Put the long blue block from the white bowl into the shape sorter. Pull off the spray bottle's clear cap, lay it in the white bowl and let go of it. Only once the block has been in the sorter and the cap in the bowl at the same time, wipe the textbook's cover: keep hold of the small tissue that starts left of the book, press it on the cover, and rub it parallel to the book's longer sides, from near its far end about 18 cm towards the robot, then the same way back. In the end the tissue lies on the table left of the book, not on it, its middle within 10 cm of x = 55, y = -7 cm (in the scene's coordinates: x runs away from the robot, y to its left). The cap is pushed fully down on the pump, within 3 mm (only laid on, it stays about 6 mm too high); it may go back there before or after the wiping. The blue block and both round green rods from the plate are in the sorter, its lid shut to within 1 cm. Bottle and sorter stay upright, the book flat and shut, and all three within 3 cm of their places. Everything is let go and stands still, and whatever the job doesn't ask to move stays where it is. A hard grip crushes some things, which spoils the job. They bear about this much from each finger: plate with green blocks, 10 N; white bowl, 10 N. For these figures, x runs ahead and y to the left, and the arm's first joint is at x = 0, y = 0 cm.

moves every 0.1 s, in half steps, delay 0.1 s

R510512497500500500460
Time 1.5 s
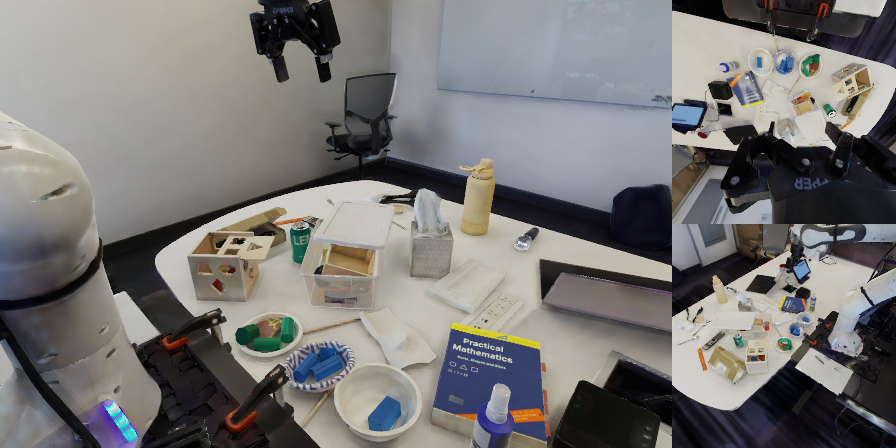C526 R486520410517598512423505564088e395456311

R519524493500500500460
R539554474498500502460
R554578458498500502470
R569608433496500503480
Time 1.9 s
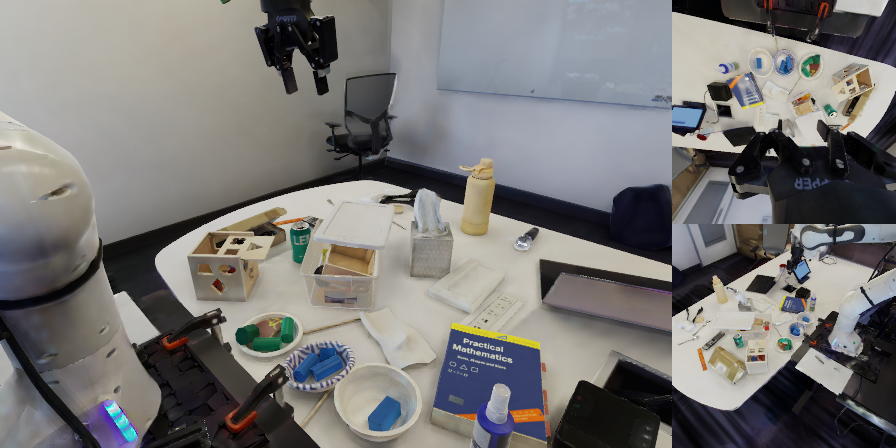C526 R488524409516598512424504564059e395455311

R575624418496500503490
R576634410494498503500
R575636406494498503500
R572638409495498505500
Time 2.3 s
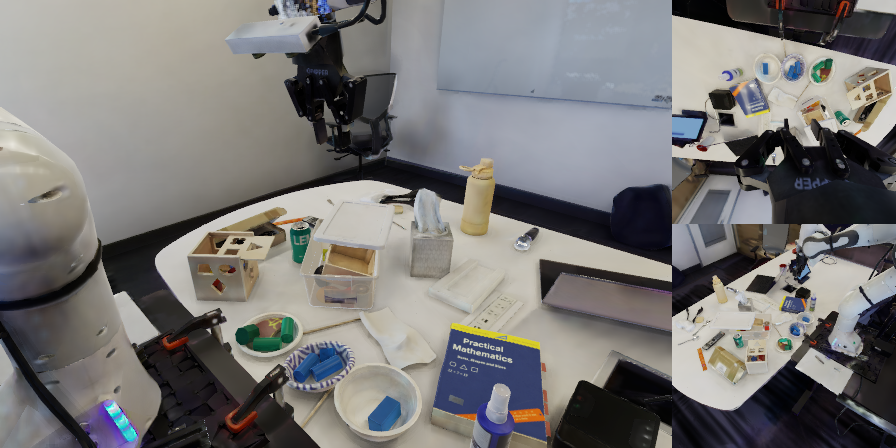C526 R498542397513599510424503565044e399454314

R572640411495498505500
R567646417493498507500
R563652422491498507500
R555650431491498507500
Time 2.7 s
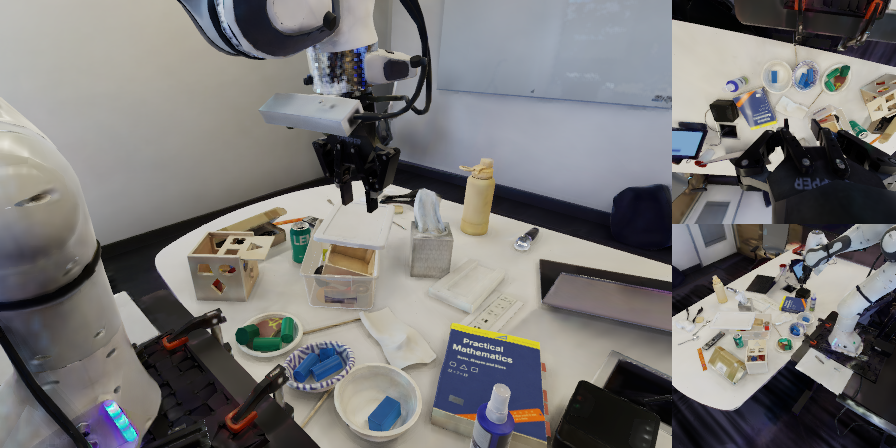C526 R507563384510599509425501566044e408451320

R550648438491498505500
R539632452491498505500
R533616461493500505500
R528604472495500505500
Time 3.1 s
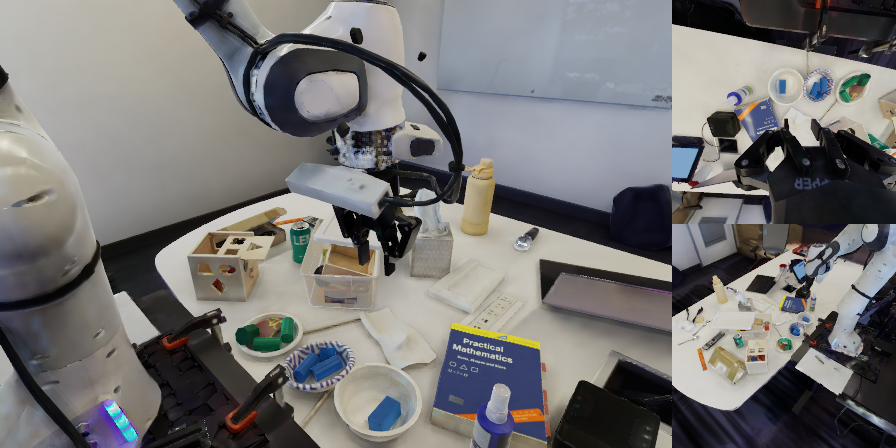C526 R512584375506600505425502566044e423448331

R527596480
R528594484499498504500
R530594485497498505500
R532596487
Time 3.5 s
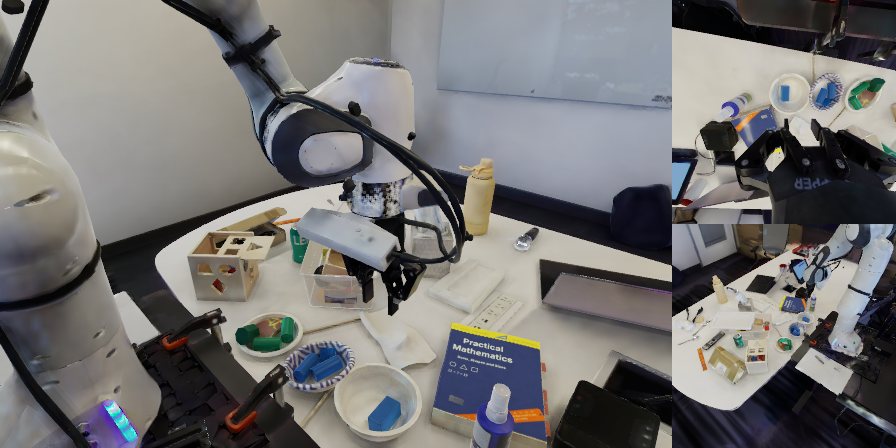C526 R513598371503600504425500566044e436450341

R532598487
R531602491494500501500
R527604492
R527606492496500503500
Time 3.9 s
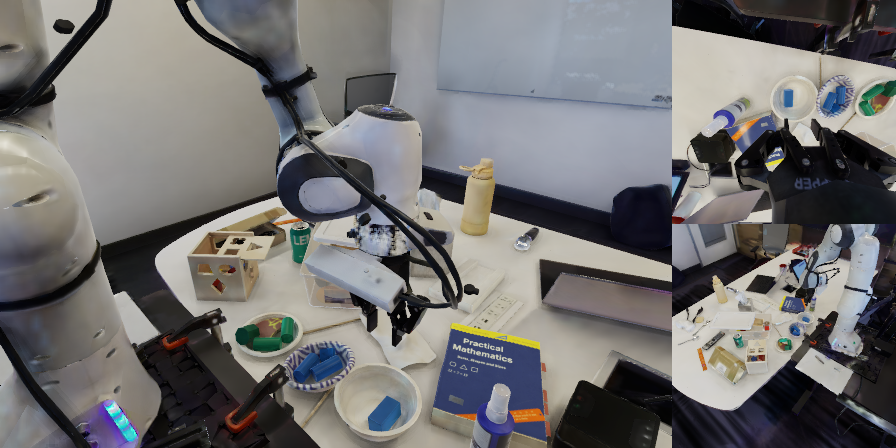C526 R515611369502600502425500567044e448455352

R525606492
R525606494498498502500
R521606495
R514592498
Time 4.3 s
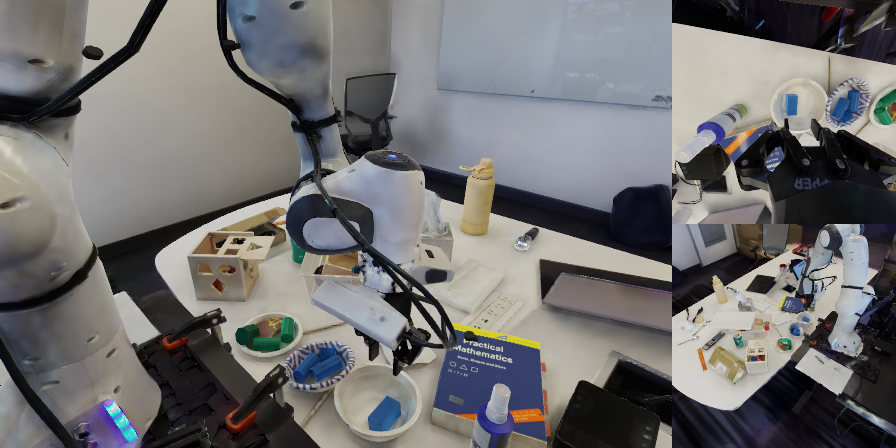C526 R516625367500600500425500566044e461463358

R508578499500500500500
R508552501
R512528502
R517510504
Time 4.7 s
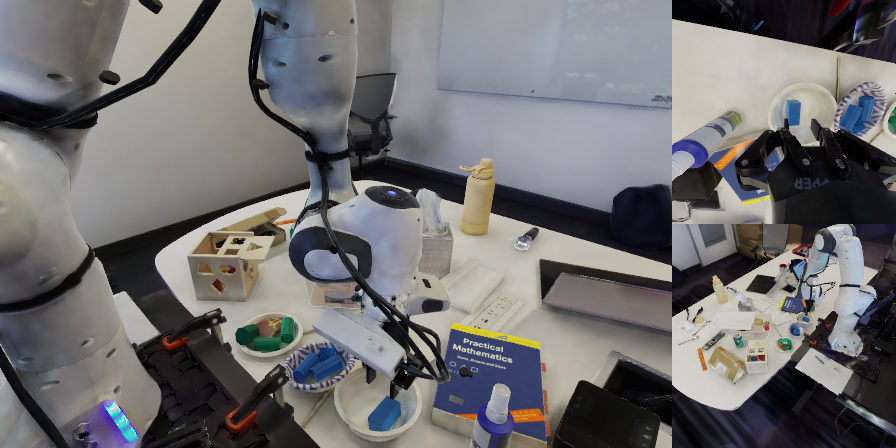C526 R515636366499600499425500566044e470471360

R517502506
R515500504
R510500503
R506502501
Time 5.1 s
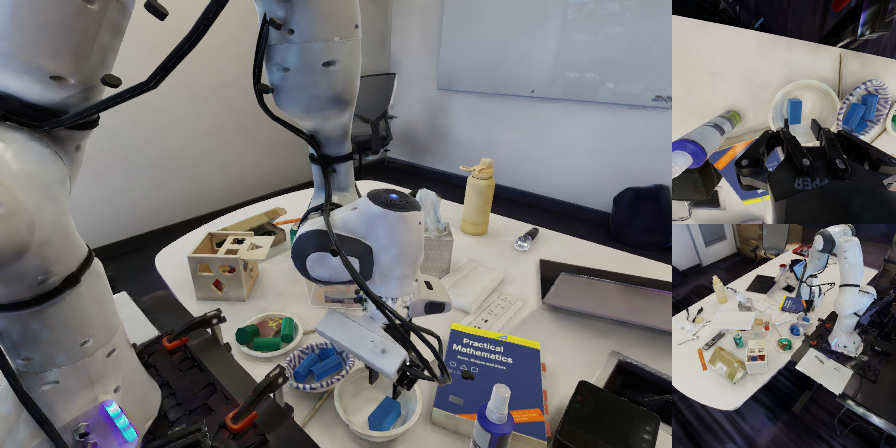C526 R516637367500600500425500566044e471472360

hold
hold
hold
hold
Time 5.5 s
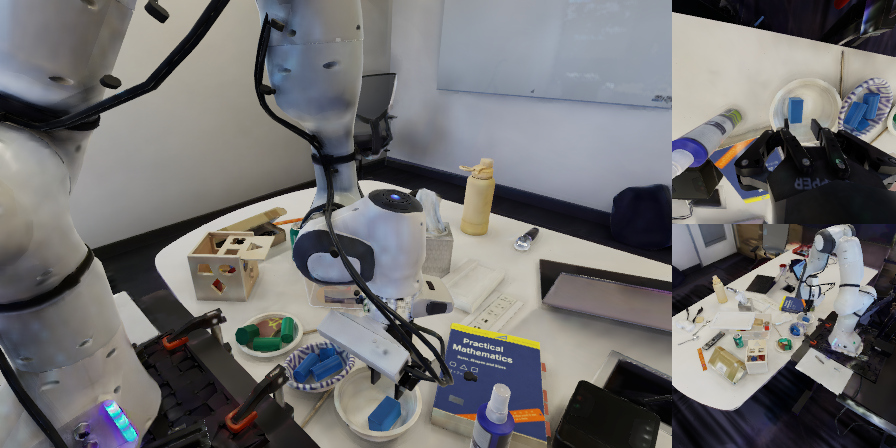C526 R517637367500600500425500566044e472472360

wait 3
R506514501
R511528504
R511556504500498500500
R507578503
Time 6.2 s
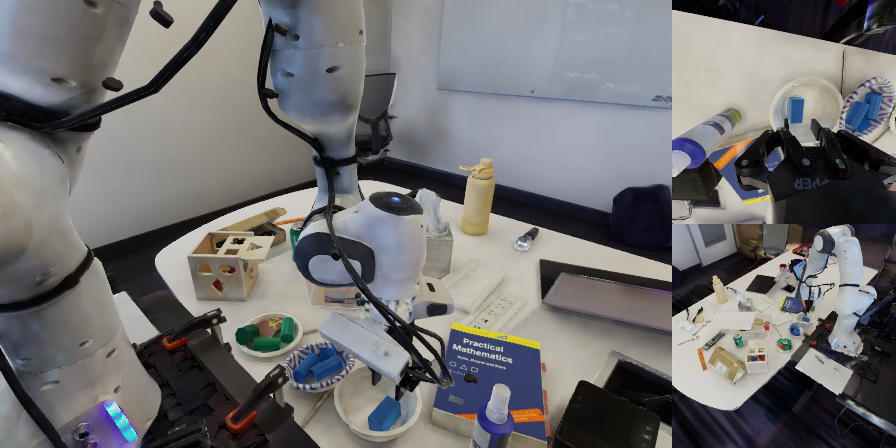C526 R517639368500600500425500566044e474474360

R502582500
R500578498
R500564498
R502552500
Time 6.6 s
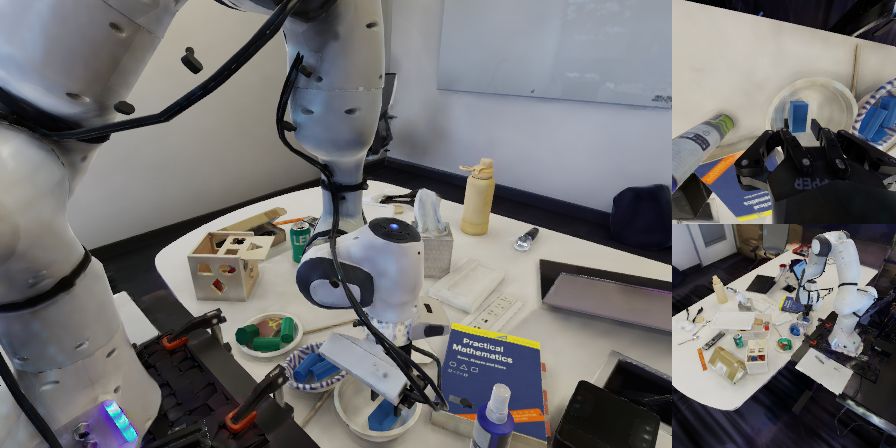C526 R517649367500600500425500566044e481482360

R502532500
R500516500
R500506502
hold
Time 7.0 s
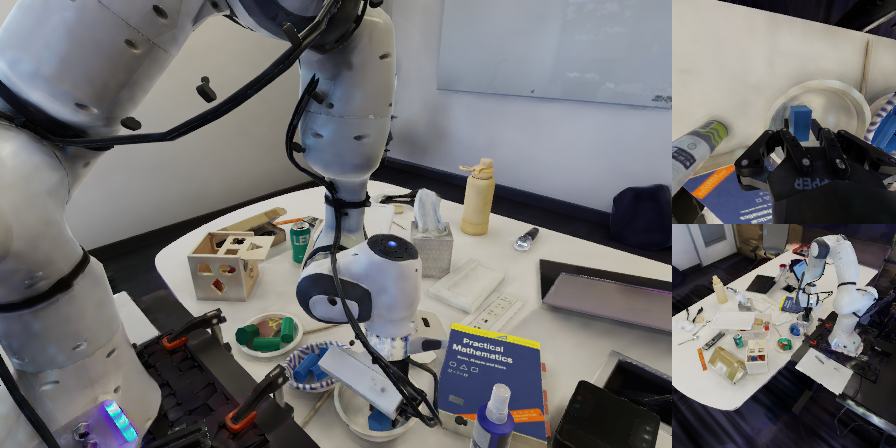C526 R516654367500600500425500566044e485487360

hold
hold
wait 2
R502498500500498500460
R500498500500498500460
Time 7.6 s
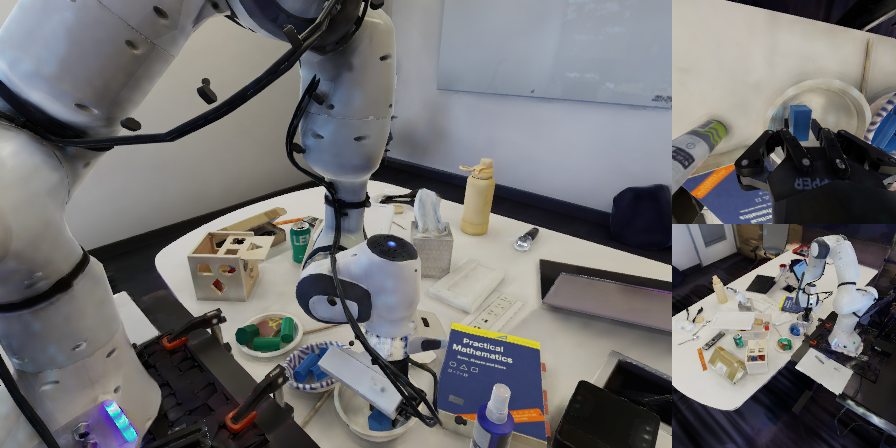C526 R516654367500600500425500566042e485487359

R500498500500498500460
R500498498500500500470
R500498498500500500472
R500498498500500500472
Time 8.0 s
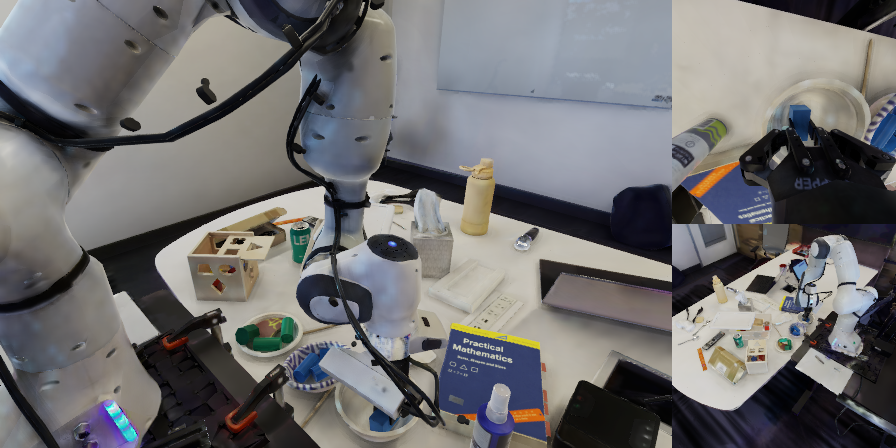C526 R517654367500600500424500565029e485487359

R498498498500500500472
hold
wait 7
R492486499
R488474498
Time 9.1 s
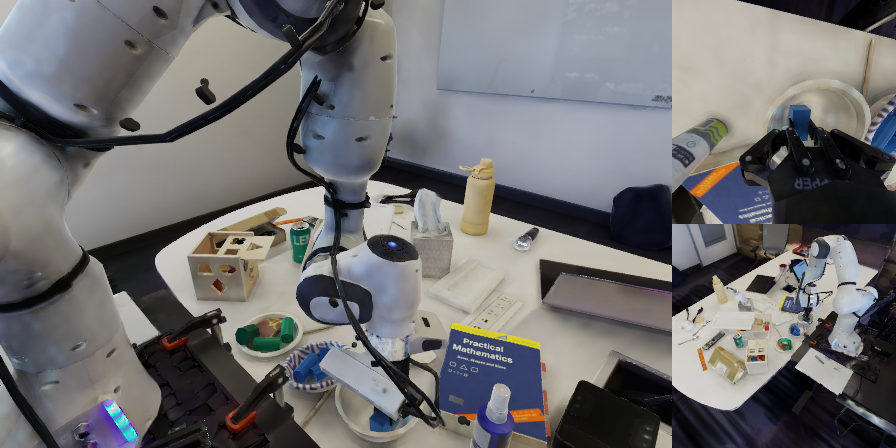C526 R517654367500600500424500565029e485487359

R488446498
R490420499
R492402501
R490392503
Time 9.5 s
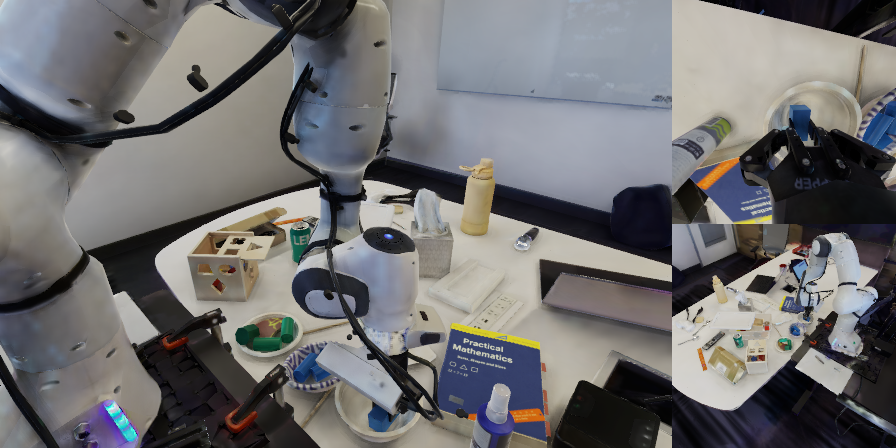C526 R516650366502600500424501565029e482483359

R471398524499498504490
R452408545499494504490
R417426581499490504490
R392438605501488504490
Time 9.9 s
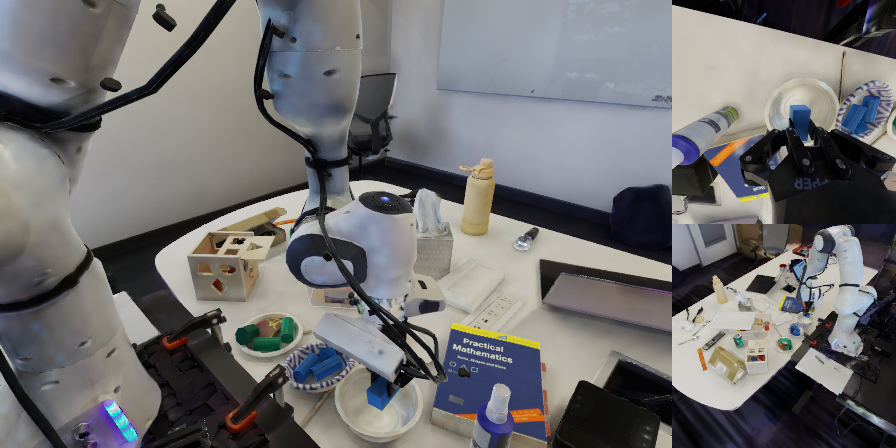C526 R514637370502600500422502563029e471472361

R374450619501486504490
R369454624501484504490
R369456624501482504490
R373458624500482502490
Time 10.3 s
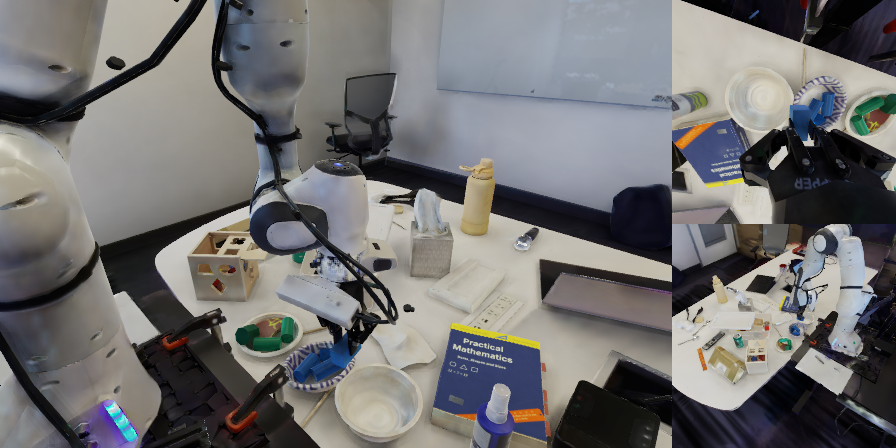C526 R497631388501600500417501556028e458466369

R375458623500480502490
R376458621501480504490
R376458621499478504490
R378458619499478504490
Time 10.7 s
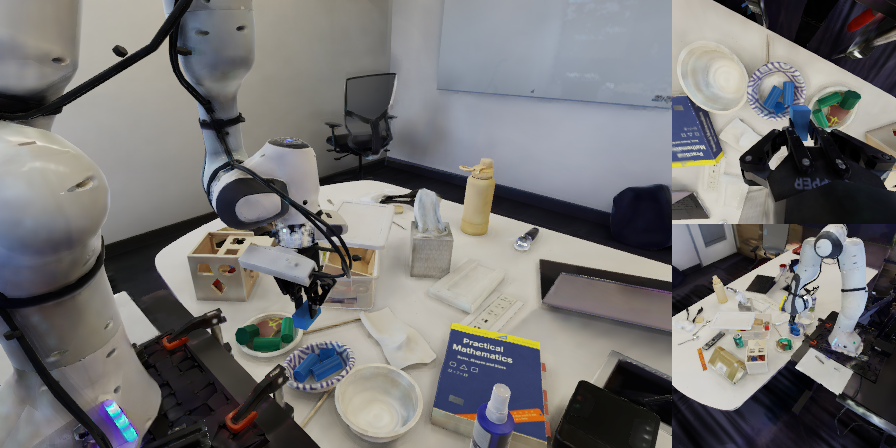C526 R478627408501600501411501545028e443462376

R380460621498478502490
R383460624498478502490
R385462628498478502490
R386464632498478502490
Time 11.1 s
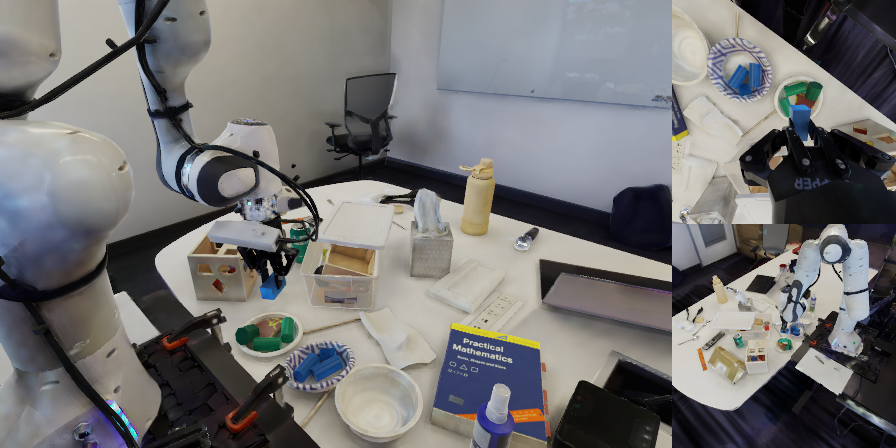C526 R459622426502600501405501532028e430460378

R388466632498478502490
R388466634496478503490
R388468634496480503490
R390472635494480501490
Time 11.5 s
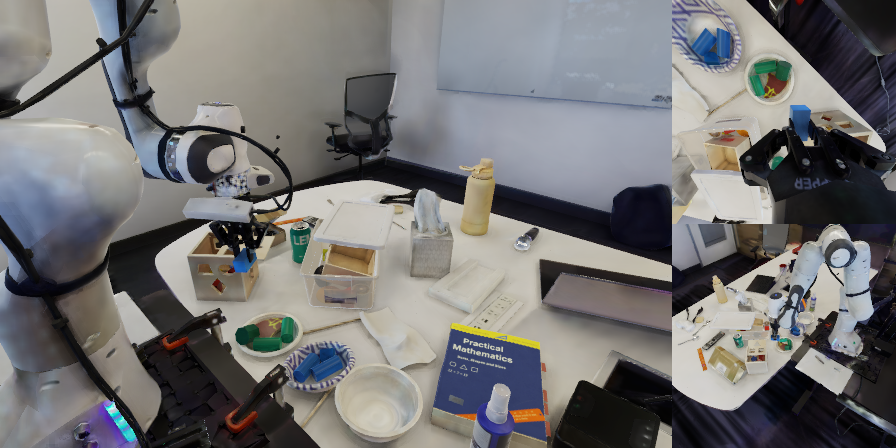C526 R440616445500600503402500519028e421460379

R389478640494482501490
R386486644494484499490
R393504639494486499490
R402520632494488499490
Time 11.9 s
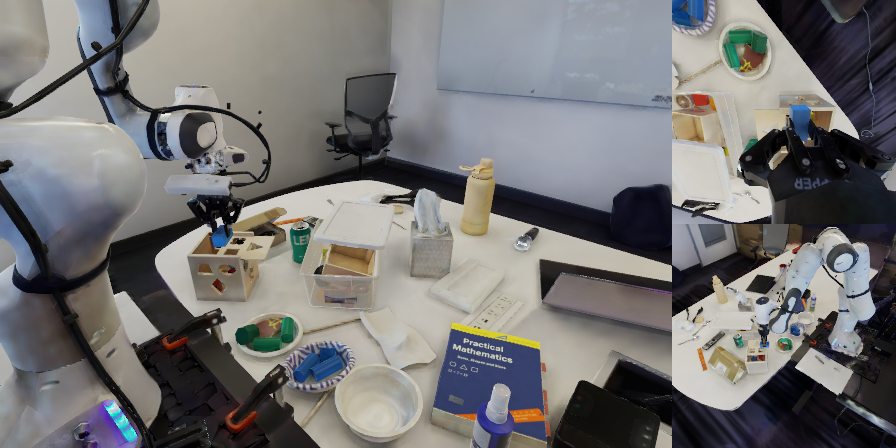C526 R423610464499600504400499509028e415462382

R431540593494490499490
R458554561494492499490
R480546531492496497490
R491532520494498499490
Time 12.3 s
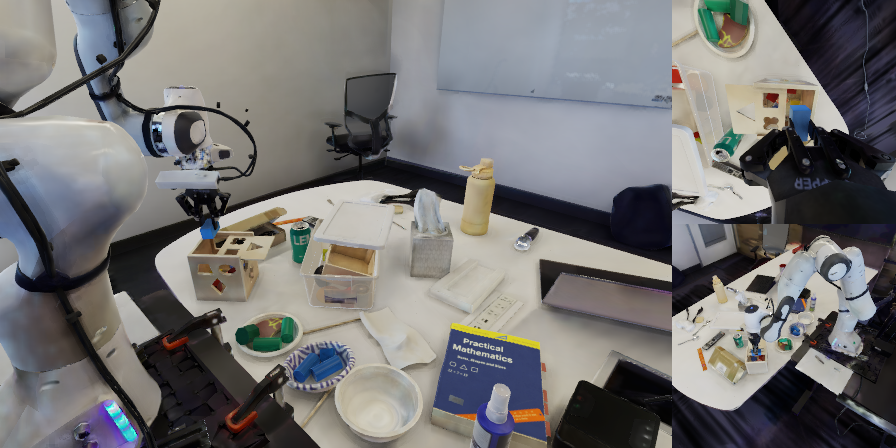C526 R413614476499600503400499503028e412467390

R492516517
R492506515
R492502515
R492502513
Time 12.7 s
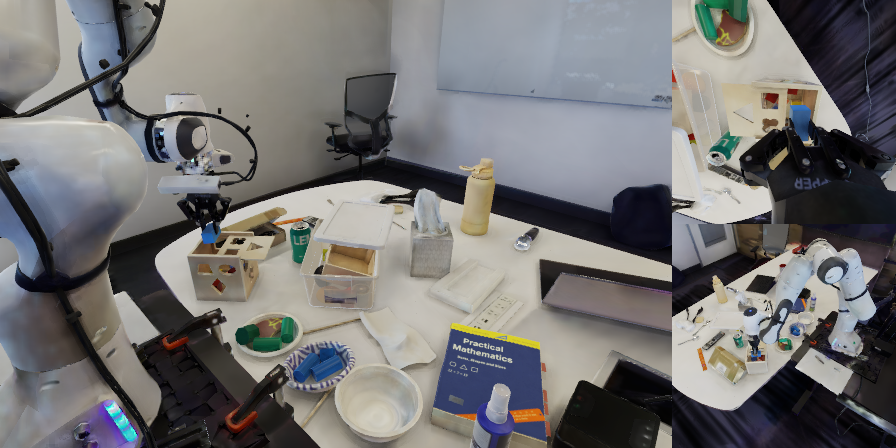C526 R413616477500600502400500503028e411470392

R491504509
R493504505
R494504503
R496504501
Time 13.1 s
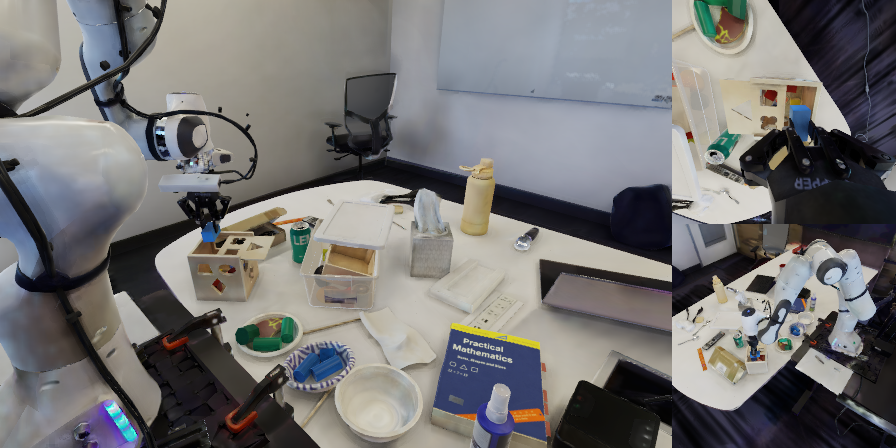C526 R412616478500600501400500502028e411470393

hold
hold
hold
hold
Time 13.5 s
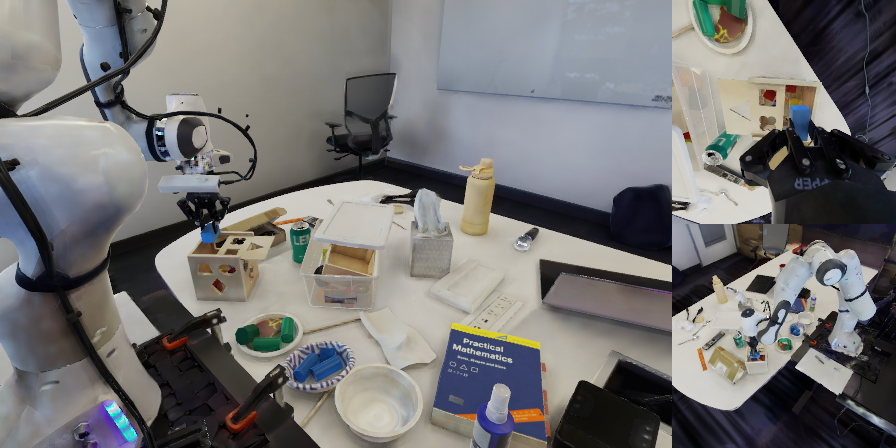C526 R411617479500600501400500502028e411471394

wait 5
R501506504
R499516508
R499532510502498500490
R499548510
R499554510504492499490
R500554512504488499490
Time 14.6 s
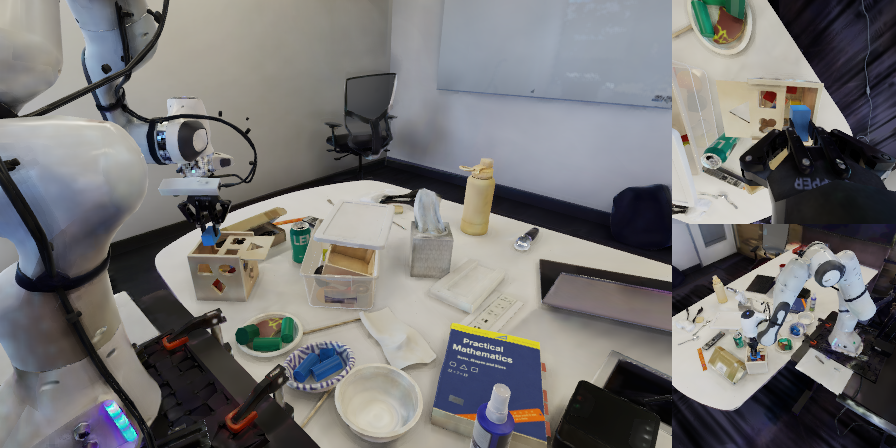C526 R412620478500600500400500502028e410472395

R505542509504458501490
R514532510504432501490
R526520510505396503490
R536514511507372503490
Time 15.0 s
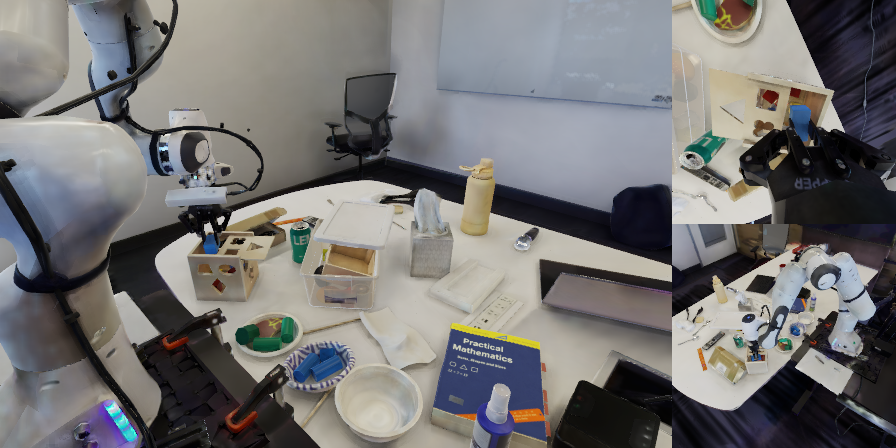C526 R412626477500600499402500482028e412476398

R534512513507360503490
R529514516507358503490
R516520516505360503490
R505526518505362503490
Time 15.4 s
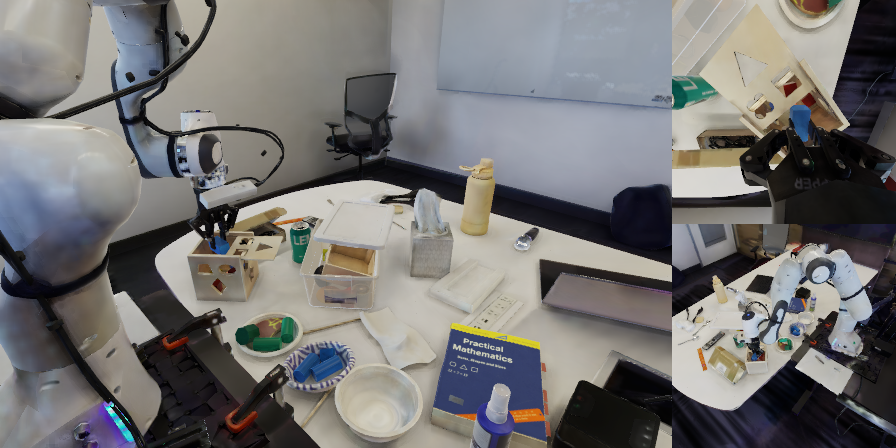C526 R417627477500600499435499424028e422477399

R492534517508392503490
R485538518512420502490
R477542520518448501490
R469542523524466500490
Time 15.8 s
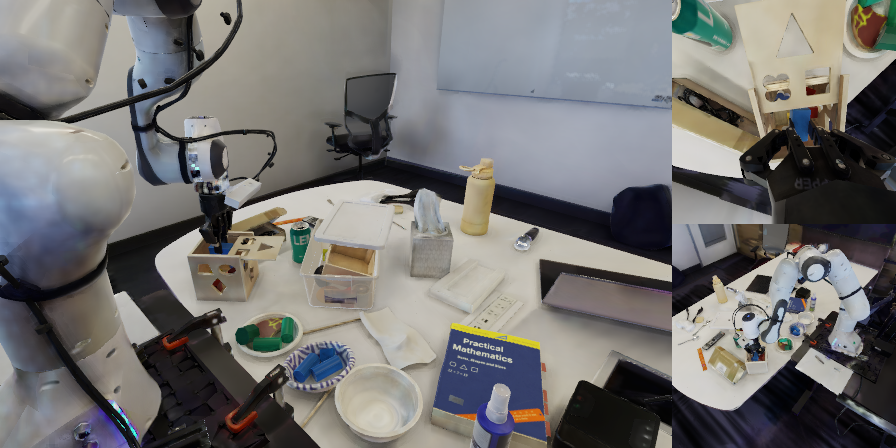C526 R417631478500600501480501402028e428480401

R472540516518478501490
R479538507512486500490
R486528504508490501490
R493520505508492501490
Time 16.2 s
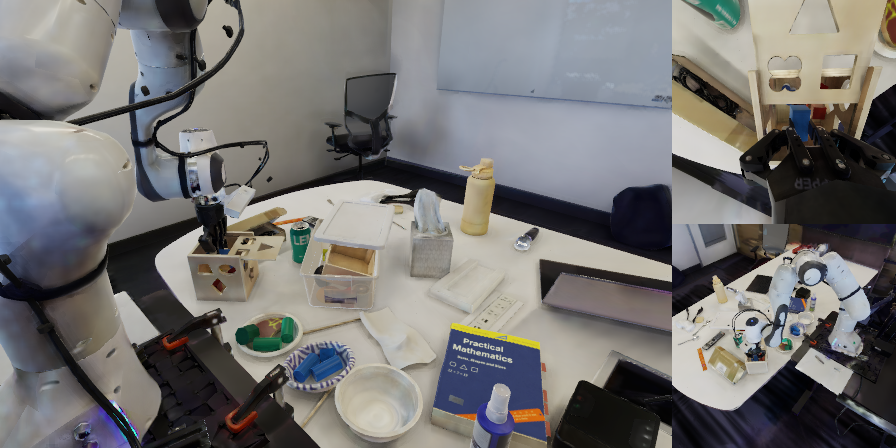C526 R414637479499600507489507401028e427483404

R495512507508494501490
R497506507508494501490
R497504507508494501490
R495502507508494501490
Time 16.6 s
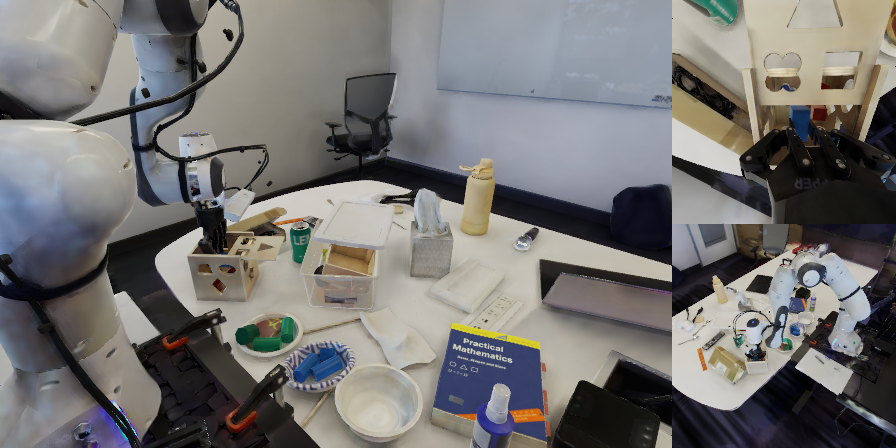C526 R414638479499600507489507401028e427485405

R495502505506494499490
R495502505506494499490
R494504503504494499514
R496502501504496501509
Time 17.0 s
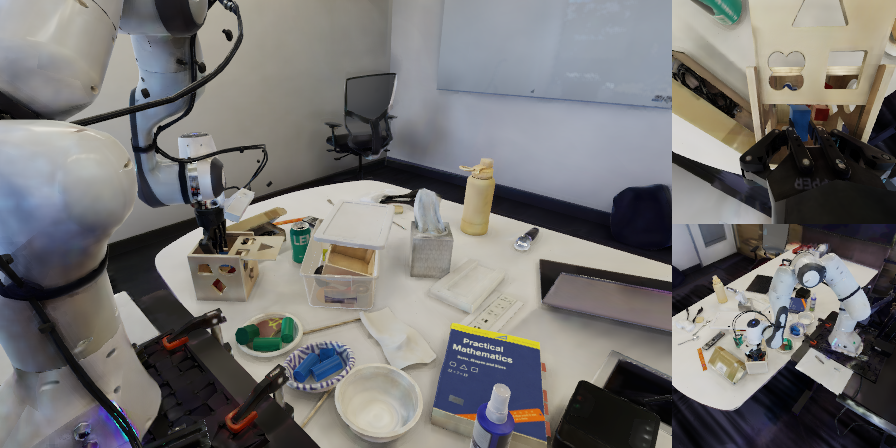C526 R413638480499600509491509401028e426485405

R500502498502498502509
hold
R504498497
hold
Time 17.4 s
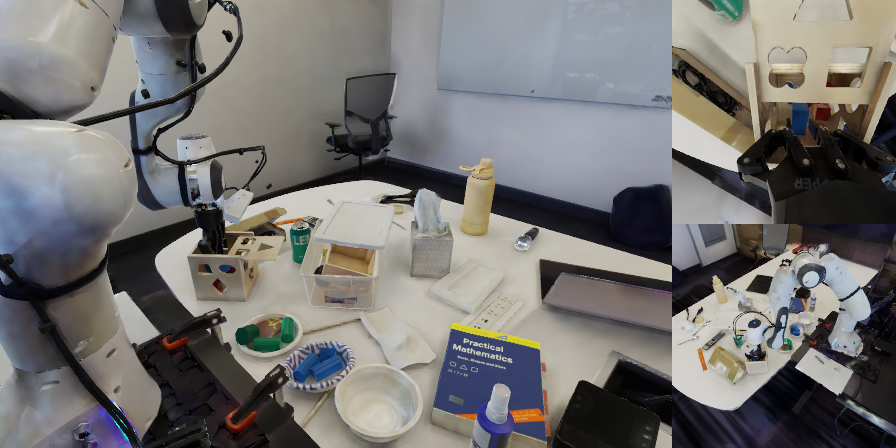C526 R413639480499599511492510401037e426485405

hold
hold
hold
R498498498
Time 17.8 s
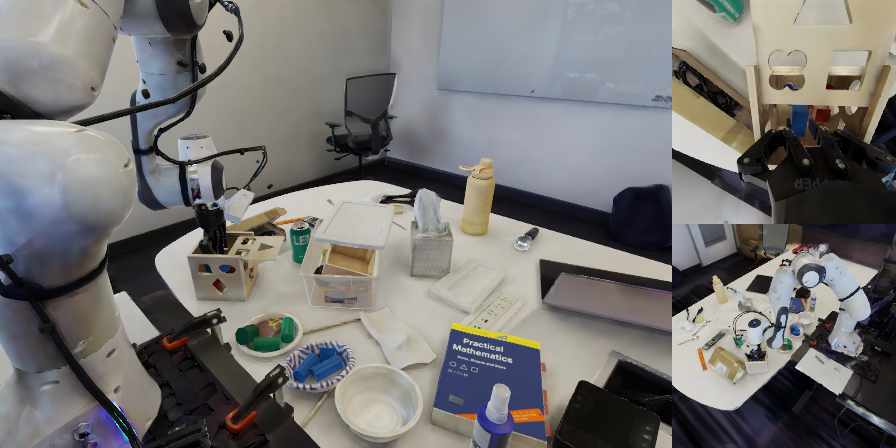C526 R414639480499599511492510401037e427485405

R496498499
R494498499
R496498499
hold
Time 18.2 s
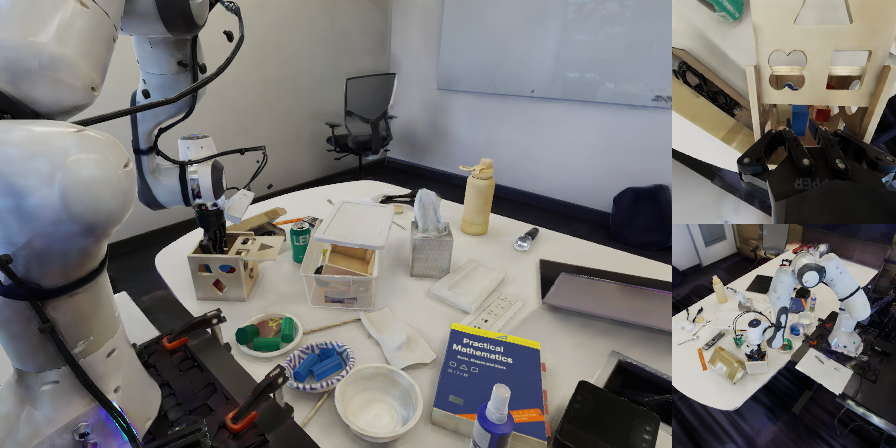C526 R413639480498599511492510401037e427485405

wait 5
R499482494
R500466488
R500438486
R502416486
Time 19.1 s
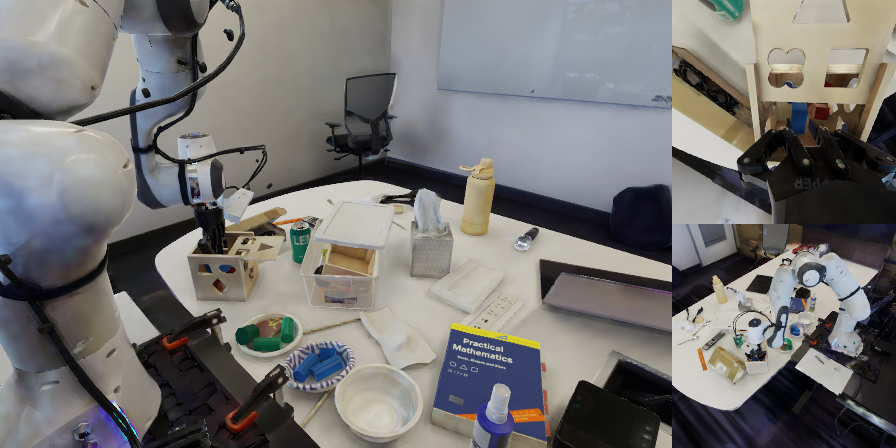C526 R413637480498599511492511401037e427484404

R504400485498502498500
R506392485495506497500
R520400473494524499510
R532410459492542501510
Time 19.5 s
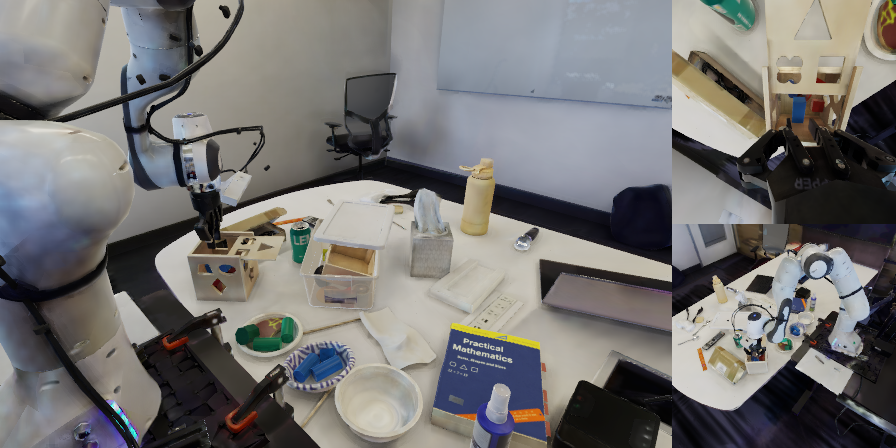C526 R413624480498599513491512401038e428476398

R563442430490562503507
R586468409490574503500
R607498385488584504500
R617518374490590503500
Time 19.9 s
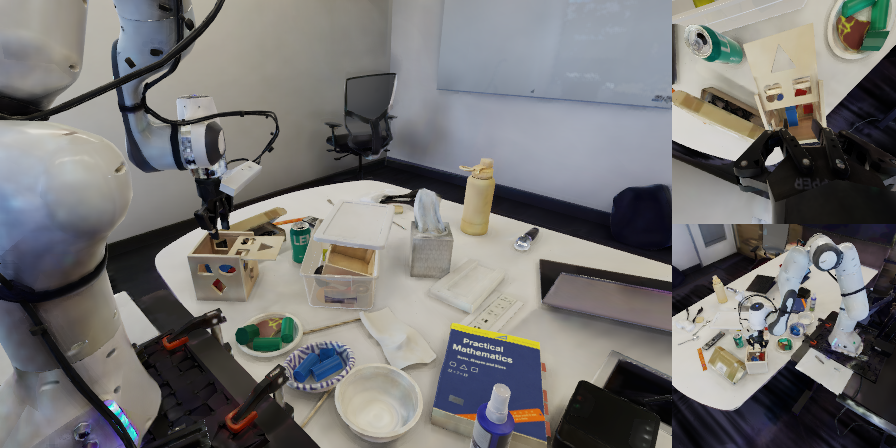C526 R423616472500600510465509407047e429468389

R619528371493596505500
R617530372495600505500
R615530374495600505500
R615530376496600503500
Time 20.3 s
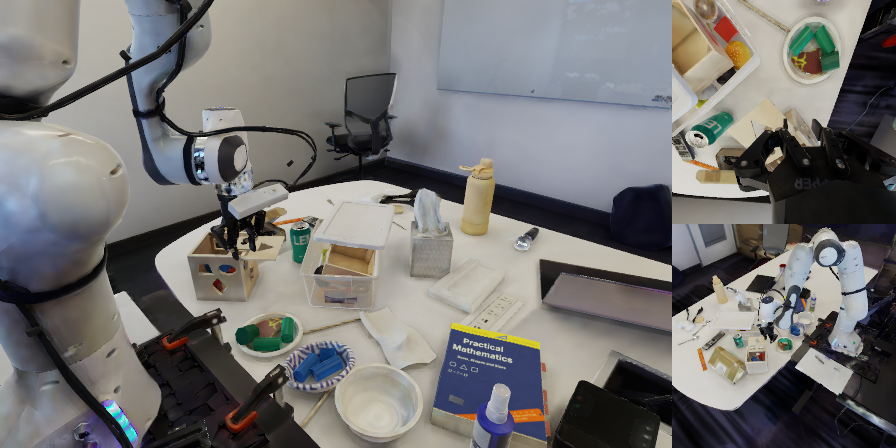C526 R442622452501600504427503432047e433465385

R614532380496590503500
R612536385496582503500
R594548407498572502500
R576562428498566502500
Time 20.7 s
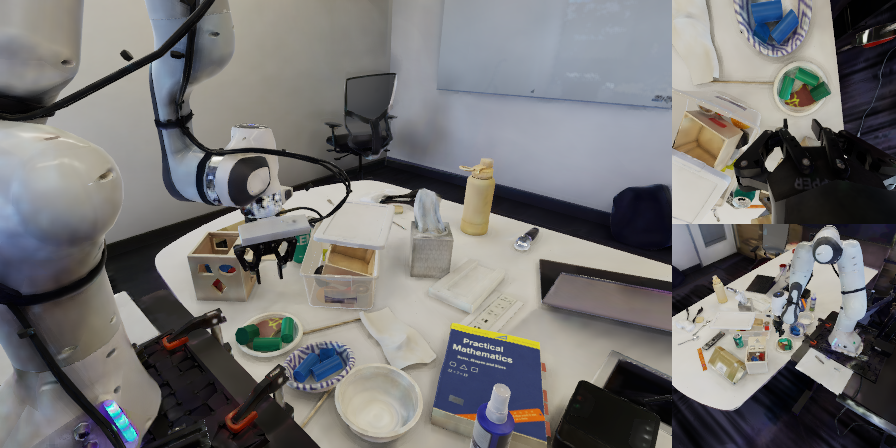C526 R459627433500600501405501469047e439465383

R540568458498546500500
R515570478498530500500
R501554494500518500500
R503536506500514500500
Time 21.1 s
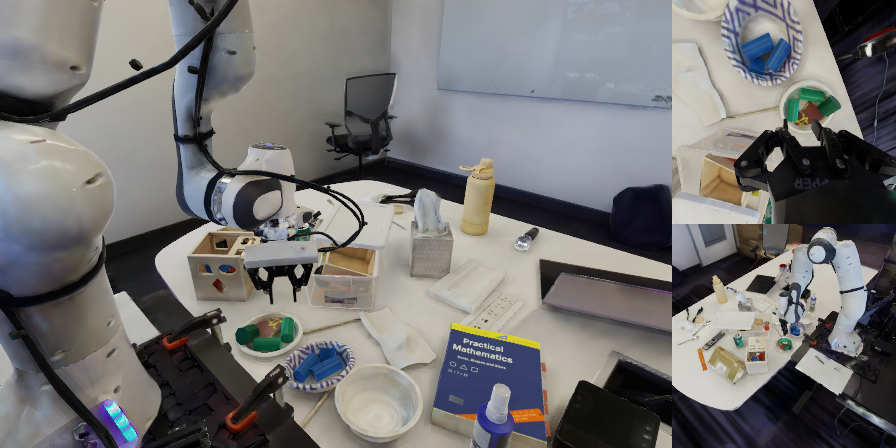C526 R466635424500600500401500488047e445469384

R506520511500512500500
R509512517500510500500
R509508519502510500500
R507508517500508500500
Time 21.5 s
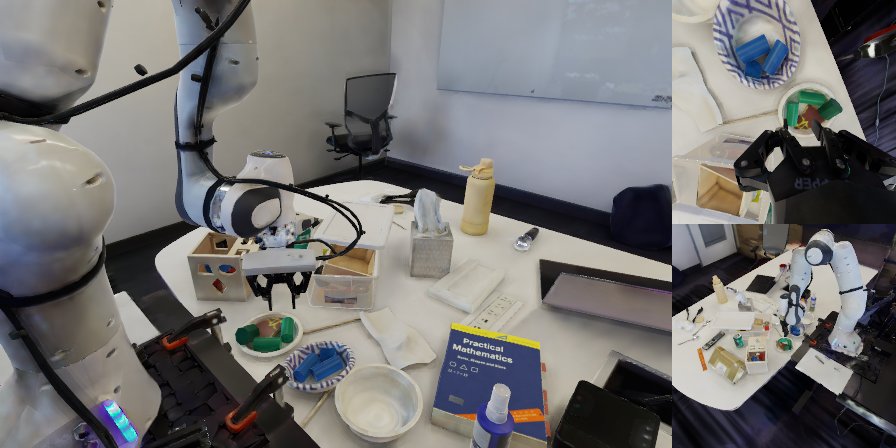C526 R465637423500600500401500490047e447471387

R506510513500506500500
R503510508
R501508504
R498504500
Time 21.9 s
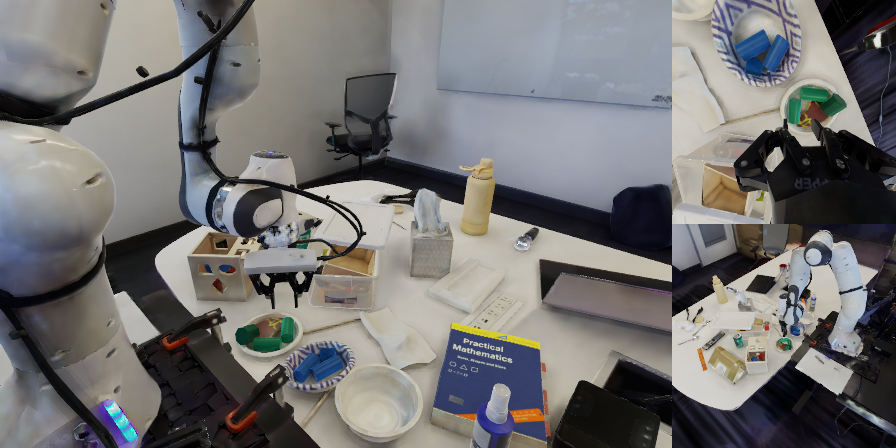C526 R466638425500600500400500493047e447472387

hold
hold
R498496500
R500496498
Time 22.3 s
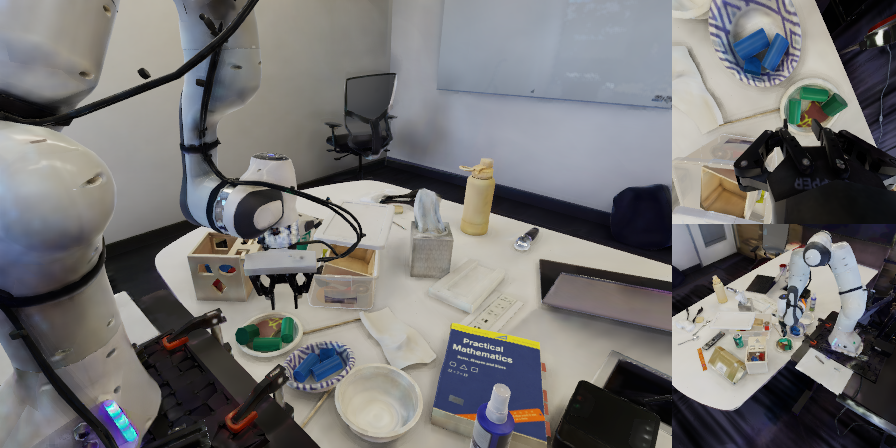C526 R466639425500600500400500493047e447473388

R500496498
R502496498
R502496498
R502496498
R502496498
R505512503
R508526511
R508554511500502500500
R505580509
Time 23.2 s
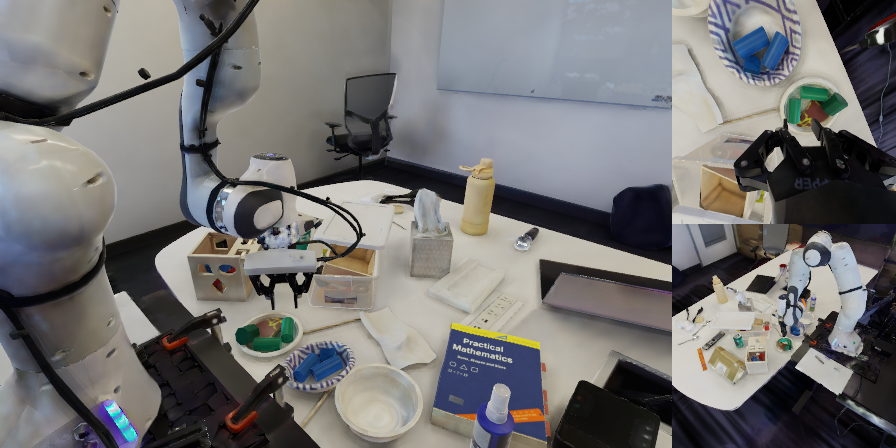C526 R466639426500600500400500493047e447474389

R505590505
R503588504
R502578502
R503566504
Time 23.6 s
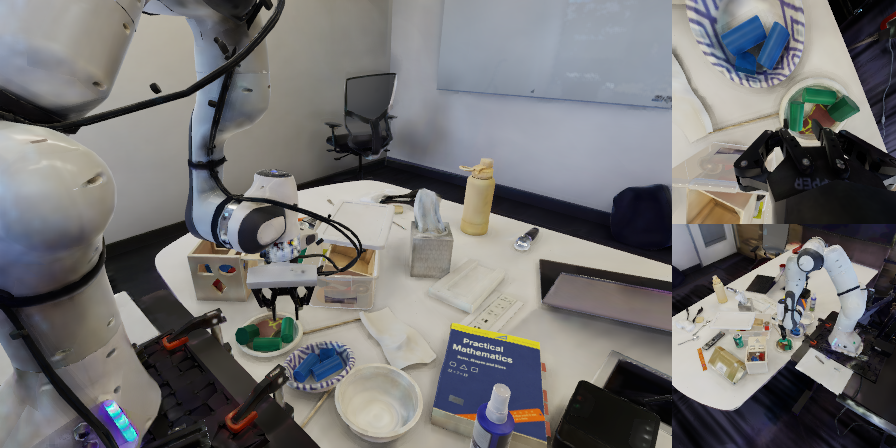C526 R466648426499600499400499494047e450481394

R503546504
R502530502
R503518504
R503512504
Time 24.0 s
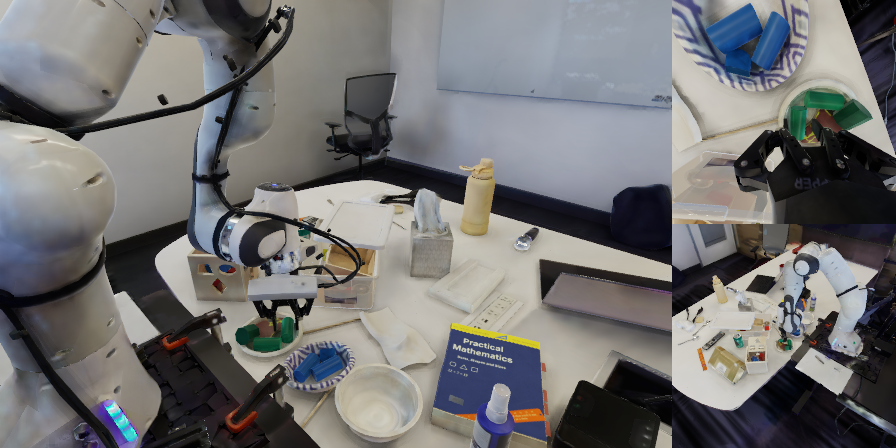C526 R466654425499600498400499494047e452486397

R503510504
R503510504
R503510504
R503510504
R502510502502500498460
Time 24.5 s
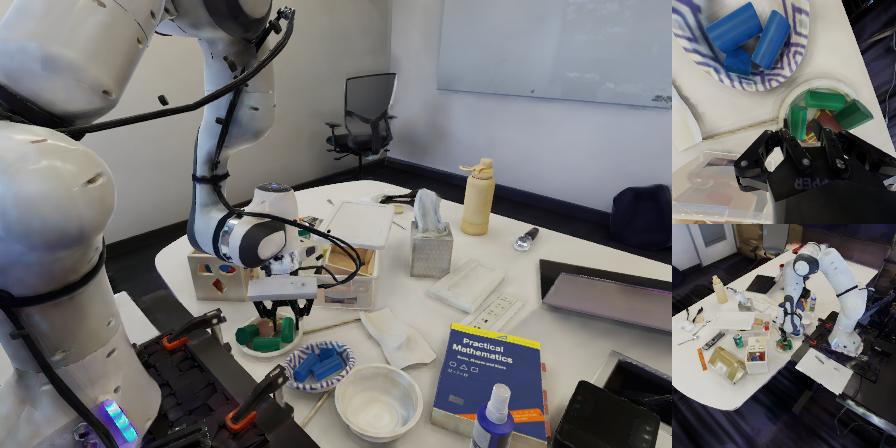C526 R466654425499600499400499494047e452486398

R502508502502500500460
R500504502502500500460
R500502502500500500467
R500500502500500500471
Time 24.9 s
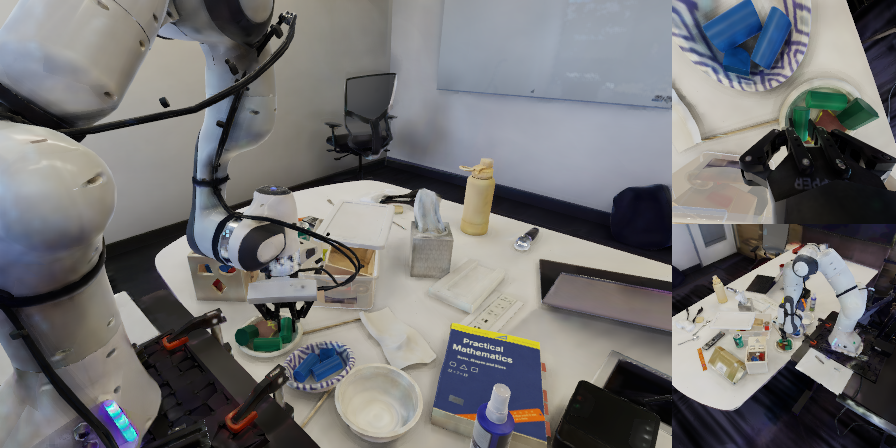C526 R466655425500600500400500494029e453488398

R500500502500500500471
R500500500500500500471
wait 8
R497488496
R495476491
R494450489
R492424487
R492396485500498500490
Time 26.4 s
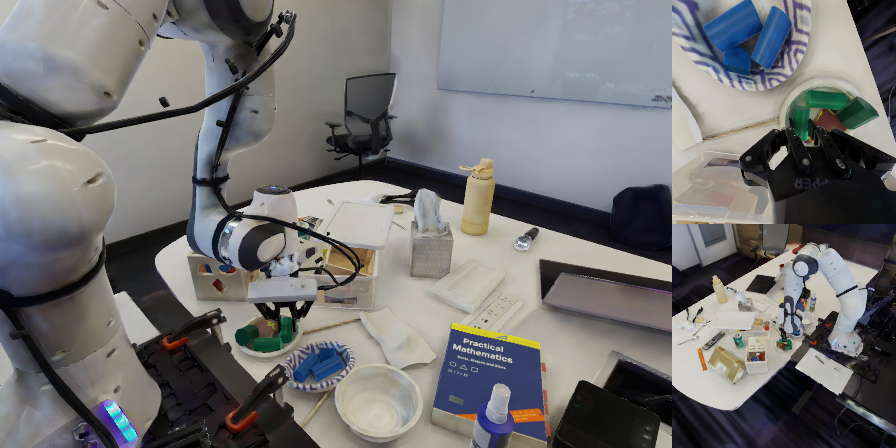C526 R466654426500600500400500494029e452486397

R487374480498494502490
R474350486493474505490
R462332491489454508490
R438332519487428510490
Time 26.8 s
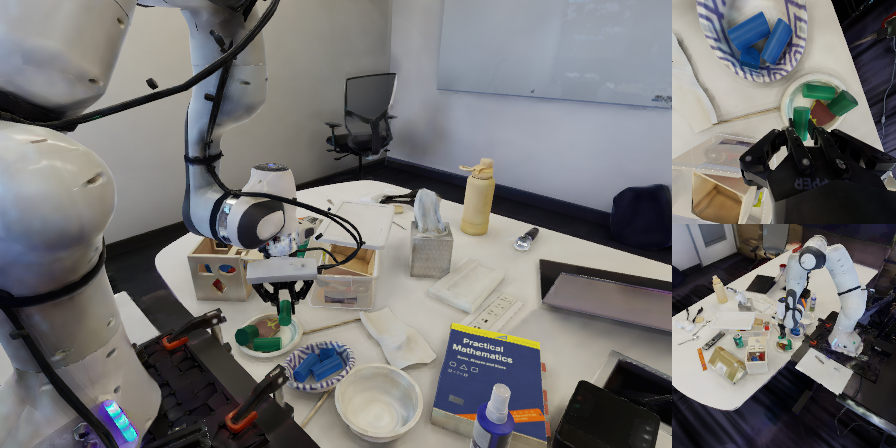C526 R466641428500600501401500488029e448476390

R415338543487410510490
R394368564485402510490
R384396580485400510490
R380430592485404510490
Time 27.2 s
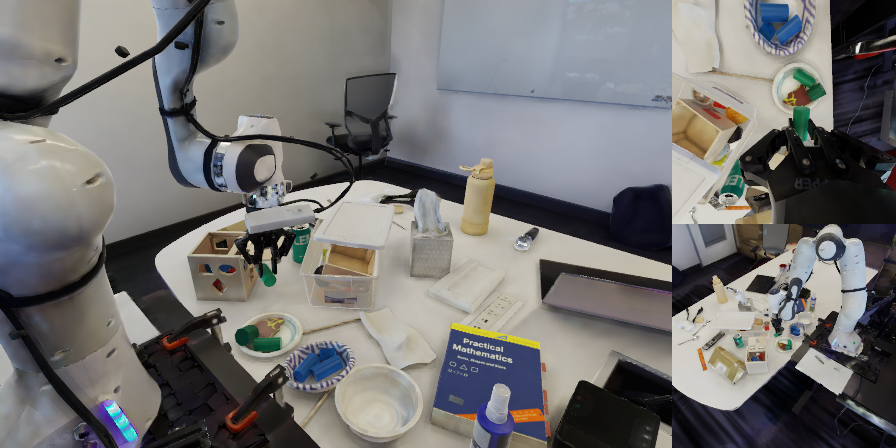C526 R454621438496600495414494449029e439463379

R379452601485408510490
R378470605485412510490
R377480611485414510490
R380494617485420510490
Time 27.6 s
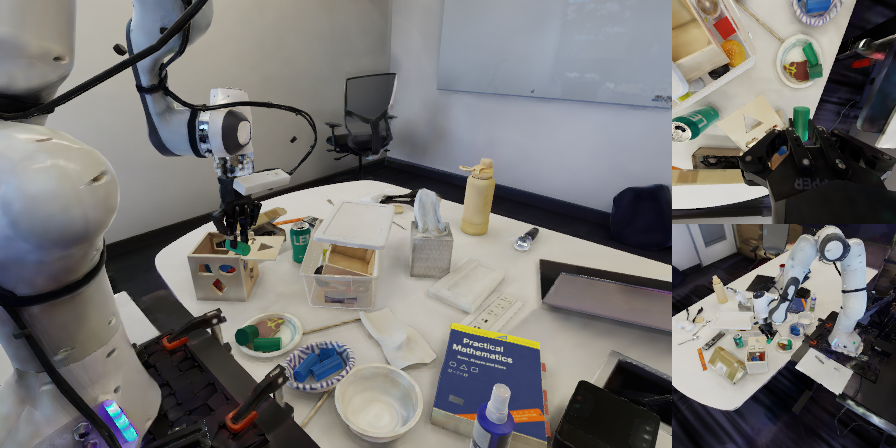C526 R435612454497599489446489417029e434463381

R382504620485428510490
R405526599485436508490
R426542577487444508490
R458556545489460506490
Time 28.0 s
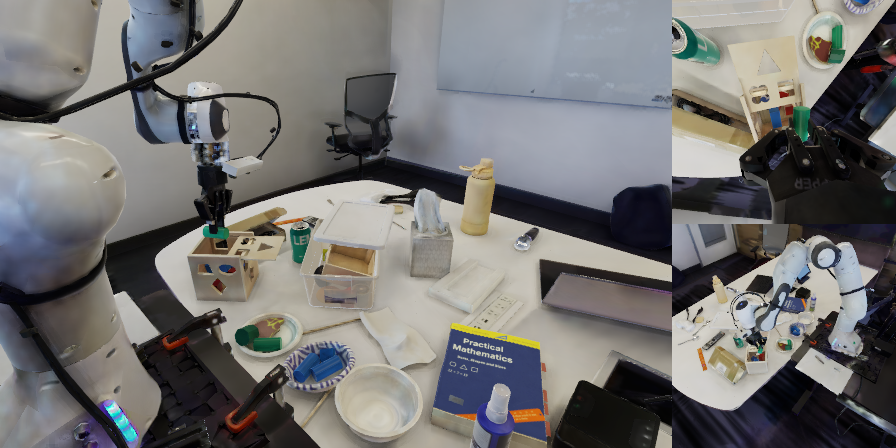C526 R419612471498599484477484404029e432470392

R481560521491474505490
R493556507492484503490
R496550503494488501490
R494548503496490501490
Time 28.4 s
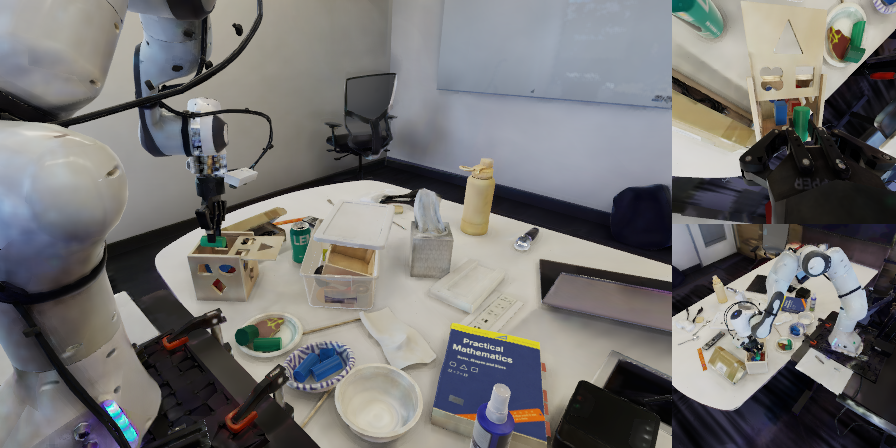C526 R415622475498598481488481403029e433479400

R488552504498492500490
R486556504498492500490
R484558502498492500490
R486552502500494500490
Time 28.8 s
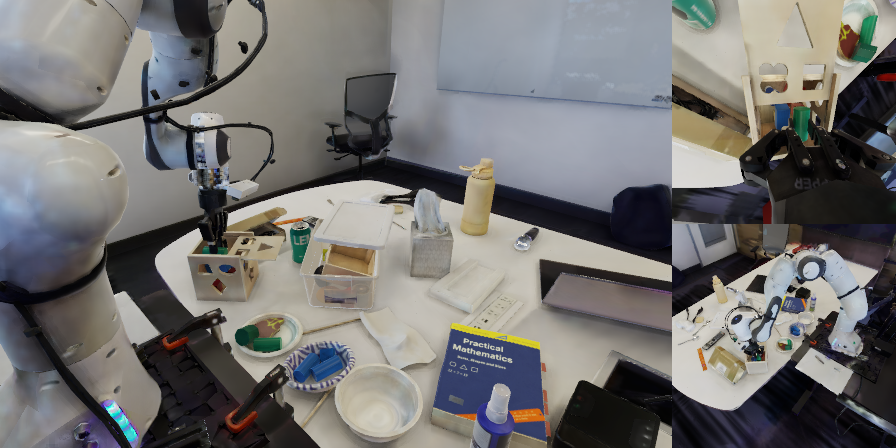C526 R415630474498598479490479403029e434485403

R490542501
R494524499
R495508497
R494498499
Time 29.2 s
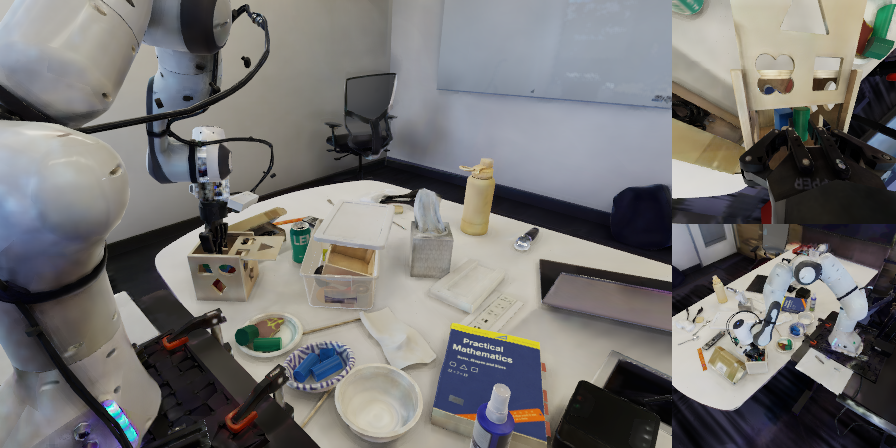C526 R414637474497598479491479403029e434489406

R494492501
R494492501
R494492501
R494492501499496496514
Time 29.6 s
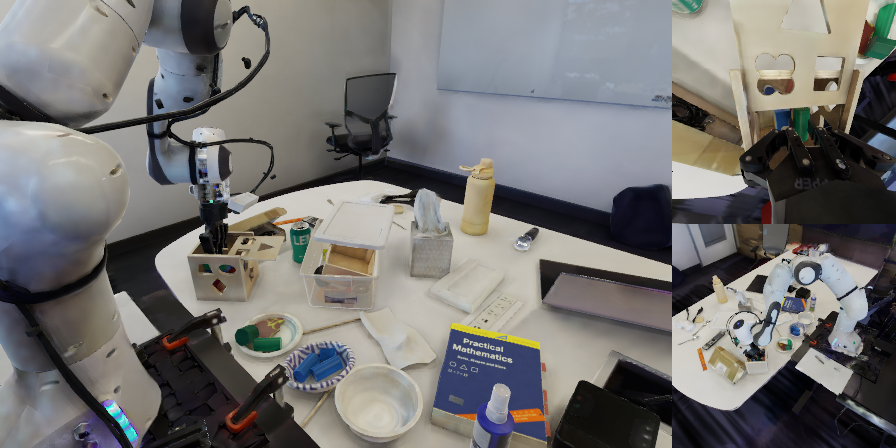C526 R414638474497598479491479403029e434489406

R496492499500496498509
R498492498500496498509
R502492498
R506492497
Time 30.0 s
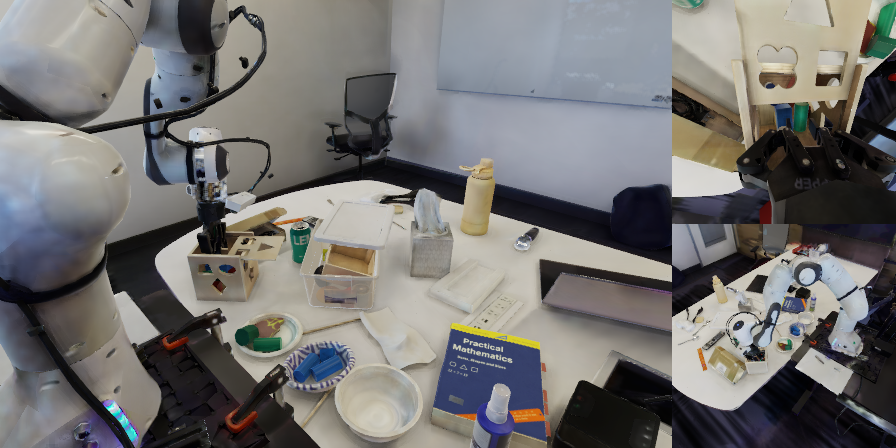C526 R413638474498598480492480402037e433489407

R505492495
R503494495
R501496494
R501498492
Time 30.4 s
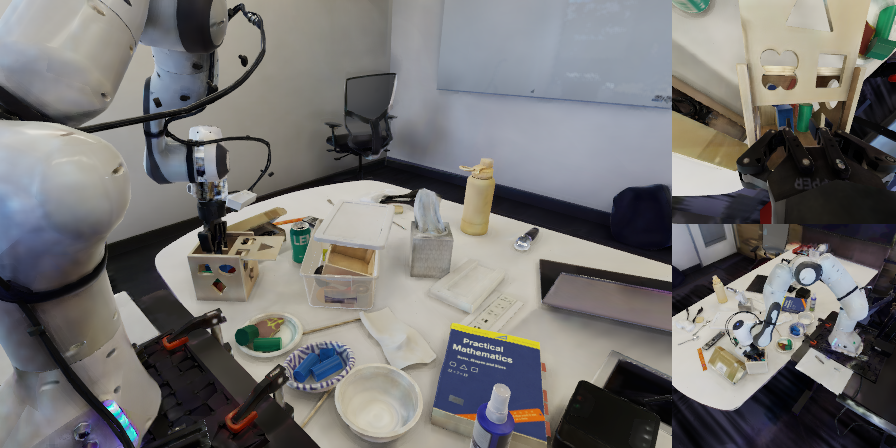C526 R413637475499598480492480402037e433489407

R501500490
R499500492
R499500494
R499498496
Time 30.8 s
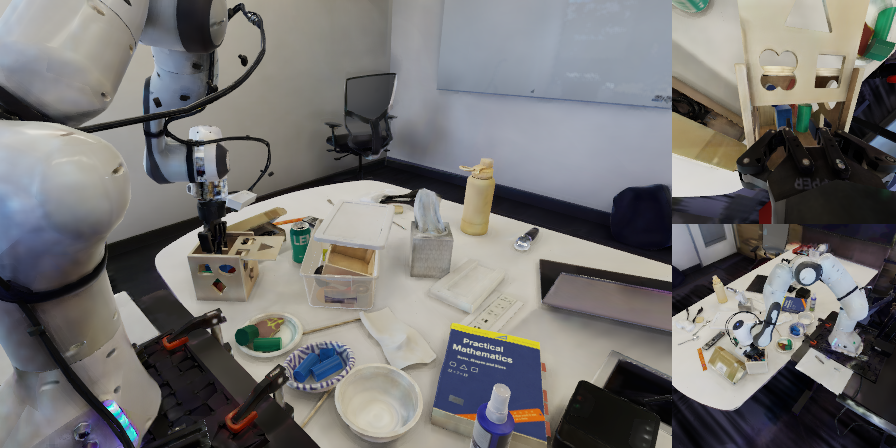C526 R413637474499598480492480402037e433489406

hold
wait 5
R499486492
R500470486
R500440486
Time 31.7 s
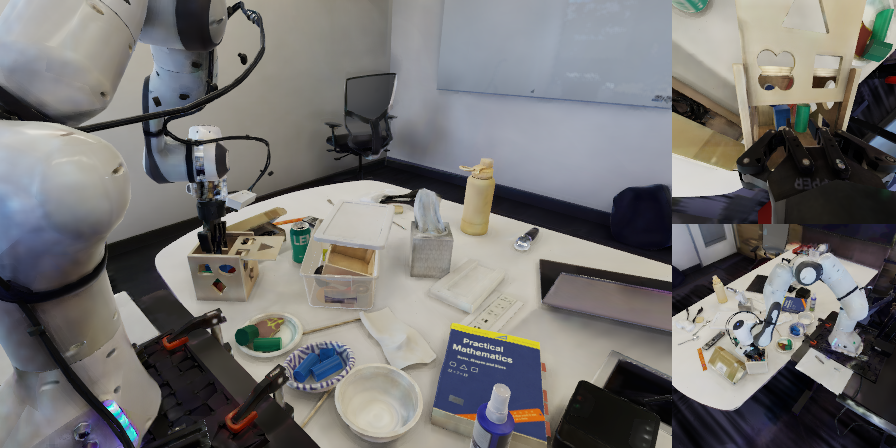C526 R414636473499598479493479402037e433488406

R498416488
R499402490
R499398490
R515416467503502504509
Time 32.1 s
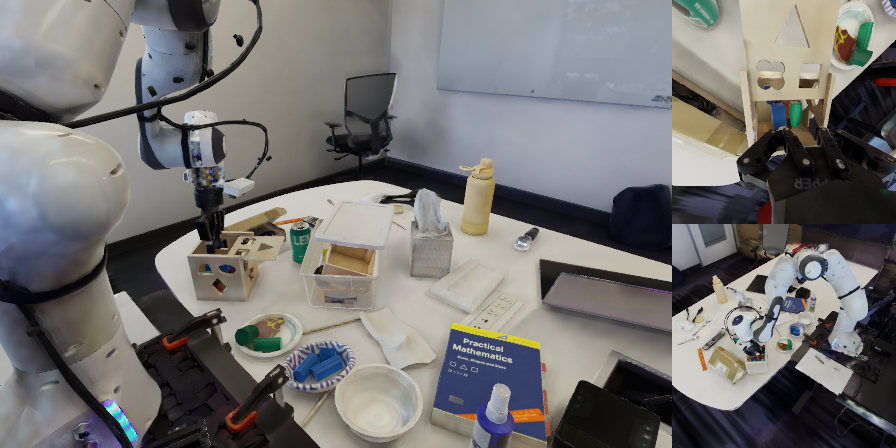C526 R414626473501598480493480402037e433481401

R532436443505502503509
R561464406507502505506
R580484381511502504500
R591498365515502506500
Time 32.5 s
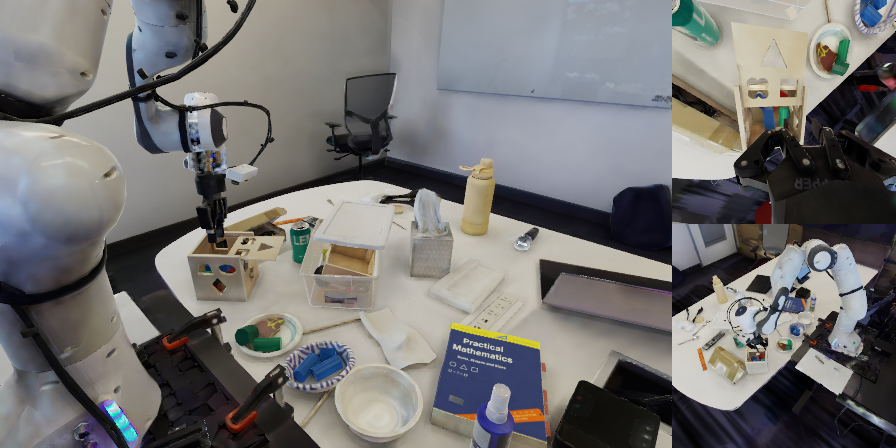C526 R421617465502598480494480402047e434471392

R594504355517500506500
R596504353519500503500
R596502355520500501500
R599510360520498499500
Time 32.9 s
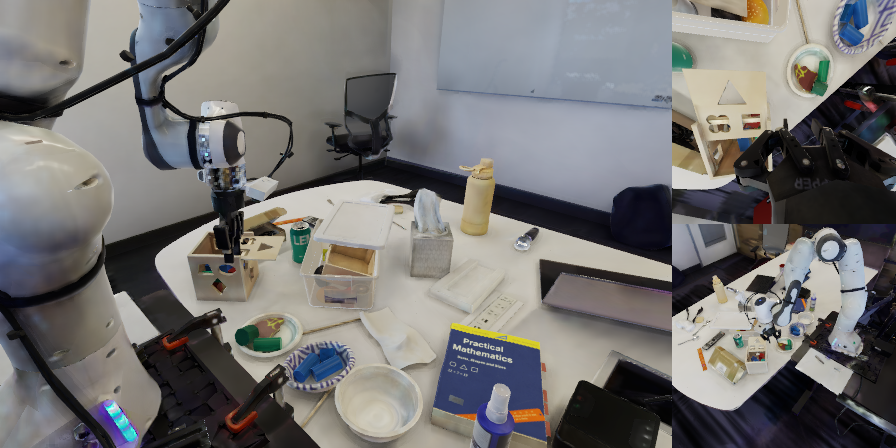C526 R436619444499599485494485401047e438463381

R599516364520498499500
R586534386520498497500
R574550408518498499500
R548566440516498500500
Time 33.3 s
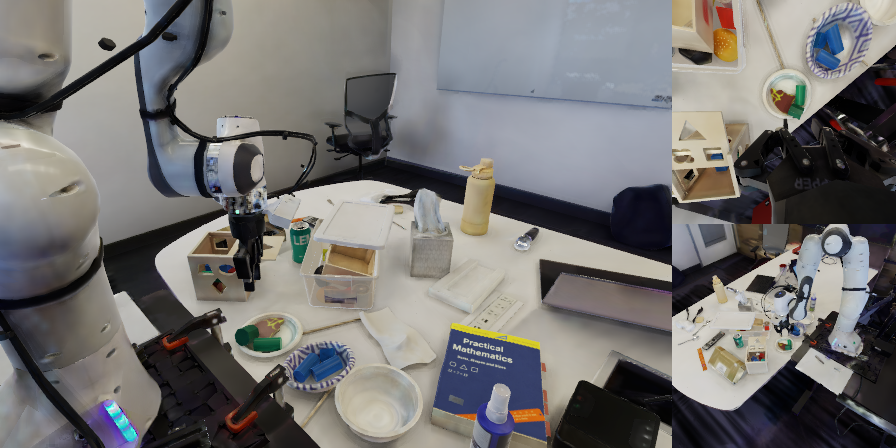C526 R452623422500600493494493400047e442460373

R528582468514498502500
R506584487510498503500
R492584499508500501500
R489562510
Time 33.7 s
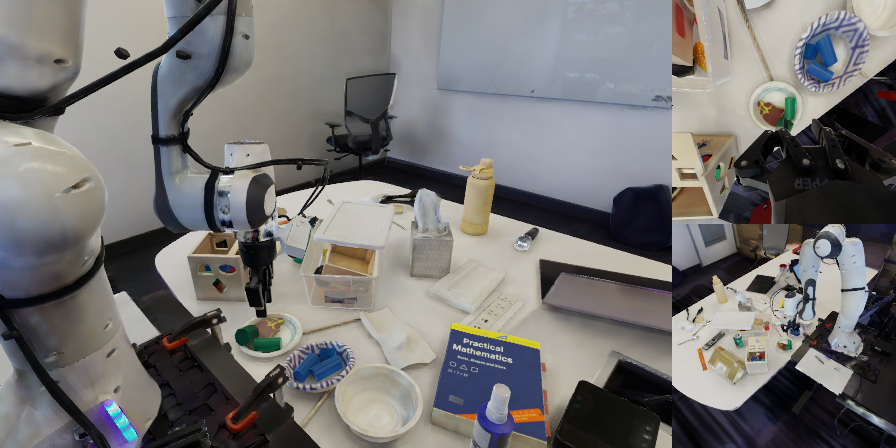C526 R457631413500600498496498400047e446464377

R494542517
R501524524
R508516525
R510512525
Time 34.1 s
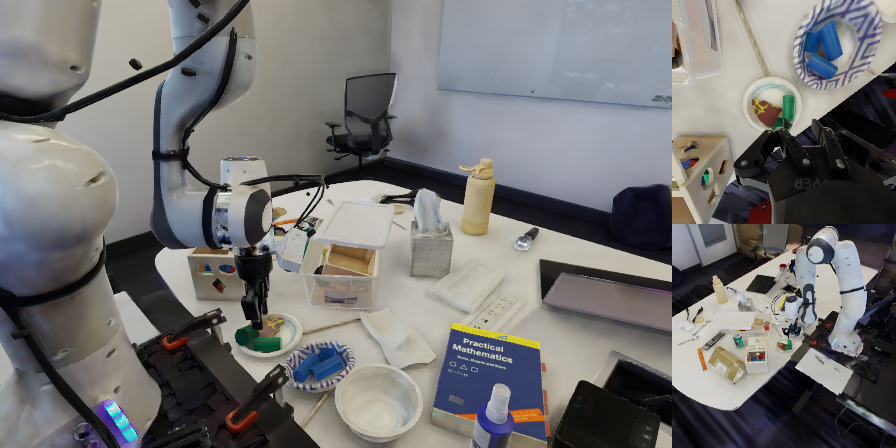C526 R455636411500600498497498400047e446468384

R507512523
R505512518
R502512512
R499508506
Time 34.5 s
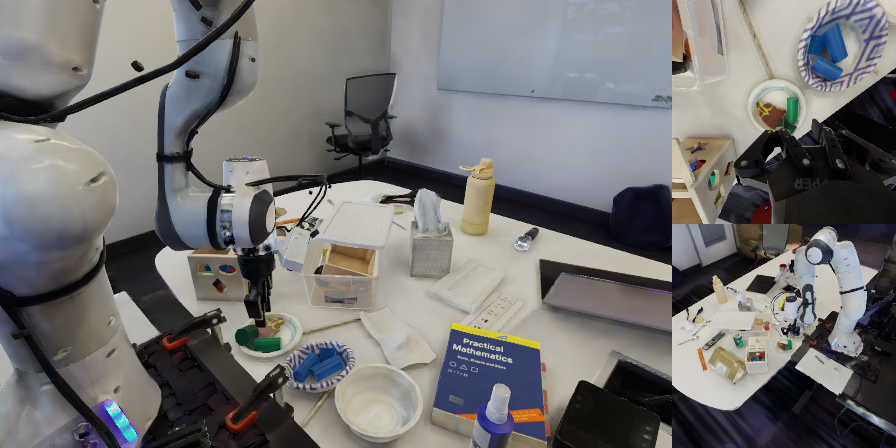C526 R456637414501600500495500400047e447469385

R498504502
hold
hold
R502496498
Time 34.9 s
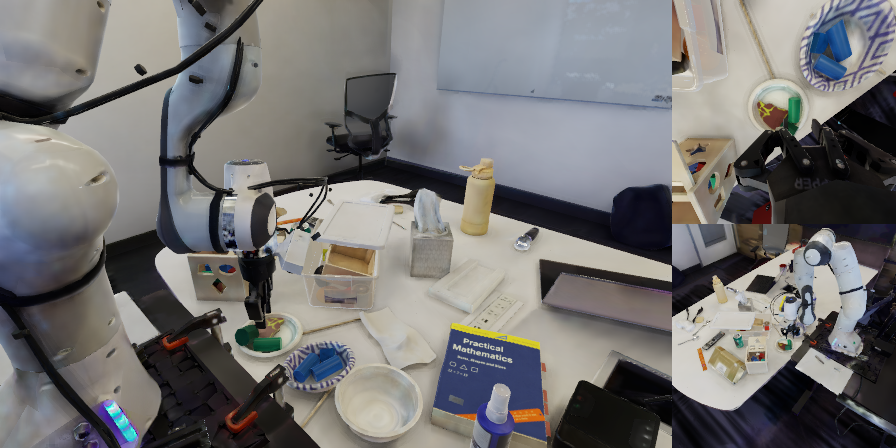C526 R456638414500600500495500400047e447471387

R502496498
R500496498
R500496500
R500496500
R500496500
R500496500
R503512506500498500500
R506526511
R506554511500496500500
R505582509
R503590504
R500590500
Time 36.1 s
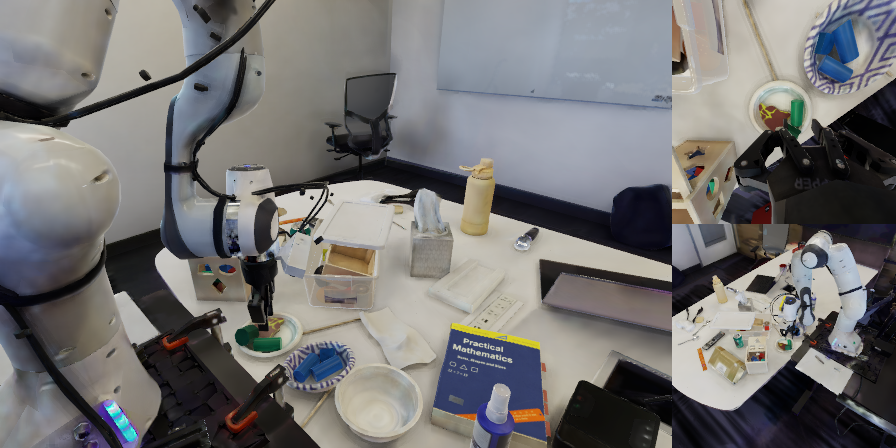C526 R457642416501600501496501400047e447475390

R500580498
R502568500
R502548498
R502532498
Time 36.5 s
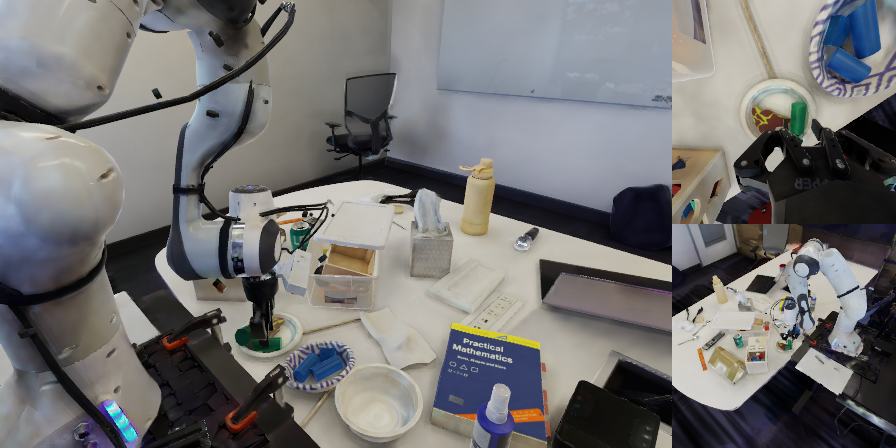C526 R456652415500600500498500400047e448484398

R504520497
R504514499
R504512501
R504512501
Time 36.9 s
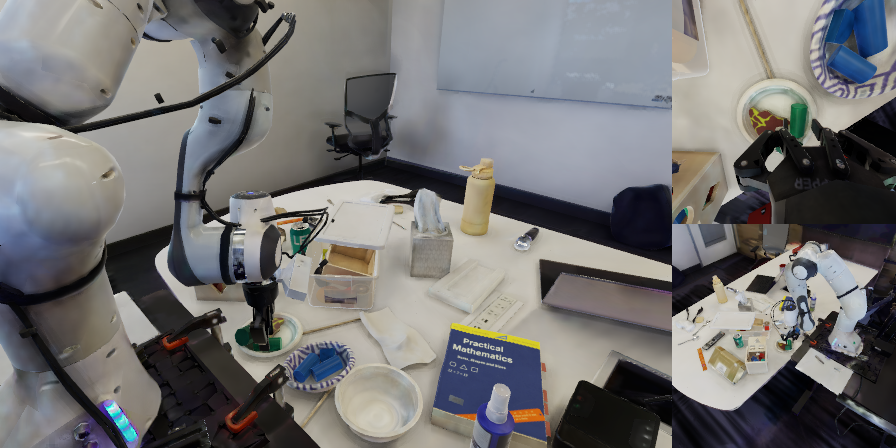C526 R456654414500600500498500400047e448486400

R502512502
R502512500
R500510500498500500460
R502506500498500500460
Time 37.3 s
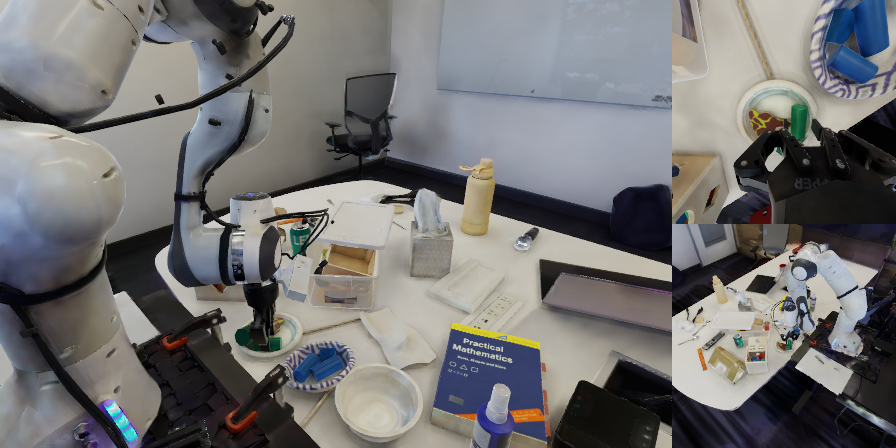C526 R456654415500600500497500400045e448487400

R502502500500498500460
R500500500500498500468
R500498498500498500472
R500498498500498500472
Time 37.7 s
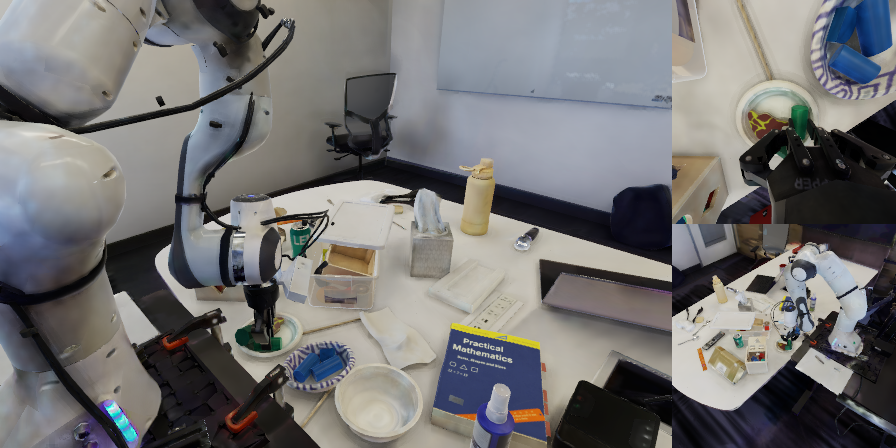C526 R457655415500600500497500400029e448488401

R500498498500498500472
hold
hold
hold
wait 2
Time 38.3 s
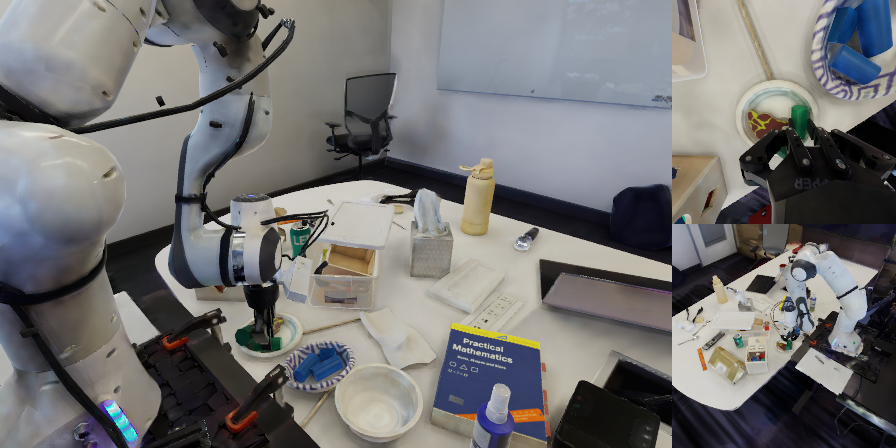C526 R457655415500600500497500400029e448488401

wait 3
R497486494
R494474489
R494448487
R494422487
R495396491
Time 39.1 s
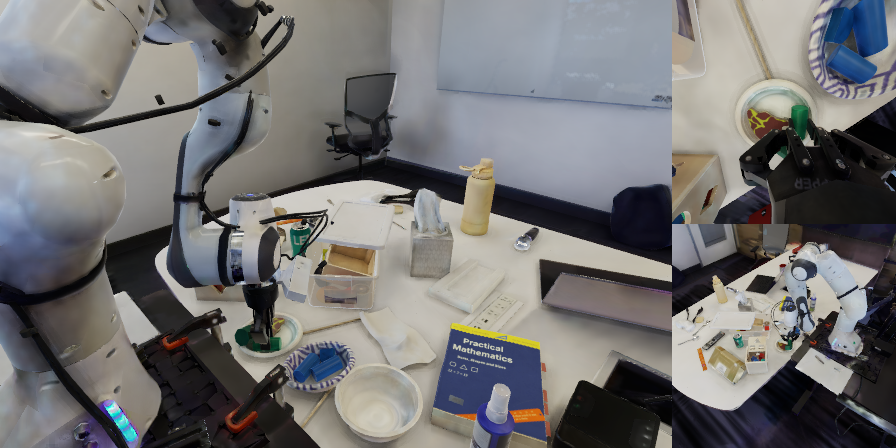C526 R456654414500600500497500400029e448486399

R497378492
R482368515496500503490
R467364535
R448374570496500501490
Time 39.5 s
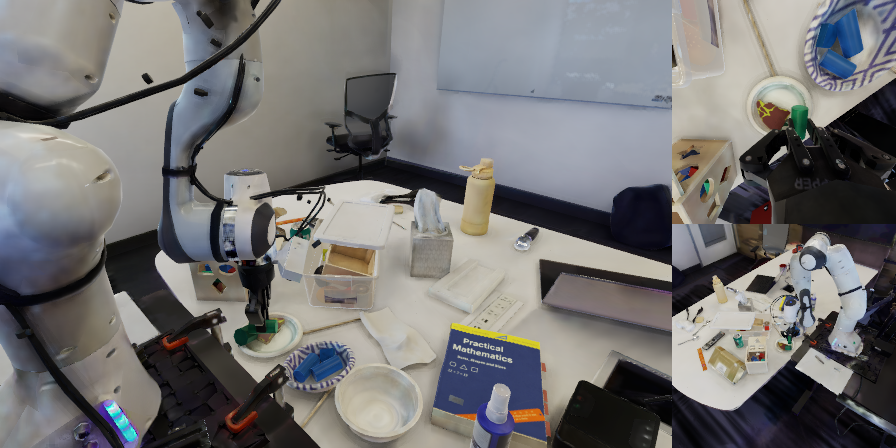C526 R454641416499600501496501400029e447474389

R435384592494502499490
R421404611492506499490
R415418624492506499490
R416428632492506499490
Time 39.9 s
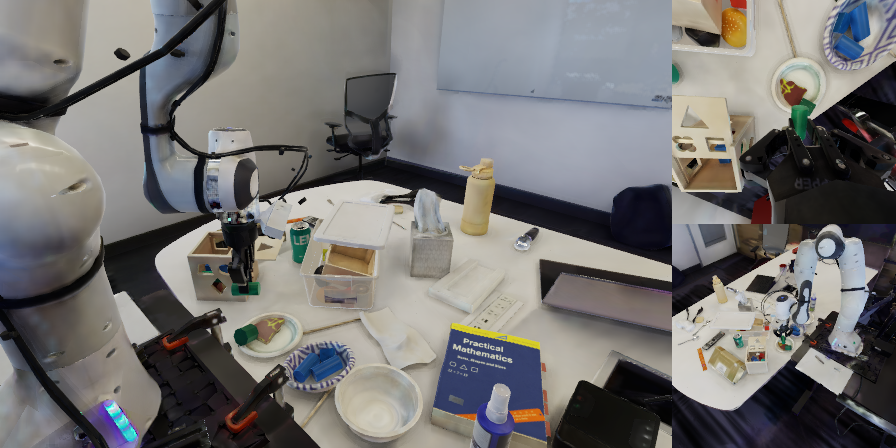C526 R443626431498600499498499400029e443463378

R419434635492508499490
R419438639492508499490
R416440644492508499490
R415458650492508499490
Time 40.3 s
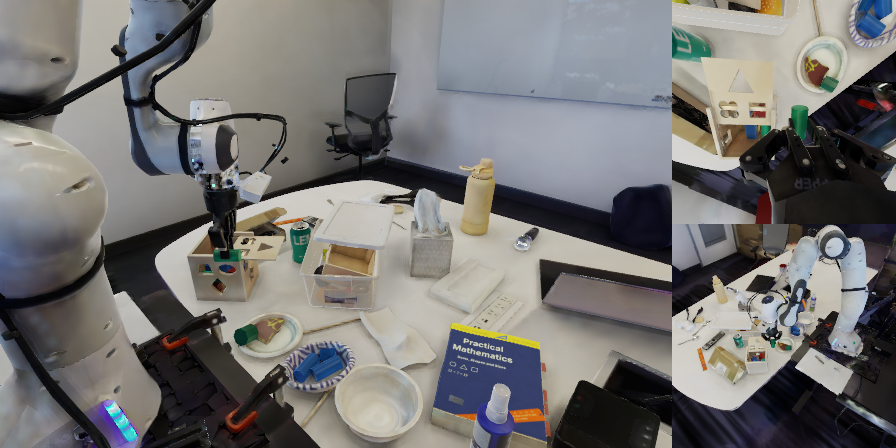C526 R429615451498600498497498400029e437462379

R415476654492510501490
R434512629490510501490
R451542604490510503490
R477564566492508501490
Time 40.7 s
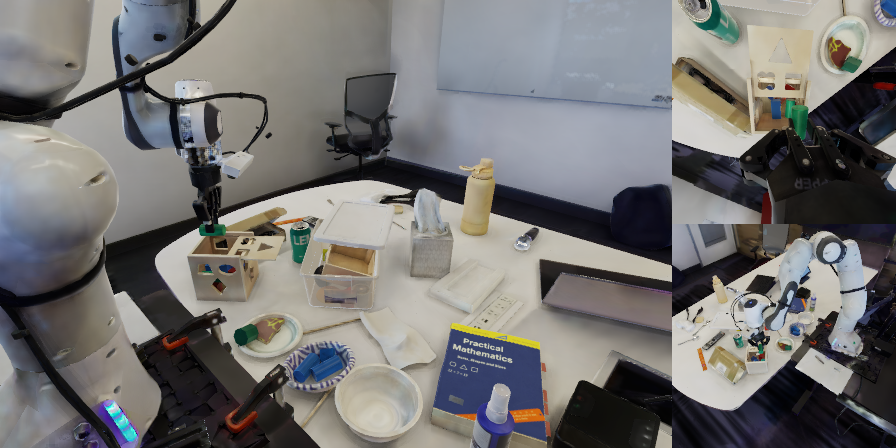C526 R416610470497600496496496400029e434466386

R498574541494508499490
R512570525493506497490
R515562520497506494490
R511558523501504494490
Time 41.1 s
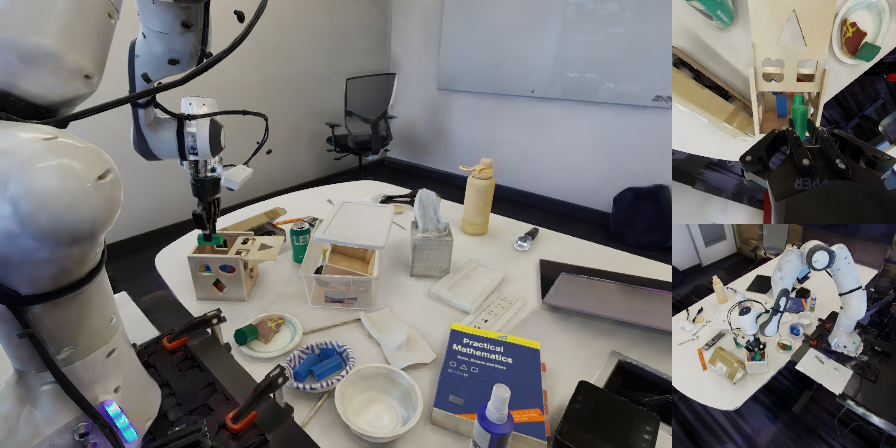C526 R413620474494600492494492400029e436475395

R507556523501504494490
R501558522501504494490
R501560522503504493490
R503556520503504493490
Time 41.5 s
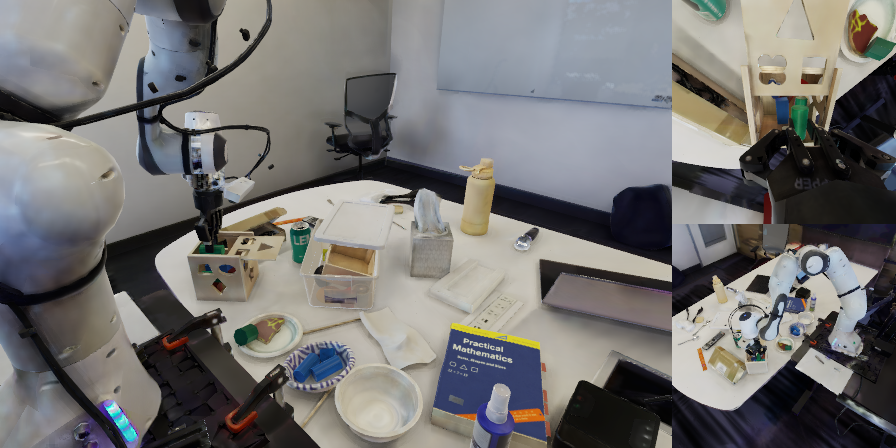C526 R412628474494599492494491401029e436480400

R507550517503502493490
R511532517503502493490
R512518514503504493490
R512506516503504493490
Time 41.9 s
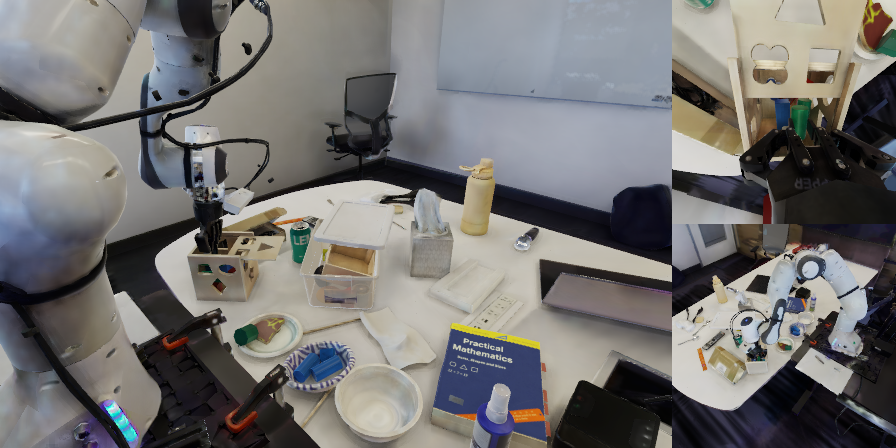C526 R411635473494600492494491401029e436484403

R513500518503504493490
R513498518503502493490
R512498516503502493490
R512500516503502493514
R510500513501502496509
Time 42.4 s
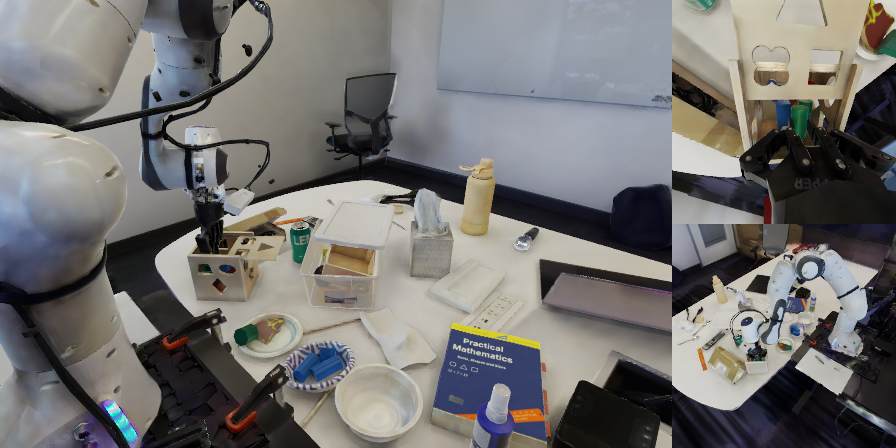C526 R412636474495600493493492401029e436485403

R505502509500502498509
R503502506
hold
hold
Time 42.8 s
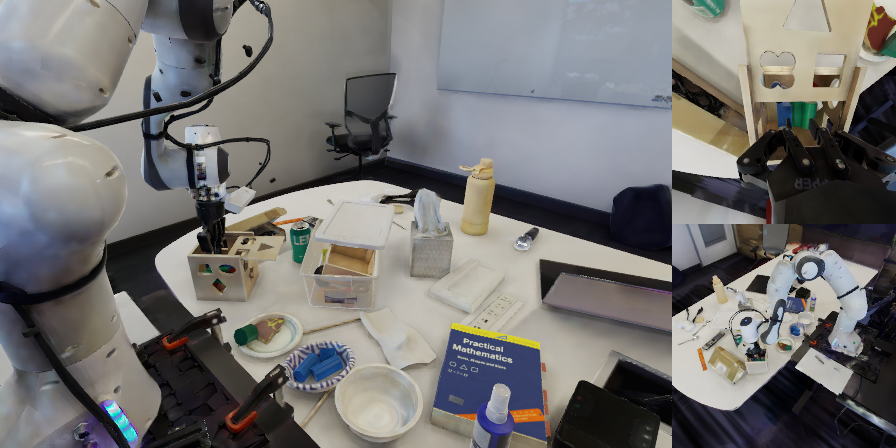C526 R413635476496600494492493401037e436485403

R499502496
R501500496
R501498496
hold
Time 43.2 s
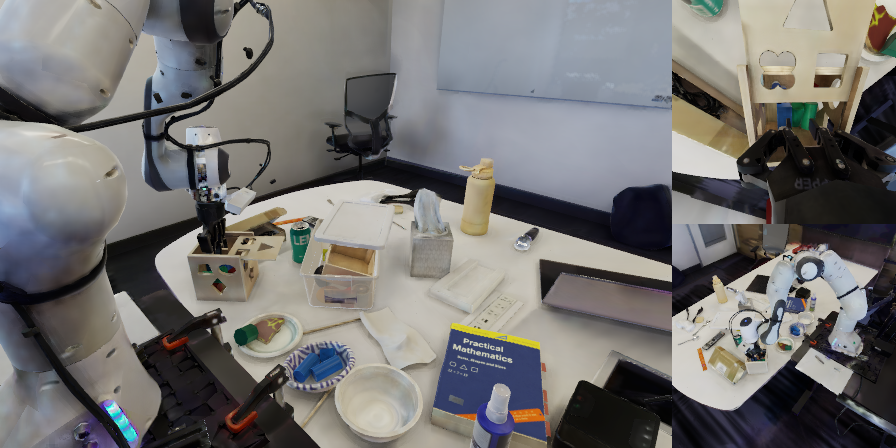C526 R413636476496600493492493401037e436486404

hold
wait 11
R499480492
R500464486
R502436486
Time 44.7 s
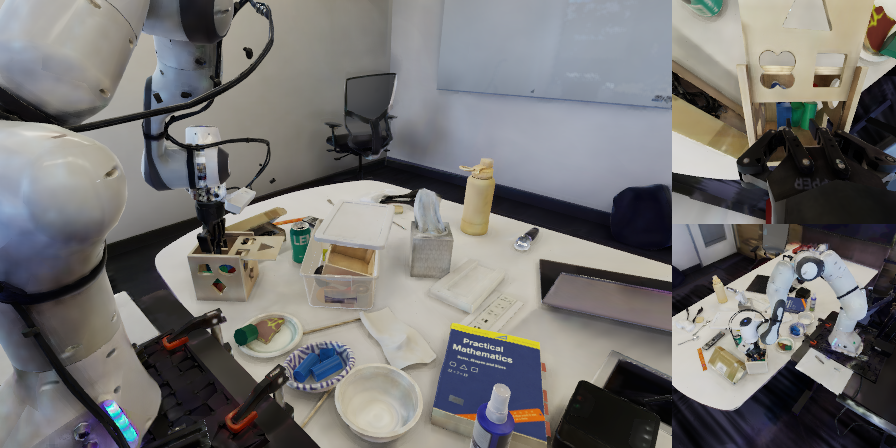C526 R413635476497600493492492401037e436485403

R504412483
R510404484
R516406484502502500500
R554428484
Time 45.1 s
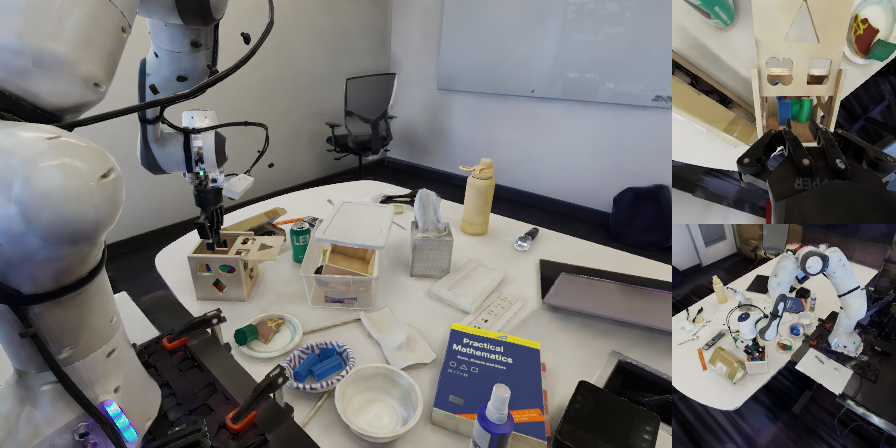C526 R414625477498600493492493401037e437479399

R589452485504500499500
R633482485
R659504485504498501500
R675518482506498501500
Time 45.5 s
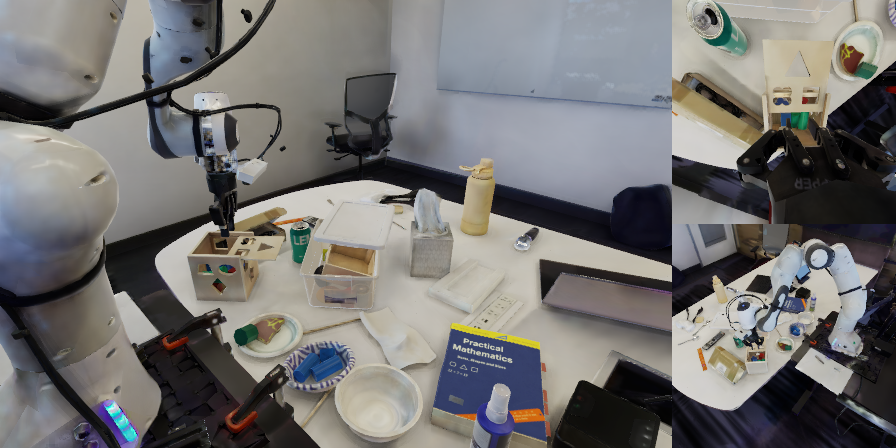C526 R427617477500600495491495400037e440474393

R678524484508498501500
R656526491508498501500
R637528498508496501500
R592532509508496501500
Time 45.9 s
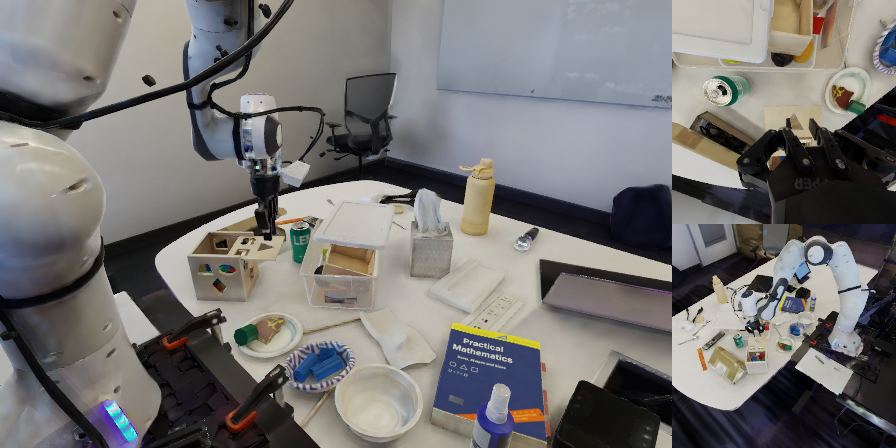C526 R455619473501600496490496401037e449475389

R559534518508496503500
R528554522508496503500
R511570523506496501500
R488572518506496501500
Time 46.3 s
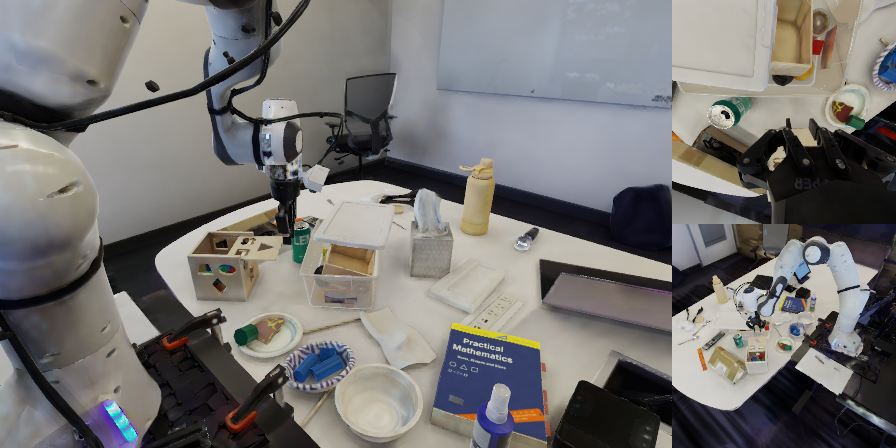C526 R465622472500600497490497400037e453477389

R472566516506496501500
R448546516
R432528516
R422516518
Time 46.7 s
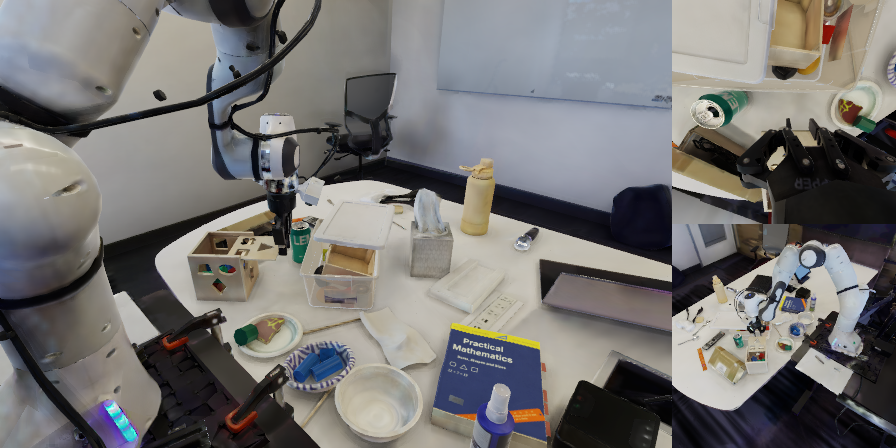C526 R460629473499600498493498400037e454481393

R417510514
R417510510
R420508506
R436508503
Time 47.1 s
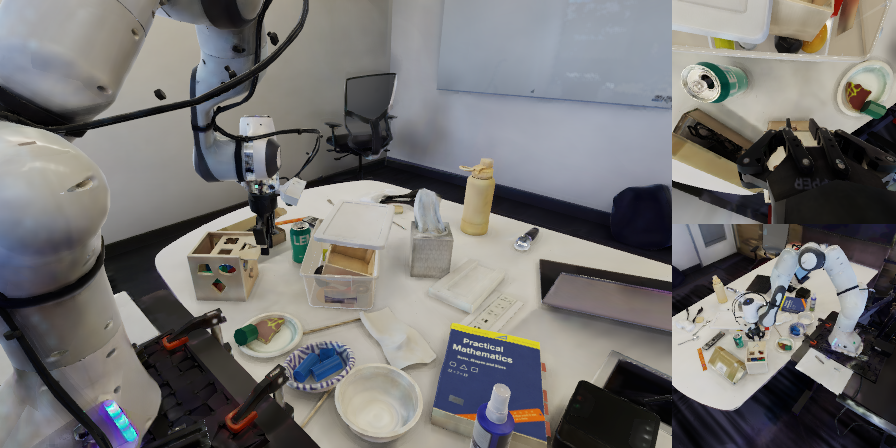C526 R448630475499600498493498400037e449482396

R450506501
R471504498
R488504498
R497502496
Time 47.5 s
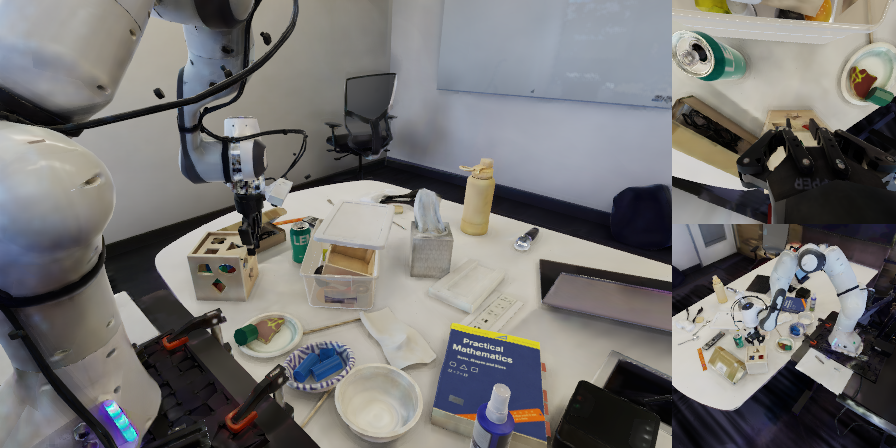C526 R440631476499600498493498400037e446482397

R501502496
R501502496
R501502496
R501502496
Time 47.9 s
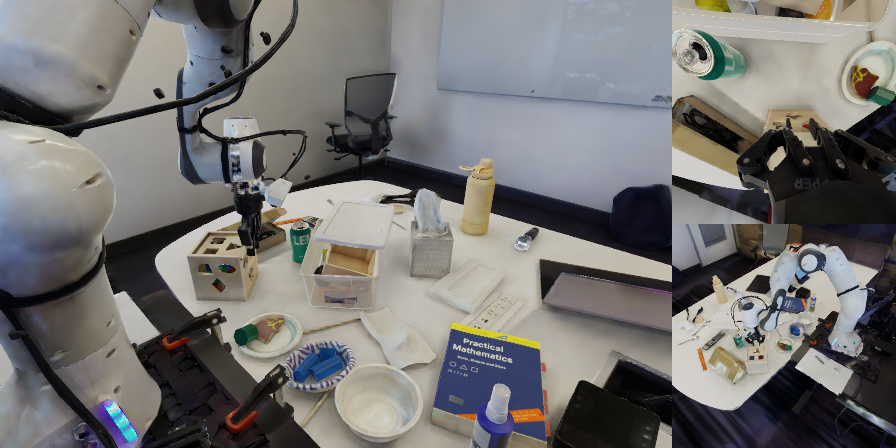C526 R440631476499600499493499400037e446482397

hold
R500496498
R500496500
hold
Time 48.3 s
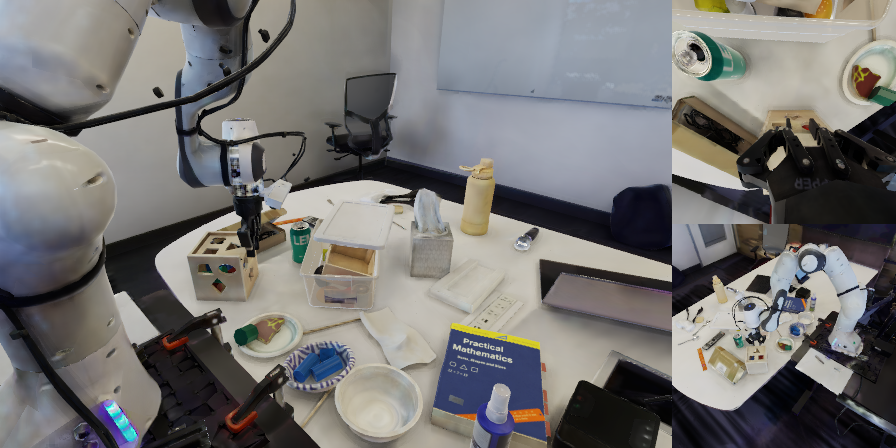C526 R440631475499600500492500400037e445481397

hold
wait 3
R510494497
R521486493
R525478488500504500500
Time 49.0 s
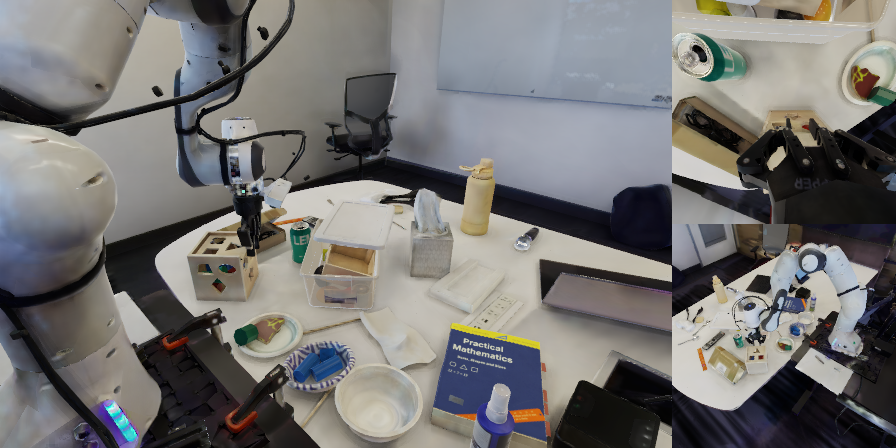C526 R440631475500600500492500400037e445481397

R526474486498506500500
R537468464498512500509
R546466443498520502509
R571464407498530502506
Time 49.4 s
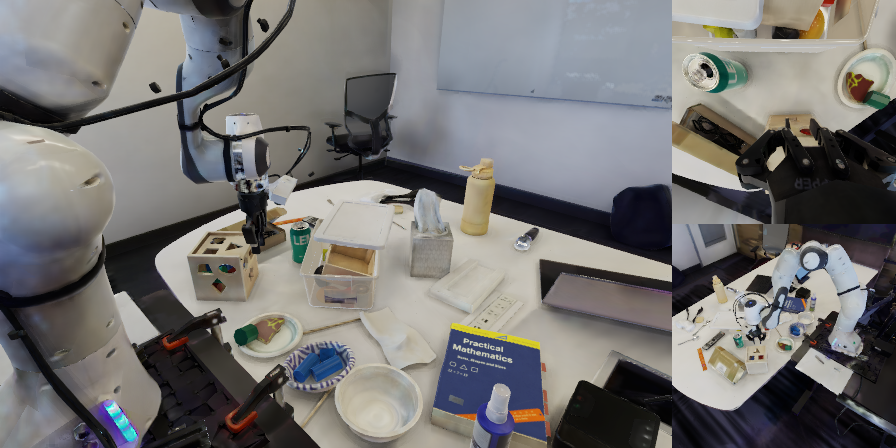C526 R445628474501600501489501401044e446478394

R588464380498538502500
R601464362501548504500
R604464355501556504500
R602462354501564504500
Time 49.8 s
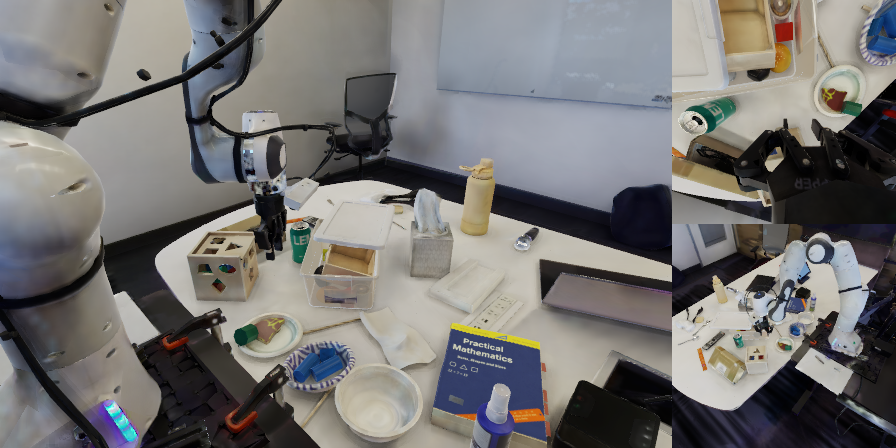C526 R459624458501600499470500405047e449471385

R598462356500568502500
R597462361502572502500
R595462363502576502500
R597462362502580502500
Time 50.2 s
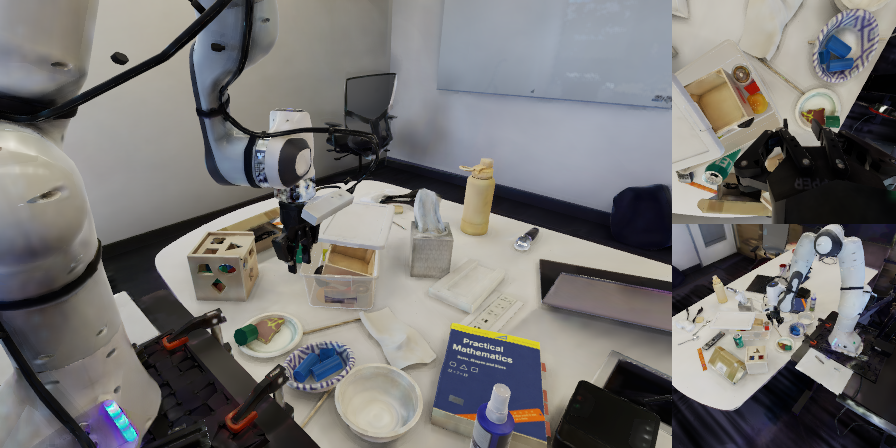C526 R477620436501600499439500421047e451464373

R599464364502582502500
R600464366502582502500
R600466368502582502500
R600468370502582502500
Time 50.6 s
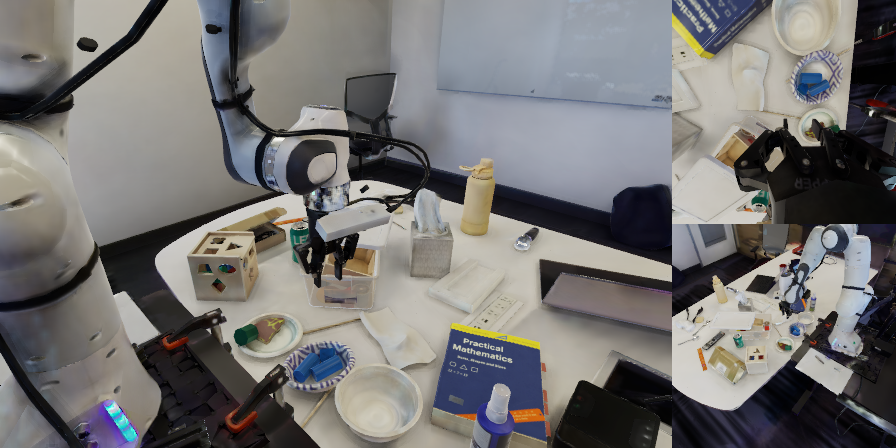C526 R494616415500600499412500453047e451459363

R600468370502584502500
R600470370502582502500
R601470372502582502500
R599470372501578504500
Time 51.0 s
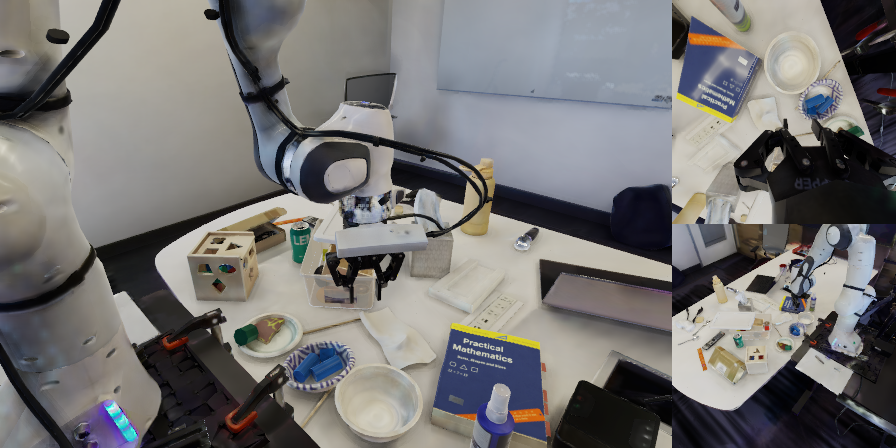C526 R511612394502600500400502494047e451457355

R601470374501576506500
R607470377501574506500
R612472379503570506500
R614474380503566508500
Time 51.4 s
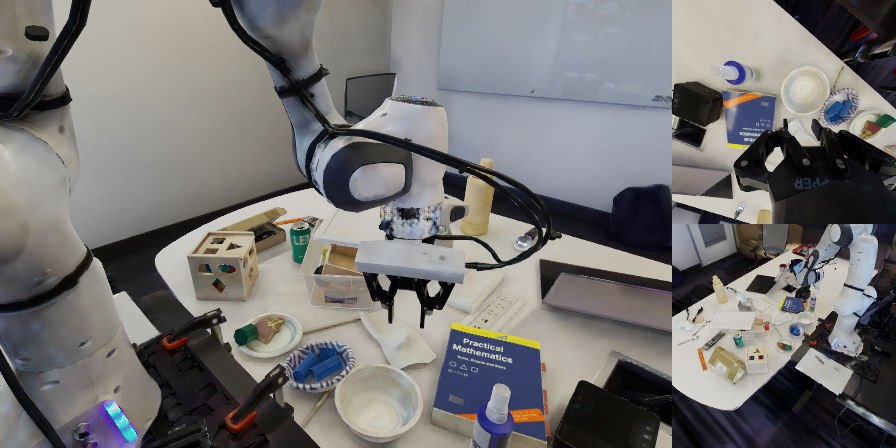C526 R527607372503600499406503533047e452456349

R616478380503562508500
R617488390503550508500
R615498400503540508500
R591516430503532508500
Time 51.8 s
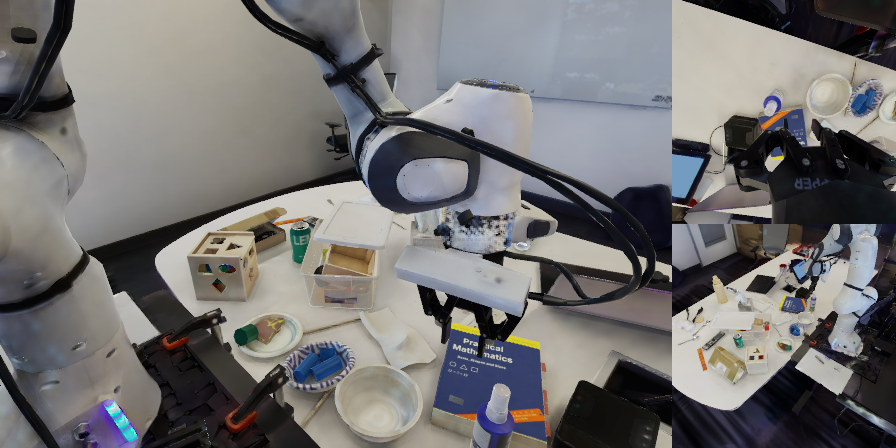C526 R543601352504600499420504560047e455457344

R568530456503528508500
R542532484503518508500
R524530500503510510500
R517522508503506508500
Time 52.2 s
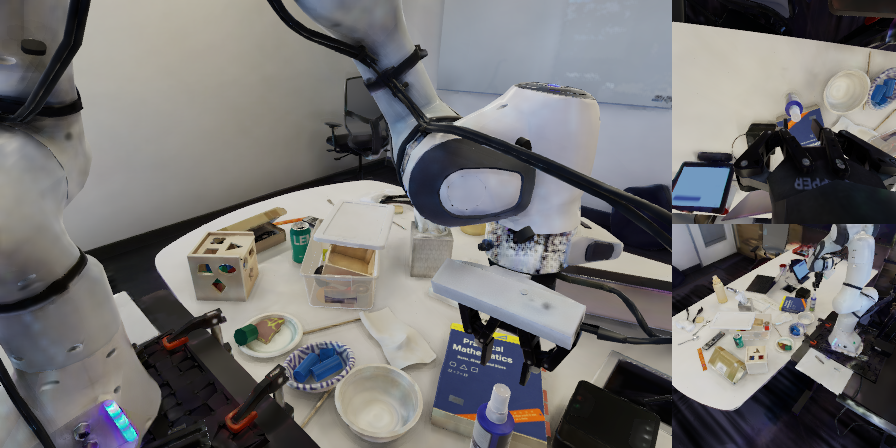C526 R551602343503600498428504569047e461460343

R513516508505504507500
R511512508505502507500
R509512509505502507500
R511510508503500506500
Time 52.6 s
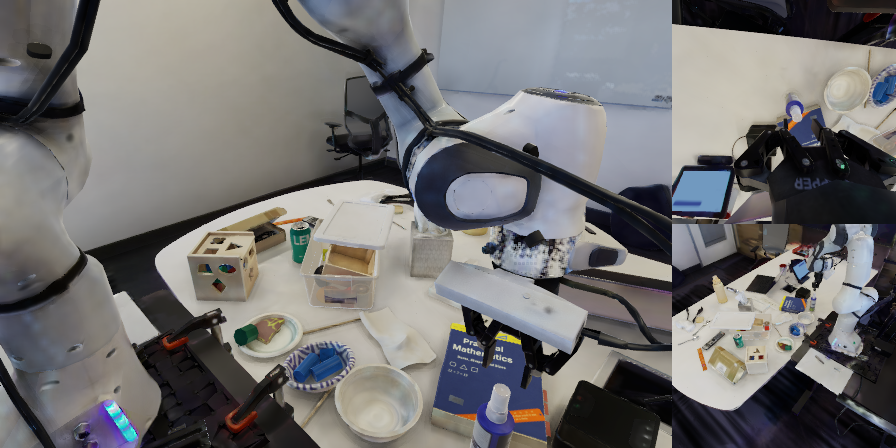C526 R552603343502600499429502571047e462461343

R509510507
R505508503
hold
hold
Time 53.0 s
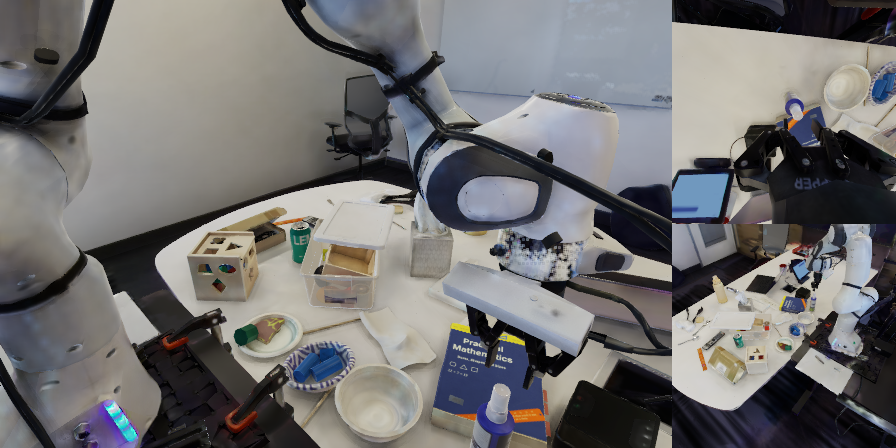C526 R553604344500600499430500571047e464462344

R498496498
R498494500
R498494500
R496496501
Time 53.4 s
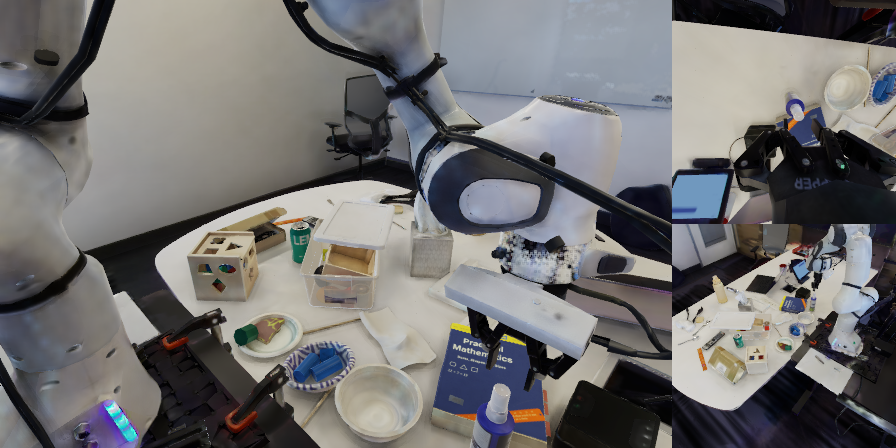C526 R553605344500600500429500571047e465463344

R496496501
R496496501
R496496501
R496496501
R500512502
R503528504
R503544504
R502558500
R504564497
R507564495
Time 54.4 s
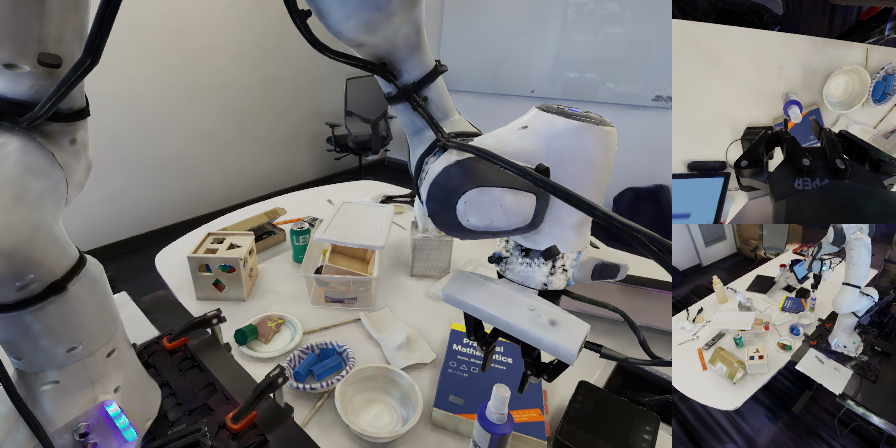C526 R552608345498600500429498571047e466464344

R507550495
R508534497
R510520497
R512514498
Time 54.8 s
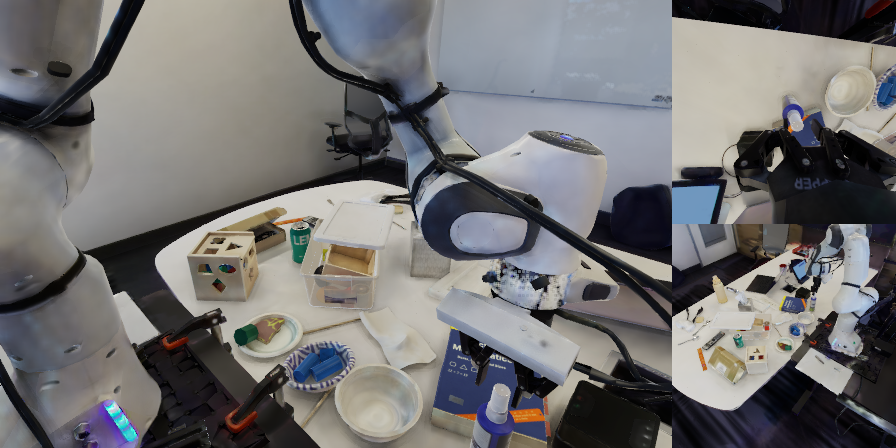C526 R551614344497600500429498571047e470466345

R512512496
R512512496
R510512497
R508512497
R504512499500500498460
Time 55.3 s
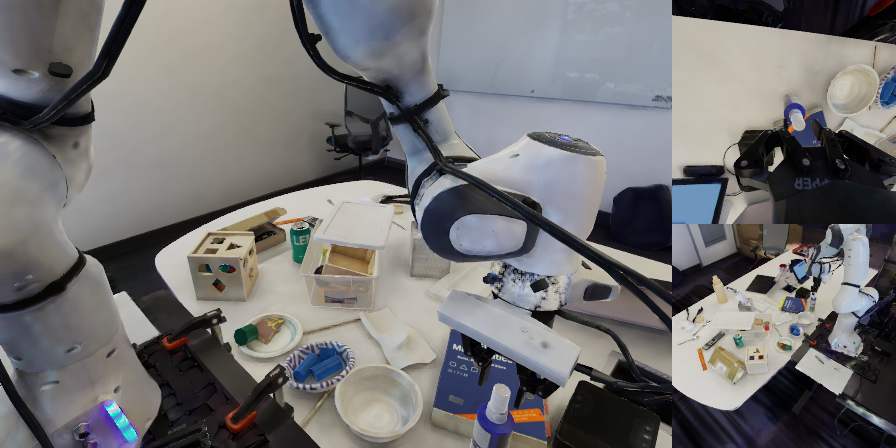C526 R552614344499600500429499571047e470467345

R502508500500500498460
R500504500500500500460
R500500500500500500468
R500498500500500500477
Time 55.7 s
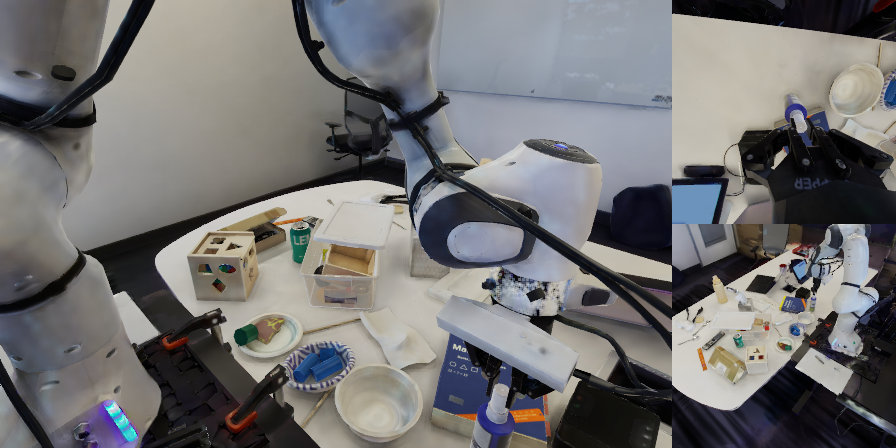C526 R553615344500600500429500571023e471467345

R500498500500500500477
R500498500500500500477
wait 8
R500490500
R498484500
R498478500
R498470500
R496458501
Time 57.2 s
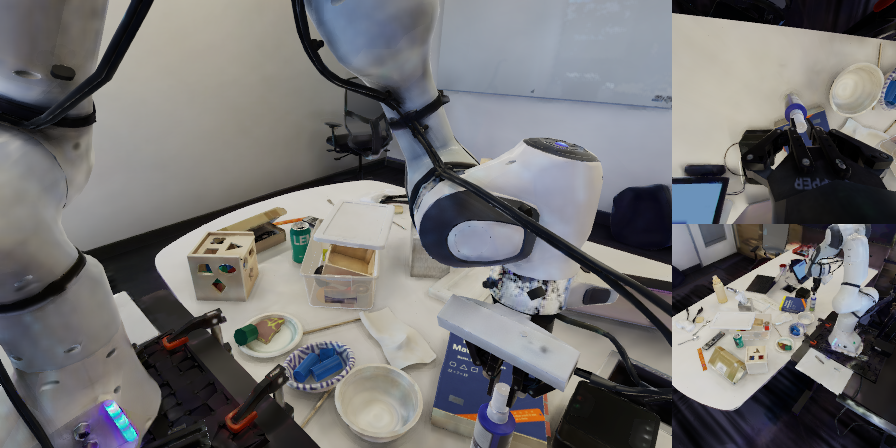C526 R553615344500600500429500571023e470467345

R492446499
R488436498
R483430496
R469444507
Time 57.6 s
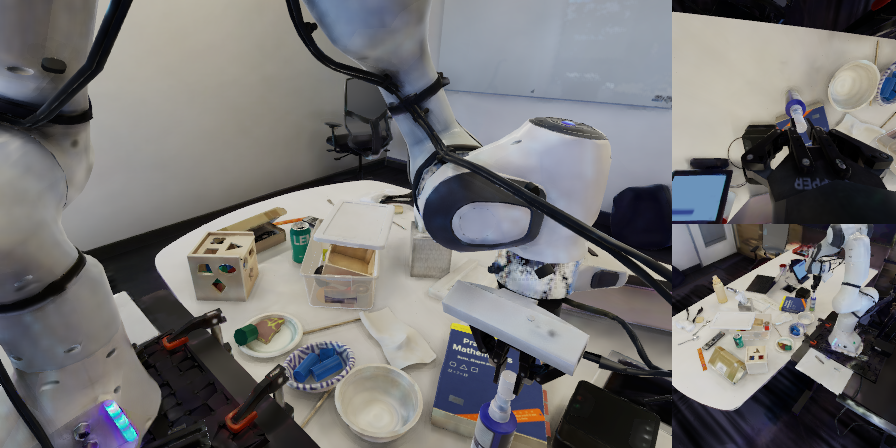C526 R555609345502600501429500571023e467465344

R452464517
R415496541497500505490
R385522559495500505490
R363542575494502503490
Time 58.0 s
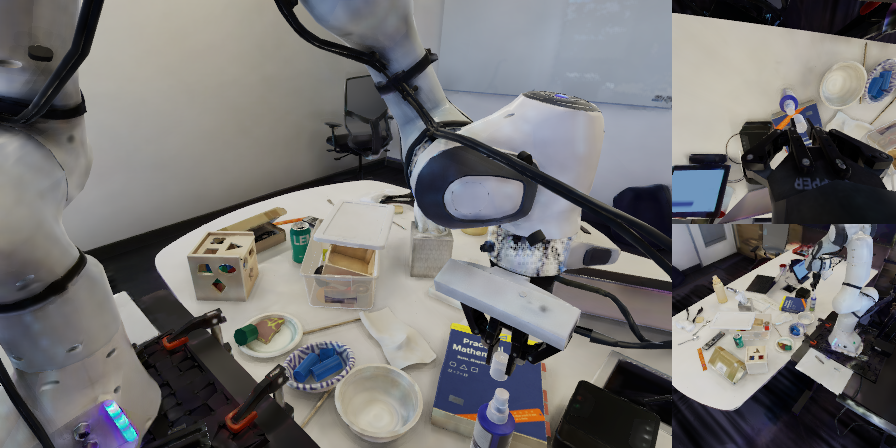C526 R550605349501600502429499570023e463461344

R353552584
R353566584
R358576579
R384588561
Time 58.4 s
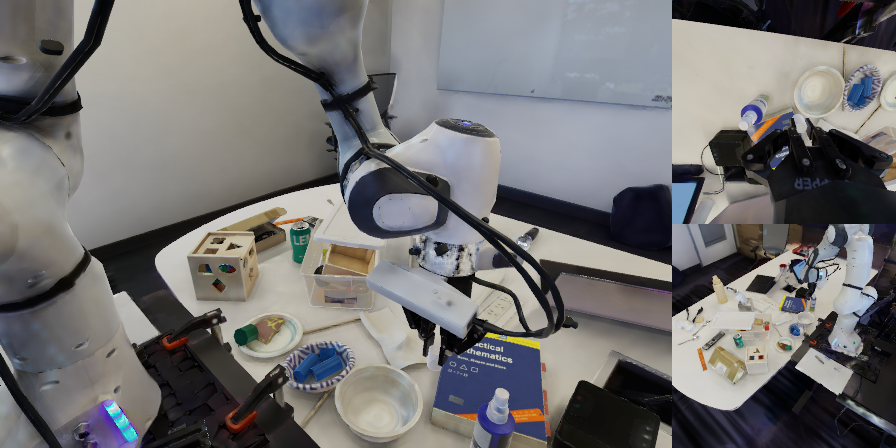C526 R531614362499600501428499570023e460460349

R408600548
R438614529
R458624516
R477622507
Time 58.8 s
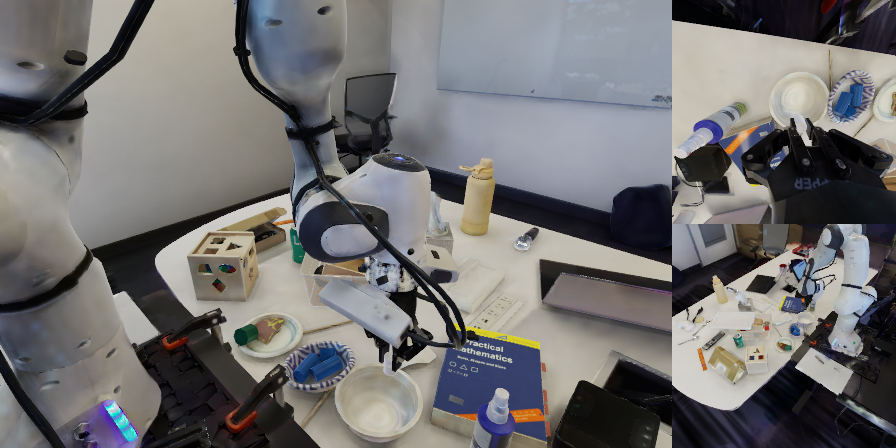C526 R517627370500600500428500569023e465465354

R488618502
R500606502
R505598503
R505580505
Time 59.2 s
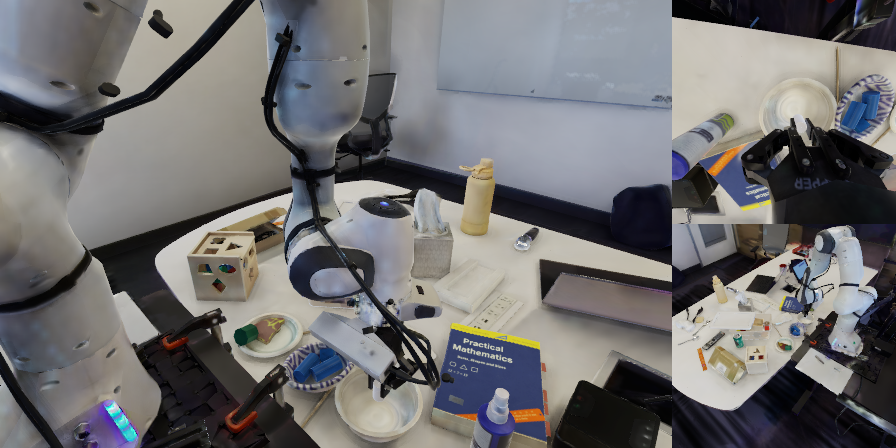C526 R514642370500600499428500569023e476475358

R503564506
R501552506
R501542506
R499530504
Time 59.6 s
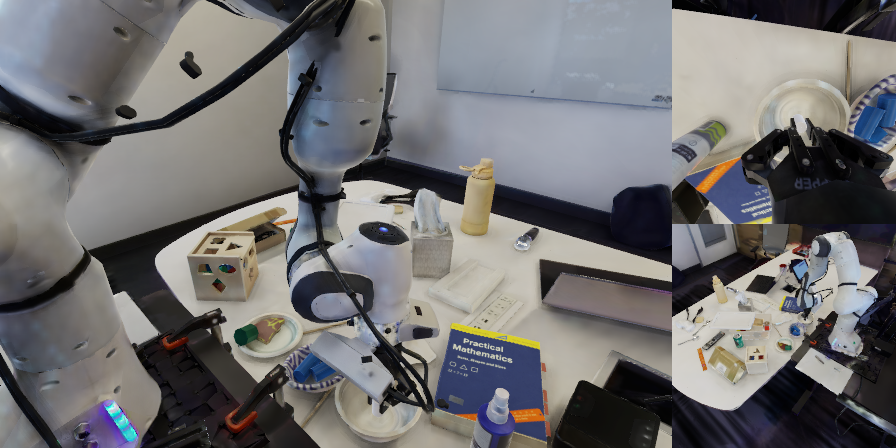C526 R513651370500600499428500570023e482483359

R498520502
R498514502
R499510504
R501508504
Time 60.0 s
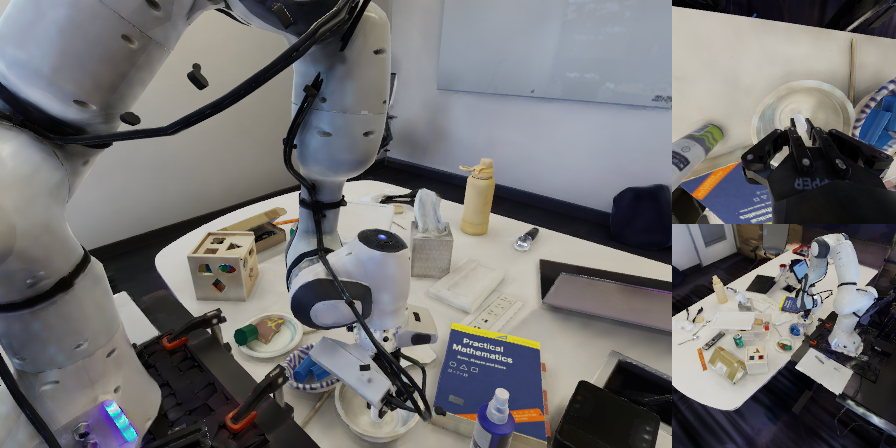C526 R513653369500600499429500570023e483486360

R501508504
R501508504
R499508504
R499506504502502500520
R498504502500500500519
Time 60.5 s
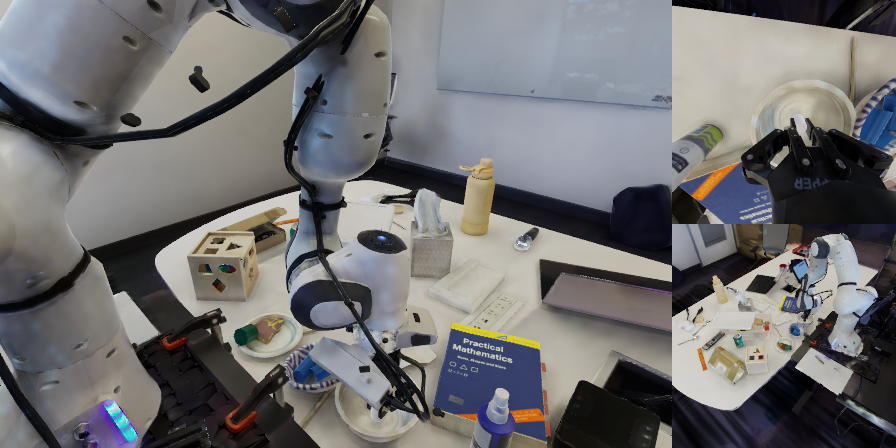C526 R513654370500600500429500571023e484486360

R500502500500500500520
R502500500500498500511
hold
hold
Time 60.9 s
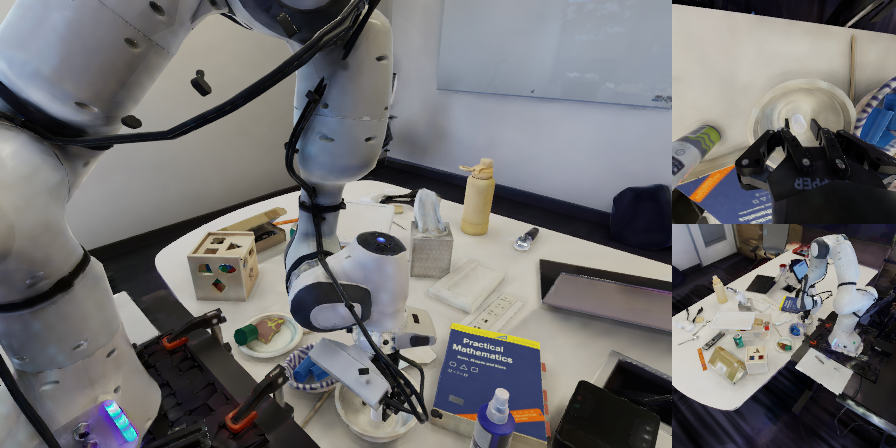C526 R513654370500600500429500571042e484487359

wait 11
R492486499
R487472496
R485442496
R485414496
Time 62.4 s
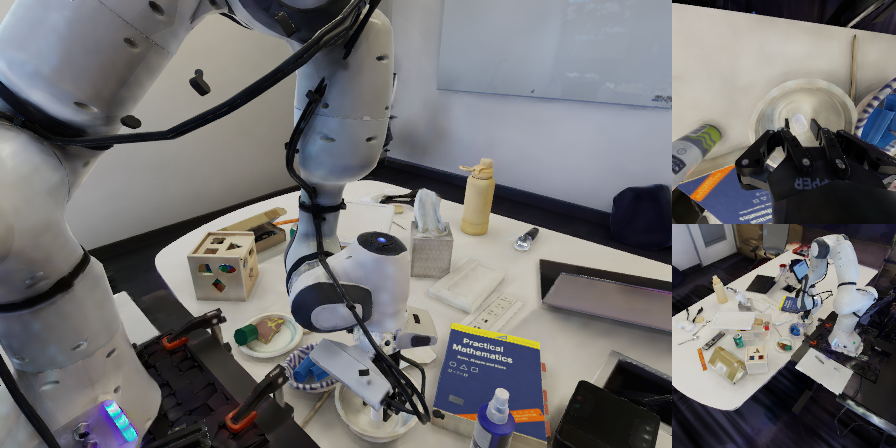C526 R513654370500600500429500570042e484486359

R494400513500508502518
R498396529498516502518
R515414577499526504515
R529434617499532504505
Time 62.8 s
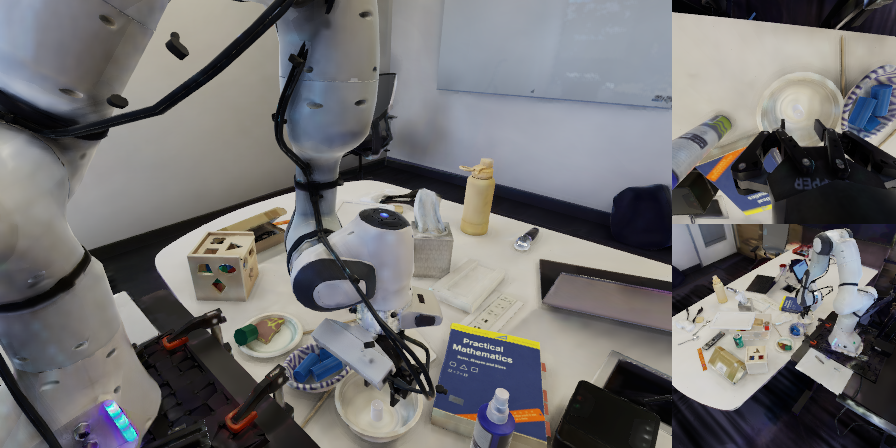C526 R516644372501600500432501573058e478478360

R541462656501540504500
R552482674501544504500
R555500668501542504500
R557516655499536504500
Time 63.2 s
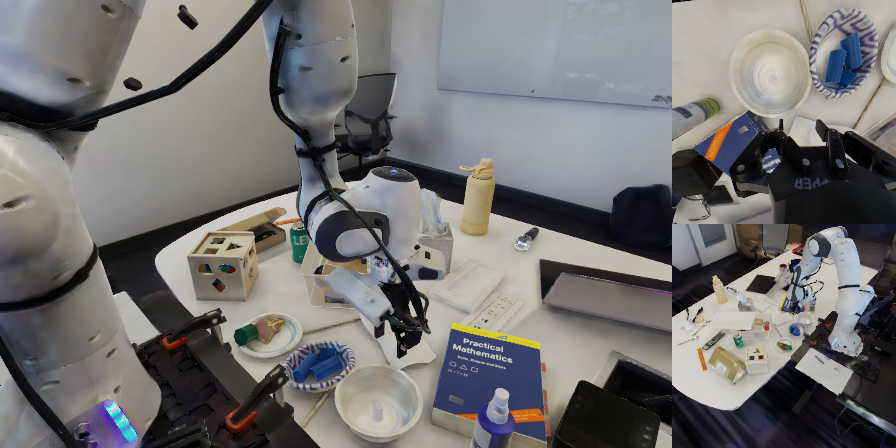C526 R522636394501600500446500584060e469475370

R545530613499530504500
R533540576499526504500
R518538538499518504500
R509528517499512504500
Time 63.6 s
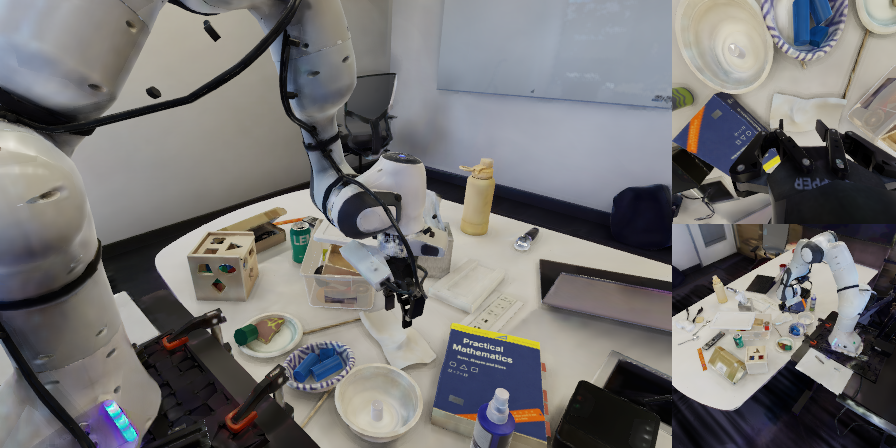C526 R528637412502600500457501590060e467480380

R503518508499508504500
R499508506501506504500
R495504509501504504500
R493504509501504506500
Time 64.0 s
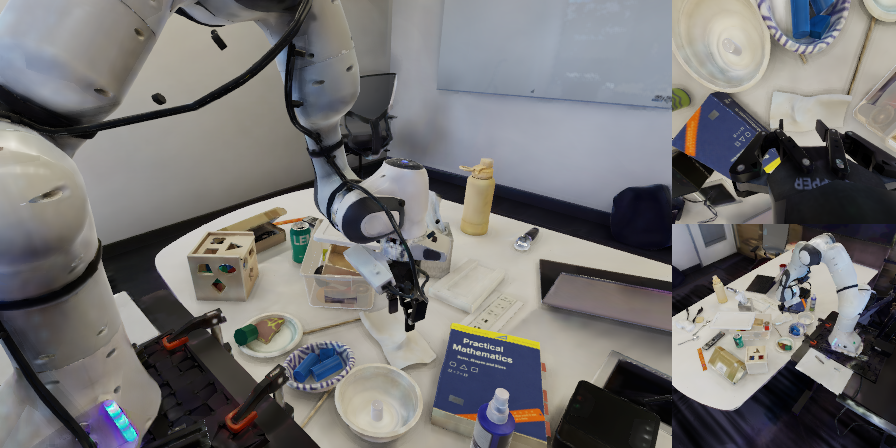C526 R530639412502600499460501592060e468483382

R493504509
R497504507
R500504502
R502504498
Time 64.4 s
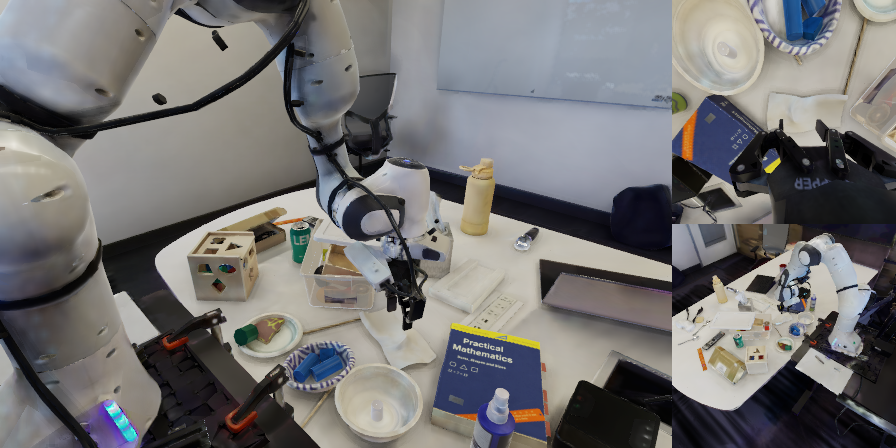C526 R529640413500600500462500592060e468483382

R501502496
hold
hold
hold
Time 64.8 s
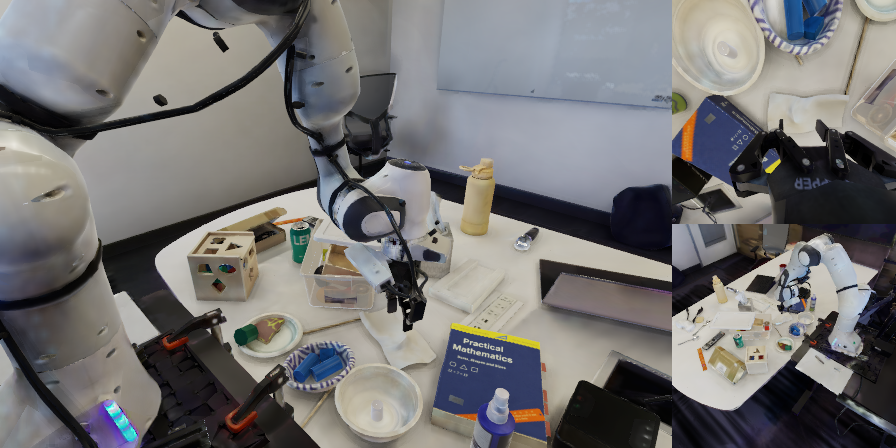C526 R529640413500600500462500592060e468483383

hold
hold
R503514504
R507528509
R507556509
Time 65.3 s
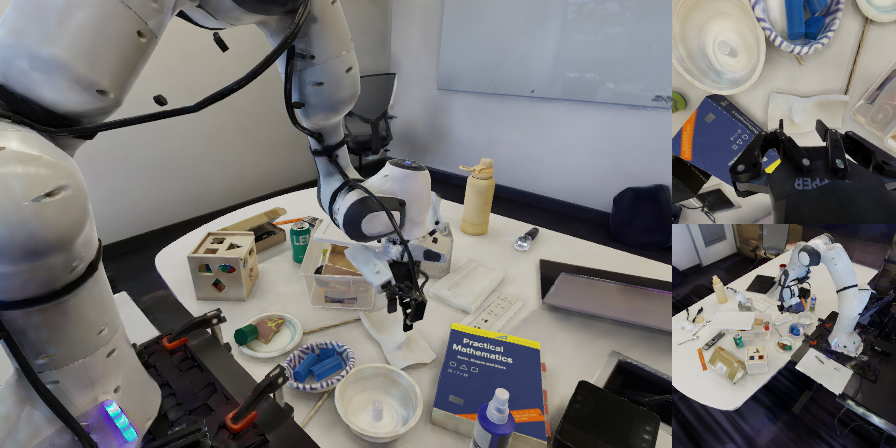C526 R529640413500600499461500592060e468484383

R505578509
R503582508
R505578505
R505564507503500495500
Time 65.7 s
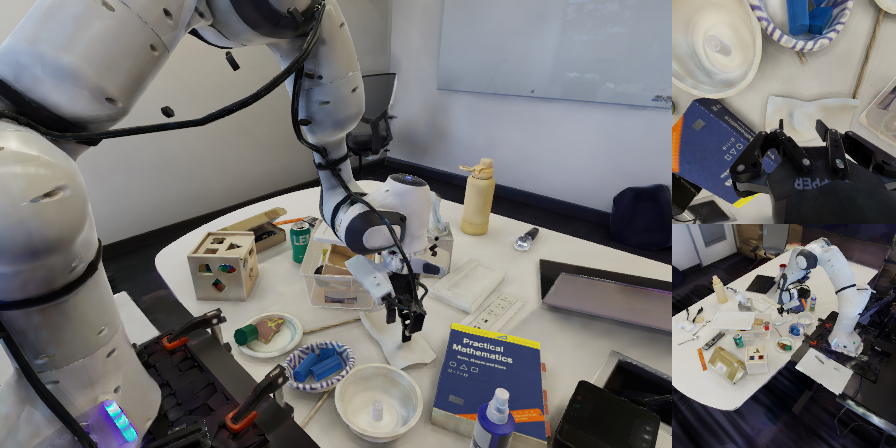C526 R528649413498600498461501592060e471490385

R507552507505500495500
R505532507505500495500
R503518508505500495500
R503508508505500495500
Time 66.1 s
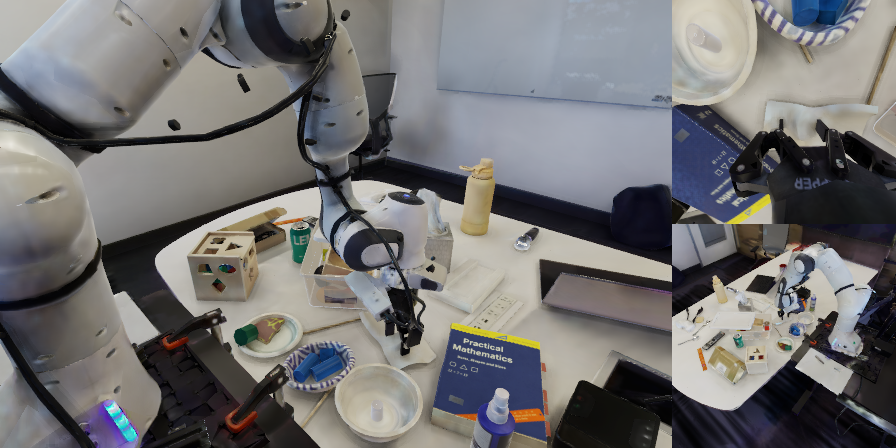C526 R528656412498600498460501592060e474496387

R503502510505500495500
R503502510
R503502508
R503502508
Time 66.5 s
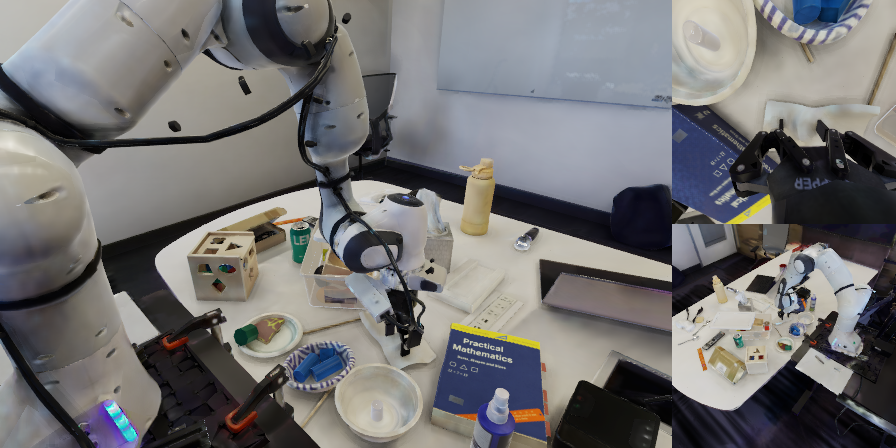C526 R528657412499600498460501592060e474496387

R501502504
R498502500502502500460
R498500498500500500460
R498500498500500500460
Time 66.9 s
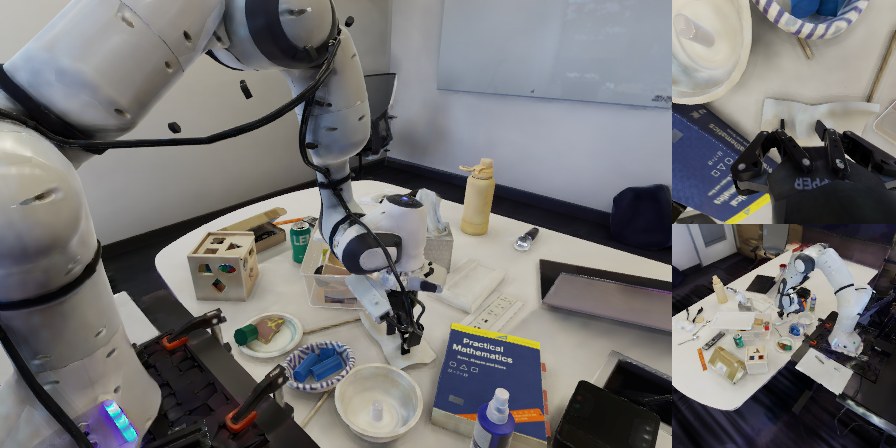C526 R529657413500600500461500592052e475497386

R498498498500500500460
R496498499500500500460
R496498499500500500460
R496498499500500500460
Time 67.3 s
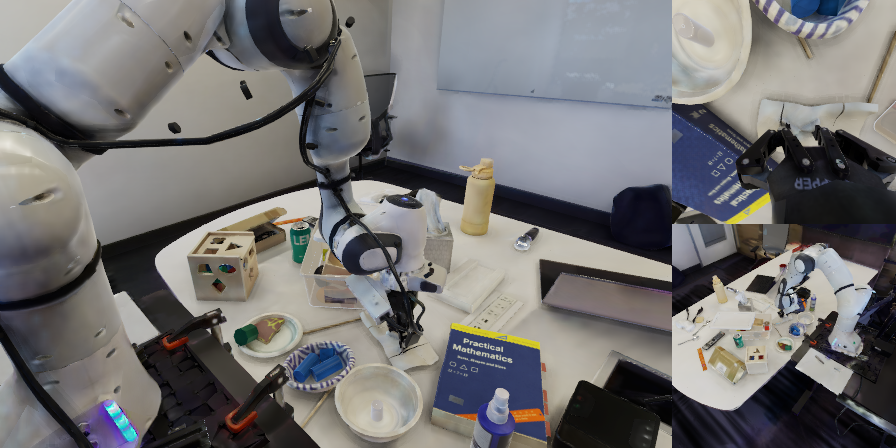C526 R529657413500600500461500592040e475497386

R496498499
R496498499
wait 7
R493486495
R491472493
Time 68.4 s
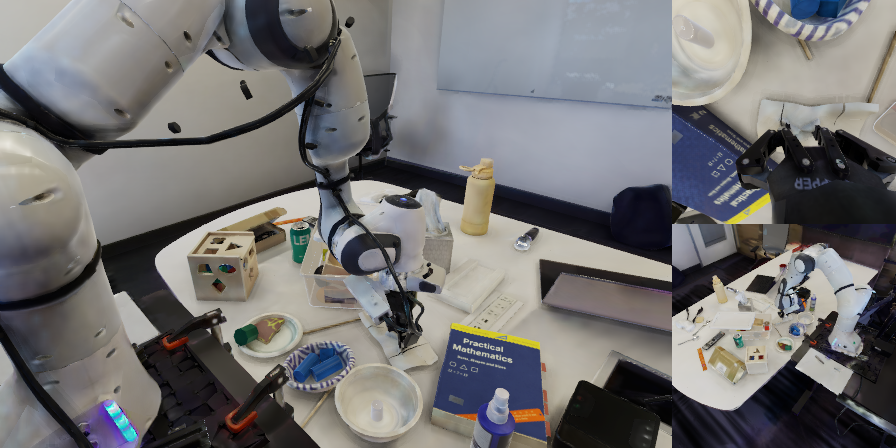C526 R528657413500600500461500592040e475496386

R491446493
R493422495
R508398497500490500490
R518382495498480500490
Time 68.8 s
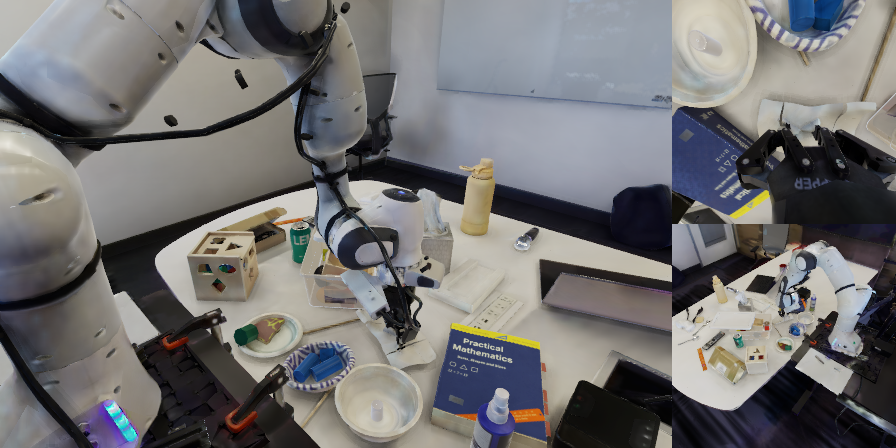C526 R527652413501600501461499592040e473492384

R563392487496460503490
R602408477496446501490
R649444468496438501490
R687476463496434501490
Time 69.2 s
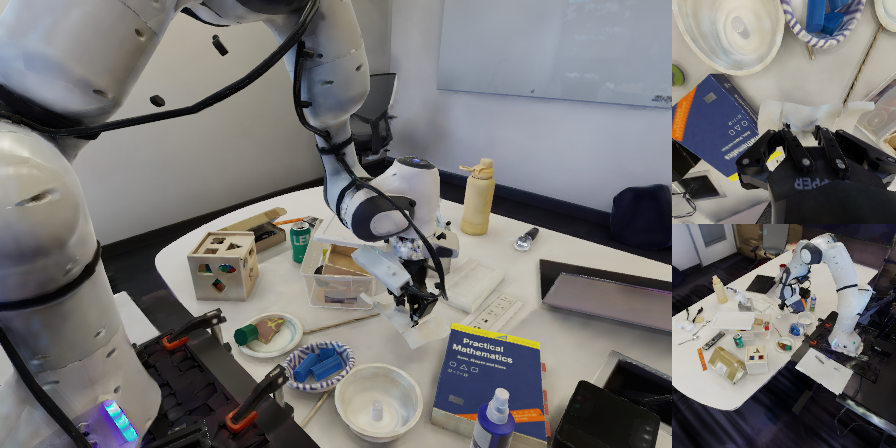C526 R535637412501600502444499583040e472483378

R703504464496432501490
R710526469496430501490
R697540479496438501490
R688548485496448501490
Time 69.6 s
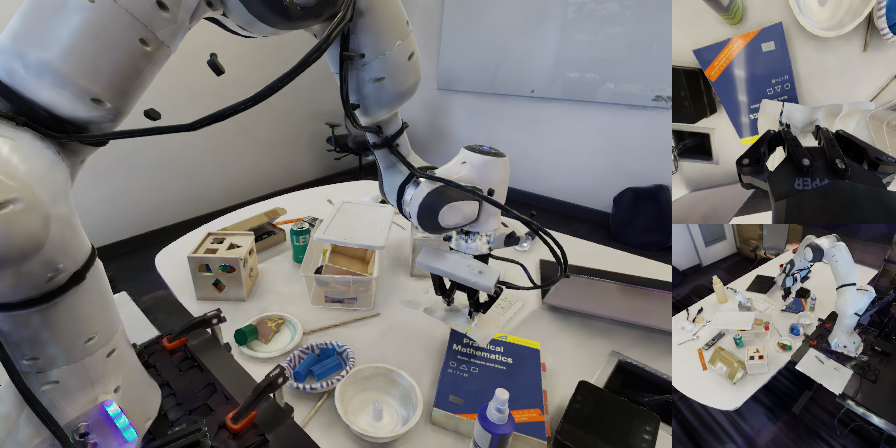C526 R561632405500600502420499559040e481489370

R646550493496460501490
R611550498496468501490
R571540504494480501490
R547530505494488499490
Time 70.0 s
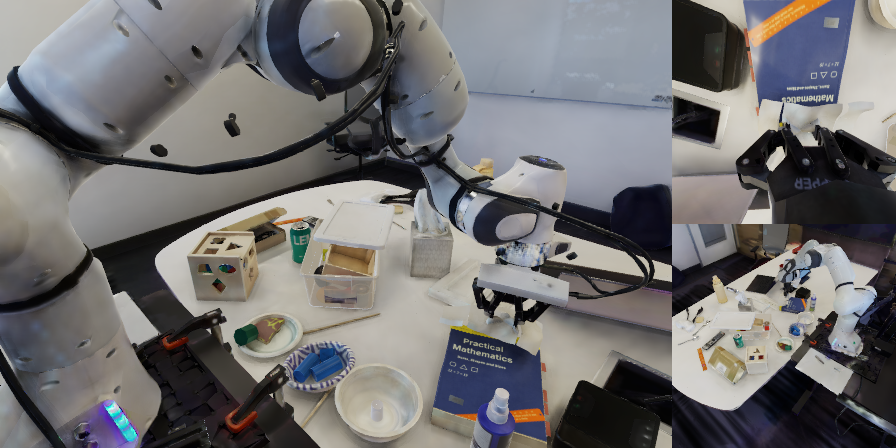C526 R579637402499600503410498543040e490502366

R531518508494492499490
R525510504494494499490
R520508501494496499490
R520506497494496499490
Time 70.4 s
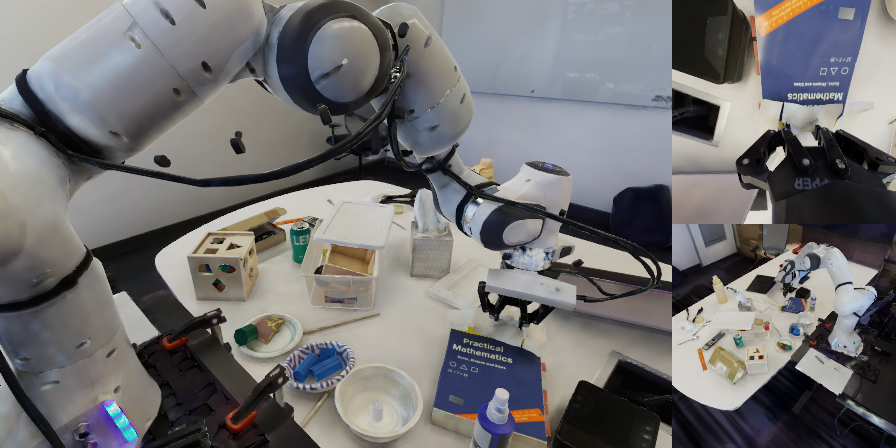C526 R582639403499600502408499540040e491506366

R520506499
R520502501
R516498502
R512496500
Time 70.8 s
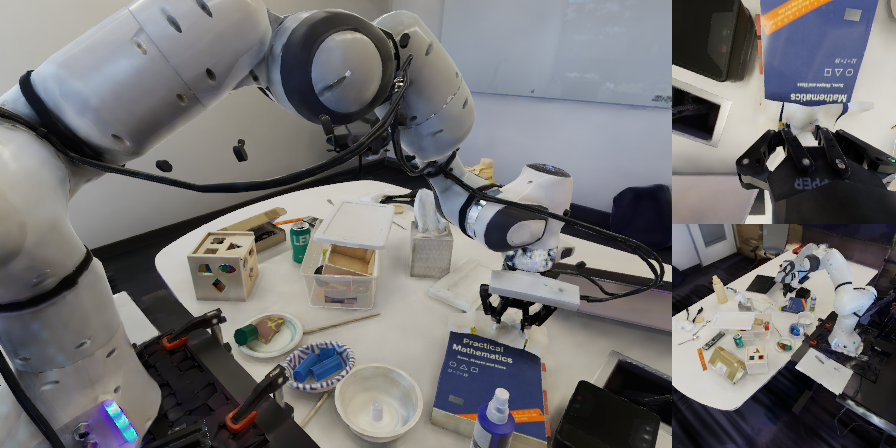C526 R583640403499600500407499538040e492509366

R506496499
R502496498
R497498496
R497498496
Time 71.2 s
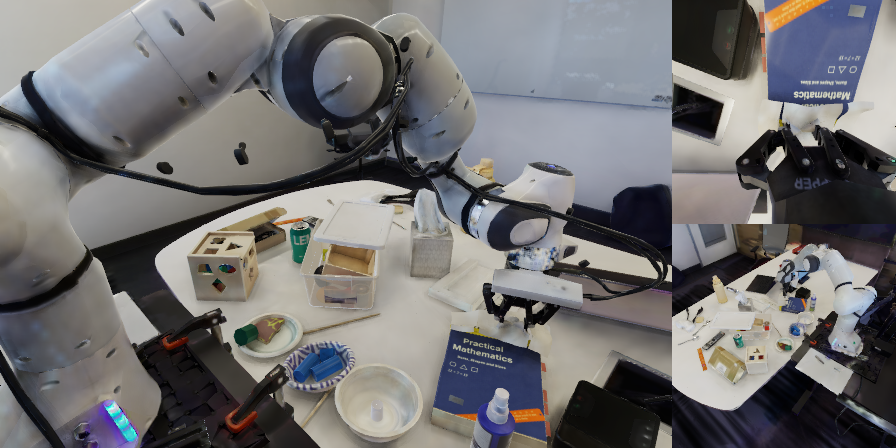C526 R585640403500600500408500538040e492509366

R496498499
R496498499
R496498499
R496498499
R496498499
R496498499
R496498499
R500510500
R504522501
R504536501
R506546501
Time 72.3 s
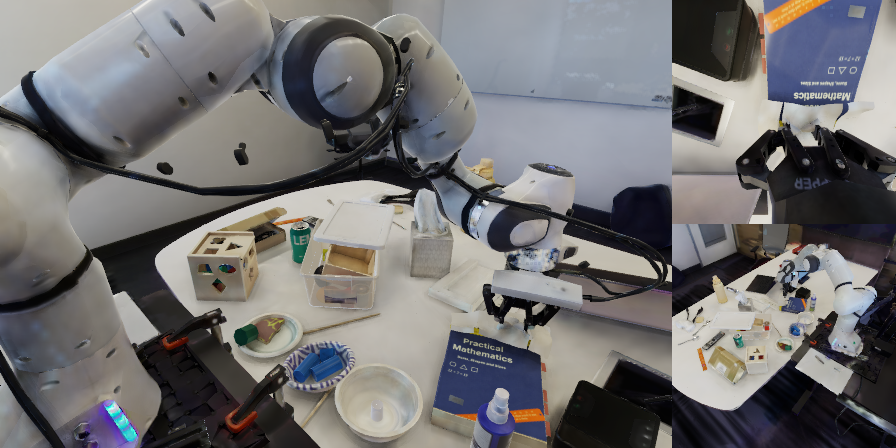C526 R584641402500600500408500539040e492510366

R508548499
R510544499
R503524477
R494508458
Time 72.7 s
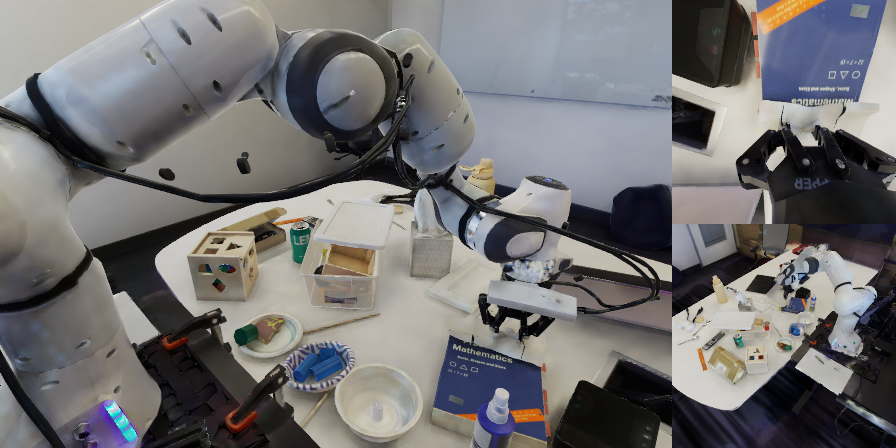C526 R582646401498600499408498539040e493512366

R484508432501502496490
R472508407500500498490
R460510391496498501490
R451510386496496503490
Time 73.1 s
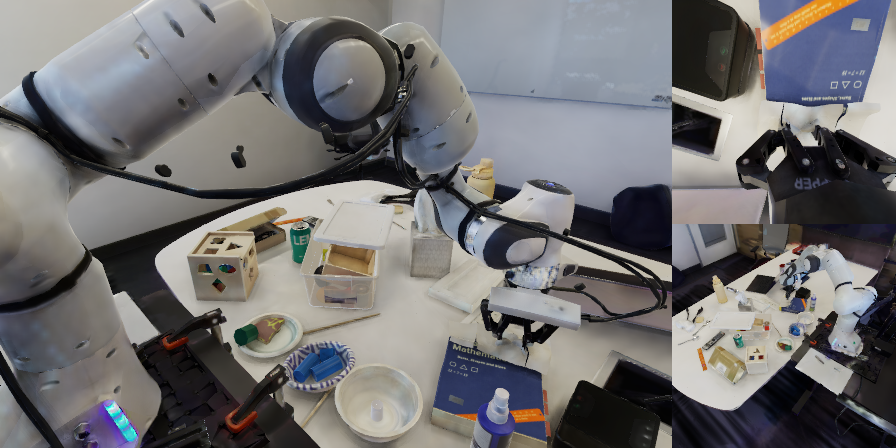C526 R582646395499600499409500541040e493509364

R445510389494496503490
R440510392494494503490
R438510394496494503490
R438510396498494502490
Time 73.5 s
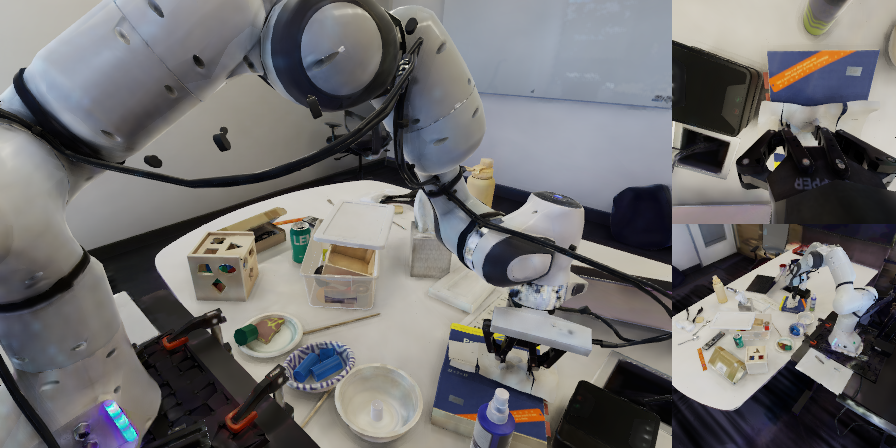C526 R577646380498600496409500541040e492503359

R438510396
R438510394
R444510407
R452510422500494500490
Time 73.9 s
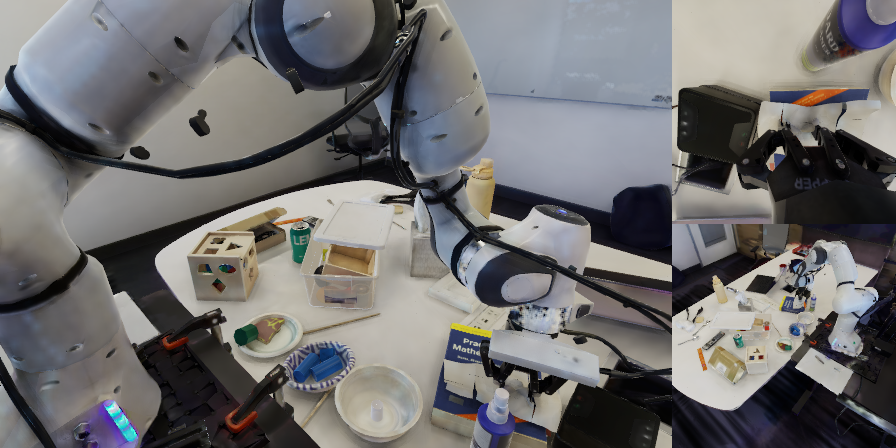C526 R571646366498600495409500542040e492498354

R468516460500494500490
R485522494500494500490
R498526531500494500490
R510530557502494500490
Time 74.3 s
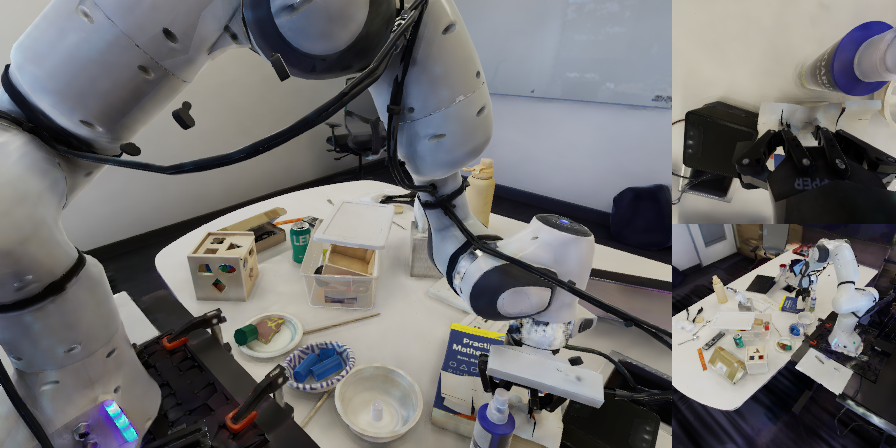C526 R569646360497600495409500541040e491496352

R520530580
R529530599
R536530606
R542532607504500499490
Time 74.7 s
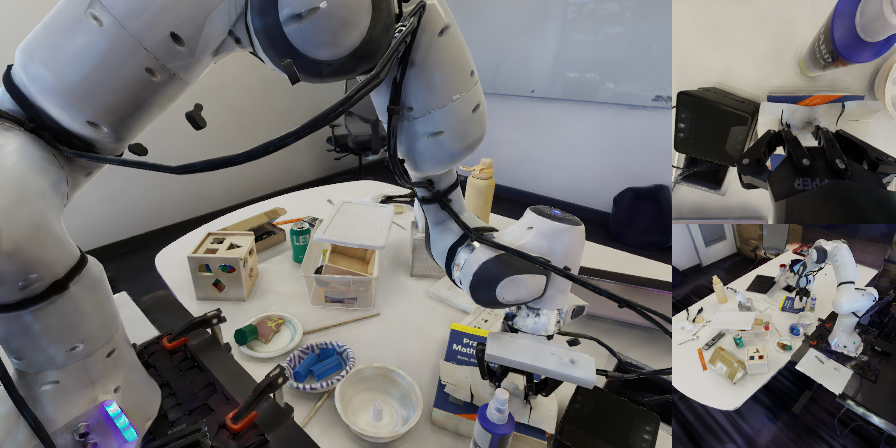C526 R570646368498600494408500539040e491498355

R546532604506500499490
R548532604508502497490
R550532604510502497490
R550532606510502499490
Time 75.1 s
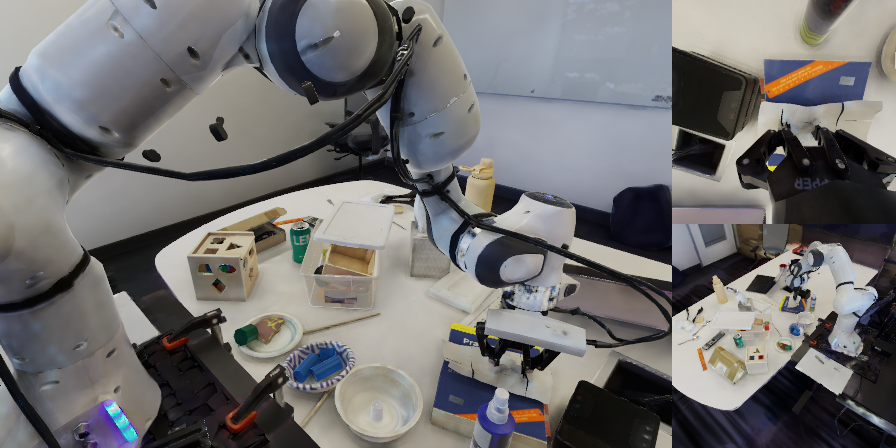C526 R575646381498600495408501538040e492502360

R548532608510502499490
R548532610510502499490
R540530597510502499490
R535526586510502499490
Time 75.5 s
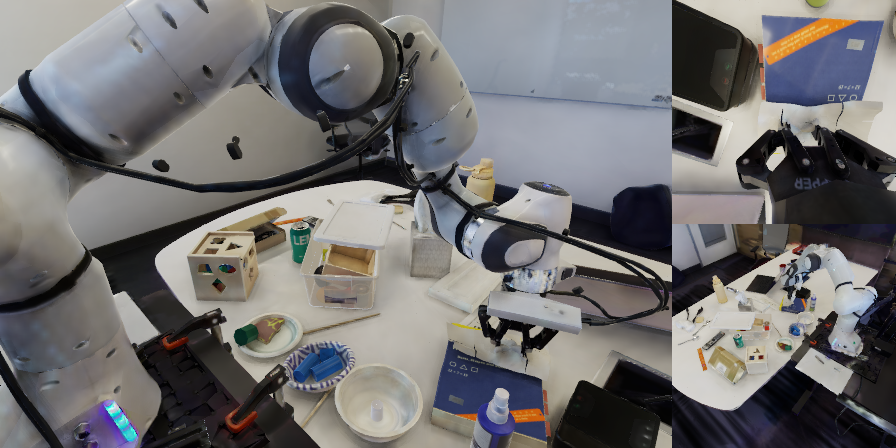C526 R580645393499600496408501538040e492508364

R523504561508502499490
R517482544508504499490
R517468530506504499490
R519456521506502501490
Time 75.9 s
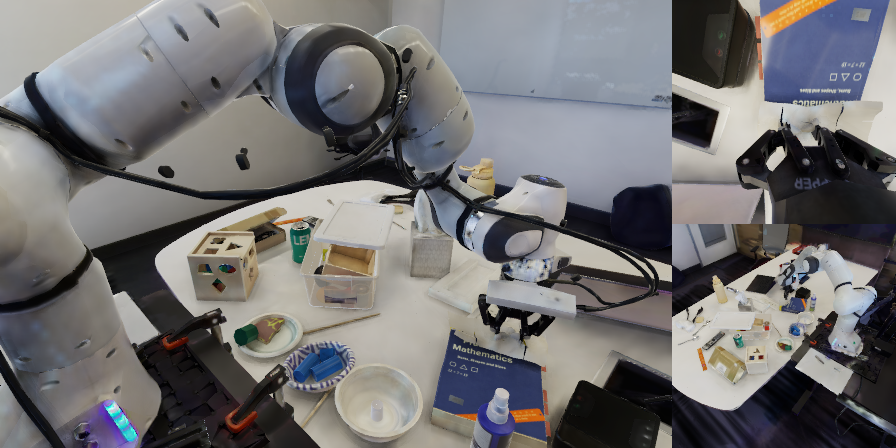C526 R583645401500600497408501538040e492511367

R514462516506502501490
R508472513505502503490
R504484512505502503490
R501492510505502503490
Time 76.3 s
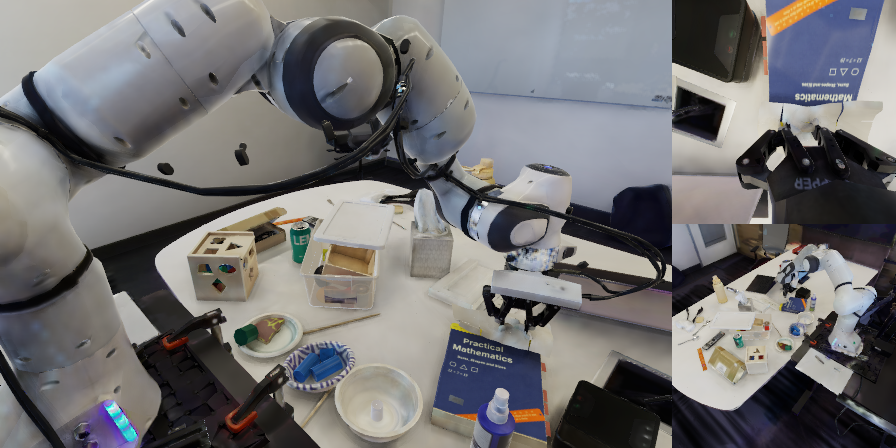C526 R585640402501600498408502538040e492510367

R502494512506502501490
R502494512506502501490
R502494512506502501490
R501496510
R501498504
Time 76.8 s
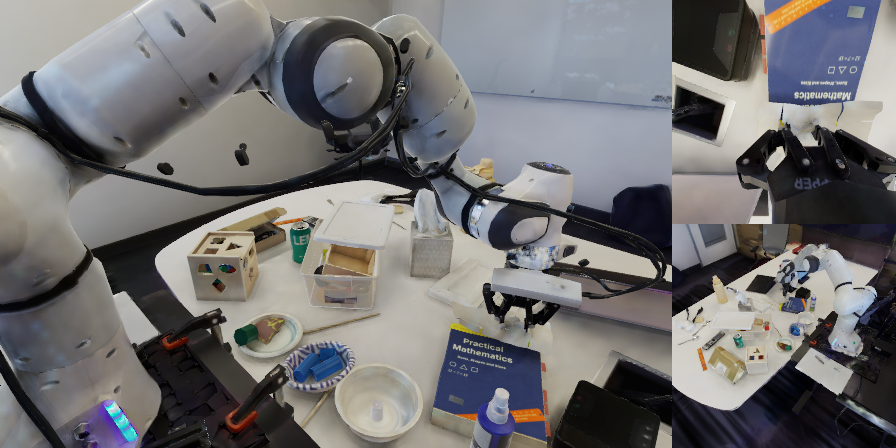C526 R585640403500600499408501539040e492510366

hold
hold
hold
hold
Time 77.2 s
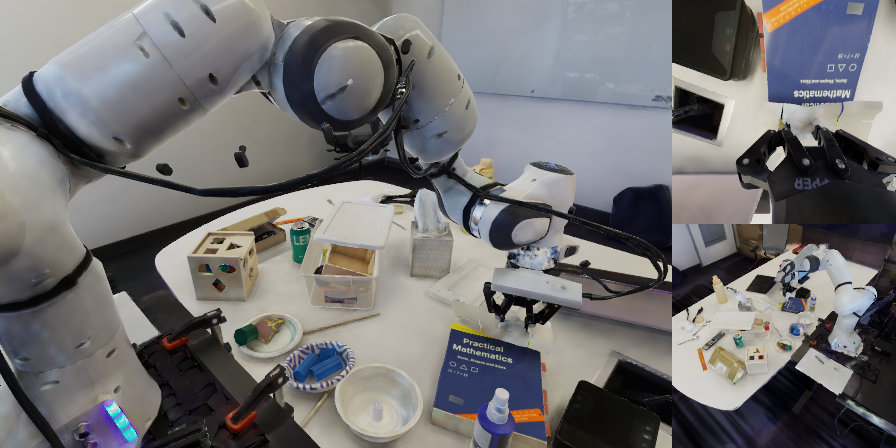C526 R585640403500600500409500540040e492510366

hold
hold
hold
hold
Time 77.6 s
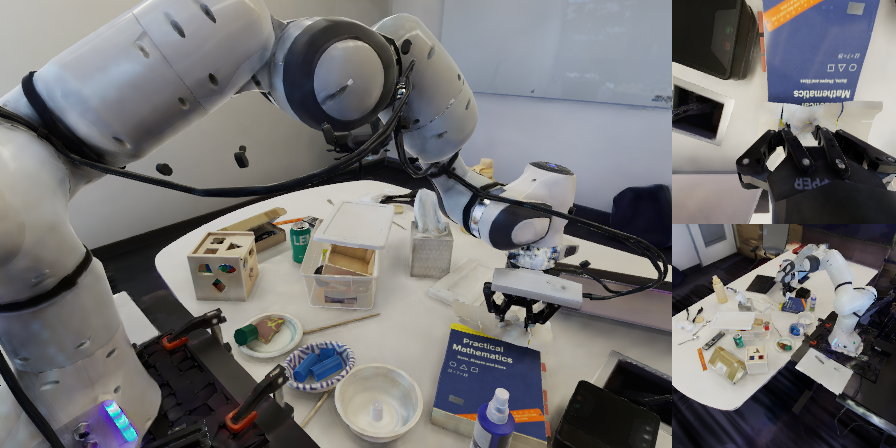C526 R585640403500600500408500540040e492510366

R484494502500512500490
R470488504500524500490
R431484512498542500490
R398482519496556499490
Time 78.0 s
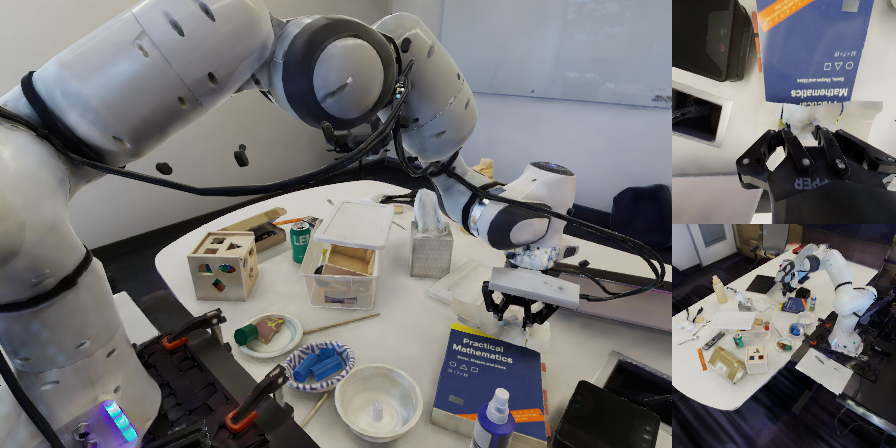C526 R583639404499600502410498544040e491508367

R362484524495580497490
R340484523493602497490
R331482519493616497490
R332480512493622495490
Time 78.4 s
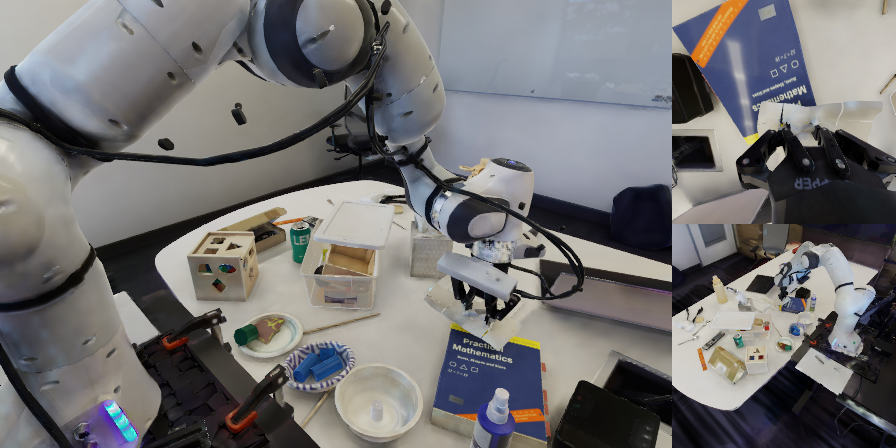C526 R566640411497600502434497575040e485499373

R336484510493620495490
R338492510495620495490
R369512503495610495490
R400530496495600493490
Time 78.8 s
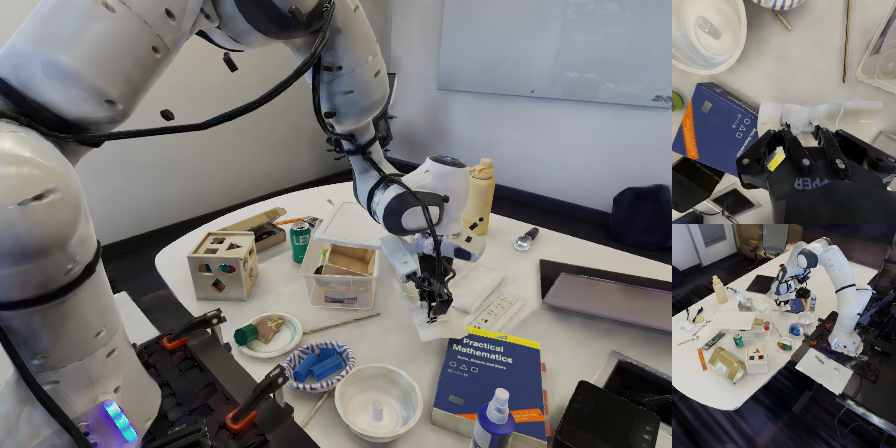C526 R542640418497600501488498599040e473490383

R447550485495570493490
R481568479495544493490
R504570475497524492490
R513570478497514492490
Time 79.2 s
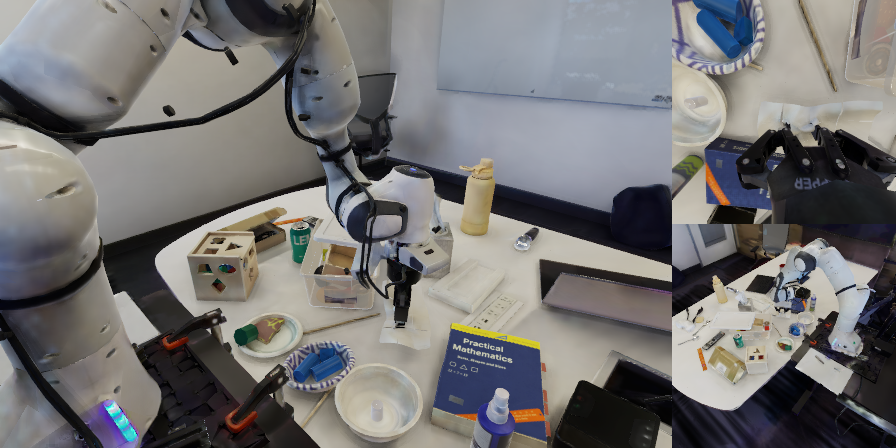C526 R530646418497600501520500598040e468490389

R514562488499510492490
R514554498501508494490
R512538502501508494490
R512524502501506494490
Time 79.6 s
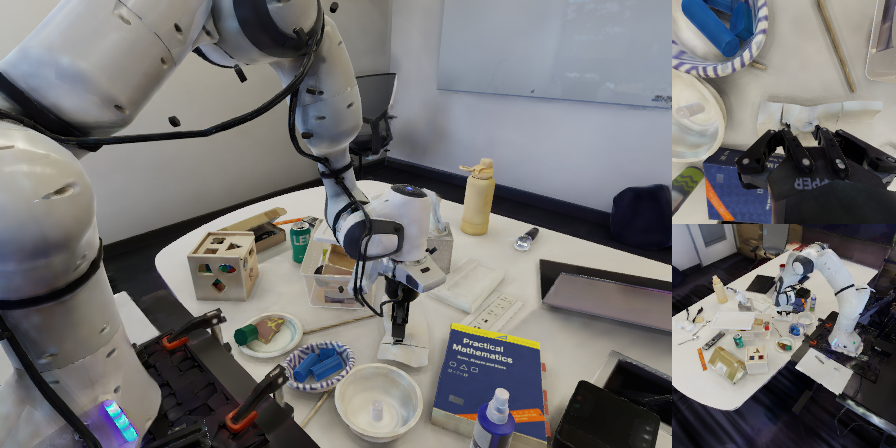C526 R529654415497600499523501597040e470495390

R514514502501506494490
R514510502501506494490
R514508502501506494490
R514508502501506494490
R514508502501506494523
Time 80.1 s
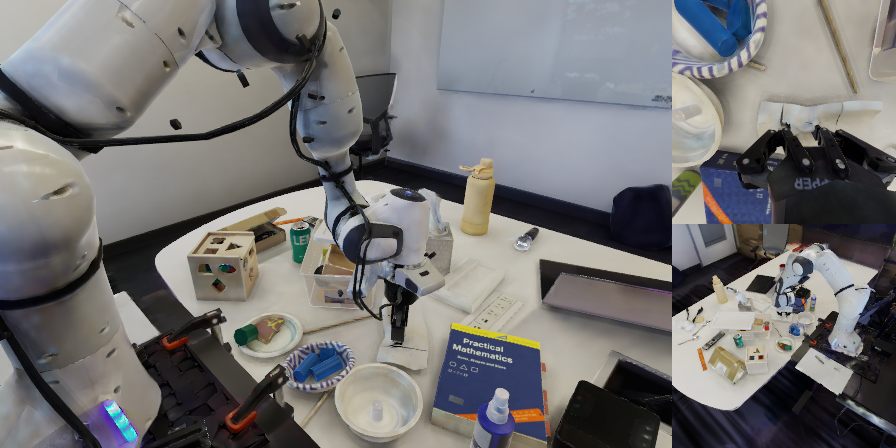C526 R529655415498600499523501597040e471497390

R510510501501504496523
R508508501499504496523
R504506499500502498515
R502502500500500500505
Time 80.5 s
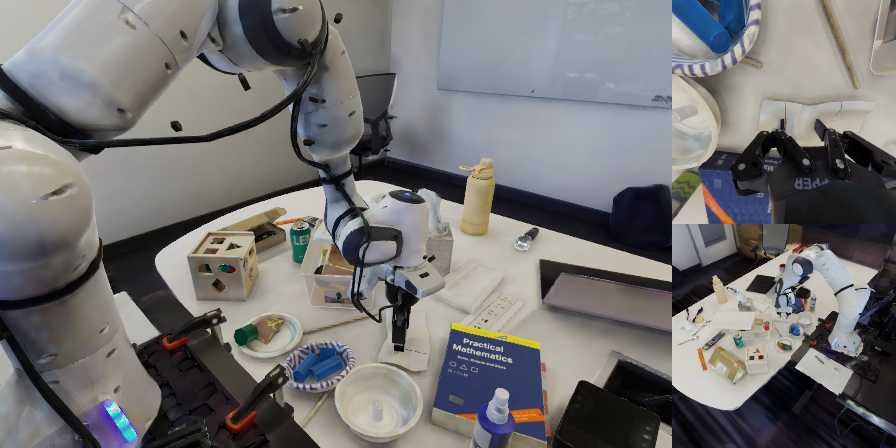C526 R531656415500600500526500597060e471498390

hold
hold
hold
hold
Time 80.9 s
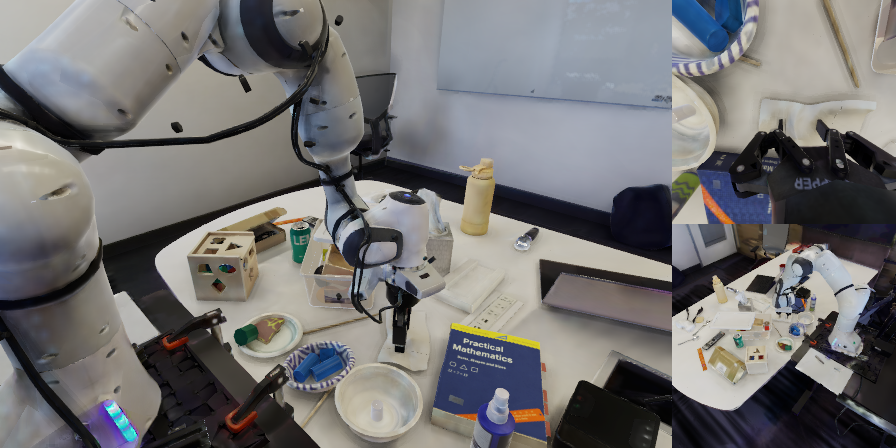C526 R531657415500600500526500597062e472498390

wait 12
R493482497
R489468494
R486442490500494500500
R484420486500488500500
R474412457498464500484
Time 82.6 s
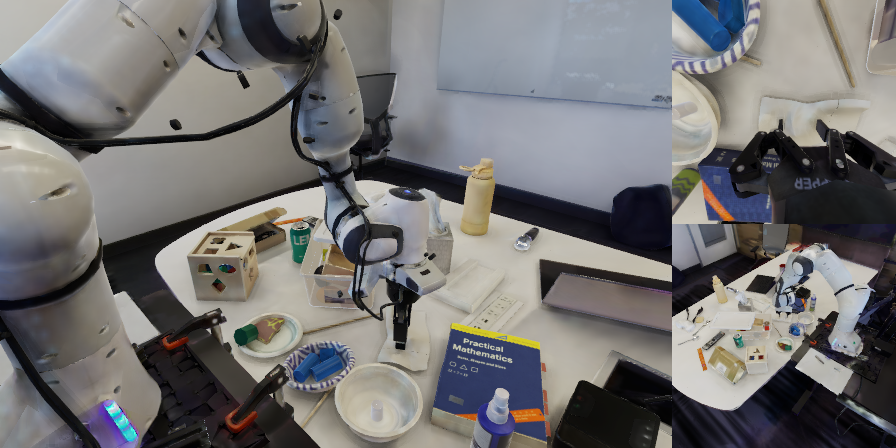C526 R531654416501600501524499597062e471495389

R465412428498444500484
R448428382496426503488
R436446350498416502500
R429460333500406500500
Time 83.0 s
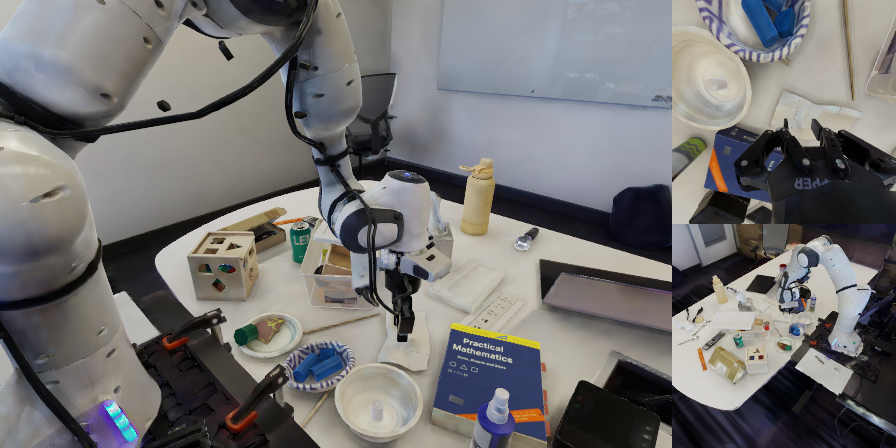C526 R528644407499600499495501600046e470485381

R424470329502398498500
R428474343504410497500
R433478360504424497500
R447484401504442497500
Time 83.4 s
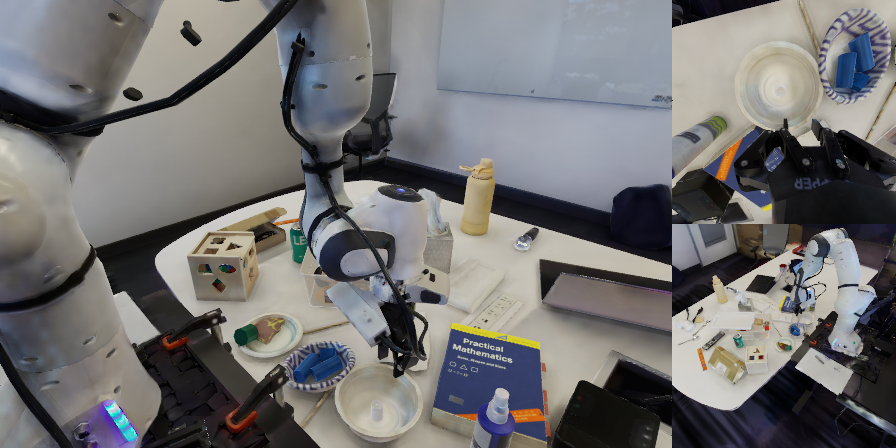C526 R519642381498600499449500586046e475477365

R458492433501454496500
R473492470501470496500
R483492494501484496500
R492492503501494496500
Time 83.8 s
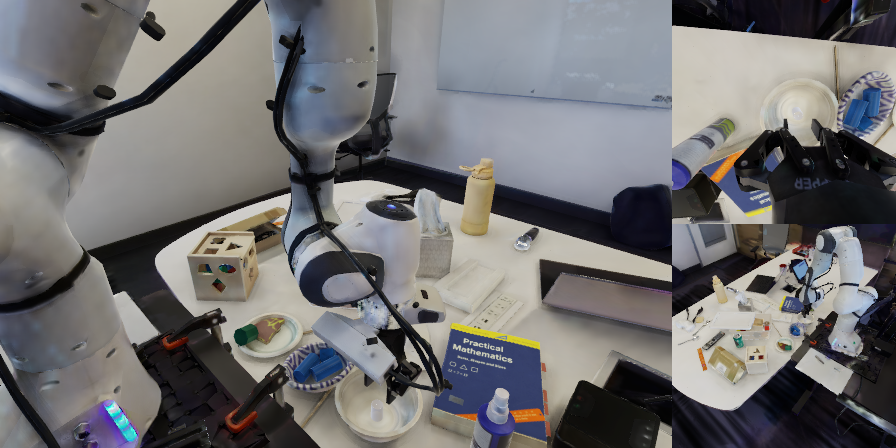C526 R514642369498600499431499572046e476475356

R497490505501498496500
R498490500
R500490498
R498492498
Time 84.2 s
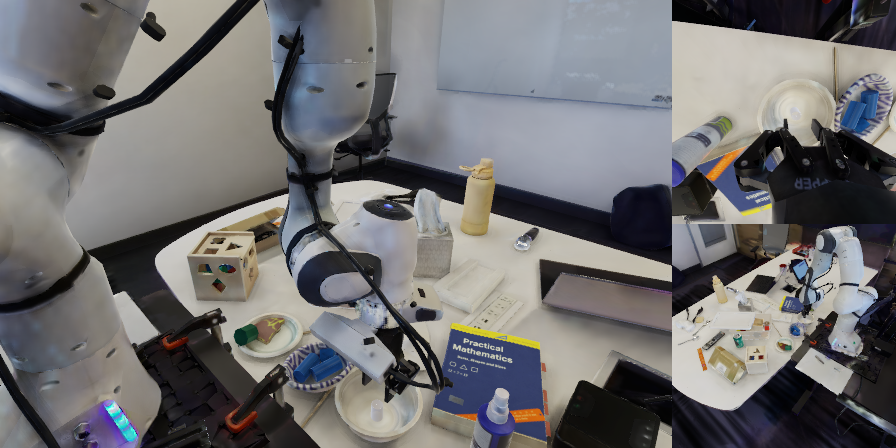C526 R513641370498600500429499571046e476475356

R498494498
R498496498
hold
hold
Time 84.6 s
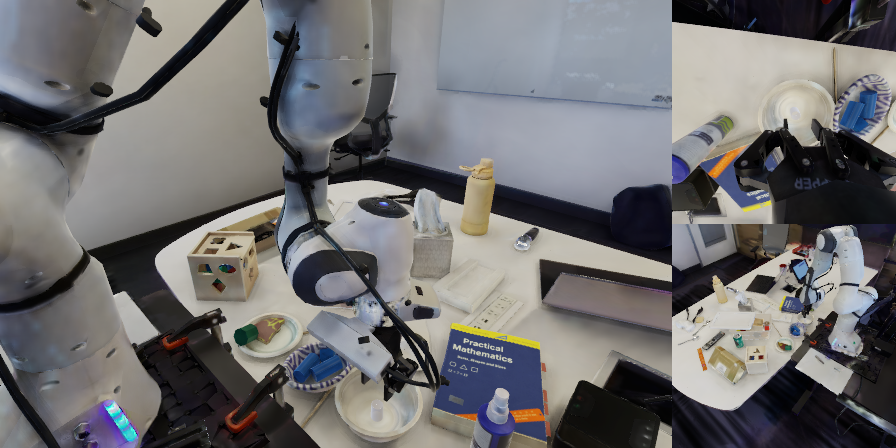C526 R513640370499600500429499571046e475474355

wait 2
R506514501
R512526502
R512548502
R512568502
R510576503
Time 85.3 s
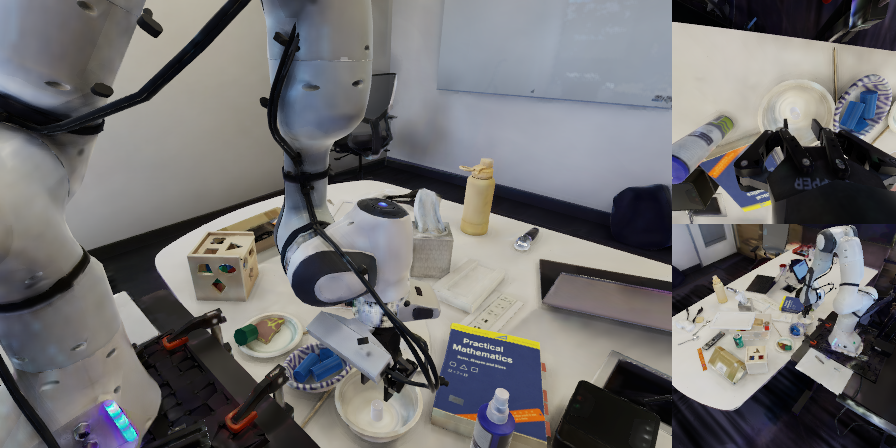C526 R513641370500600500429500571046e476475356

R510578501
R510572501
R510564501
R508548501
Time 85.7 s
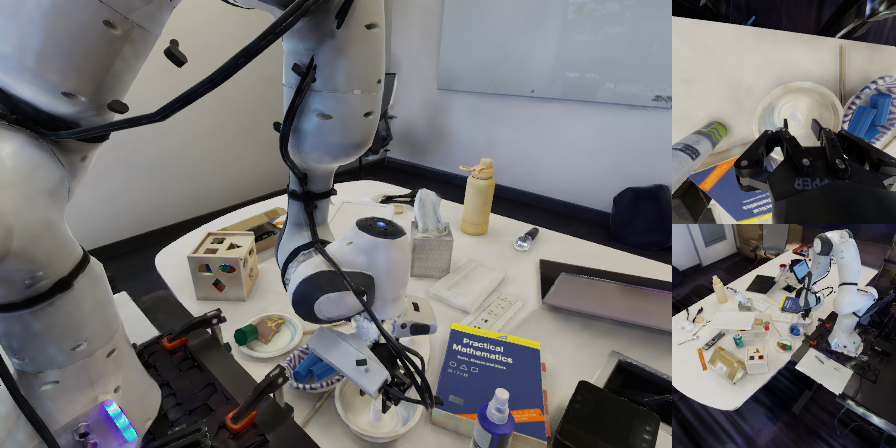C526 R512649370499600500429499571046e481481357

R508536501
R508528501
R510522501
R510520501
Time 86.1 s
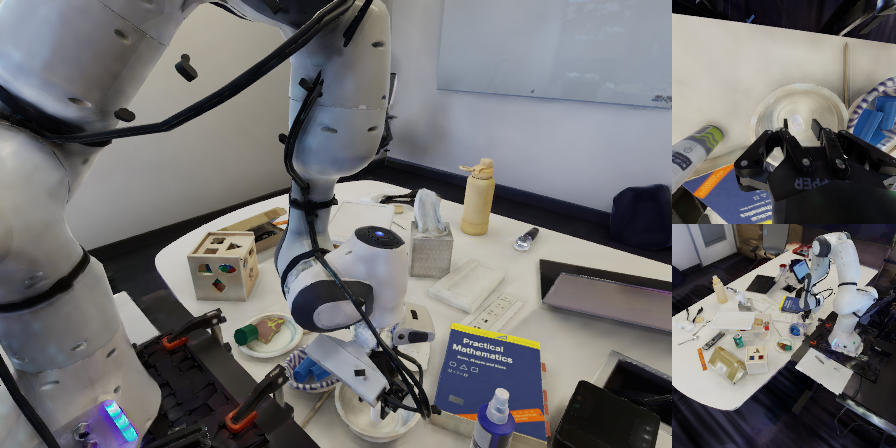C526 R512651369499600500429499571046e483484358

R510520501
R510520501
R508520501
R506516499500500498460
R504510499500500498460
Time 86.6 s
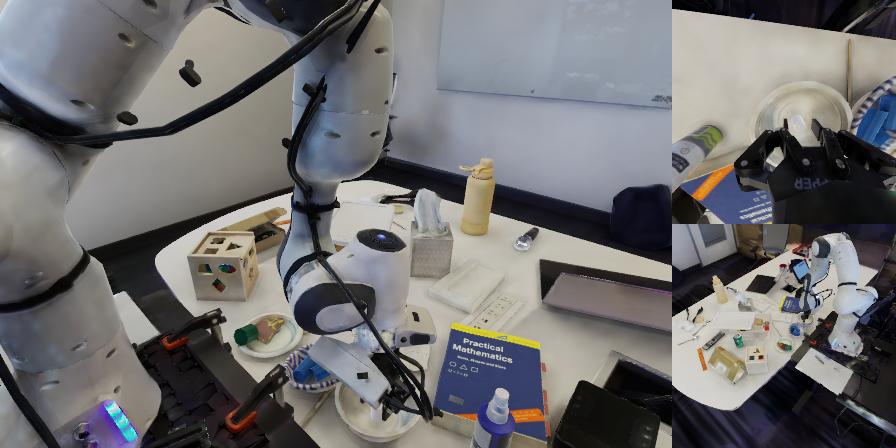C526 R513653370499600500429500571045e484485358

R502504500500500500460
R500498500500500500468
R500494502500500500477
R500494502500500500478
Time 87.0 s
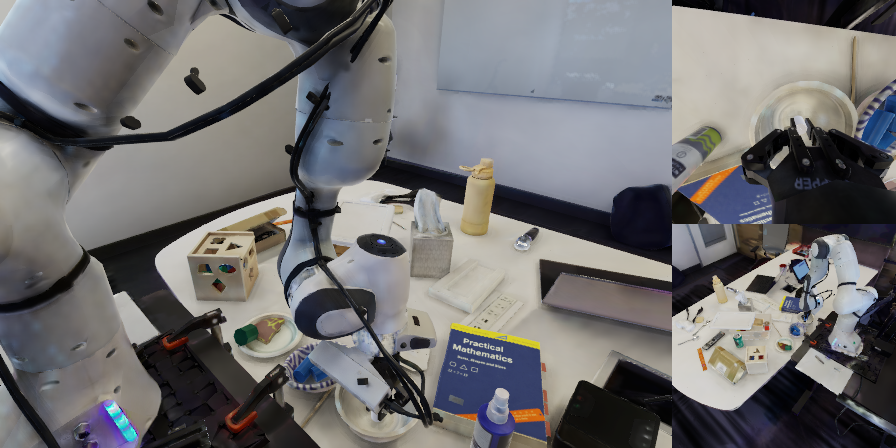C526 R513655369500600500429500571023e485487358

R500494502500500500478
R500494502
R500494500
R500496500
R498496500
R498496498
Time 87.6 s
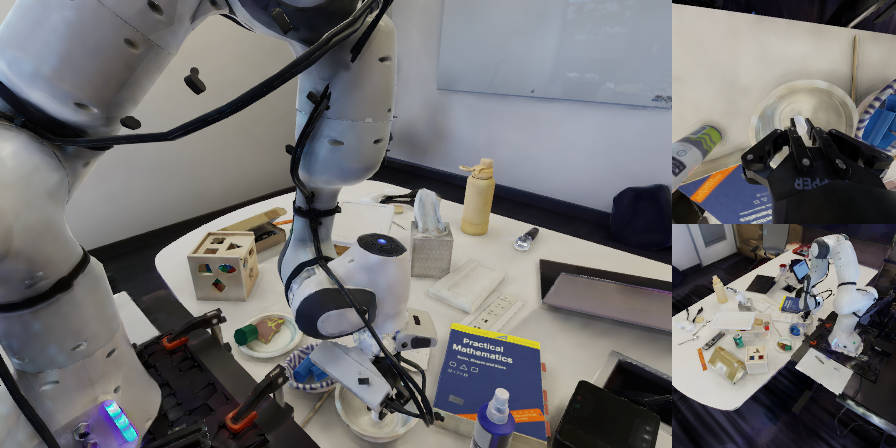C526 R513654370500600500429500571023e485487358

R498496498
R498496498
R498496498
R496496499
R496498499
R494498499
R494498499
R494498499
R496498499
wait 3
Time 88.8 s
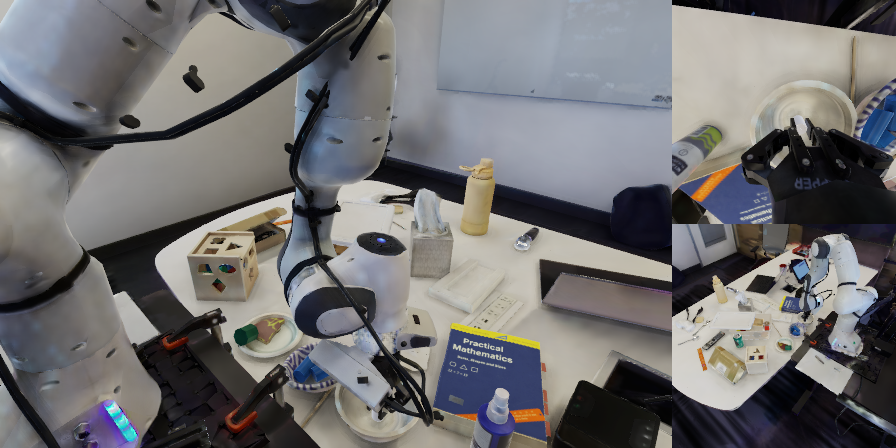C526 R513654369500600500429500571023e484486358

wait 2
R494490499
R490478497
R487452496
R487428496
R489398496
R491376495
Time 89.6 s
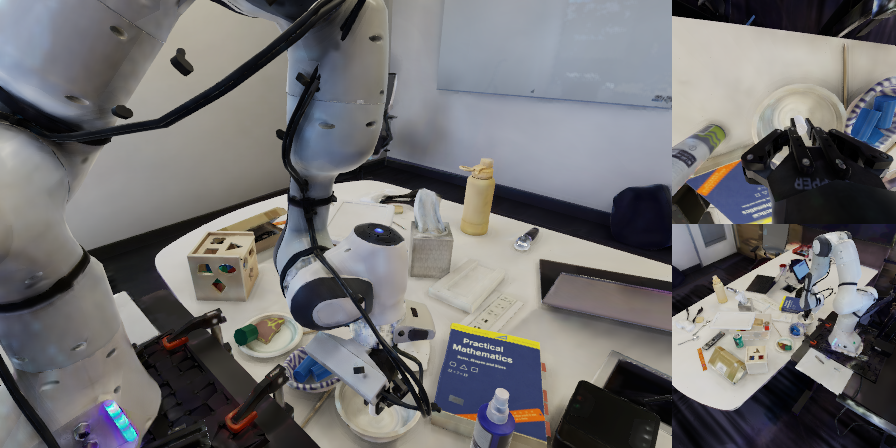C526 R512649369500600500429500571023e480481357

R504352489
R515334482
R542330468
R564334454
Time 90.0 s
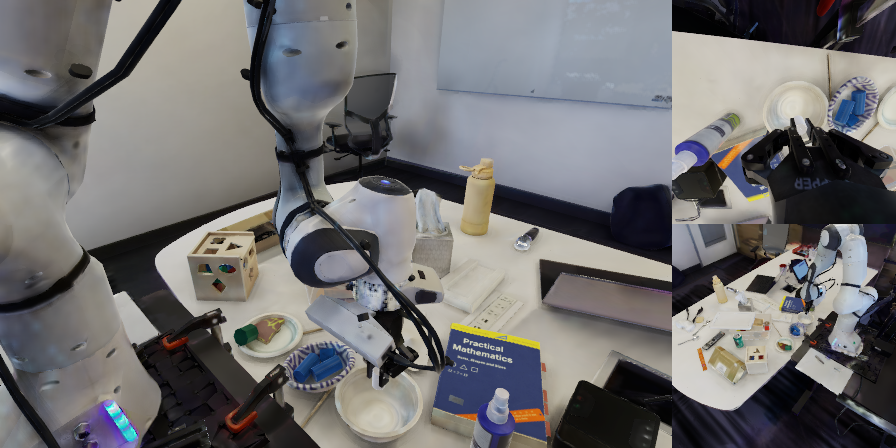C526 R514629368499600500430500571023e467466352

R591358434
R614384421
R635416414502494498490
R651442413500494500490
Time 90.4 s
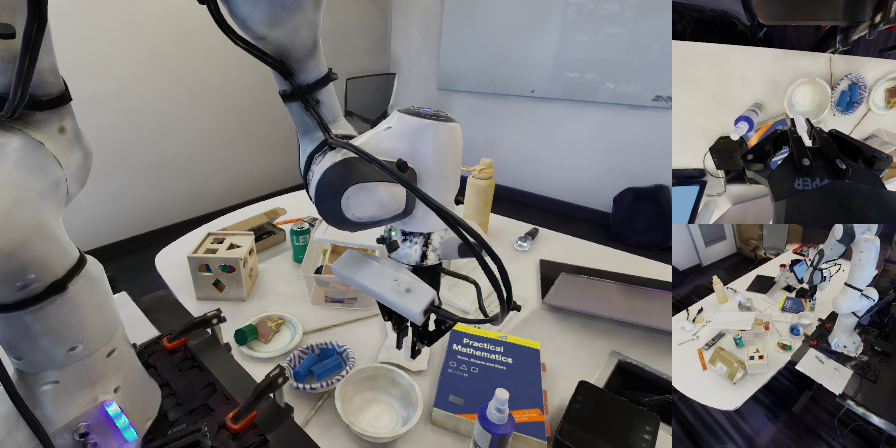C526 R525607359500600500431500572023e452455344

R649476424500494500490
R642502437502494502490
R615534457502492502490
R589556473503494504490
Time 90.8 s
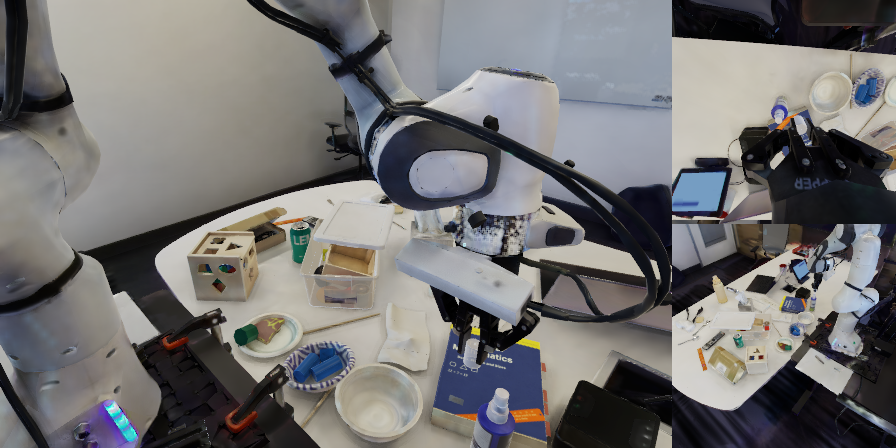C526 R543598346501600499431502572023e454456340

R559568489503494504490
R538568500504494501490
R531552504504494499490
R529534506506496497490
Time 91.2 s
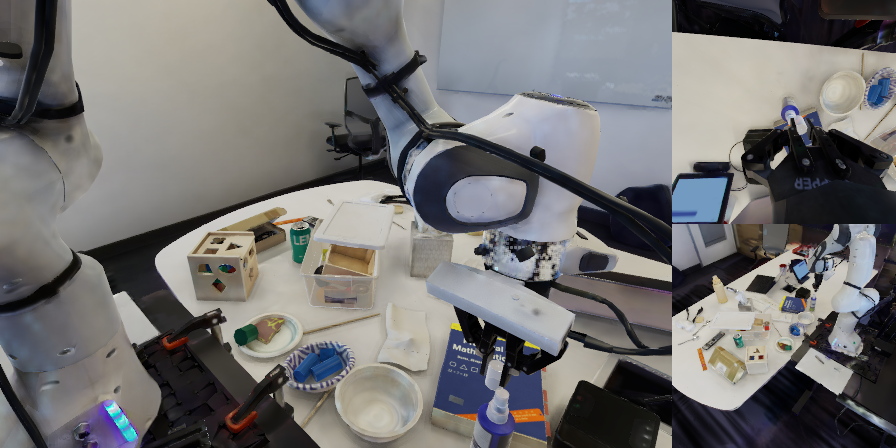C526 R548605343499600498430500572023e462460340

R531522506505496495490
R533516505505496495490
R531516506505496495490
R531518506505496495490
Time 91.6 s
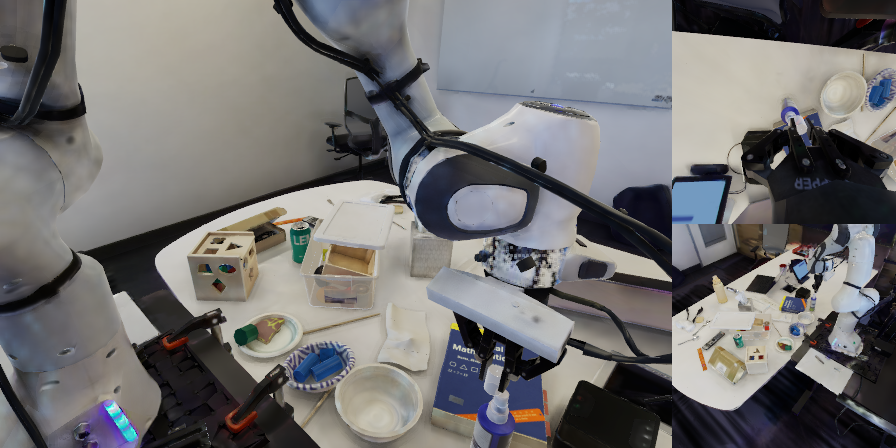C526 R548606343498600498430500571023e464462340

R527518506506498497490
R519516505
R511510504
R505504505
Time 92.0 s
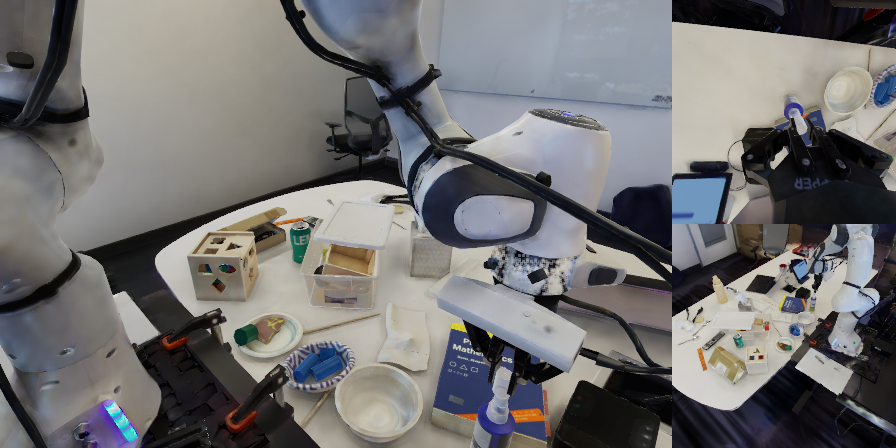C526 R552608343500600500429500571023e466463340

R501498504
R498496502
R496494501
R496496499
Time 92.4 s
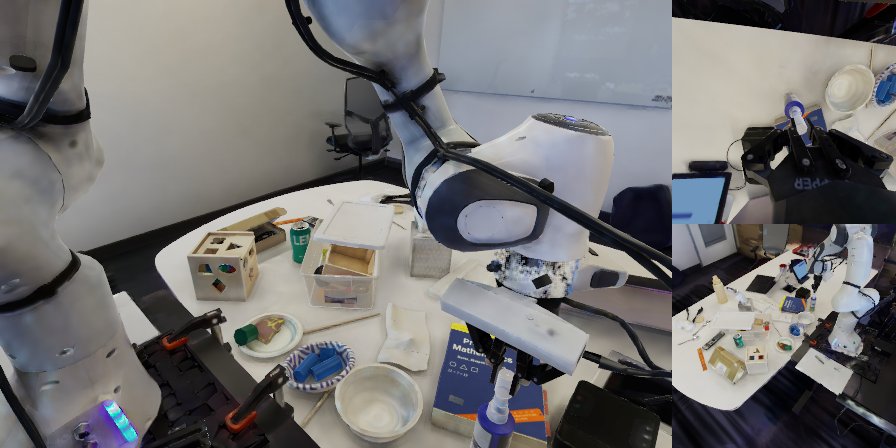C526 R553609344500600501429499571023e467464340

R496496499
R496496499
R496496501
R496496501
R496496501
R496506501
R498516498
R498516498
R498516498
R498516500
R498514500
R498512500
R500508500
R500516500
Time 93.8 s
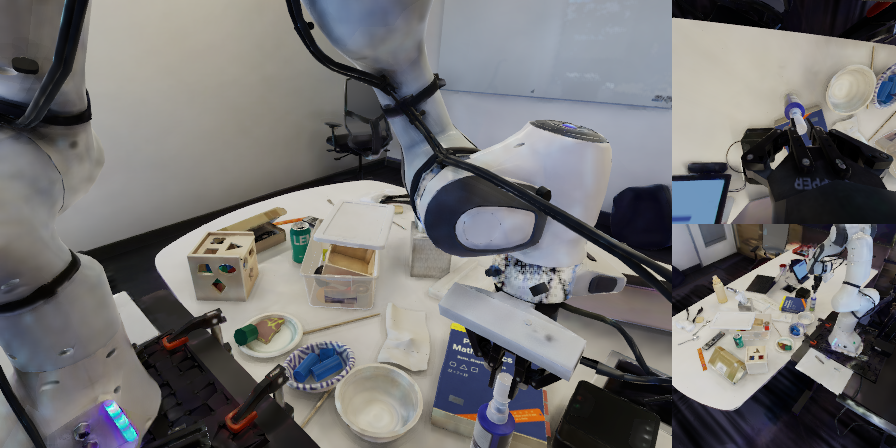C526 R552611343500600501429499571023e468465340

R500524500
R502532500
R502538500
R502528500
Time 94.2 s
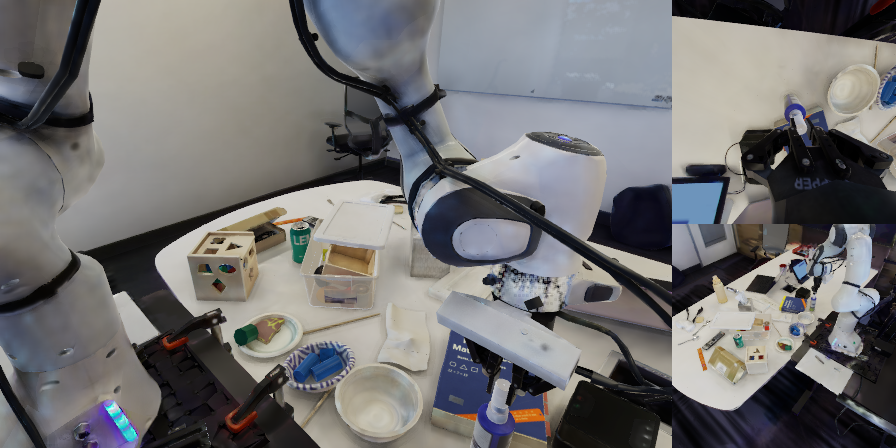C526 R552614344500600500430499571023e470466340

R504516499
R504506499
R502506500
R502506500
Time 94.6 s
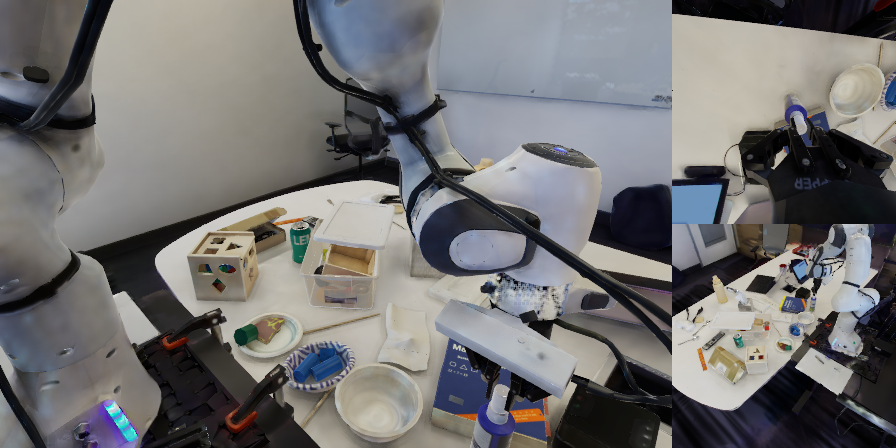C526 R552616344500600501429500571023e471467340

R502506500
R502506500
R502506500
R502506500
R502506500
R500506500
R500506498
R498506498
R498506498
R494506499498500502527
R492506499498500502527
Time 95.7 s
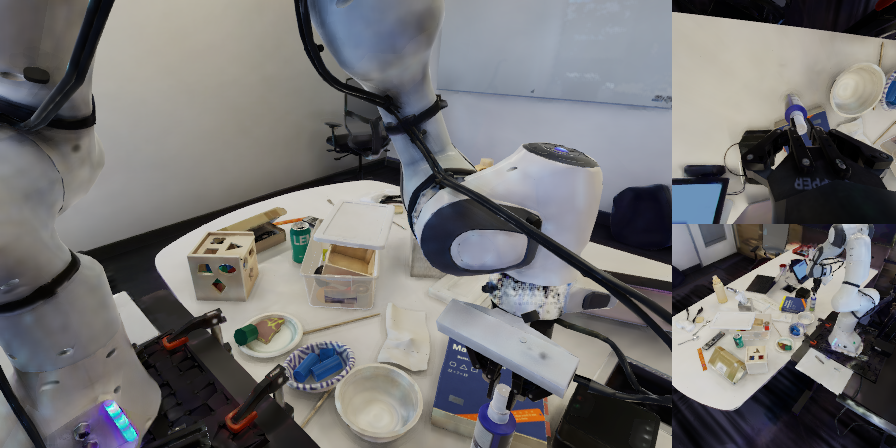C526 R553616344501600501429500571023e472468340

R488488498498500502527
R488464498498500500518
R494424499498500498508
R494390499
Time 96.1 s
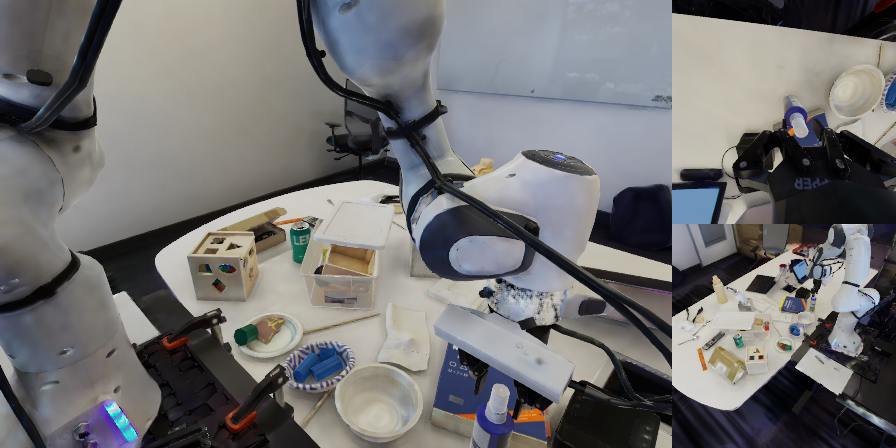C526 R552617344499600501429499571051e472468340

R498378498
R500378498
R495408497
R491438493
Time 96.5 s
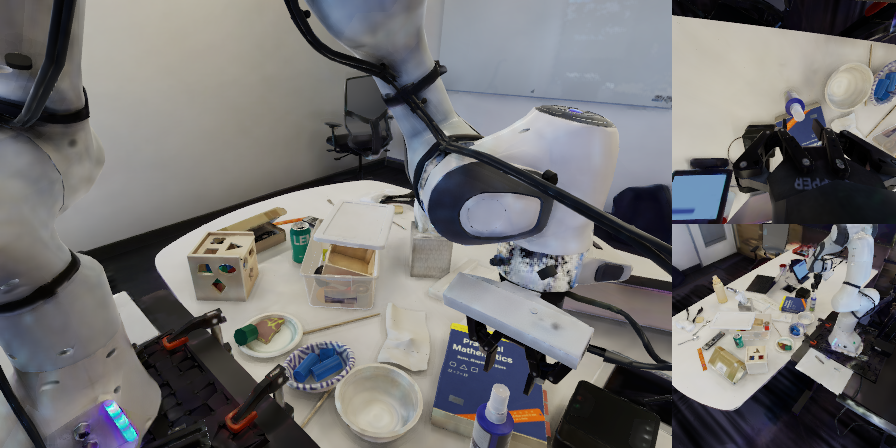C526 R554605344500600502429499571050e466463340

R487462492
R487474492
R487476492
R487476492
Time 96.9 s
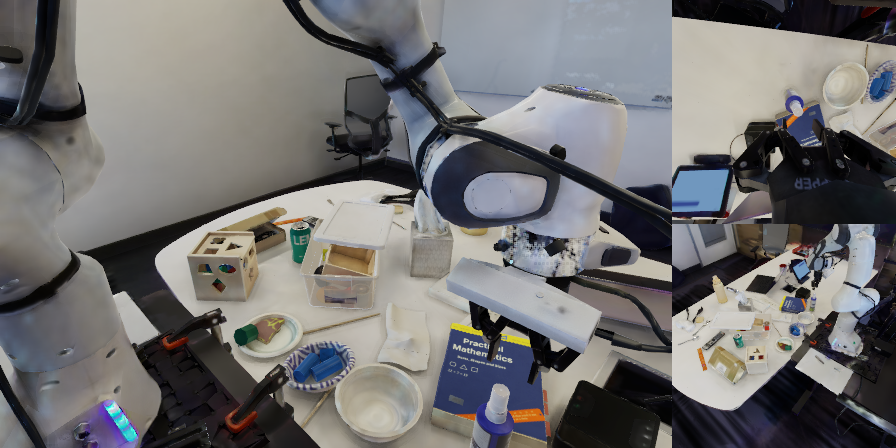C526 R554602344500600502429499571050e463461340

R489476494
R490480497
R492486499
R492494499
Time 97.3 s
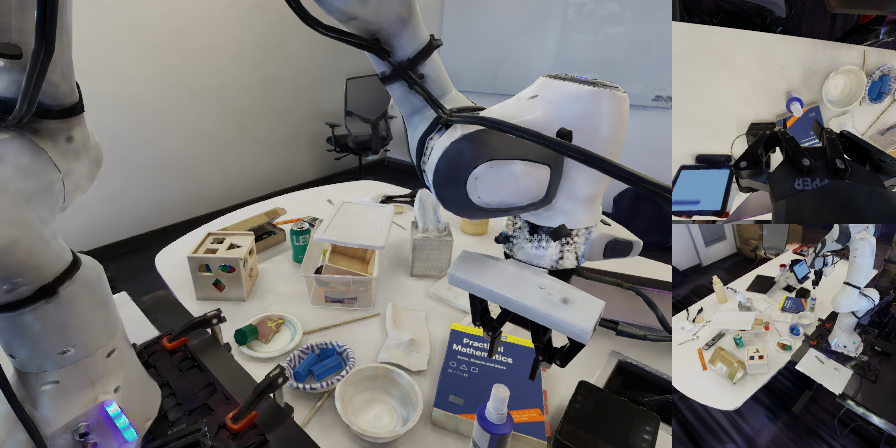C526 R553600344500600500429500570050e462460340

R494502499
R496504499
R500504500
R502502500
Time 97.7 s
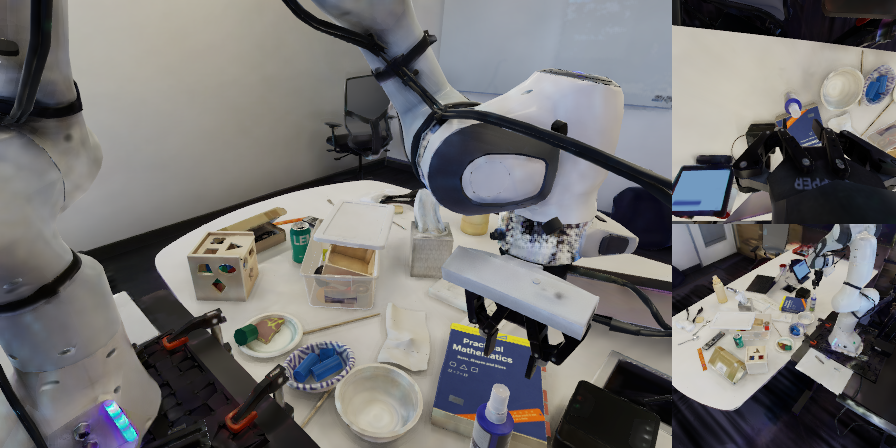C526 R552599343500600499429500571050e461460340

R504502501
R504502501
R504502501
R504502501
R504502501
R504502501
R504502501
R504502501
R504502501
R504502499
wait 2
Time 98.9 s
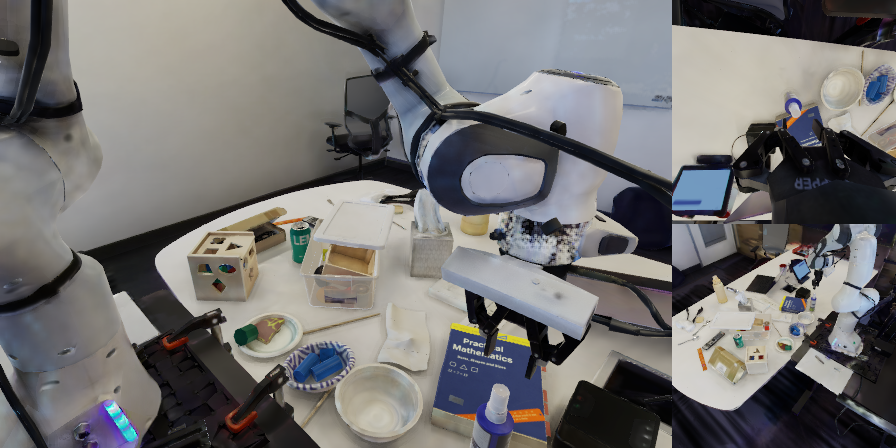C526 R552599344500600499429500571050e461460340

hold
hold
hold
hold
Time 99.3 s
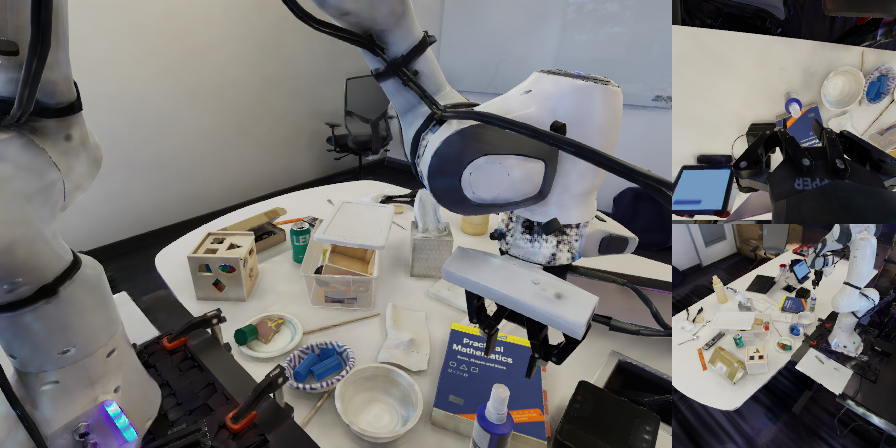C526 R552599344500600499429500571050e461460340

done
